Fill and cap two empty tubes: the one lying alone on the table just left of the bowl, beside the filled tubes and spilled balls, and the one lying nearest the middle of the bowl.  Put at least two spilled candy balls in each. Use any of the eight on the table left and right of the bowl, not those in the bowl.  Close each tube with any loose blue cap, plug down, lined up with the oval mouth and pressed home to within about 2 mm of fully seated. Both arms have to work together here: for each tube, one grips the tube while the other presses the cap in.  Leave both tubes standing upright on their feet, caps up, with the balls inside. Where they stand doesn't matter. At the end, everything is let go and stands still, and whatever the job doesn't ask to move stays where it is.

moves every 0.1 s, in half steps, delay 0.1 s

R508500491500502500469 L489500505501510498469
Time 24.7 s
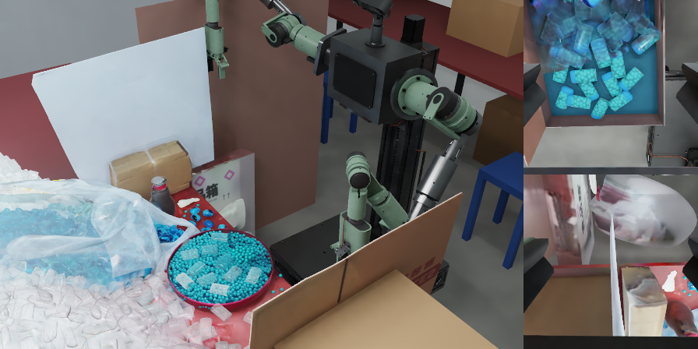C535 R456745761501600495555495417077e465659840 L564802543502600498446503584077e608777554

R518500481500506500470 L483504508501518496469
R540500462503512499479 L458508520501538491479
R558498442504518501500 L437510533502556489500e468462472
R568504420506524499505 L416512543502572487505e448446470
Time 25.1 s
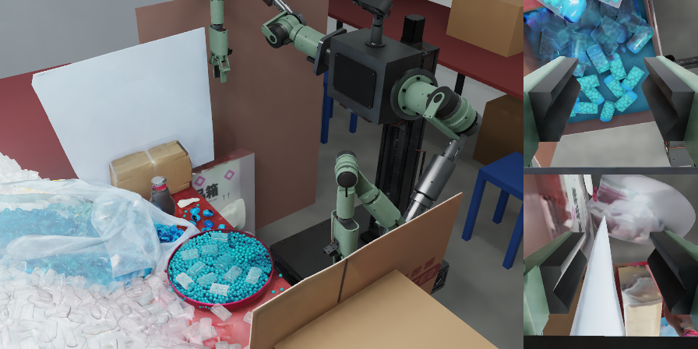C535 R461745754500600496549497413042e465650832 L556802547505600499467503594042e603774553

R574510403506530499500 L403514548501586481500
R553536396504536501500 L395514553498588482500
R524556391504538501500 L393514552495588482500
R501572395503540499500 L395514550492588483500
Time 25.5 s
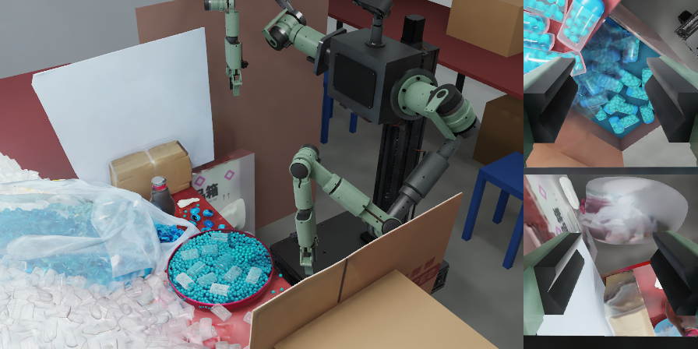C535 R474750732500600499525499403044e466630800 L534805558514599492533503594044e586762552

R487582397500542500500 L395512550490588486500
R482586401500542500500 L393512549486588488500
R482584401500542500500 L393512549483586489500
R482584401501542498500 L396514548483584493500
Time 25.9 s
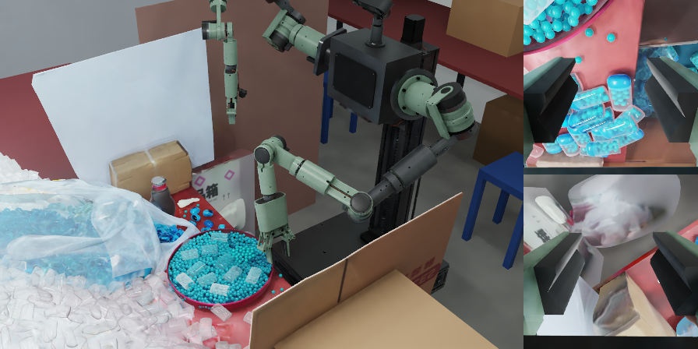C535 R473767709500600499493499400044e463630765 L510808570513596474587502549044e568749563

R480584400501542498500 L396514548482586495500
R466588410502544501500 L398514548482584498500
R455594420502544504500 L398514548483580501500
R438598437502544504500 L417514538484568502500
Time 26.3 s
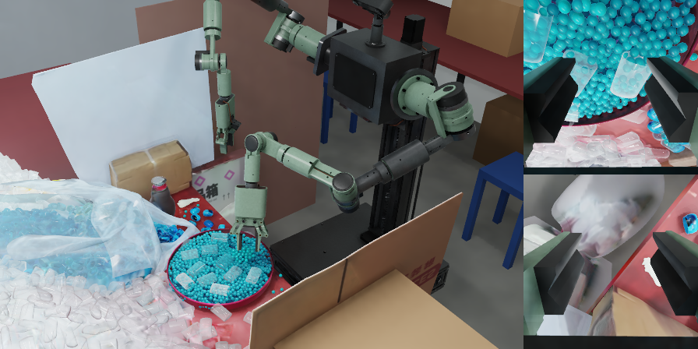C535 R468784690500600500464500407044e462640739 L489810581495592461600502491044e559743574

R425598454502542504500 L432512529488556504500
R419598463504542505500 L457510517492536502500
R418598464504544505500 L476508508494520501500
R429584469502538504500 L490506501497510501500
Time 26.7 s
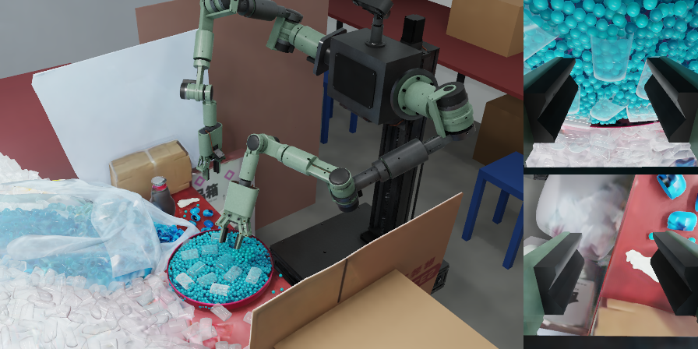C535 R452808677497600503433500426044e458662721 L473812589475588460586501448044e557742577

R439570476503530502500 L503504495
R457546486503520502500 L506504492
R471526493501514503500 L504506493
R482508498499508502500e488516507 L504506493
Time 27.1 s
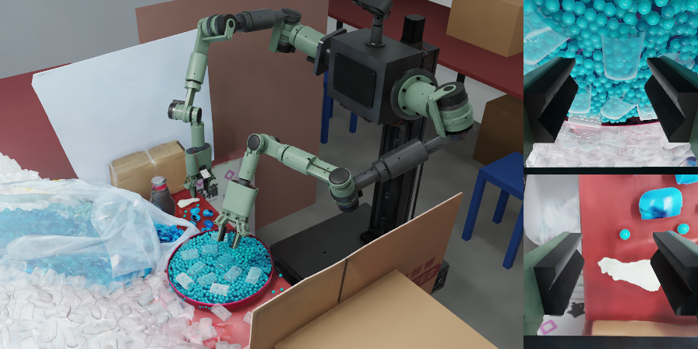C535 R442823672497600506420501441044e455678715 L472812590473588460584501446044e557741577

R488498499e488506511 L504504493
R490494501 L502502497
R490494501
R490494501
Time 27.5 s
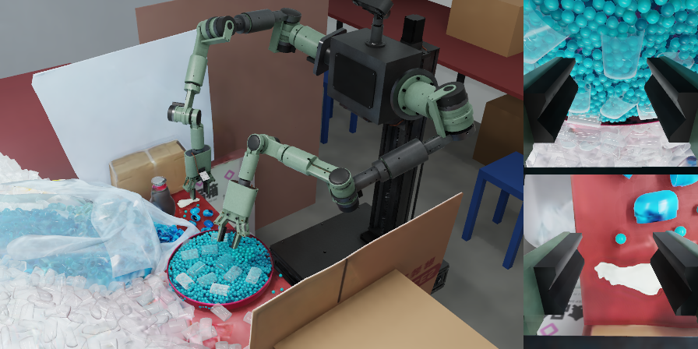C535 R442823671496600506419500442044e455680715 L472812589473587460584501446044e557741577

R490494501
R494496501
R496498502
hold
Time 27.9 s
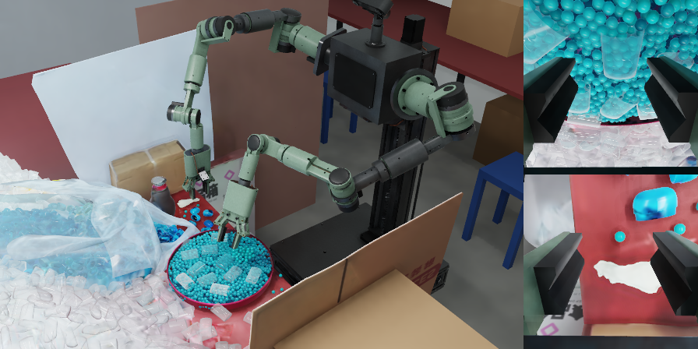C535 R441823672496600506418500442044e454680716 L472812589473587460584501446044e557742577

hold
hold
R497508501500500500481 L502510494
R496518502500500500481 L504520491
R492534504500498500488 L503532485
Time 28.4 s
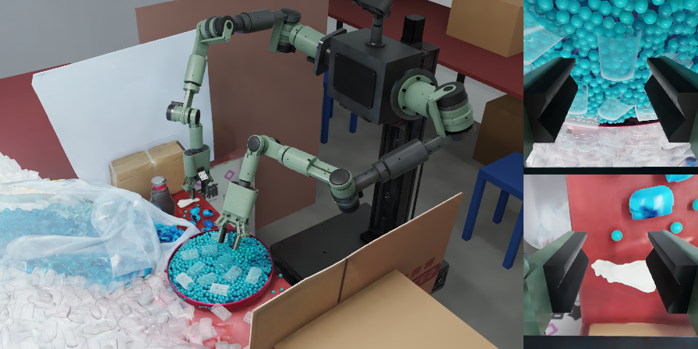C535 R441823671496600505418500442039e454680716 L472813589473587460584501446044e557742577

R489546505 L499542480
R495544504 L496538481
R499536504 L493532486
R501528503 L493526488
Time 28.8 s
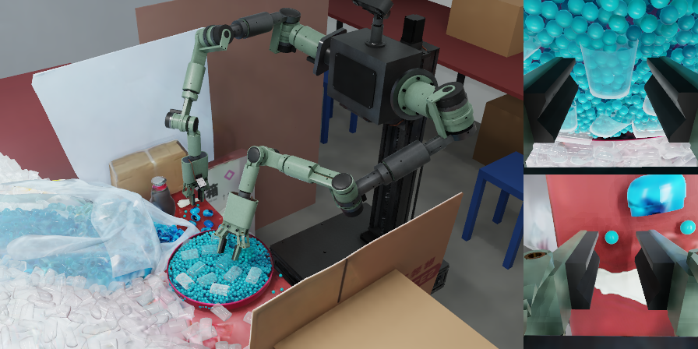C535 R439832673496600505418500442024e453687715 L472821584473587459584501446044e559745576

R499522502 L494520491
R499512502 L496510495
hold
hold
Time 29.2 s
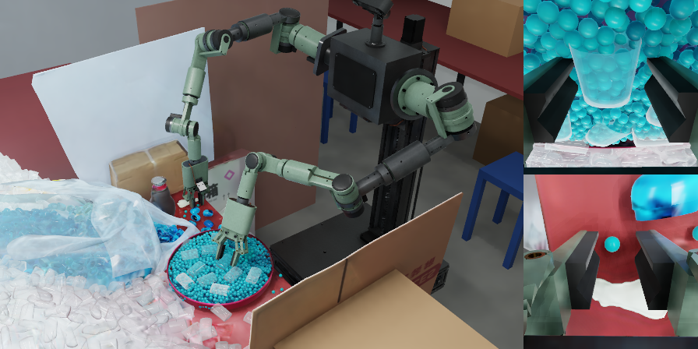C535 R438836673496600505418500442024e452691715 L471825582473587459584501446044e559746577

hold
hold
R500498500500500500476 L500500500501498498479
R500500500500500500476 L502500501501498498479
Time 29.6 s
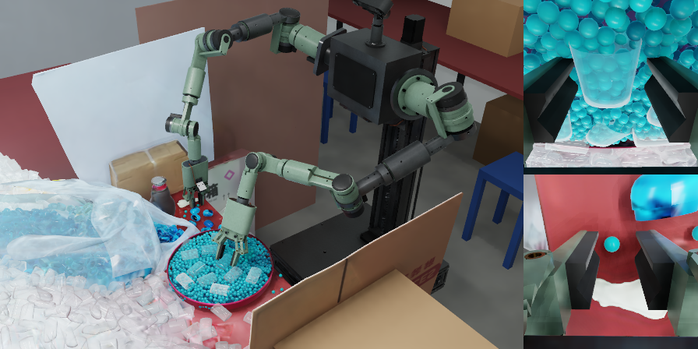C535 R438836673496600505418500442019e452691715 L471825582474587459585501447041e559746577

R500500500500500500487 L500500500500500500486
L500500500500500500490
L500500500500500500490
L500500500500500500490
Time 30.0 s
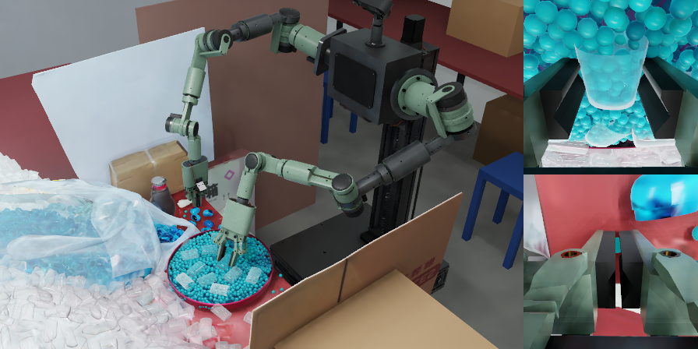C535 R438836673496600505418500442002e452690715 L471825582474587459585500447034e559746577

R501490498 L501488498
R501480498 L500476500
R503456495 L499462504503496499490
R506434494 L501452506506492499490
R512428474498496499498 L501466517512482496490
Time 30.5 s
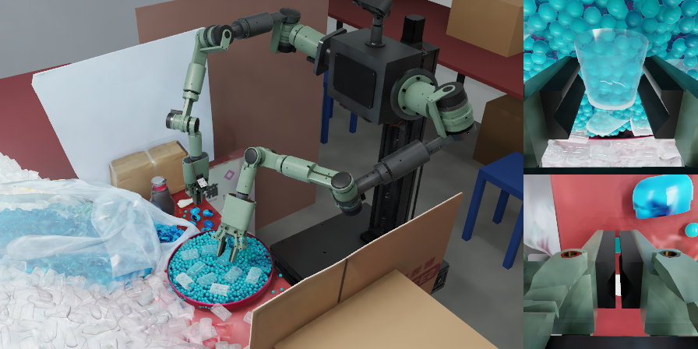C535 R439830673496600506419500441002e453686715 L471819583475588460585501448034e558744577

R517428453497492498498 L502482530521470494490
R529438428498486496498 L504486551530456491490
R537446409498480496498 L505486561539446488490
R543450403495480497498 L502486569546442492490
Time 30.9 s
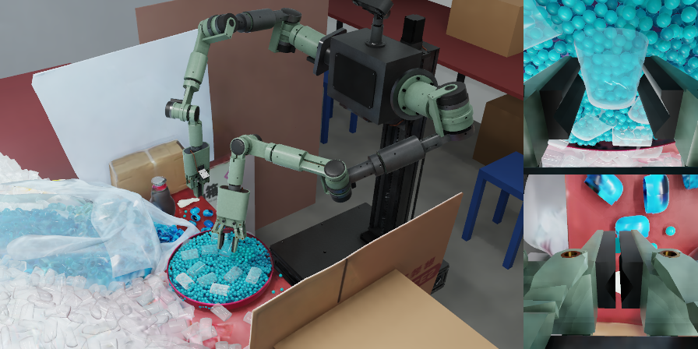C535 R443815662498600504424501435002e457679714 L472815590490596473597503475034e553737583

R541450407495480497498e526514472 L499486569545440497490
R535458422498484496498e521520476 L496488567547442502490
R527468438498488496499 L494492566548442508490e522522438
R519480460498492499499 L489498560548444515490e544552416
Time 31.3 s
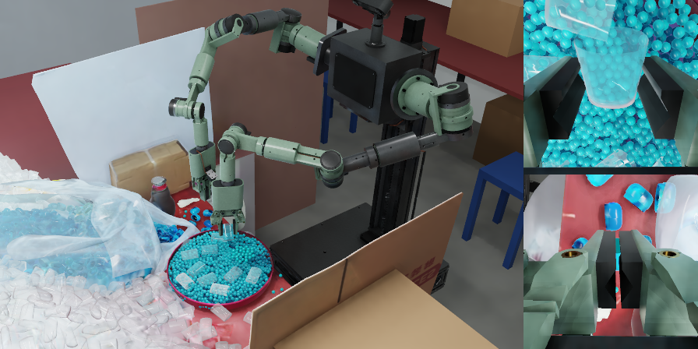C535 R451805642500600501433500425002e462681707 L472812606496600506598503522034e551734585

R512488474498494499499 L487502556545444518490
R505494489 L483506554543446522490
L479510553540448529490
L477514549535448533490
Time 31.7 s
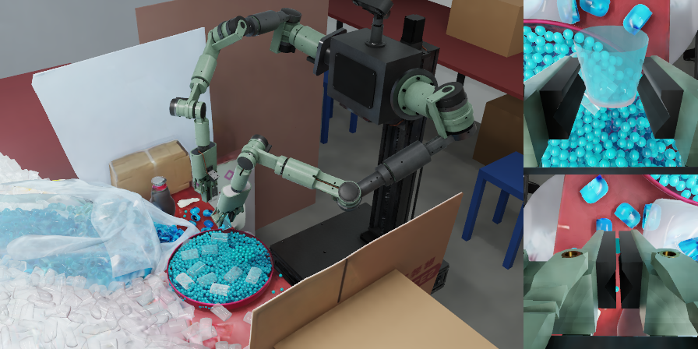C535 R452802637500600499437500423002e465682705 L468811619471590534578502562034e565751571

L474518545533450534490
L470522545528454538490
L470524545524456540490
L476520539518464534490
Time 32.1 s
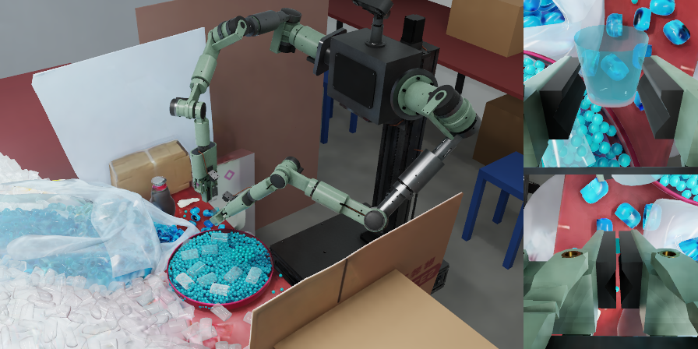C535 R452802638500600500437500423002e465682705 L461813626439571536552502586034e584773572

L482520534513470528490
L486510522508480520490
L493506514505490511490e523516523
L497502505504494505490e507502497
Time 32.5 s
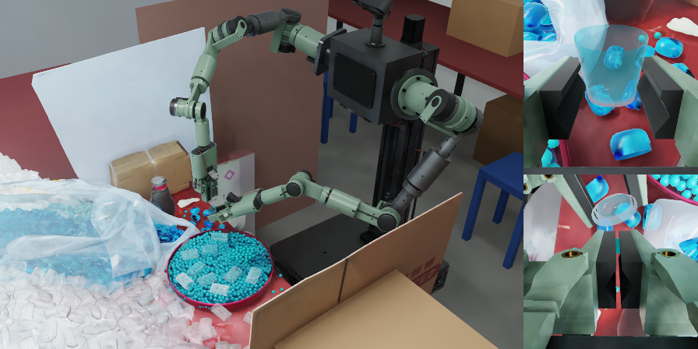C535 R452802638500600500437500423002e465682705 L456817635418551526530499595034e599788591

hold
hold
hold
hold
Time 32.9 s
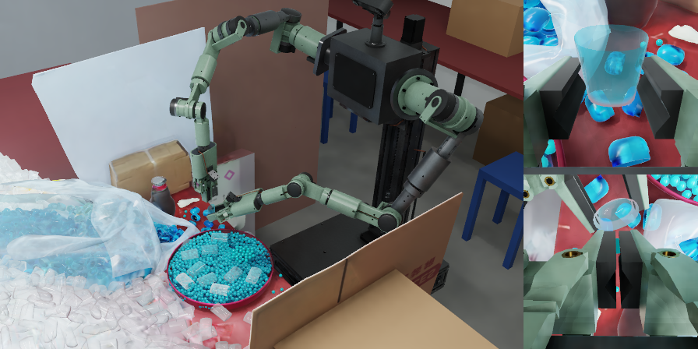C535 R452802638500600500437500423002e465683705 L456816635417549525529499596034e599788591

R510510492
R517518485
R515524488501500503499
R509526494
R504516498
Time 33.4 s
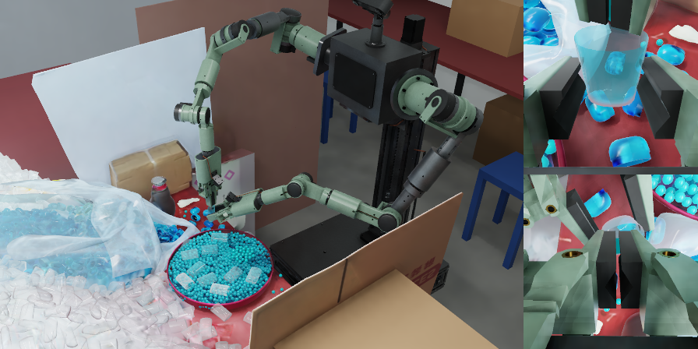C535 R456806635500600500436500423002e467685703 L456816635417549525529499596034e599788591

R500504500
hold
hold
R500500500500500500520
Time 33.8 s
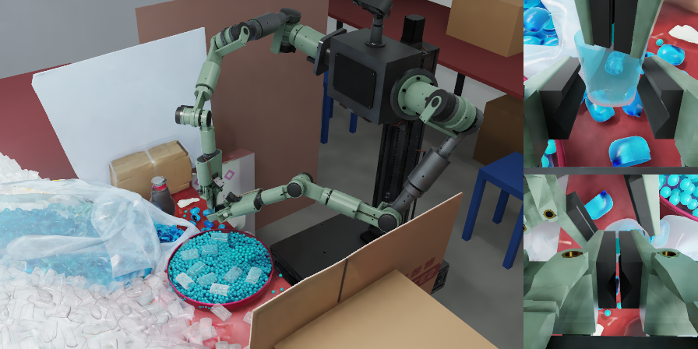C535 R457808636500600500436500423002e467686702 L456816635417549525529499596034e599788591

R500500500500500500520
R498500499500500500516
hold
hold
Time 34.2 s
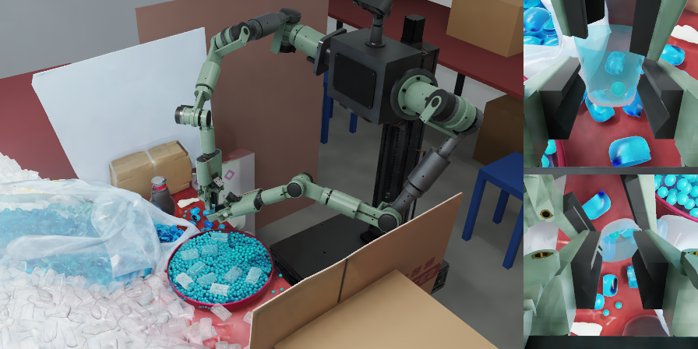C535 R456808635500600500436500423020e467686702 L456816635417549525529499596034e599788591

hold
hold
R500490500
R502482501
R487488513500490500500
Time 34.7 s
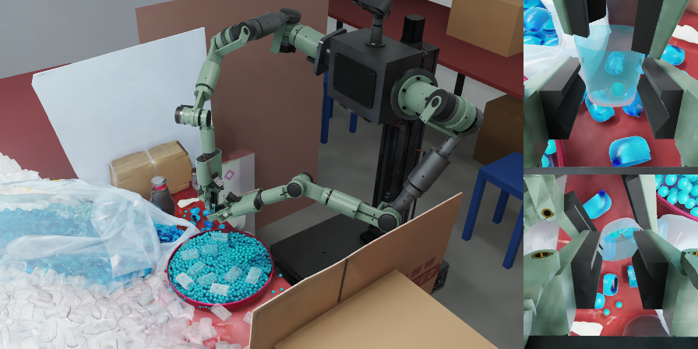C535 R457807635500600500437500423020e467686703 L456816635417549525529499596034e599788591

R471496522502480501500
R448510538502466504500
R432522551502454504500
R420538559502448504500
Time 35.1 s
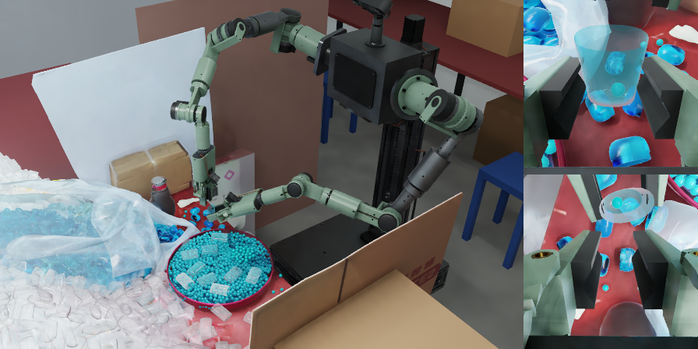C535 R449807641498600501456500410020e463685706 L456816635417549525529499596034e599788591

R416552564501446506500
R429552556501456506500
R444546544501466503500
R464532529501478503500
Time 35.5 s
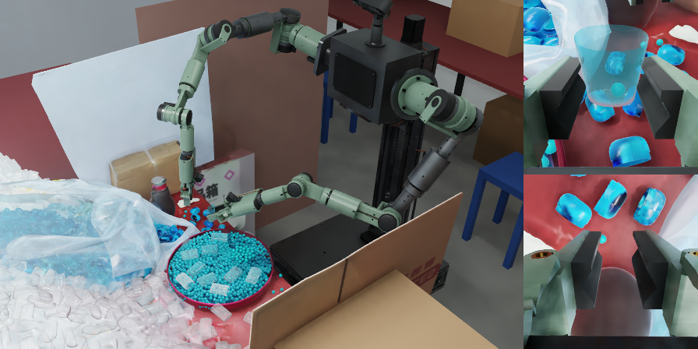C535 R433817653494600500492500400020e454688714 L456817635417549525529499596034e599788591

R479520517501488503500
R490510508500494500500
R496504502
hold
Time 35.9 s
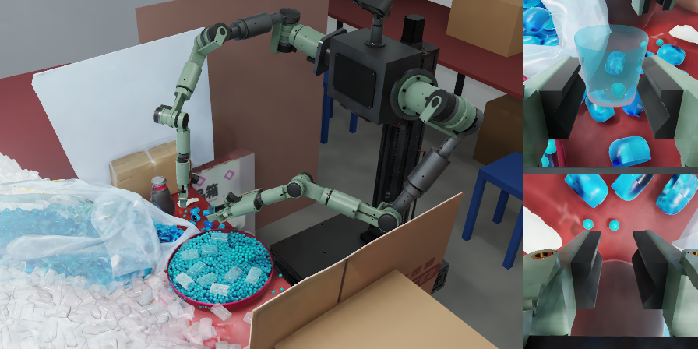C535 R429821656493600500501500400020e451691716 L456817635417549525529499596034e599788591

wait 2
R500510500
R503520499
R503540499
R502554501
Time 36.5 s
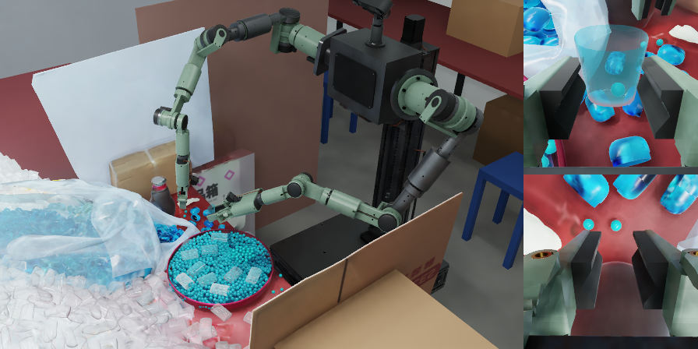C535 R428824657493600500500500400020e451694716 L456817635417549525529499596034e599788591

R503552502
R500542500
R500530500
R500524500
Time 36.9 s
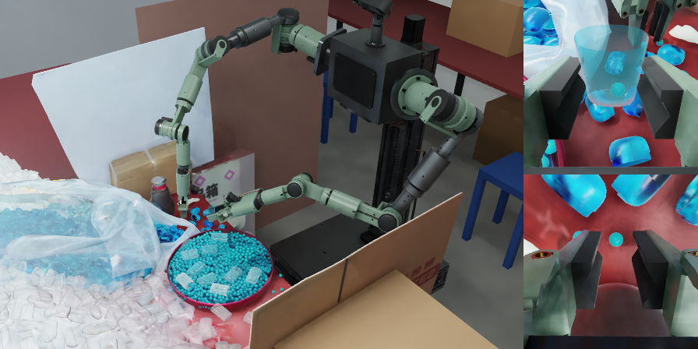C535 R428834657493600500500500400020e452701715 L456817635417549525529499596034e599788591

R500512500
hold
hold
hold
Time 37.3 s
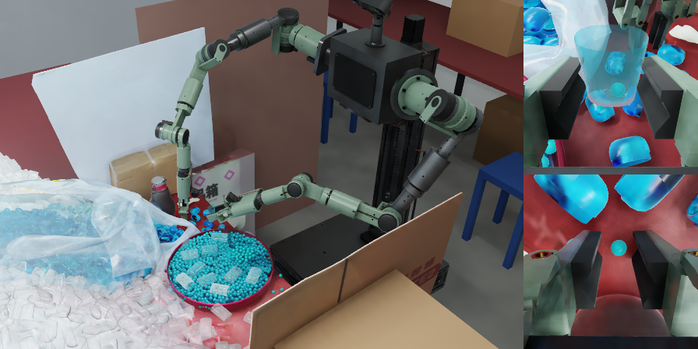C535 R428836657493600500500500400020e452704715 L456817635417549525529499596034e599788591

hold
R500500500500500500480
R500500500500500500480
R500500500500500500490
hold
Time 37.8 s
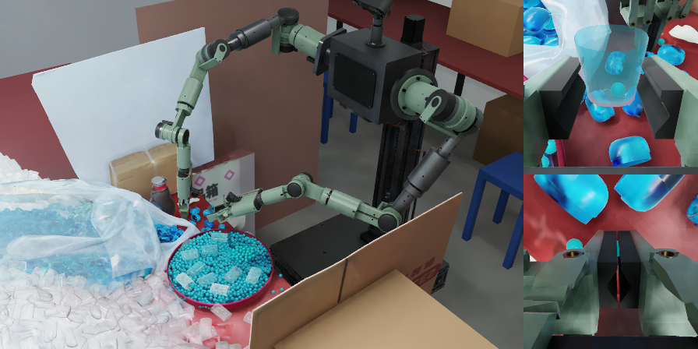C535 R428836657493600500500500400001e452704715 L456817635417549525529499596034e599788591

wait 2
R500488500
R502476501
R503446499
R504424498
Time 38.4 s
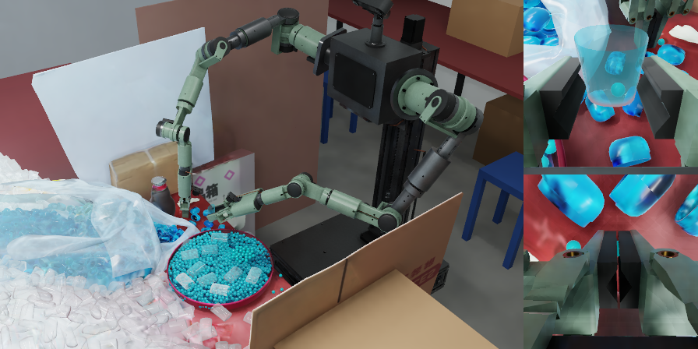C535 R430832656494600500501500400001e452700715 L456817635417549525529499596034e599788591

R521418480500508500500
R539420466499516497500
R561426445498522496500
R580430431499530494500
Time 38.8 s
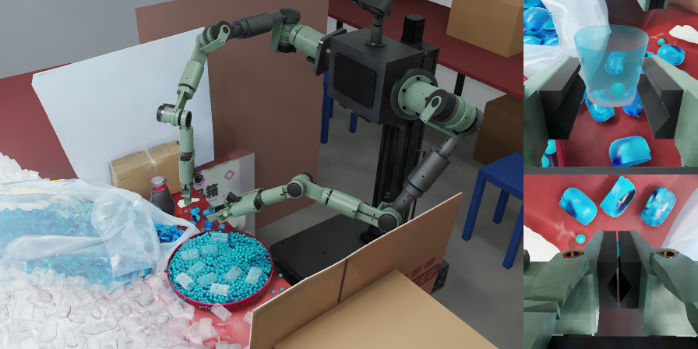C535 R435816652494600501491500400001e455689713 L456817635417549525529499596034e599788591

R581448429499528494500
R575464435499526494500
R557484454499518494500
R538496468498512496500
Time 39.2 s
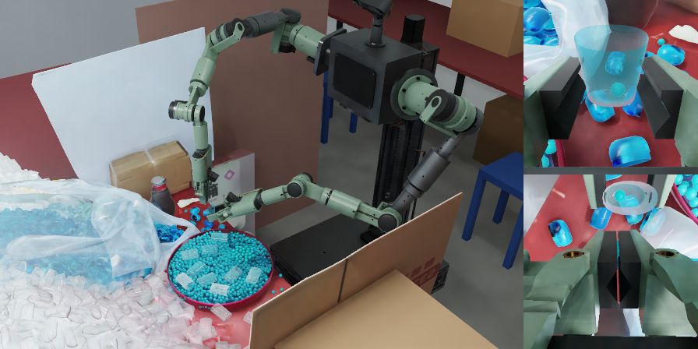C535 R451805638499600500470500404001e464685705 L456817635417549525529499596034e599788591

R518510483498506499500
R506522494
R502514501
hold
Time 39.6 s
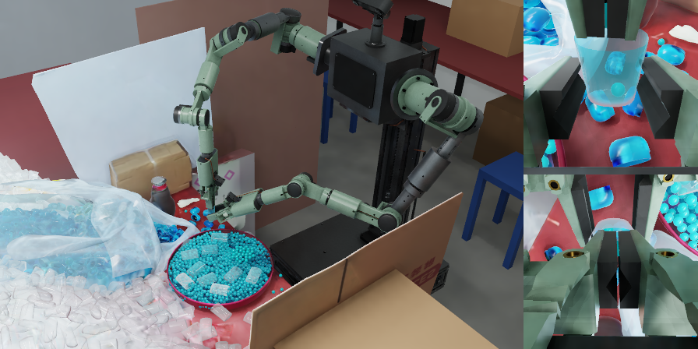C535 R456807635500600499466499406001e466688703 L456817635417549525529499596034e599788591

hold
hold
hold
R500500500500500500540
R500500500500500500540
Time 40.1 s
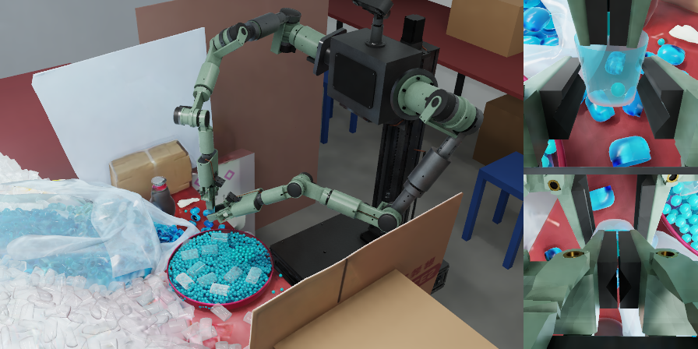C535 R456808635501600499466500406005e466688703 L456817635417549525529499596034e599788591

R500500500500500500538
R500500500500500500518
R500500500500500500505
hold
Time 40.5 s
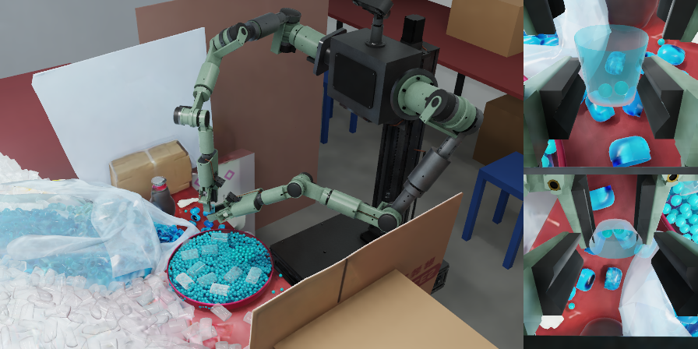C535 R456808635501600499466500406045e466688703 L456817635417549525529499596034e599788591

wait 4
R500490500 L508498491
R500480500 L516494479
R499486502500514500500 L528488461498502499490
R501496503502528501500 L540482447498504496490e522488423
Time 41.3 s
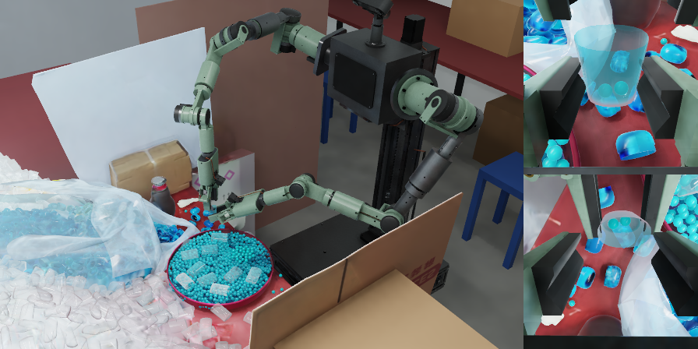C535 R456806635500600499465500406045e467687703 L458815632417549525529499596034e600788586

R501506503503548502500 L526470447494514487490e476452388
R502514504504564501500 L510460449489522476490
R507518504503576499500 L497432450488532475490
R507520507504588501500 L491416446486542474490
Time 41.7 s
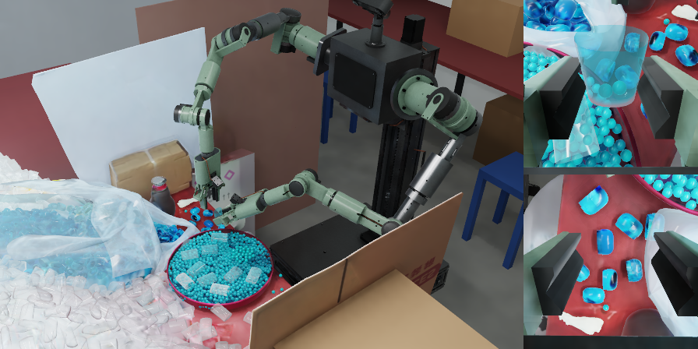C535 R455807636500600502428501430045e468688701 L463808621428561533542500591034e595777566

R506520506506590499500 L496422452496536488490
R506522506505590496500e494534501 L499430461507530504490
R506522506505590496500e487532506 L513456470519524518490
R506522506502590497500 L519462479532520528490
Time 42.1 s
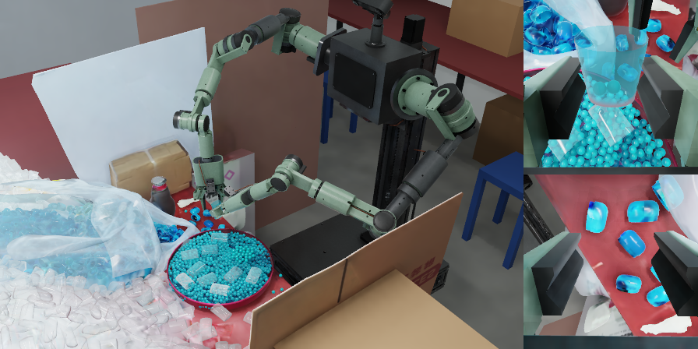C535 R457811636504600505400504495045e468693700 L463793613441563550565500576034e586759550

R506522506502590497500 L528476487540516537490
R506520506503590495500 L532484492548514539490
R506520506502590494500 L536492490552508537490
R506520506499590494500e467502528 L537488496554506538490
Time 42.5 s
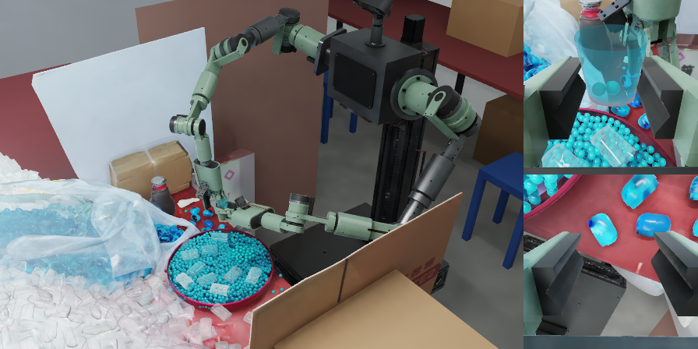C535 R458815637509600503417506556045e466695701 L468788609436532570574502567034e599769550

R504520505499588494500e464498532 L534492499547506534490
R503518507499586494500 L527492496542504528490
R501516506498574496500 L516492498527504518490
R501512503497560498500 L509492501515502510490
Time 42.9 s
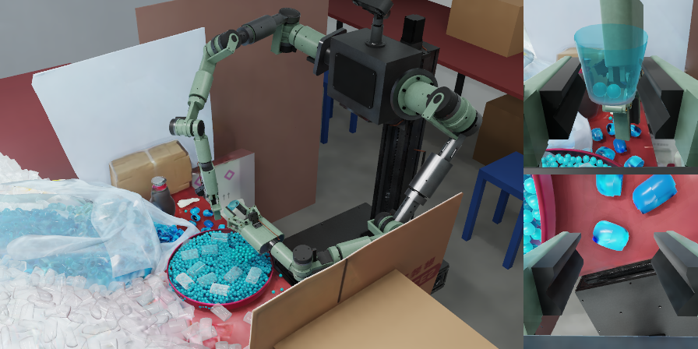C535 R460821639513599494480508598045e460694707 L476787608437488577578499563034e601781565

R502506501498538499500 L503494499508500506490
R502504501498520499500e488502511
R500502500500510500500e489508509
hold
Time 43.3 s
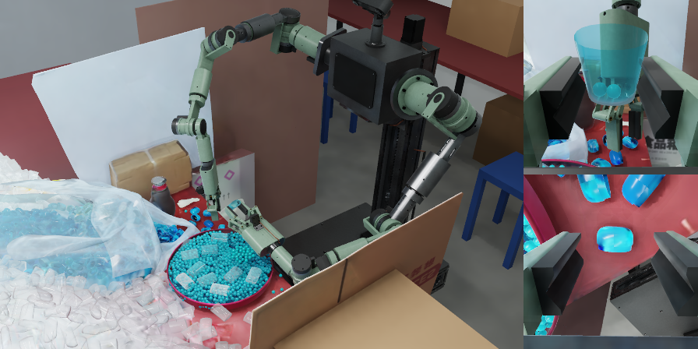C535 R460822639511599489507510599045e457692710 L476787608438481576578498563034e599781567

hold
hold
hold
R501510498
R502518497
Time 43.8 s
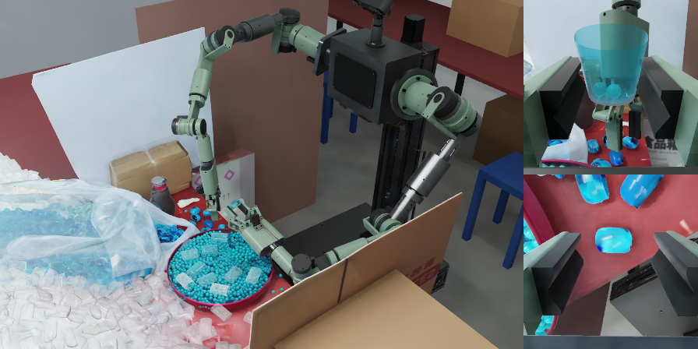C535 R459822639511599490507509599045e457693710 L476786608438481576578498563034e599781567

R505536496500502500500
R506552494498504499500
R507548497
R506538499
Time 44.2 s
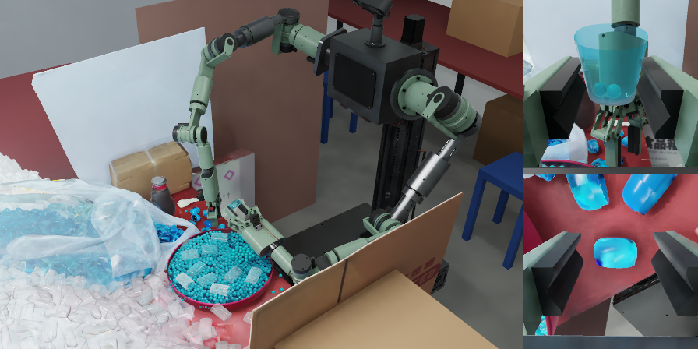C535 R460830639511599489510510599045e458699709 L476786608438481576578498563034e599781567

R504528498
R504522498
R503512499
hold
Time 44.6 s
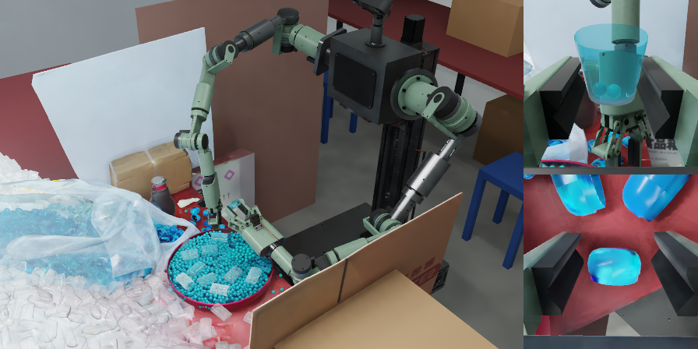C535 R461835638511599489510510599045e459704708 L476786608438481576578498563034e599781567

hold
hold
R500500500500500500477
R500500500500500500477
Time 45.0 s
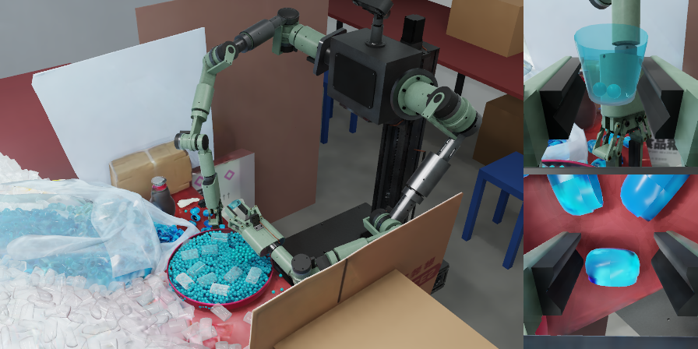C535 R461836638511599489510510599042e459705708 L476786608438481576578498563034e599781567

R500500500500500500486
R500500500500500500490
R500500500500500500490
R500500500500500500490
R499486502
R498474503
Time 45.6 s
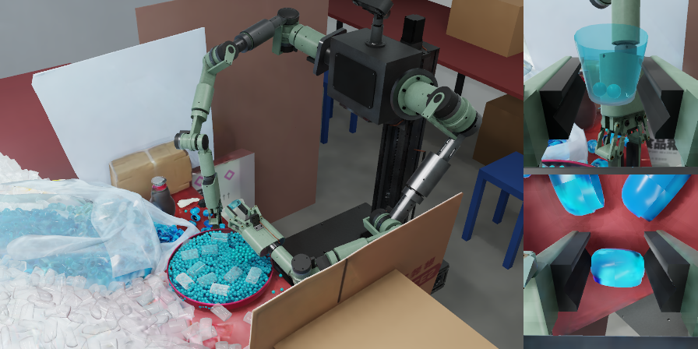C535 R461836638511599489509510599034e458703708 L476786608438481576578498563034e599781567

R492444504
R488418507
R490412501499490504490
R496414495498478506490
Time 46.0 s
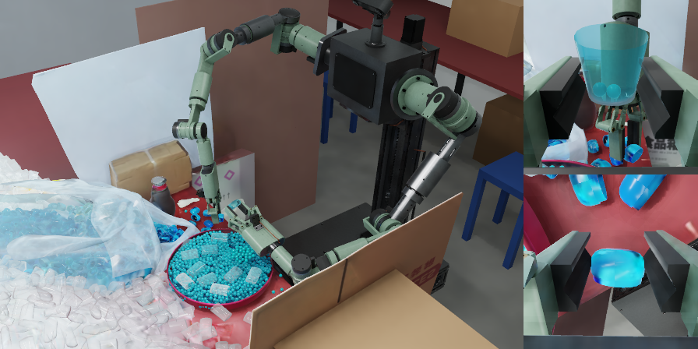C535 R460823639511599489507510599034e457694710 L476786608438481576578498563034e599781567

R506426477498454513490
R512436465497434519490
R522436457492422523490
R522430452488412526490
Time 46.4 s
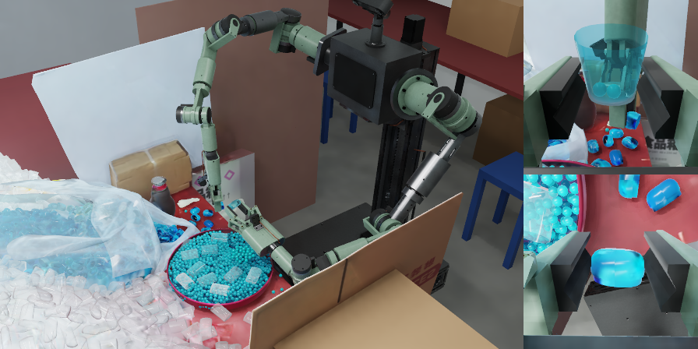C535 R461807634504599490466511593034e461682709 L476786608438481576578498563034e599781567

R524428449483410522490
R524428449481412518490
R522428450478414514490
R521430451473416511490
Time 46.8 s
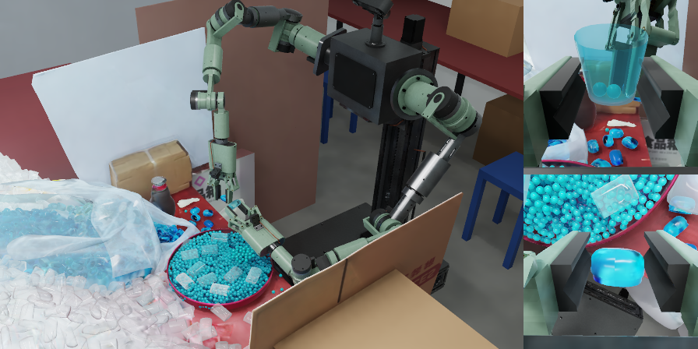C535 R468792623500597477412511546034e463673710 L476786608438481576578498563034e599781567

R521432454472418506490
R521432454474418502490
R523436455474420495490
R523438458478422490490
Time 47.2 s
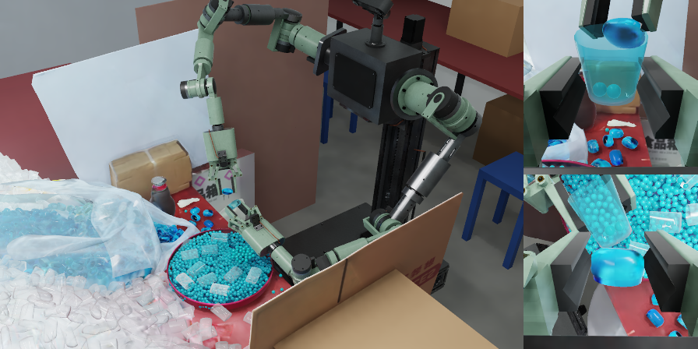C535 R473777613516591462403508477034e455676717 L476786608438481576578498563034e599781567

R521452466482438488490
R520466470484452487490
R531496468481468482490
R542520463479484474490
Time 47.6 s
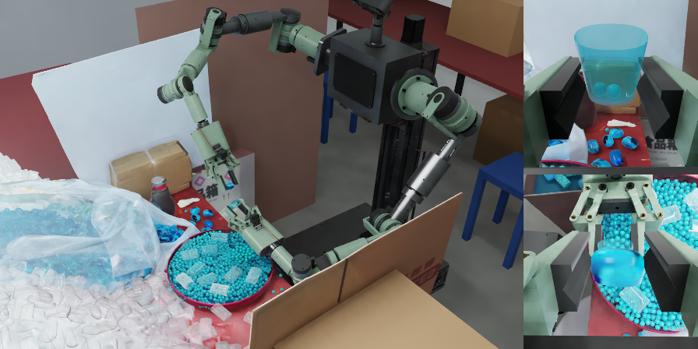C535 R477767605541582461424508436034e455690713 L476786608438481576578498563034e599781567

R533532472482494476490
R530534477486500478490
R511528495491500489490
R496524509
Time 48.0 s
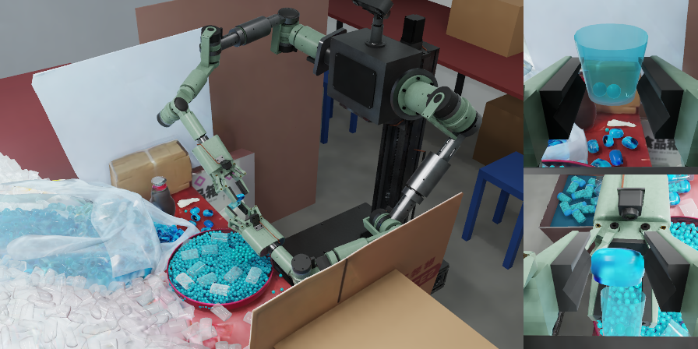C535 R484774600556569454429511430034e455704712 L476786608438481576578498563034e599781567

R496512507
hold
hold
hold
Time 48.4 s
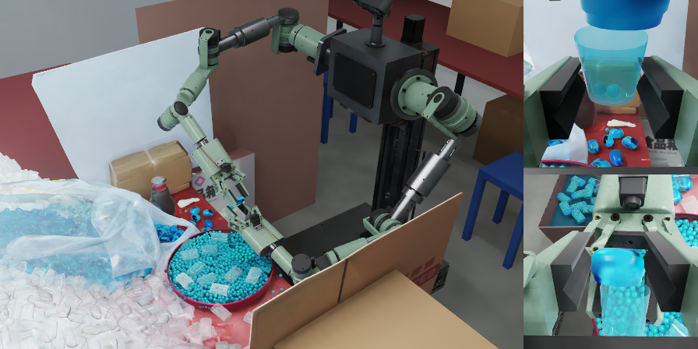C535 R483776600556569454429511430034e454706713 L476786608438481576578498563034e599781567

R495504497503502502490
R489506495507504504490
R492504497
hold
hold
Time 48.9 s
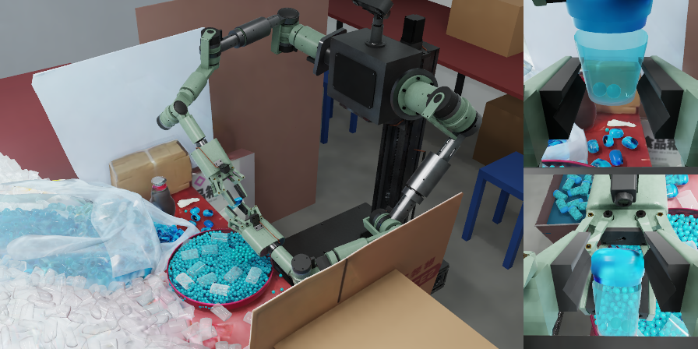C535 R482776600554570454428511432034e455706712 L476786608438481576578498563034e599781567

hold
R498506503
R497512505
R496514507
R494514508
R492514509
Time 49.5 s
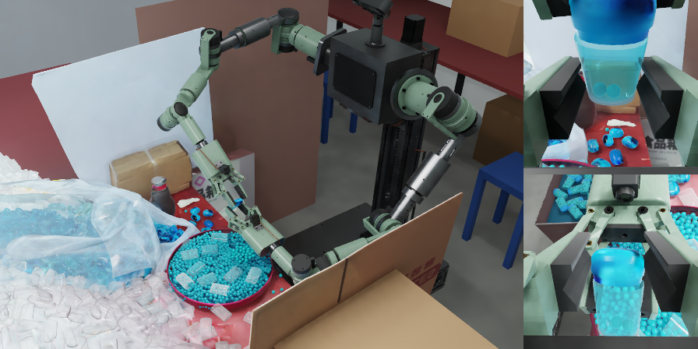C535 R482778600554570454428511432034e455706712 L476787608438481576578498563034e599781567

R492514509
R492514509
R494512508
R496508507
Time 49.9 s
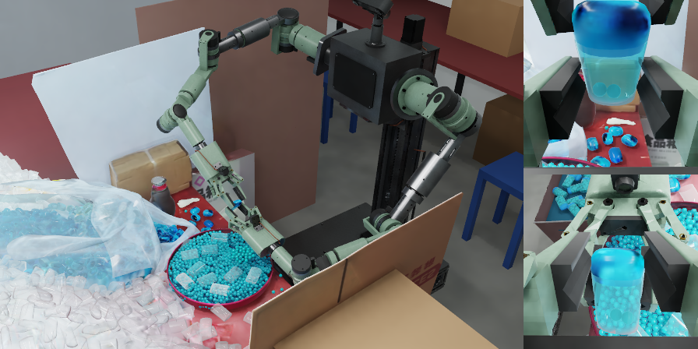C535 R481780601555570454428511432034e454708714 L476788608438482577578498563034e599781567

R498506503
R496504502
R498504503
R498504503
R496504502
R499506502
R499506502
R498504503
R500500500500500500514
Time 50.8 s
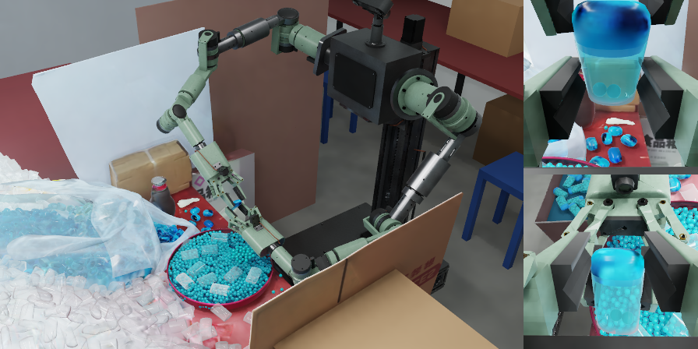C535 R481780602555570454428512432034e453708714 L476788609438482577578498563034e598781567

R503494495500500500513
R496484502502500501511
R489474509 L500504500
R484468513507500507500
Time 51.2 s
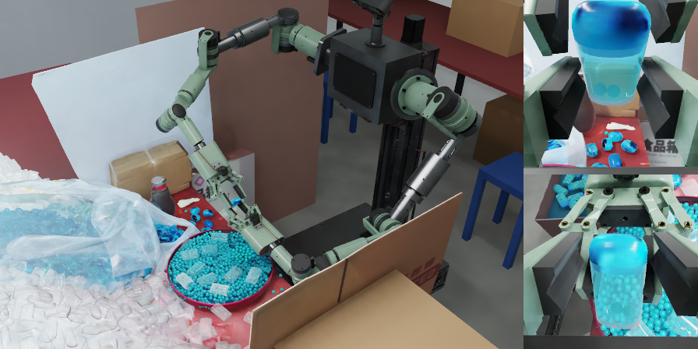C535 R480779603554571455428512432045e453706714 L476785608438480576578498562034e598781567

R477466516512500515500
R472468520518504524500
R466472526524510528500
R458496534525526524500 L494508506495500497490
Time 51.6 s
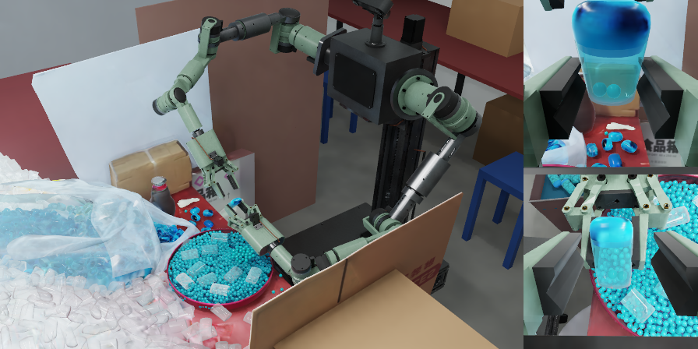C535 R473773607543582462423511437045e453695715 L476785608439480576578498562034e598781567

R452524543524542521500 L488514511491498492490
R440548561527558521500 L474524524482496483490
R431562574530570520500 L462536535472494477490
R435570584531570516500 L452544547461492469490
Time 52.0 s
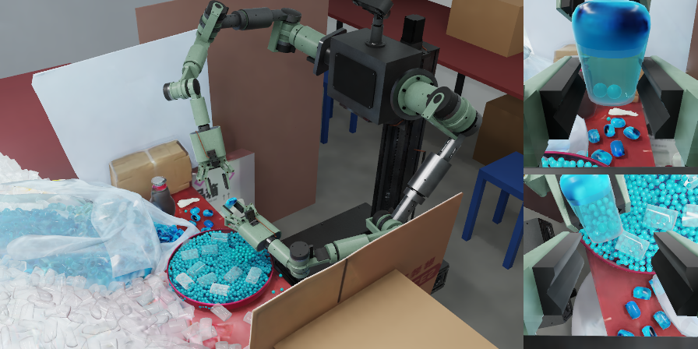C535 R463780619517594471404509473045e453682717 L472789612436494576576497564034e599780566

R440574587529568510500 L444550552454490464490
R443584585528564504500 L455548542452488463490
R447592580523562501500 L466544533452488461490
R451598570518558498500 L483536522453488462490
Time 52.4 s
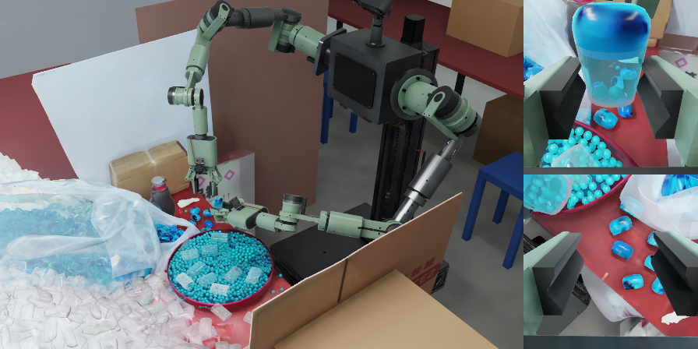C535 R450797637500599488404503528045e454680716 L462801623435538566569494572034e594773559

R449602562515554496500 L492526509456486466490
R458592549509542497500 L507524519465480469490e446476531
R466578537507532497500 L517520533473474475490e456498552
R479552524505522496500 L517524550486472488490
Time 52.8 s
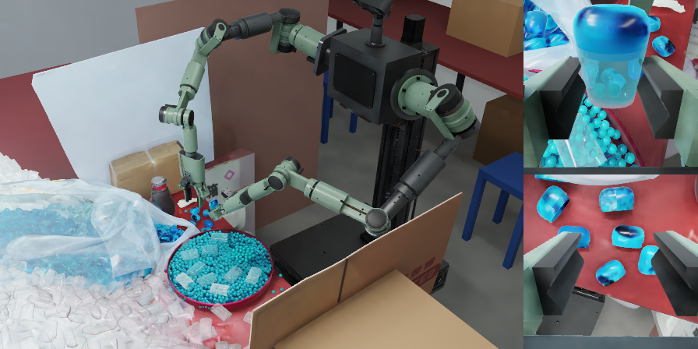C535 R439817649499600498421500561045e452692715 L462807626442570541556498583034e582763560

R488534514504512498500 L510526557494468501490
R496516507 L503534557502466516490
R499504502 L497540558507464526490
L501538539508466532490
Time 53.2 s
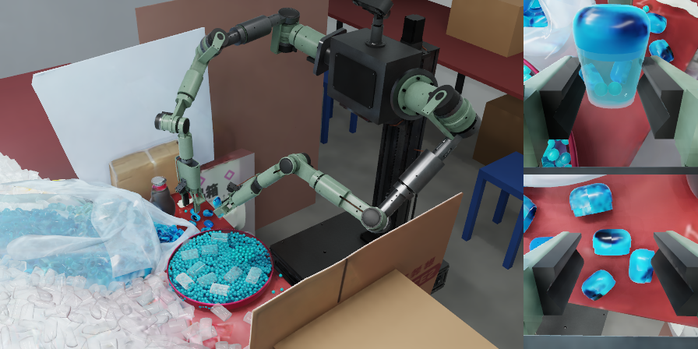C535 R436823652500600501426500567045e452698715 L463813637430568523532501595034e585774576

L503530524507470533490
L503532514505476525490
L502536511502484518490e544528542
L503548507501494510490e521510509
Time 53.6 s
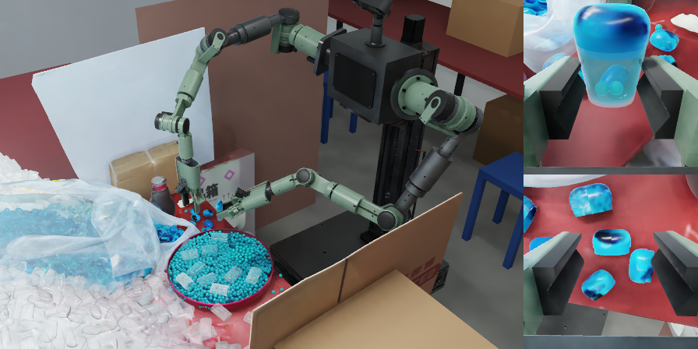C535 R436823652500600501426500567045e452698715 L462820642414550509511500599034e601789594

L502556501
L500542500
L501526503
L502512501e493496488
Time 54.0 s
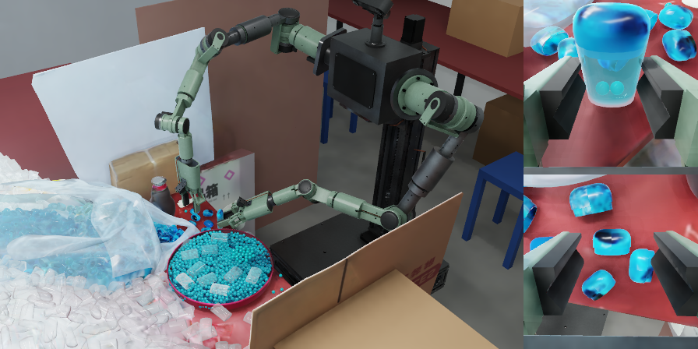C535 R436823652500600501426500567045e452698715 L462830642413548508509501600034e603791595

Le493494486
hold
hold
hold
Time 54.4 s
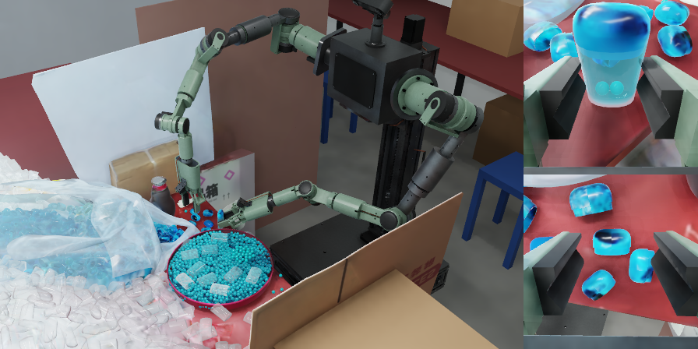C535 R436823652500600501426500567045e452698715 L463831643413548508510501600034e603790594

L499500502500498500515
L500500500500498500515
L500500500500500500512
hold
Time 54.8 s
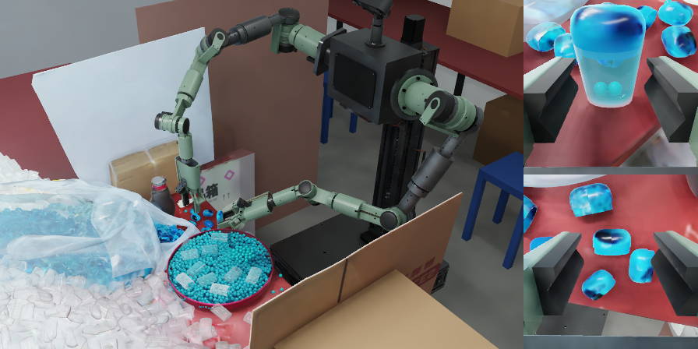C535 R436823652500600501426500567045e452698715 L463831642412548507509501600045e603790595

hold
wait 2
L510492499
L519484496
L538460497
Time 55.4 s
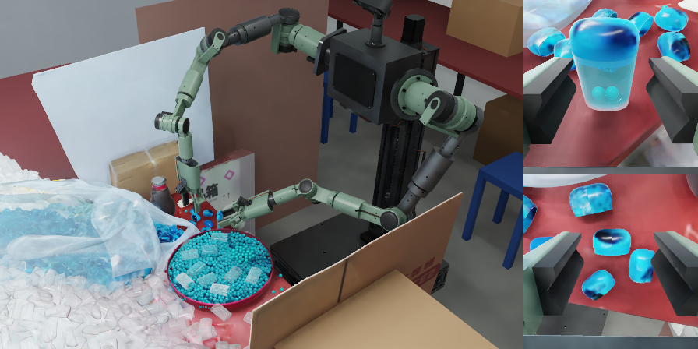C535 R436823652500600501426500567045e452698715 L463828642412547508509501600046e604790594

L555444493e521500454
L544436491e506494456
L529430488499496497500
L521450473501482491500
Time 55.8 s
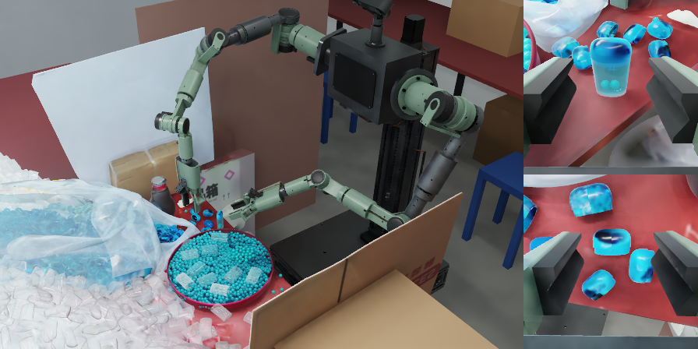C535 R436823652500600501426500567045e452698715 L473819641413548507509501600046e607790587

L517474456503472488500
L517490435503456481500e458490537
L518498416505444474500e433478547
L519496407509438472500
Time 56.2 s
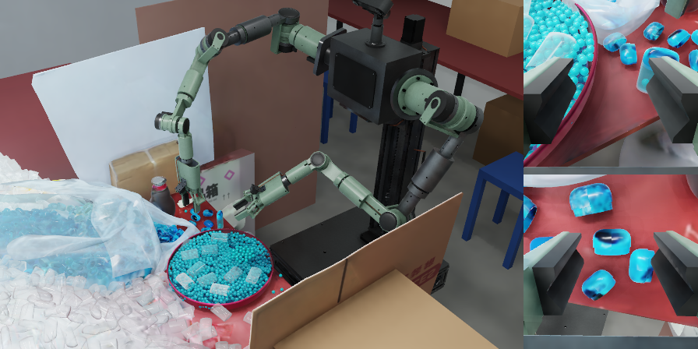C535 R436823652500600501426500567045e452698715 L477812630418557489486500599046e602789592

L521498403513434470500
L522500402516432472500e411448525
L522498399519432474500e407438498
L519496395523432477500
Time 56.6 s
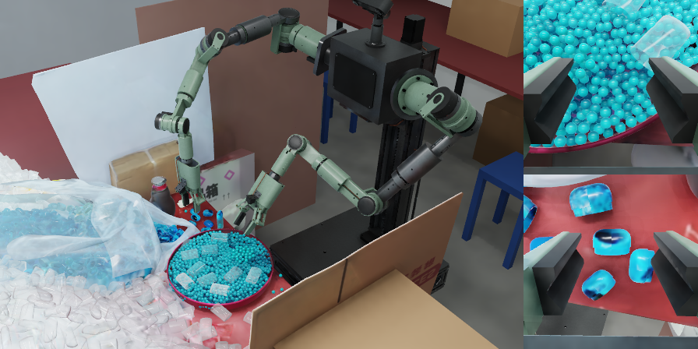C535 R436823652500600501426500567045e452698715 L483813606451577459435499576046e583780602

L522500395528428480500
L524504396532426485500e433434456
L523506393534426489500e443432431
L522506387536426493500
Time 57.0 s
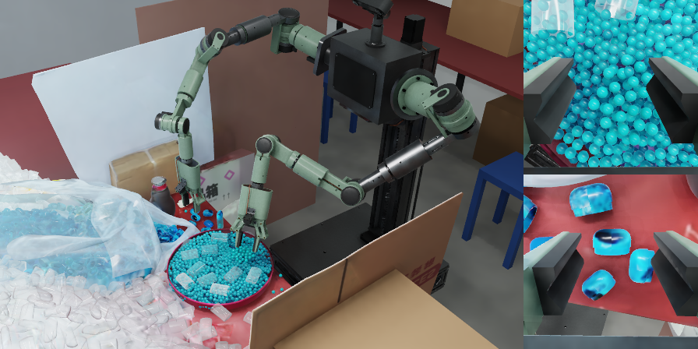C535 R436823652500600501426500567045e452698715 L488815584486591461404498528046e569767597

L521508386537424498500
L522512385535422504500
L523514383537420510500
L523518383535422516500e528486401
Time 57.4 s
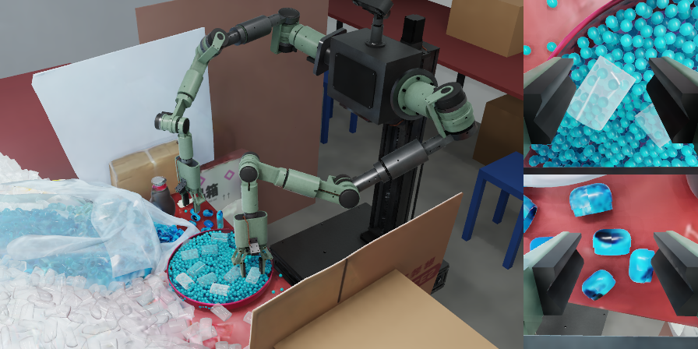C535 R436823652500600501426500567045e452698715 L494818558503599486405498468046e565758580

L521518382533422519500e544500405
L519518400526434519500
L518516416518444519500
L512512446513462513500
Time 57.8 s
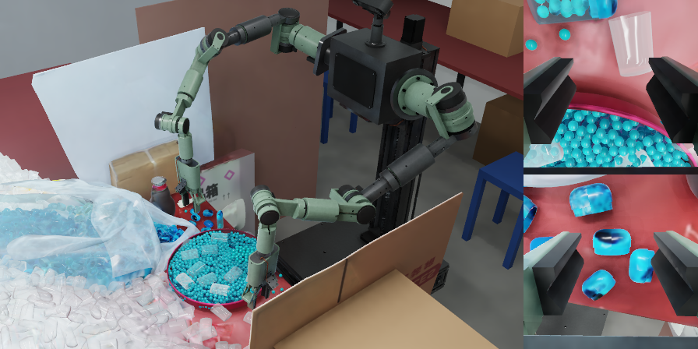C535 R436823652500600501426500567045e452698715 L497821535489599507436499423046e572758563

L509508465507478507500
L503502485503490502500
hold
hold
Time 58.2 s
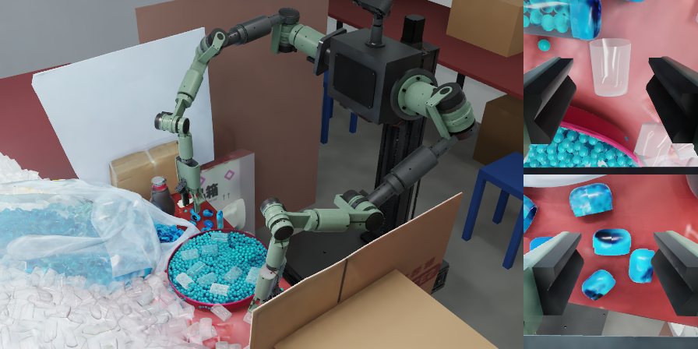C535 R436823652500600501426500567045e452698715 L499823529483598510448500414046e576760560

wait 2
L499510502
L495516504
L490532508
L484548509
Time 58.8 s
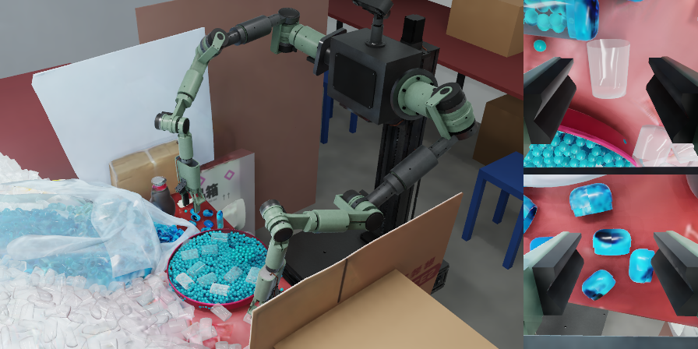C535 R436823652500600501426500567045e452698715 L498825529483598510449500414046e576760560

L487544508
L493534507
L495526504
L496520502
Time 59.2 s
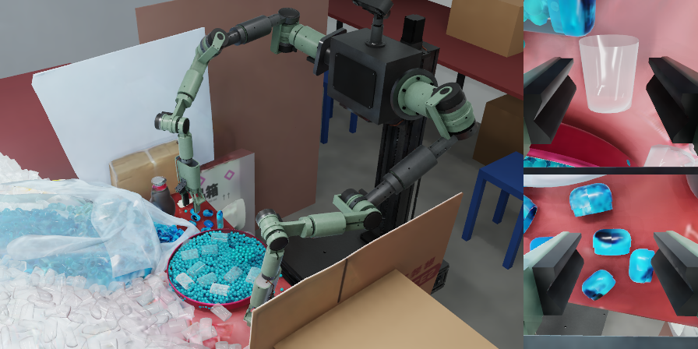C535 R436823652500600501426500567045e452698715 L495834531483598511449500414046e575761562

L497510501
hold
hold
hold
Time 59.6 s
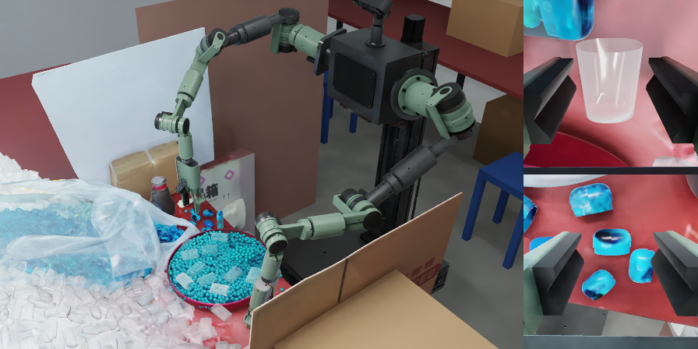C535 R436823652500600501426500567045e452698715 L495836531483598511449501414046e575761562

L500500500499500502477
L500500500499498502477
L502502501500500500484
L500500500500500500490
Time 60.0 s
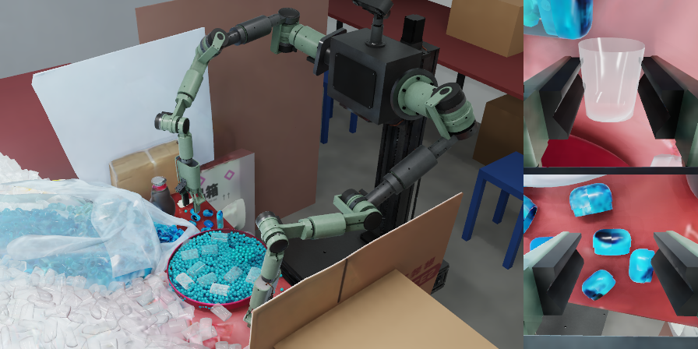C535 R436823652500600501426500567045e452698715 L495836531482598510449500414034e576761562

L500500500500500500489
L500500500500500500489
L500486500
L502474501
L503458502499502497490
L504444505498506496490
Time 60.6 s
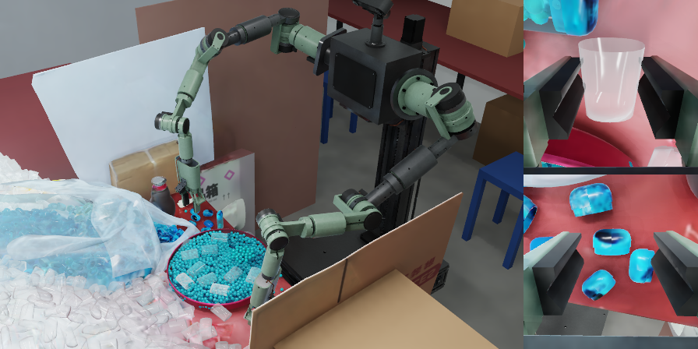C535 R436823652500600501426500567045e452698715 L496833532483598510449500414034e575761562

L509458511491518489490
L517480518483528479490
L524488526474540471490
L531492533466550465490
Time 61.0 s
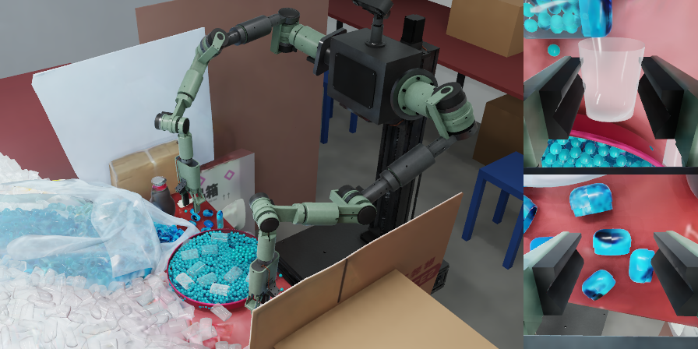C535 R436823652500600501426500567045e452698715 L499825534496600502435499424034e571758565

L533494537459554468490
L535494538455556470490
L536496536452554475490
L535498538450556481490
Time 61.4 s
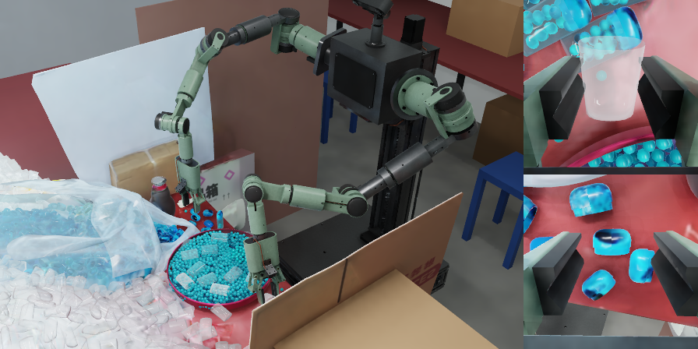C535 R436823652500600501426500567045e452698715 L506823542513593467410498458034e570762576

L535498538448554487490
L536500536449552490490e579568512
L534500535447552496490e589560492
L534498532448552502490
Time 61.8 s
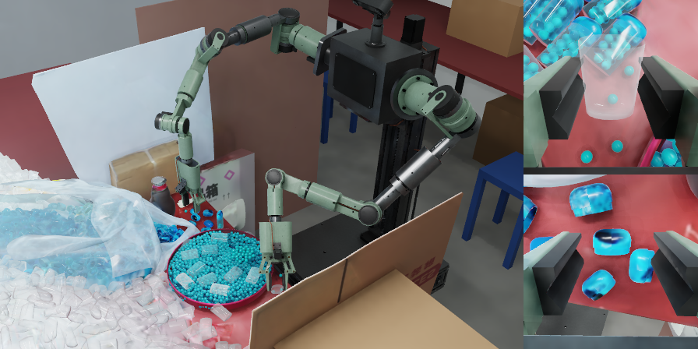C535 R436823652500600501426500567045e452698715 L512822550498572430400497499034e584777583

L534498535451552506490
L533498534452552511490
L530498530460546514490
L528498526464540514490
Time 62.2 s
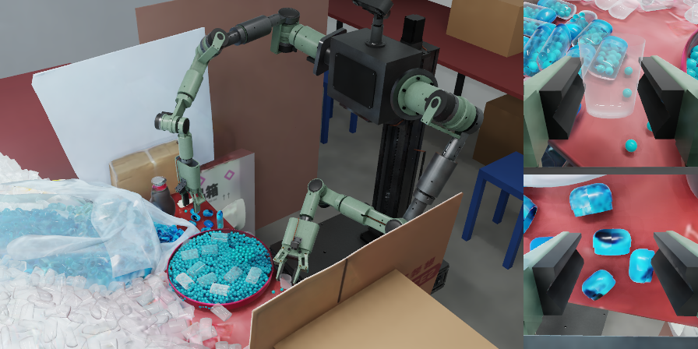C535 R436823652500600501426500567045e452698715 L519820557464541416408498538034e605787577

L518506519473530511490
L513514513481522507490
L507534507488512504490
L503554499
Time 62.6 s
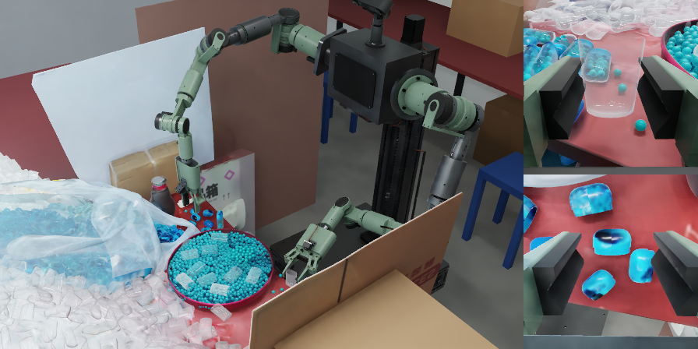C535 R436823652500600501426500567045e452698715 L522822561445521419417499556034e617788571

L500544500
L499530502
L500514500
hold
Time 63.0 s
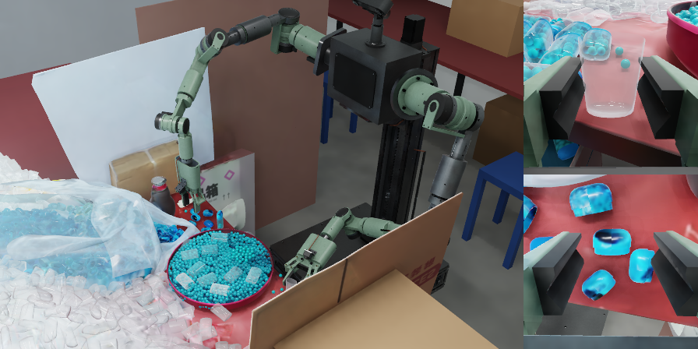C535 R436823652500600501426500567045e452698715 L522830561444520419418500557034e618789573

hold
hold
L500500500500500500518
L500500500500500500518
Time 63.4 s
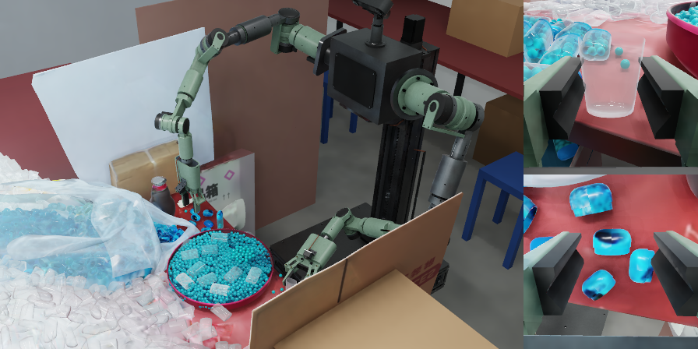C535 R436823652500600501426500567045e452698715 L522830561444520419418499557035e618789574

L500502500500500500514
hold
hold
hold
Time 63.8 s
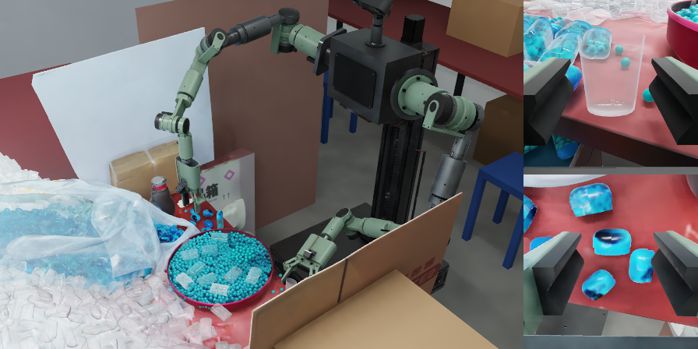C535 R436823652500600501426500567045e452698715 L522830561444520419418500557049e618789573

hold
L500488500
L502474501
L502454504
L501436506501502498500
L484444523510506492500
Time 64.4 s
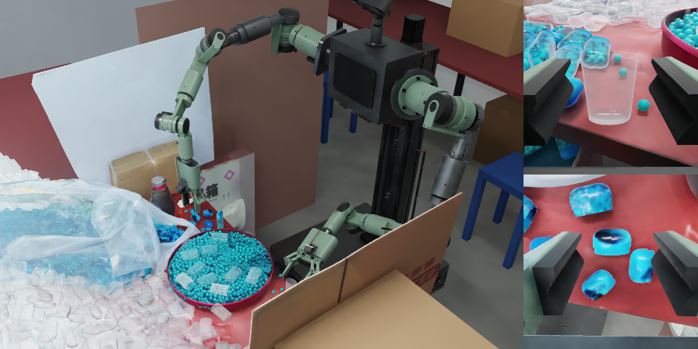C535 R436823652500600501426500567045e452698715 L523824562444521420418500558049e617789572

L472458539519510486500
L457468560530516477500
L446476577538522468500
L445478579542526466500
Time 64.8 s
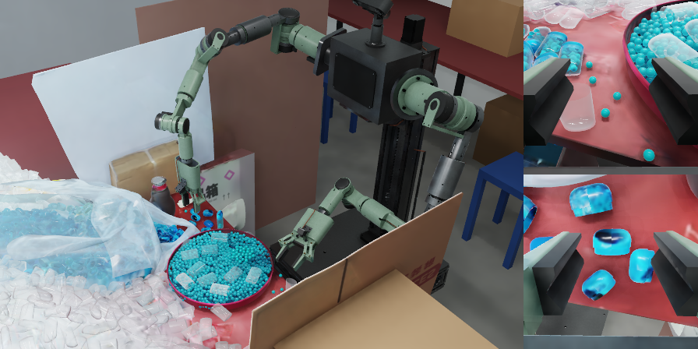C535 R436823652500600501426500567045e452698715 L516815572441543431424502566049e612786569

L448480574543528461500
L460486560538532458500
L472492546536534457500
L489504524531534453500
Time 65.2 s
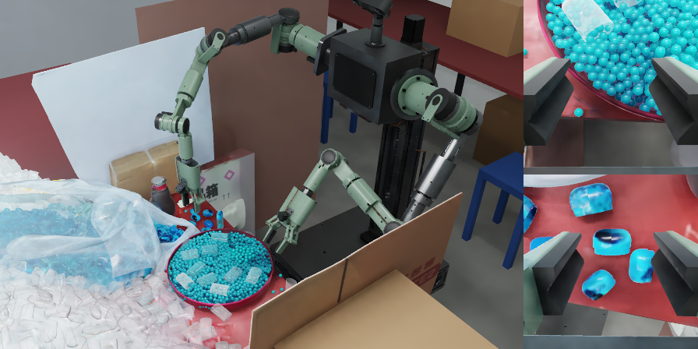C535 R436823652500600501426500567045e452698715 L507813587448577463443501582049e599779567

L500510507527536453500
L517520485523538451500
L529526467519540450500
L529524460514534457500
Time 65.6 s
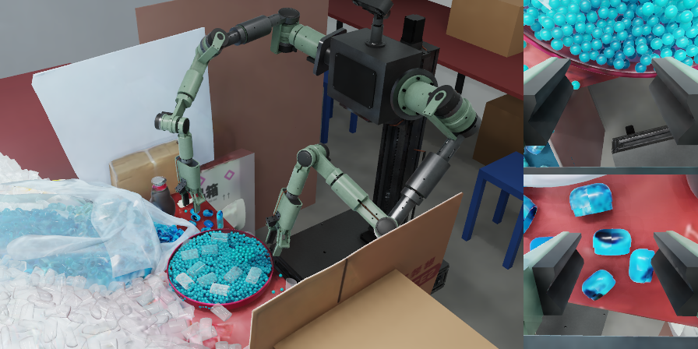C535 R436823652500600501426500567045e452698715 L509817587476597491471501596049e589769559

L528522461509528465500
L521516473506518477500e483482496
L511508483503510488500
L506504492502506494500
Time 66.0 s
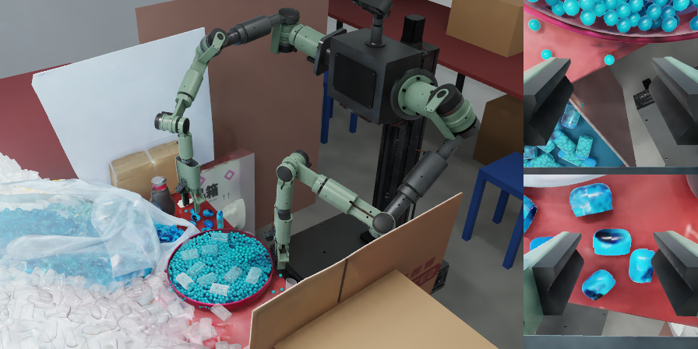C535 R436823652500600501426500567045e452698715 L514821579497600500490500599049e585762555

hold
hold
hold
hold
L500510500500500500474
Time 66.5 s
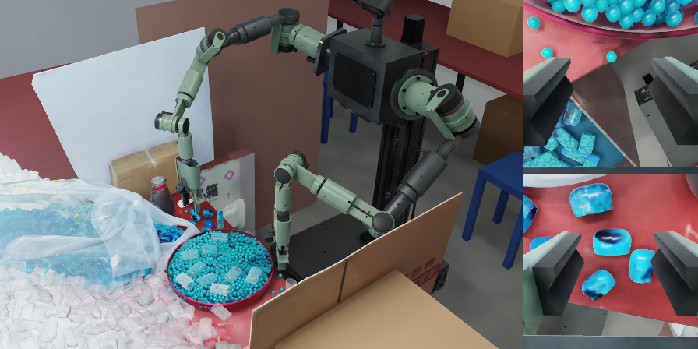C535 R436823652500600501426500567045e452698715 L515822579499600500491500600049e584762555

L502520501500500500474
L502540501500500500482
L503556499
L503550499
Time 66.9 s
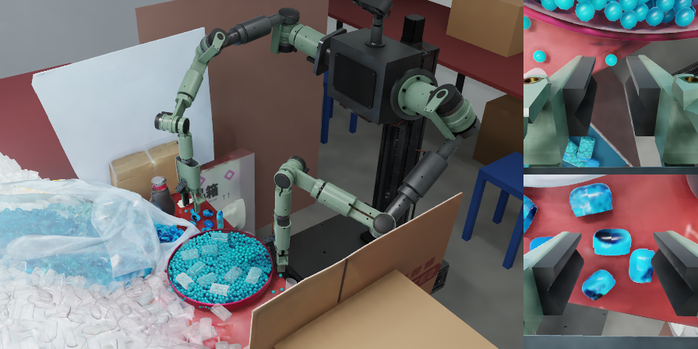C535 R436823652500600501426500567045e452698715 L515828579499600501492499600020e586764555

L502540501
L502530501
L500522500
L500512500
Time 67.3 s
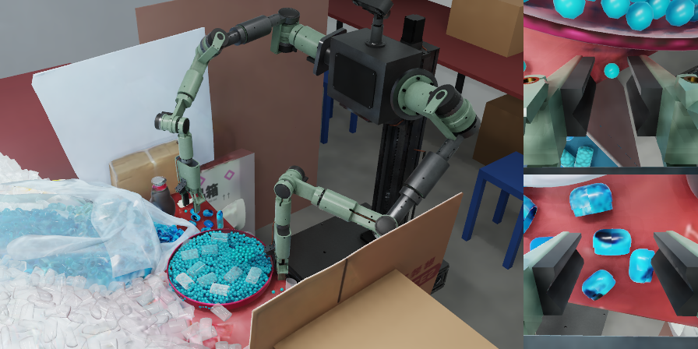C535 R436823652500600501426500567045e452698715 L515836579499600501491499600021e588766556

hold
hold
hold
L500500500500500500479
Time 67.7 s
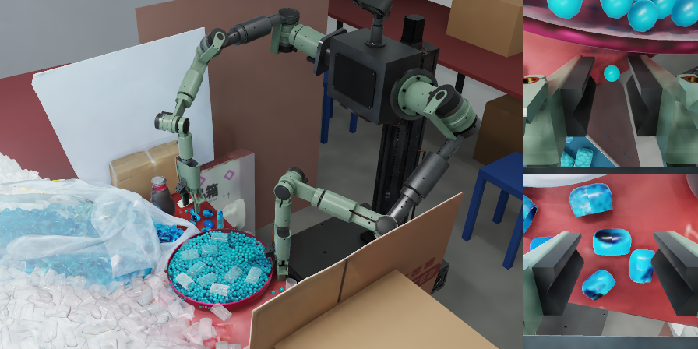C535 R436823652500600501426500567045e452698715 L515836579499600501491499600021e588767557

L500500500500500500479
L500500500500500500489
hold
hold
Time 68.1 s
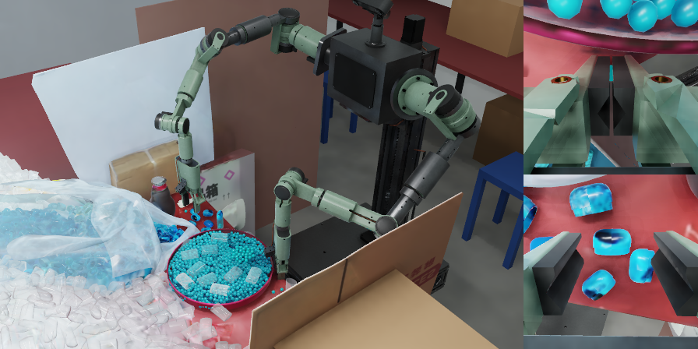C535 R436823652500600501426500567045e452698715 L515836579499600501491499600002e588767557

hold
L500488500
L500478500
L500452500
L501430498
L507434478500490500499
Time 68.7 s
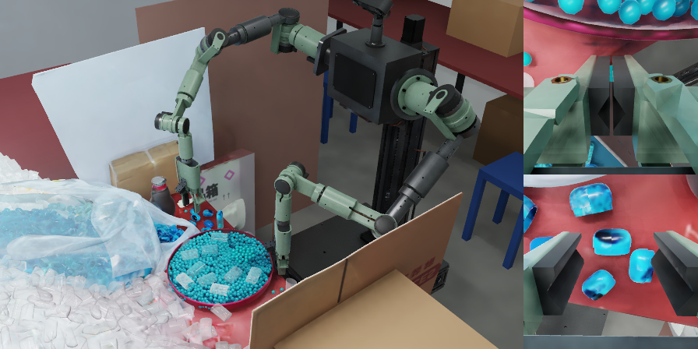C535 R436823652500600501426500567045e452698715 L516830580500600500492500600002e587765556

L517446461500480500499
L527468441499470502499
L534486427499464502499
L530498441500472500499
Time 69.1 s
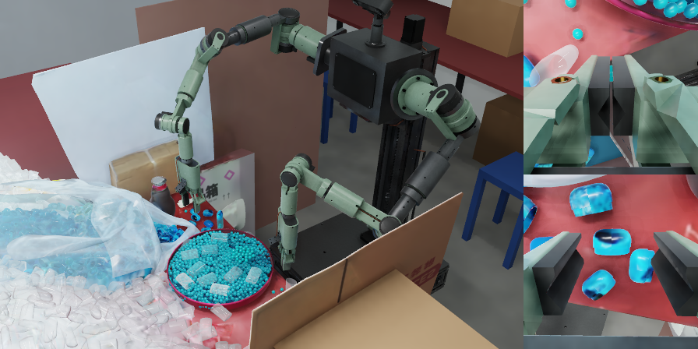C535 R436823652500600501426500567045e452698715 L520820570499600501474499597001e589762550

L522504457500480500499
L512514479501490498499
L503522495e506512509
L498512499
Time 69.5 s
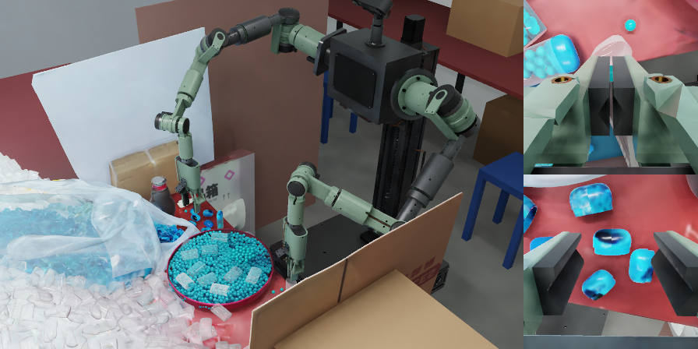C535 R436823652500600501426500567045e452698715 L524821562499600500462500593001e595763547

hold
hold
hold
L495498497
L489498495
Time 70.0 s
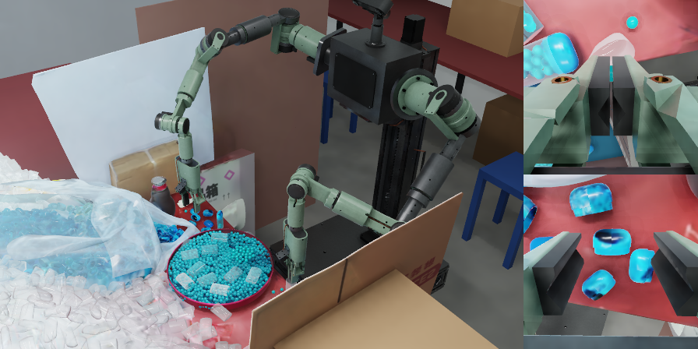C535 R436823652500600501426500567045e452698715 L524823562500600500462500593001e595764548

L492498497
hold
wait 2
L500500500499500502520
L500500500499500502520
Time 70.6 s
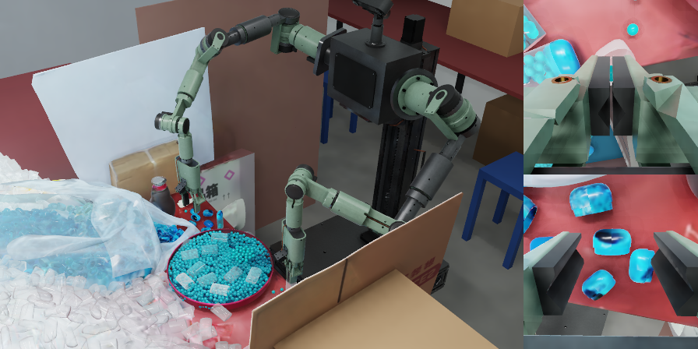C535 R436823652500600501426500567045e452698715 L523822561499600500462500593003e594764548

L500500500500500500517
hold
hold
hold
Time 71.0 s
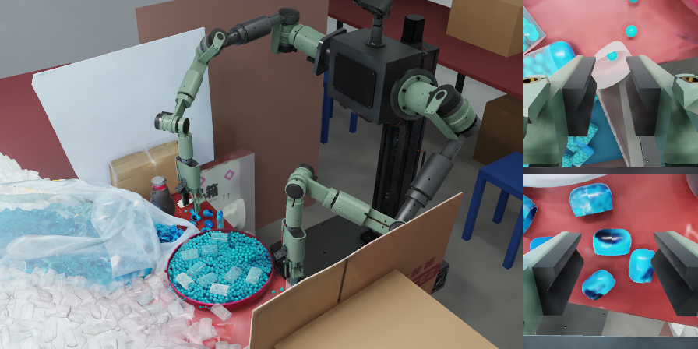C535 R436823652500600501426500567045e452698715 L523822561499600500462500593019e594764548

hold
L500490500
L500480500500498500500
L496486495500484500500
L491494492500472500500
L484500487500452500500
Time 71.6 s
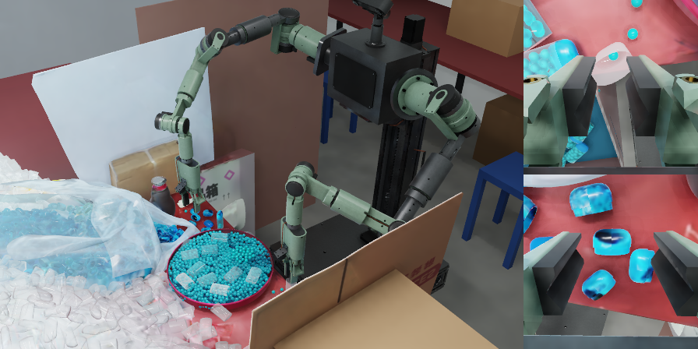C535 R436823652500600501426500567045e452698715 L522820561499600500454499589019e593763548

L481502482500434500500
L477504480500420500500
L474504478500410500500
L472504477502410501500
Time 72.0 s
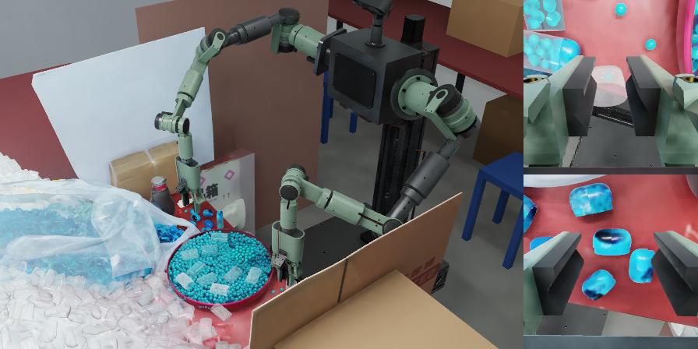C535 R436823652500600501426500568045e452698715 L518820556499600500414499551019e589764552

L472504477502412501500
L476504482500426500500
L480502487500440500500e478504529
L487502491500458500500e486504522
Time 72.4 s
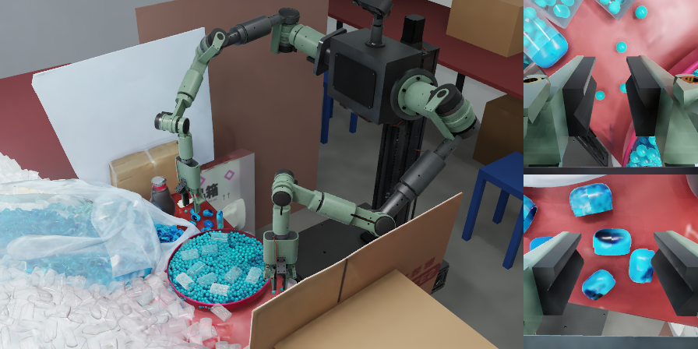C535 R436823652500600501426500568045e452698715 L513821552499600500401499490019e585765557

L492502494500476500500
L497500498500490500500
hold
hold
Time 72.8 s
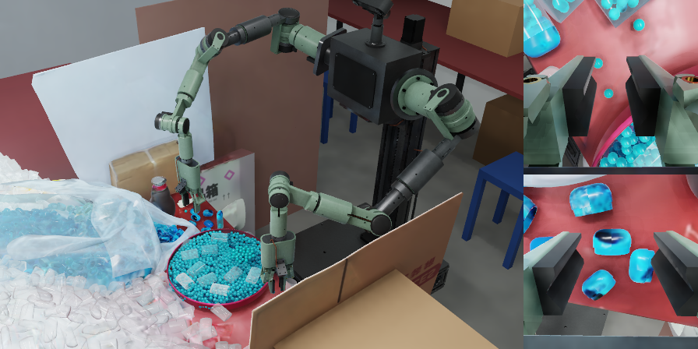C535 R436823652500600501426500568045e452698715 L511822551500600500403500474019e583765560

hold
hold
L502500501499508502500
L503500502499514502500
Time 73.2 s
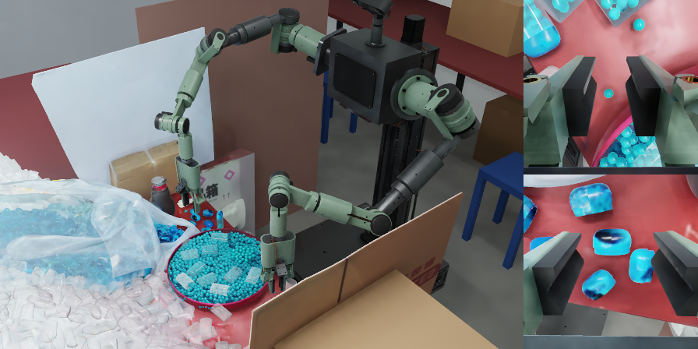C535 R436823652500600501426500568045e452698715 L511821551499600500403499475019e583765559

L507500504499532502500
L511502505499548502500
L513502509501562503500
L515502510502574504500
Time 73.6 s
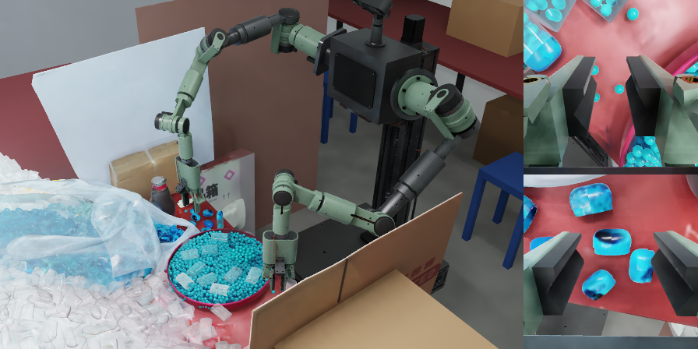C535 R436823652500600501426500568045e452698715 L512821552497600500400497505019e586766557

L515502510502576504500
L515502510502576504500
L512500508501564503500
L510500507501550503500
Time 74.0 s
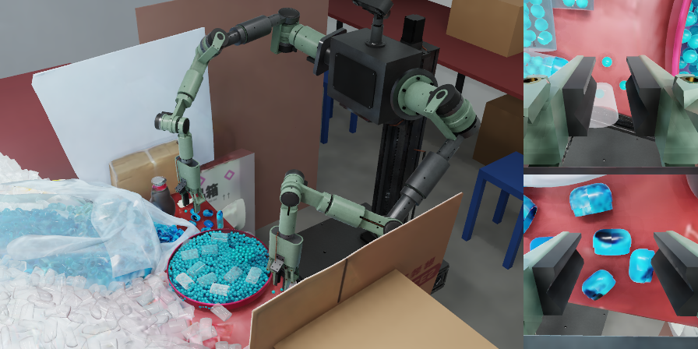C535 R436823652500600501426500568045e452698715 L515821554495600503420494560019e591765552

L507500504502534501500
L504502501502520501500
L502500501500508500500
hold
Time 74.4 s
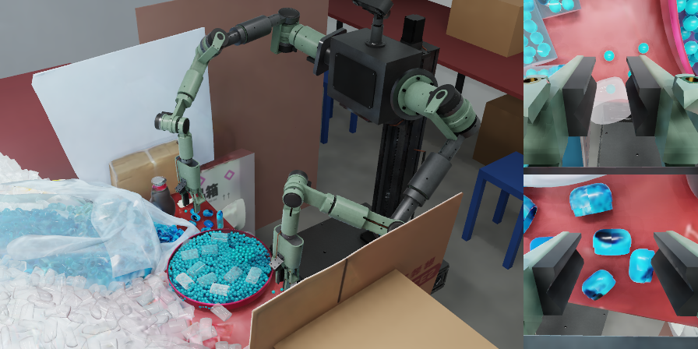C535 R436823652500600501426500568045e452698715 L516821555494600505436493576019e593764549

hold
hold
L500510500500500500505
L500520500500500500505
L499538502500500500505
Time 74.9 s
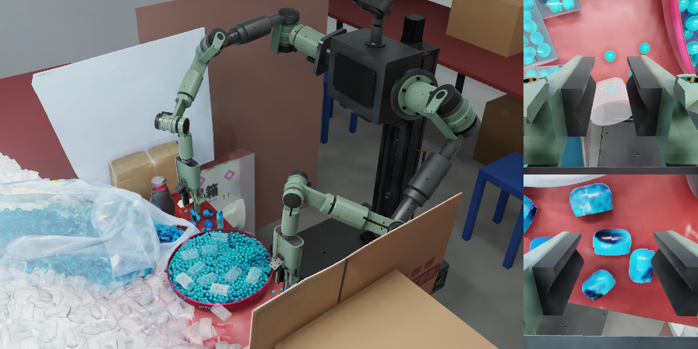C535 R436823652500600501426500568045e452698715 L516823555495600505436493576021e593765549

L498556503
L499550504
L501540503
L499530502
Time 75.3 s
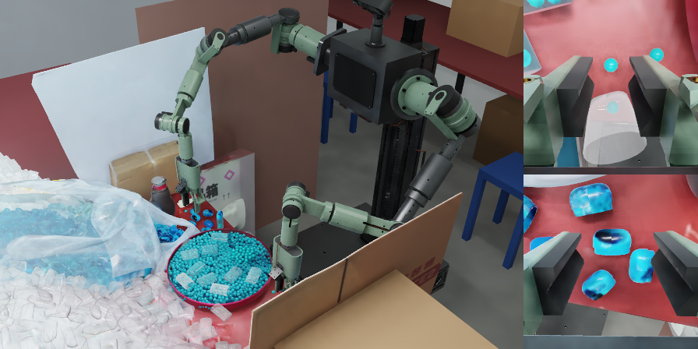C535 R436823652500600501426500568045e452698715 L516832555495600505436493576023e595767551

L499524502
L500512500
hold
hold
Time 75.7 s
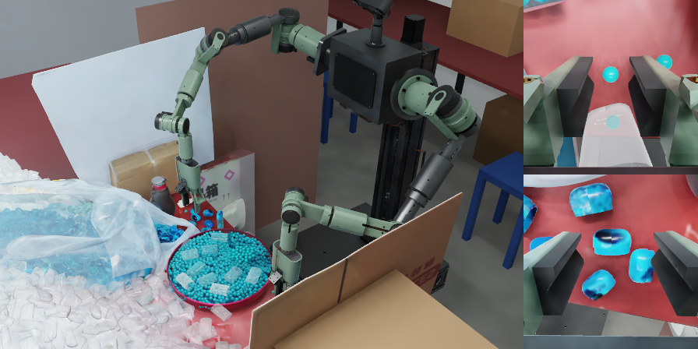C535 R436823652500600501426500568045e452698715 L516836556495600505436493576023e595769552

hold
L500500500500500500476
L500500500500500500476
L499500502502500501486
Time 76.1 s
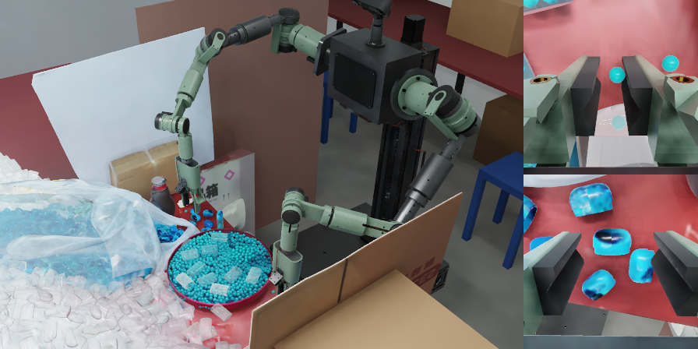C535 R436823652500600501426500568045e452698715 L516836555495600504435494576008e595769552

L505504503
hold
hold
L500488500
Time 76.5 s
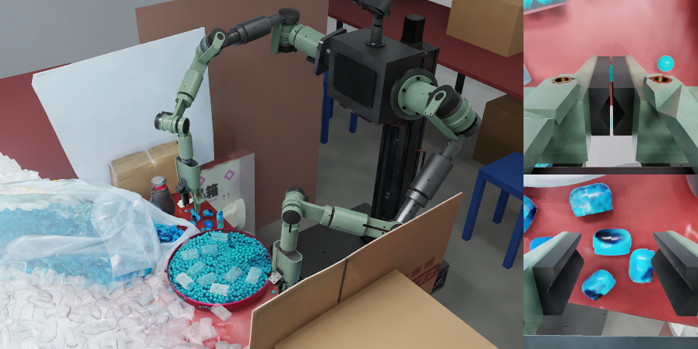C535 R436823652500600501426500568045e452698715 L516836555494600505436492576001e596769552

L501474498
L502448497
L502426497
L510434507497500498499
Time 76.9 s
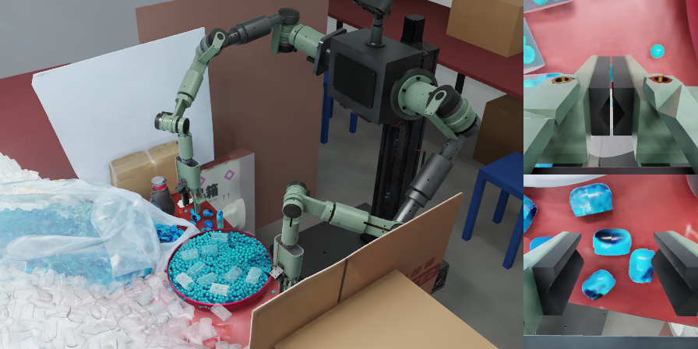C535 R436823652500600501426500568045e452698715 L517829555495600505436493576001e595767551

L521450516493500496499
L527474525493500496499
L529494529493500493499
L518512519496502495499
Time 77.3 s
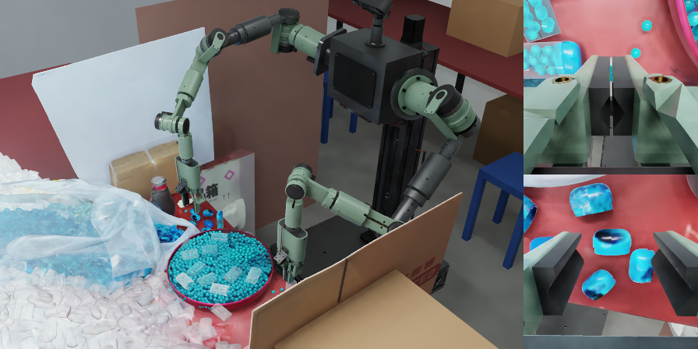C535 R436823652500600501426500568045e452698715 L521819559498600501435497576001e593765550

L504520505
L500514500
hold
hold
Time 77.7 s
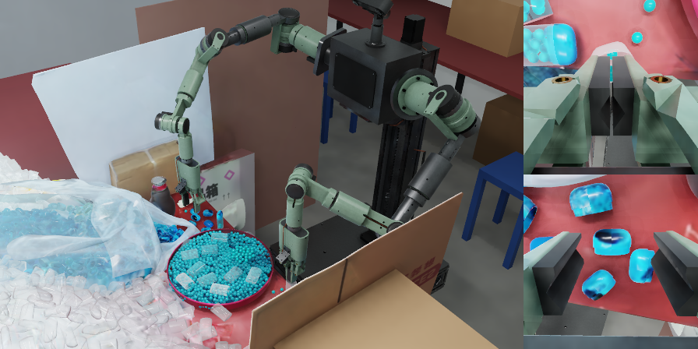C535 R436823652500600501426500568045e452698715 L523822561499600501436499577001e593767552

hold
L500500500500500500540
L500500500500500500540
L500500500500500500540
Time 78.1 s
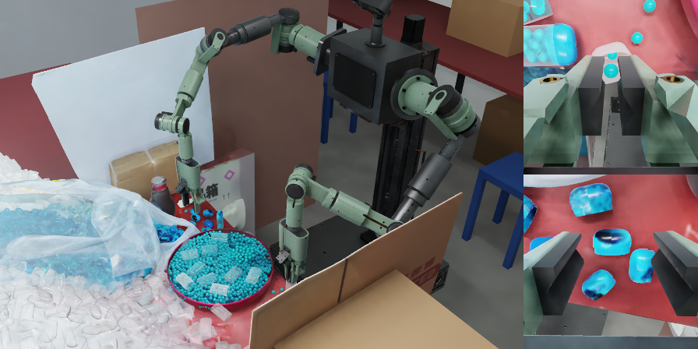C535 R436823652500600501426500568045e452698715 L523822561499600501436499577018e593767552

L500500500500500500521
L500500500500500500508
hold
hold
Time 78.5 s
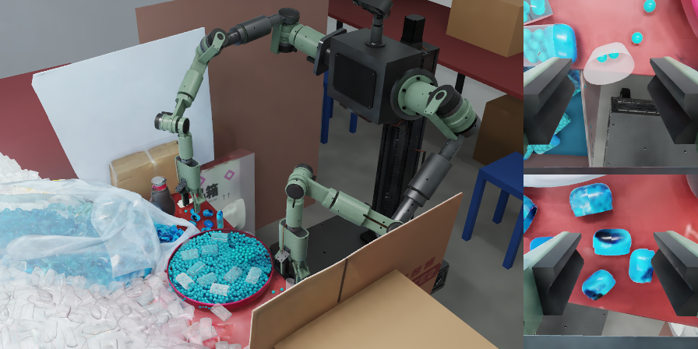C535 R436823652500600501426500568045e452698715 L523822561499600501436499577047e593767552

hold
L502488501
L502478501
L503484502494498506500
L502490504488494514500
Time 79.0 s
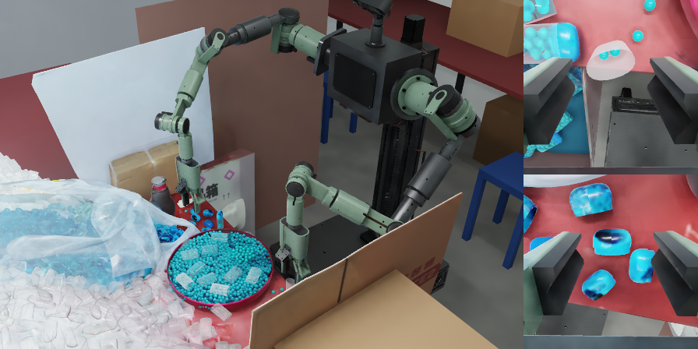C535 R436823652500600501426500568045e452698715 L523819561498600500436499577047e594767552

L506496506481490521500
L507498507474488528500
L511506512465486534500
L513510513459482540500
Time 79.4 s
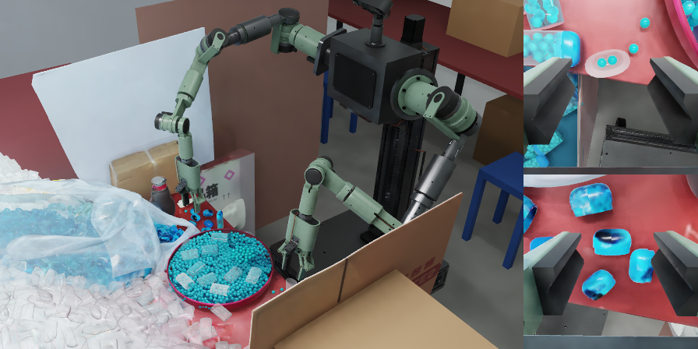C535 R436823652500600501426500568045e452698715 L523818562484598486431499572047e601772553

L514520514457484539500
L514530514455484535500
L513530513462486528500e545542554
L510526514469490521500e534532549
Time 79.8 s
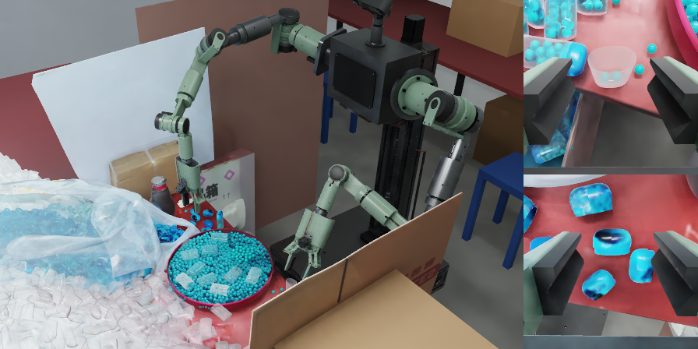C535 R436823652500600501426500568045e452698715 L526822565461576449420499560047e615784562

L506518509478492514500
L504510505487496508500
L502504501495498504500
hold
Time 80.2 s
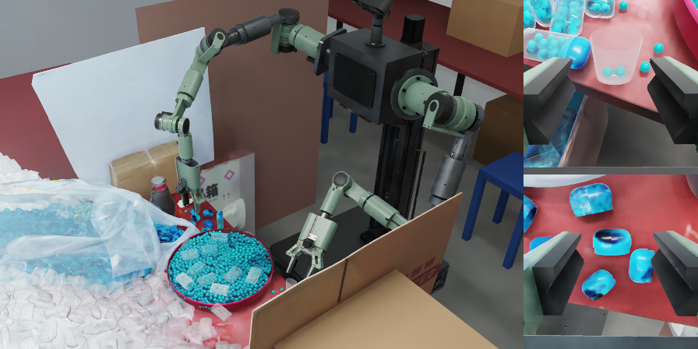C535 R436823652500600501426500568045e452699715 L527825566457564437417500556048e619788569

hold
hold
R501508498500500500505 L494508494500500500505
R503518499500500500505 L487518487500502500505
R504536498 L482524476500502500505
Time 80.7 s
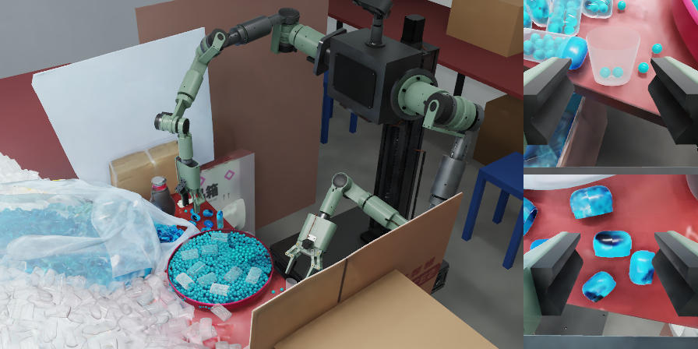C535 R436824651500600500426500568047e452700715 L526827565456564437417499556049e619788569

R505548496499498502500 L480528472
R506546499 L484522477
R502538501 L488516482
R502528501 L493508488
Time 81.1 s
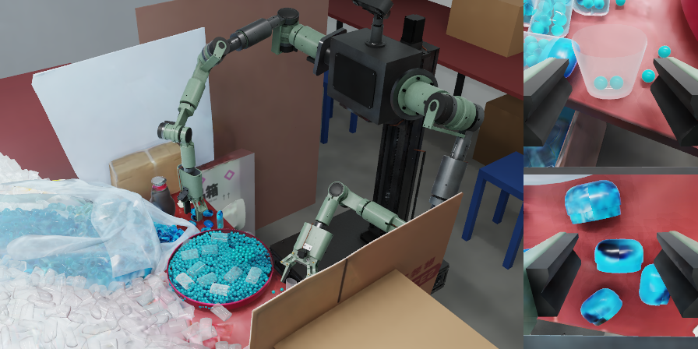C535 R437833651500600500426500567048e454706713 L523832561456564437418499557051e620787566

R502522501 L498502496
R500510500
hold
hold
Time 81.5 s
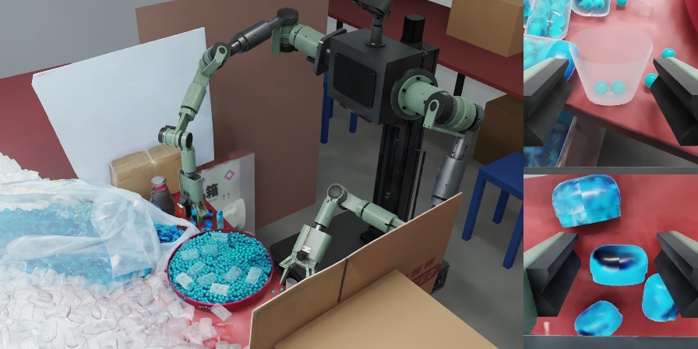C535 R438837651500600500426500567048e454709713 L522833560456564437418500557051e620787566

hold
R500502500498500499474 L500500500500500500471
R500500500500500500474 L500500500500500500471
R497500501500500500483 L500500500500500500480
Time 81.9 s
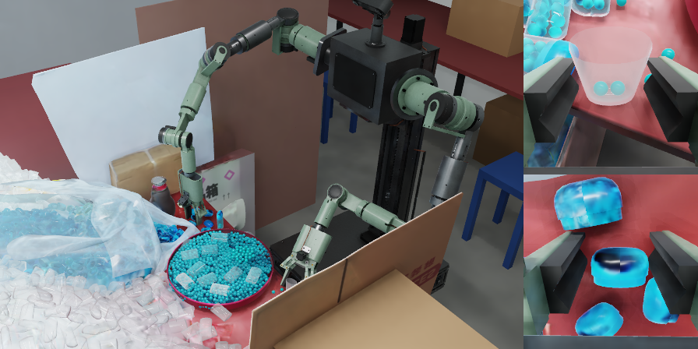C535 R438837651500600500426500567040e454709713 L522833560456564437418500557043e620787566

R502502501500500500490 L500500500500500500490
R500500500500500500490 L500500500500500500490
R500500500500500500490 L500500500500500500490
L500488500
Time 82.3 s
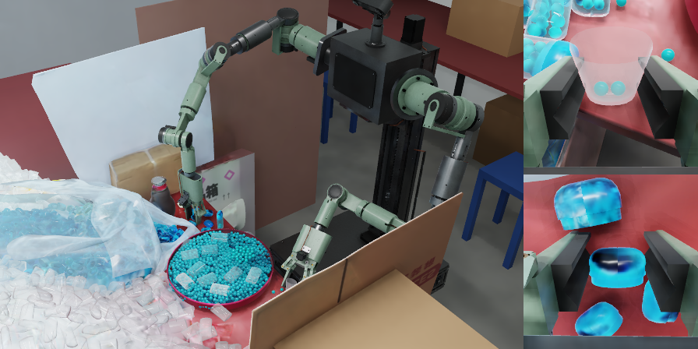C535 R437836651500600500426500567034e454709713 L522833560456564437418500557034e619787566

L502474501
L499450502
L496430502500502500490
L480430516505514496490
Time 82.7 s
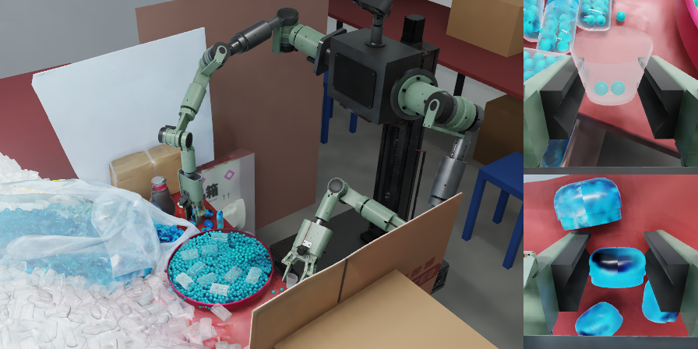C535 R437836651500600500426500567034e454709713 L522825560456564437418500557034e617785565

L467438528508524491490
R500486500 L442444548514540483490
R500472500 L422448566517554478490
R501440498 L413442572518558476490
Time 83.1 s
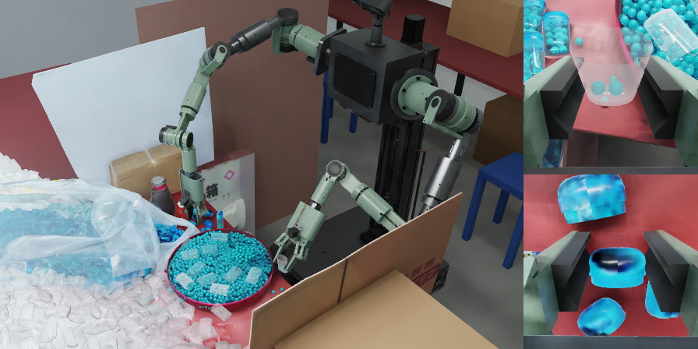C535 R439835651500600500426500567034e454707713 L513812568450574454435503576034e608779560

R501414498 L410442574519562474490
R506410484496490502490 L410434570516568477490e408424475
R512414472493480503490 L417432563509572475490e406414483
R531420443487456506490 L423436557505572482490
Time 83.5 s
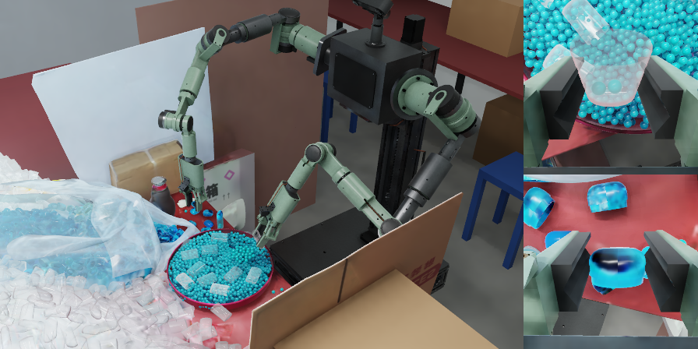C535 R439819649499600499422500563034e453694715 L495800583453587489482502598034e590764553

R548426421481436511490 L426440554505572489490
R557428408476432511490 L427460545507568504490
R560428399474430507490 L426478542510564521490
R563428398472428503490 L442498536518550534490
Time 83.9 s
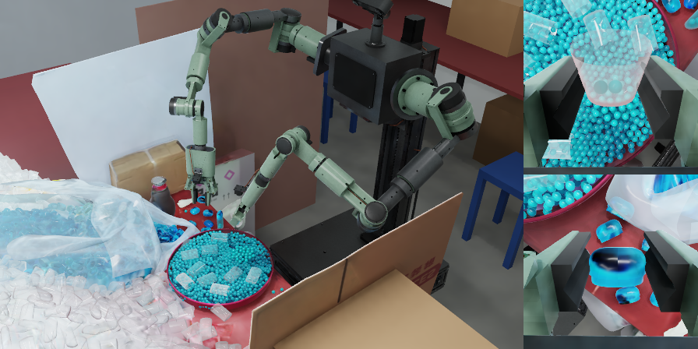C535 R450803632497598482402501519034e454684715 L478789595456588518538500593034e578751551

R564430401469428499490 L455510535526538541490
R566432405467428492490 L471520529532530543490
R568430408466426487490 L481522528538524544490
R560444432471438483490 L491520518541516547490e582590533
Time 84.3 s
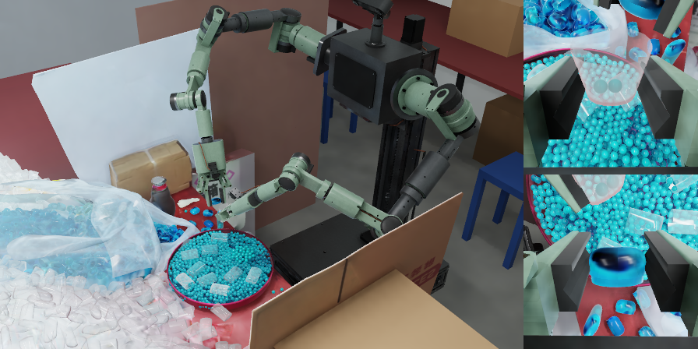C535 R465786610516591462409499459034e454687715 L468791603440564548564501577034e590762550

R554456447476452482490 L501518510545512544490e569586551
R549488451476468479490 L510514507546508543490
R549518451472484474490 L516510501548504539490
R538534465477494477490 L514506500541504532490
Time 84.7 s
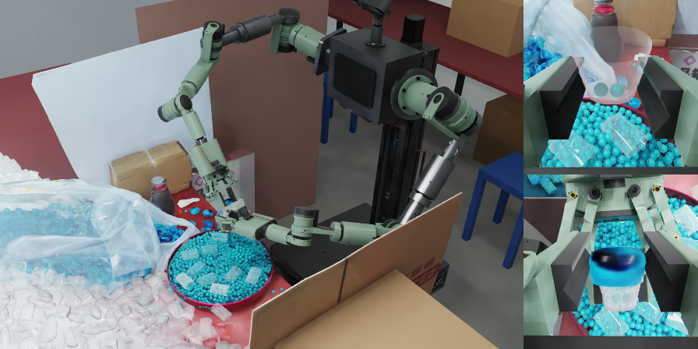C535 R475779597542577453427499432034e456701712 L469794604431522569571503571034e602778559

R528534476483500482490 L511502502534504528490
R510528492491500489490 L506498502523504520490
R496522507 L503498502515502510490
R496512507 L500496500507500504490
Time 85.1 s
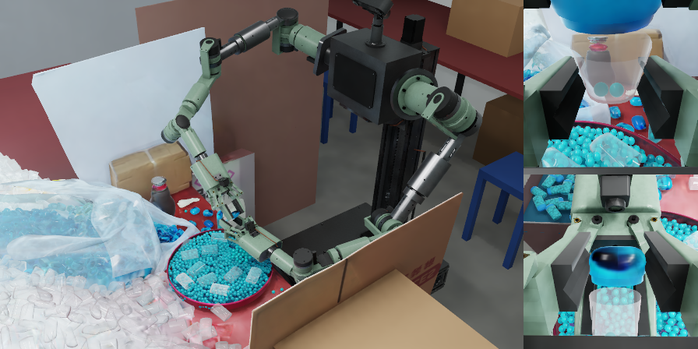C535 R480787594551567446428500431034e456714712 L471796604431494572572501569034e600782568

hold
hold
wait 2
R495502504
R490504508
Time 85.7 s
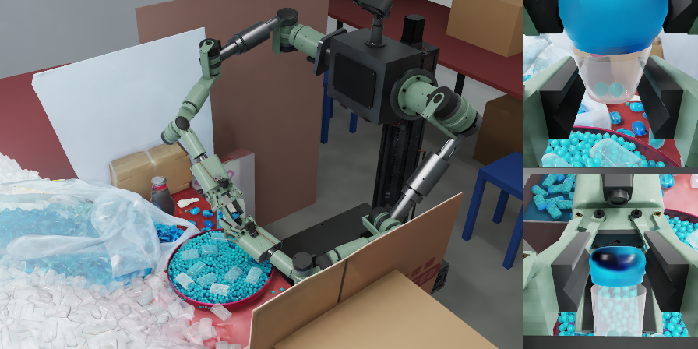C535 R479787594551567446428500431034e456715713 L471796604431492572572501569034e599782569

R492508509
R492510509
R491512511
R492512509
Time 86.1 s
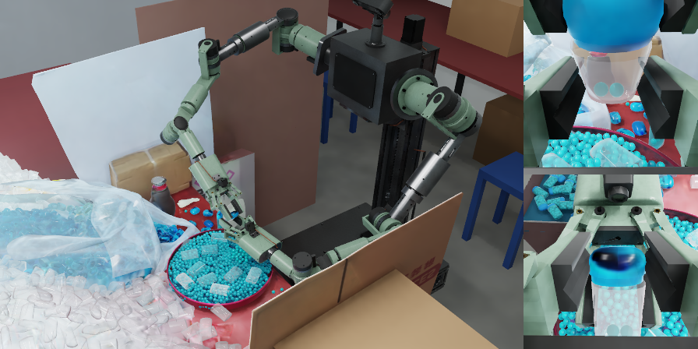C535 R479788596552566446428500431034e455716714 L471796604431492572572501569034e599782569

R492512509
R492512509
R494506506
R498504503
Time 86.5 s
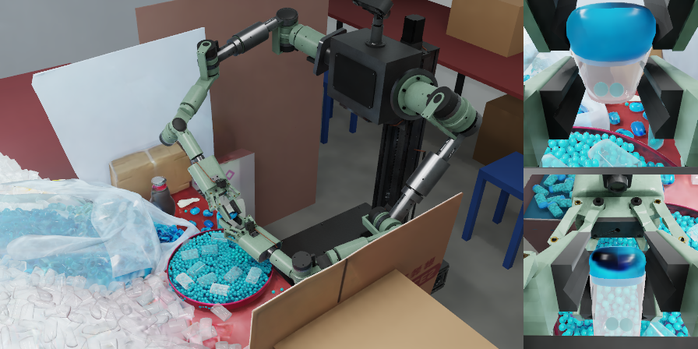C535 R478789597552566446428500431034e454717715 L471796604431492572572501569034e599782569

R496504502
R497502501
hold
R496504502
R496504502
hold
R500498500500500500520
R502496497500500500520
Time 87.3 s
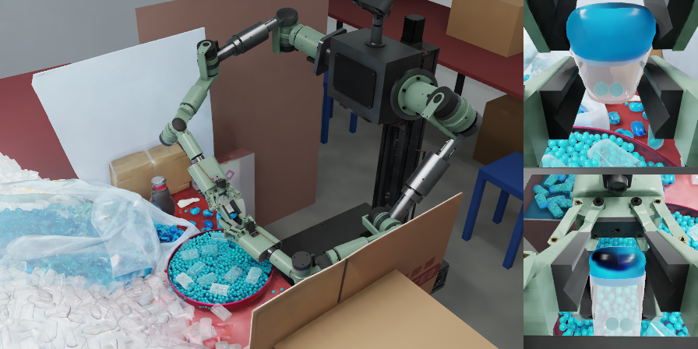C535 R478789597553565446428500431034e454717715 L471796605431492572573501569034e599782569

R496490502502500501516
R494482508
R486474514504500505500
R479470520508500510500
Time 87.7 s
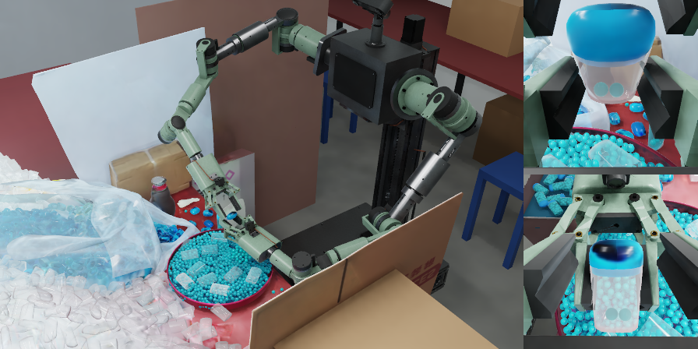C535 R476788598551567446428501431052e453714716 L471796604431492572572501569034e599782569

R477466523518500519500
R473464526527500525500
R471460533524498526500 L494502501496498495490
R476464544522498522500 L491504503491496489490
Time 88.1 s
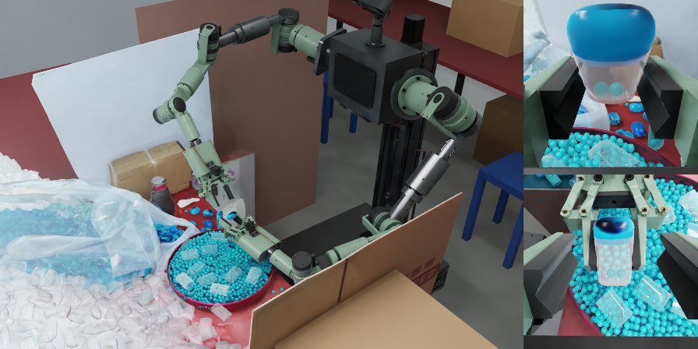C535 R470781604541581457427501432052e453701715 L471795604431493572572500569034e599782569

R479474534513500513500 L478510504480492479490
R487484523506500509500 L467512507471488471490
R492494512 L461516508462482463490
R496498502 L462516503462482460490
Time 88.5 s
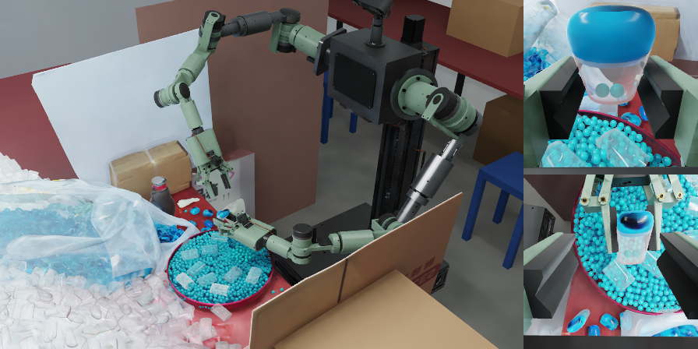C535 R468776610533588465427500431052e454691715 L466796605427512568568497573034e603782565

L474504499471488478490
L485498490474486478490e472474484
L493502488482486476490e476484496
L491494484474482473490
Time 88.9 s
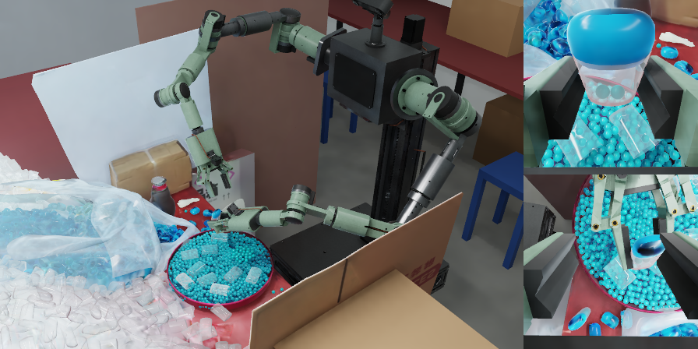C535 R467776611533588466428500431052e453691715 L460798605428546551556497583034e597773557

L508496474474464456490
L519490465471458454490
L545496461479448460490
L565498460488436468490
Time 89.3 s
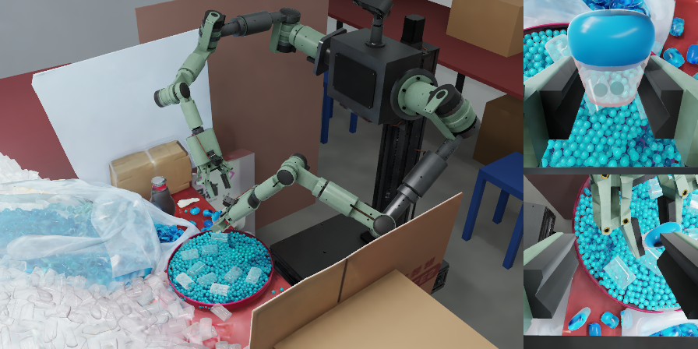C535 R467776611533588466428500431052e453691715 L464798599437575521528497596034e586767559

L585524448493426481490
L597540442495420497490
L604552437494426506490
L607556434492430512490
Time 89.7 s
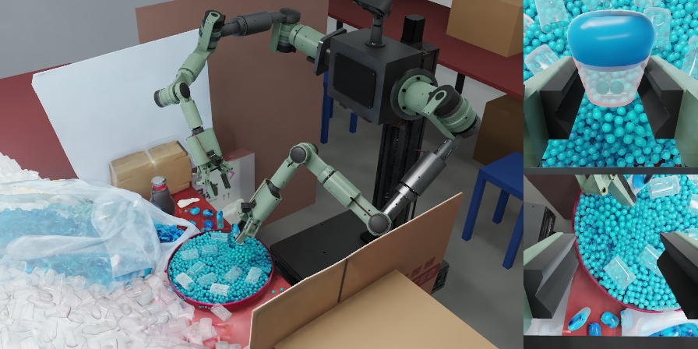C535 R467776611533588466428500431052e453691715 L483804586445582483470500595034e588773567

L610556432489438512490
L612550433487446513490
L608546435486450514490
L605544436485452512490
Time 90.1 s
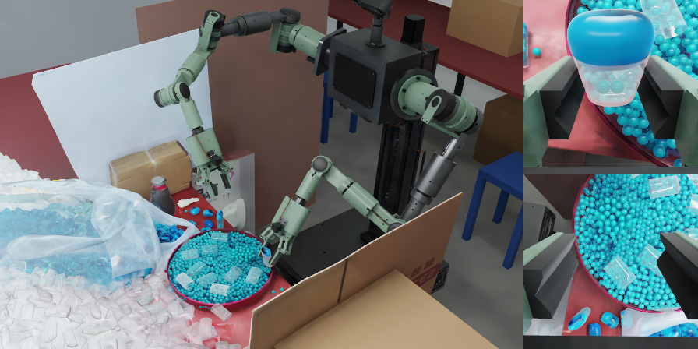C535 R467776611533588466428500431052e453691715 L506814571452573452430500571034e605786575

L582542449489464509490
L559538465491474506490
L534548482495486504490
L512560493
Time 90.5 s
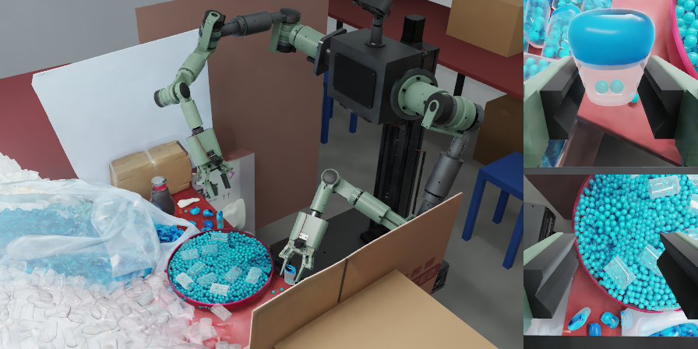C535 R467776611533588466428500431052e453691715 L522823561461566435414499551034e617792579

L504548498
L503532499
L499514502
hold
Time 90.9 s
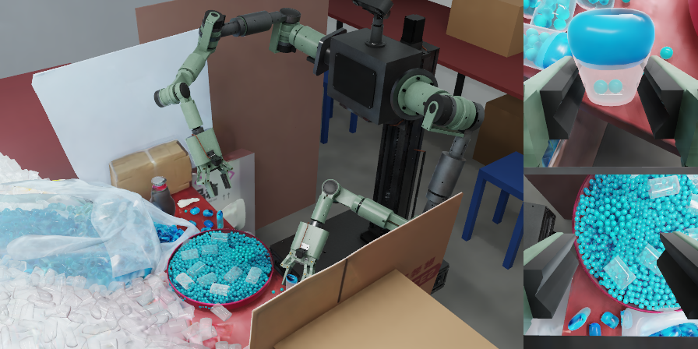C535 R467776611533588466428500431052e453691715 L522832561461566435414499551034e621793580

hold
hold
L500500500500500500518
L500500500500498500518
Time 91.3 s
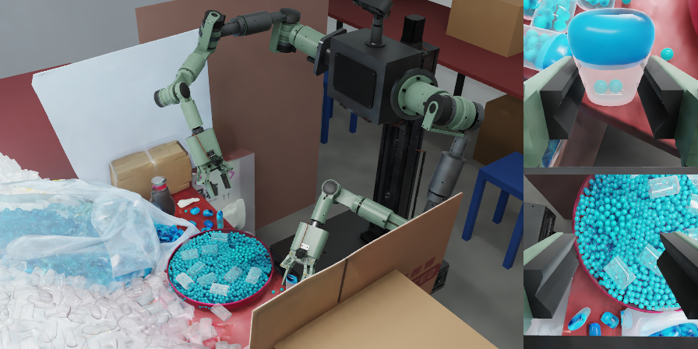C535 R467776611533588466428500431052e453691715 L522832561461565435414499551035e621793580

L500500500500498500514
hold
hold
hold
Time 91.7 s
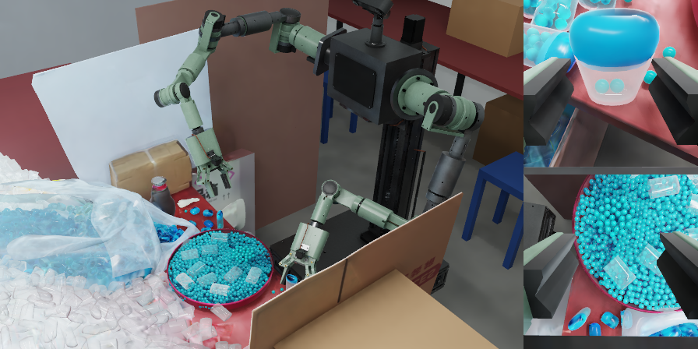C535 R467776611533588466428500431052e453691715 L523832561462565435414500550049e621793581

hold
L504490505
L508480513
L516456527
L521436538
L517426533
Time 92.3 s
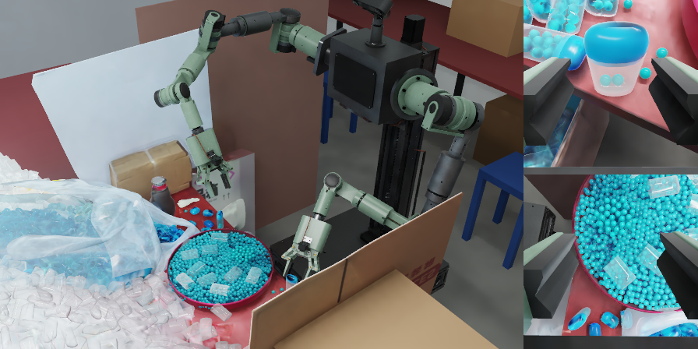C535 R467776611533588466428500431052e453691715 L526826565462566435413500550049e620793583

L513422523
L507444514
L502466508e479492491
L501484503e489494488
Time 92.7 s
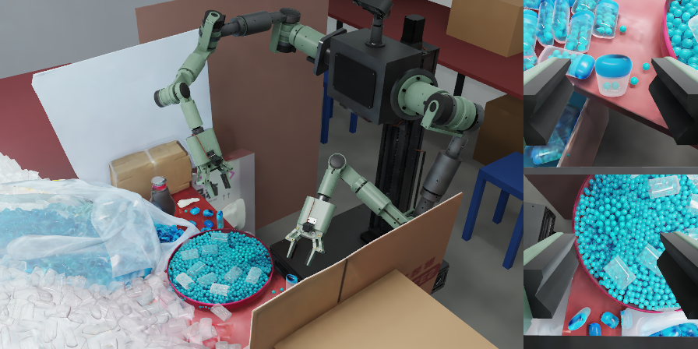C535 R467776611533588466428500431052e453691715 L528812570462565435413499550049e615793586

L500496500
hold
hold
hold
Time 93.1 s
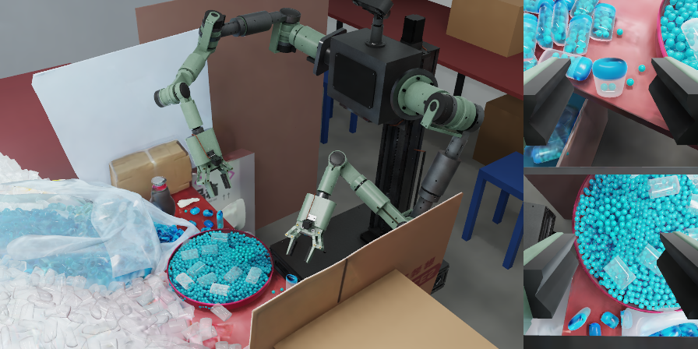C535 R467776611533588466428500431052e453691715 L527810570461565435414499550049e614792585

hold
hold
hold
hold
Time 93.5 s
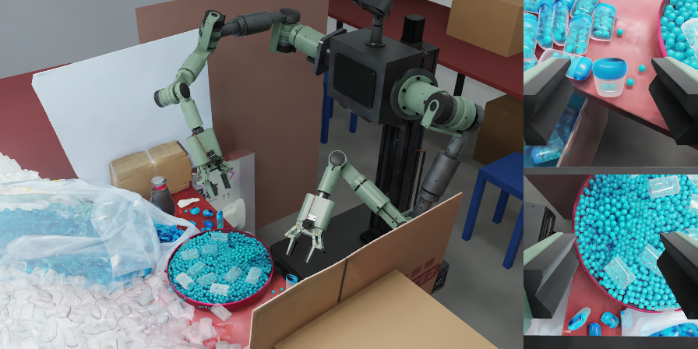C535 R467776611533588466428500431052e453691715 L527810570461565435414499550049e614792585

hold
hold
hold
hold
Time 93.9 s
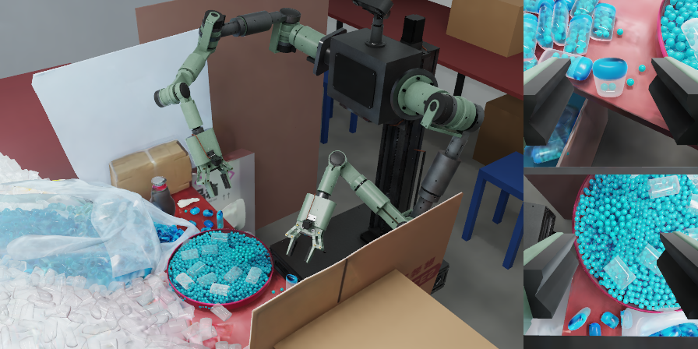C535 R467776611533588466428500431052e453691715 L527810570461565435414499550049e614792585

hold
hold
hold
hold
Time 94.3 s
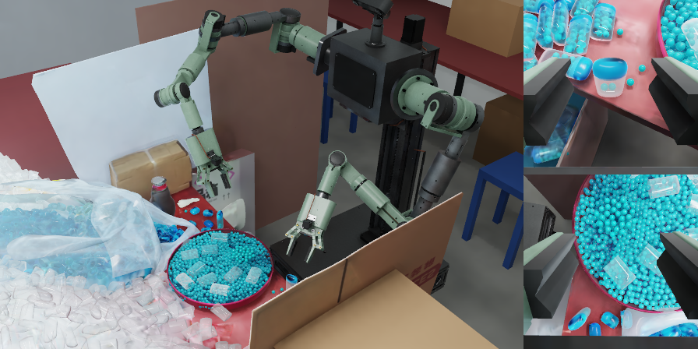C535 R467776611533588466428500431052e453691715 L528810570461565435414499550049e614792585

done
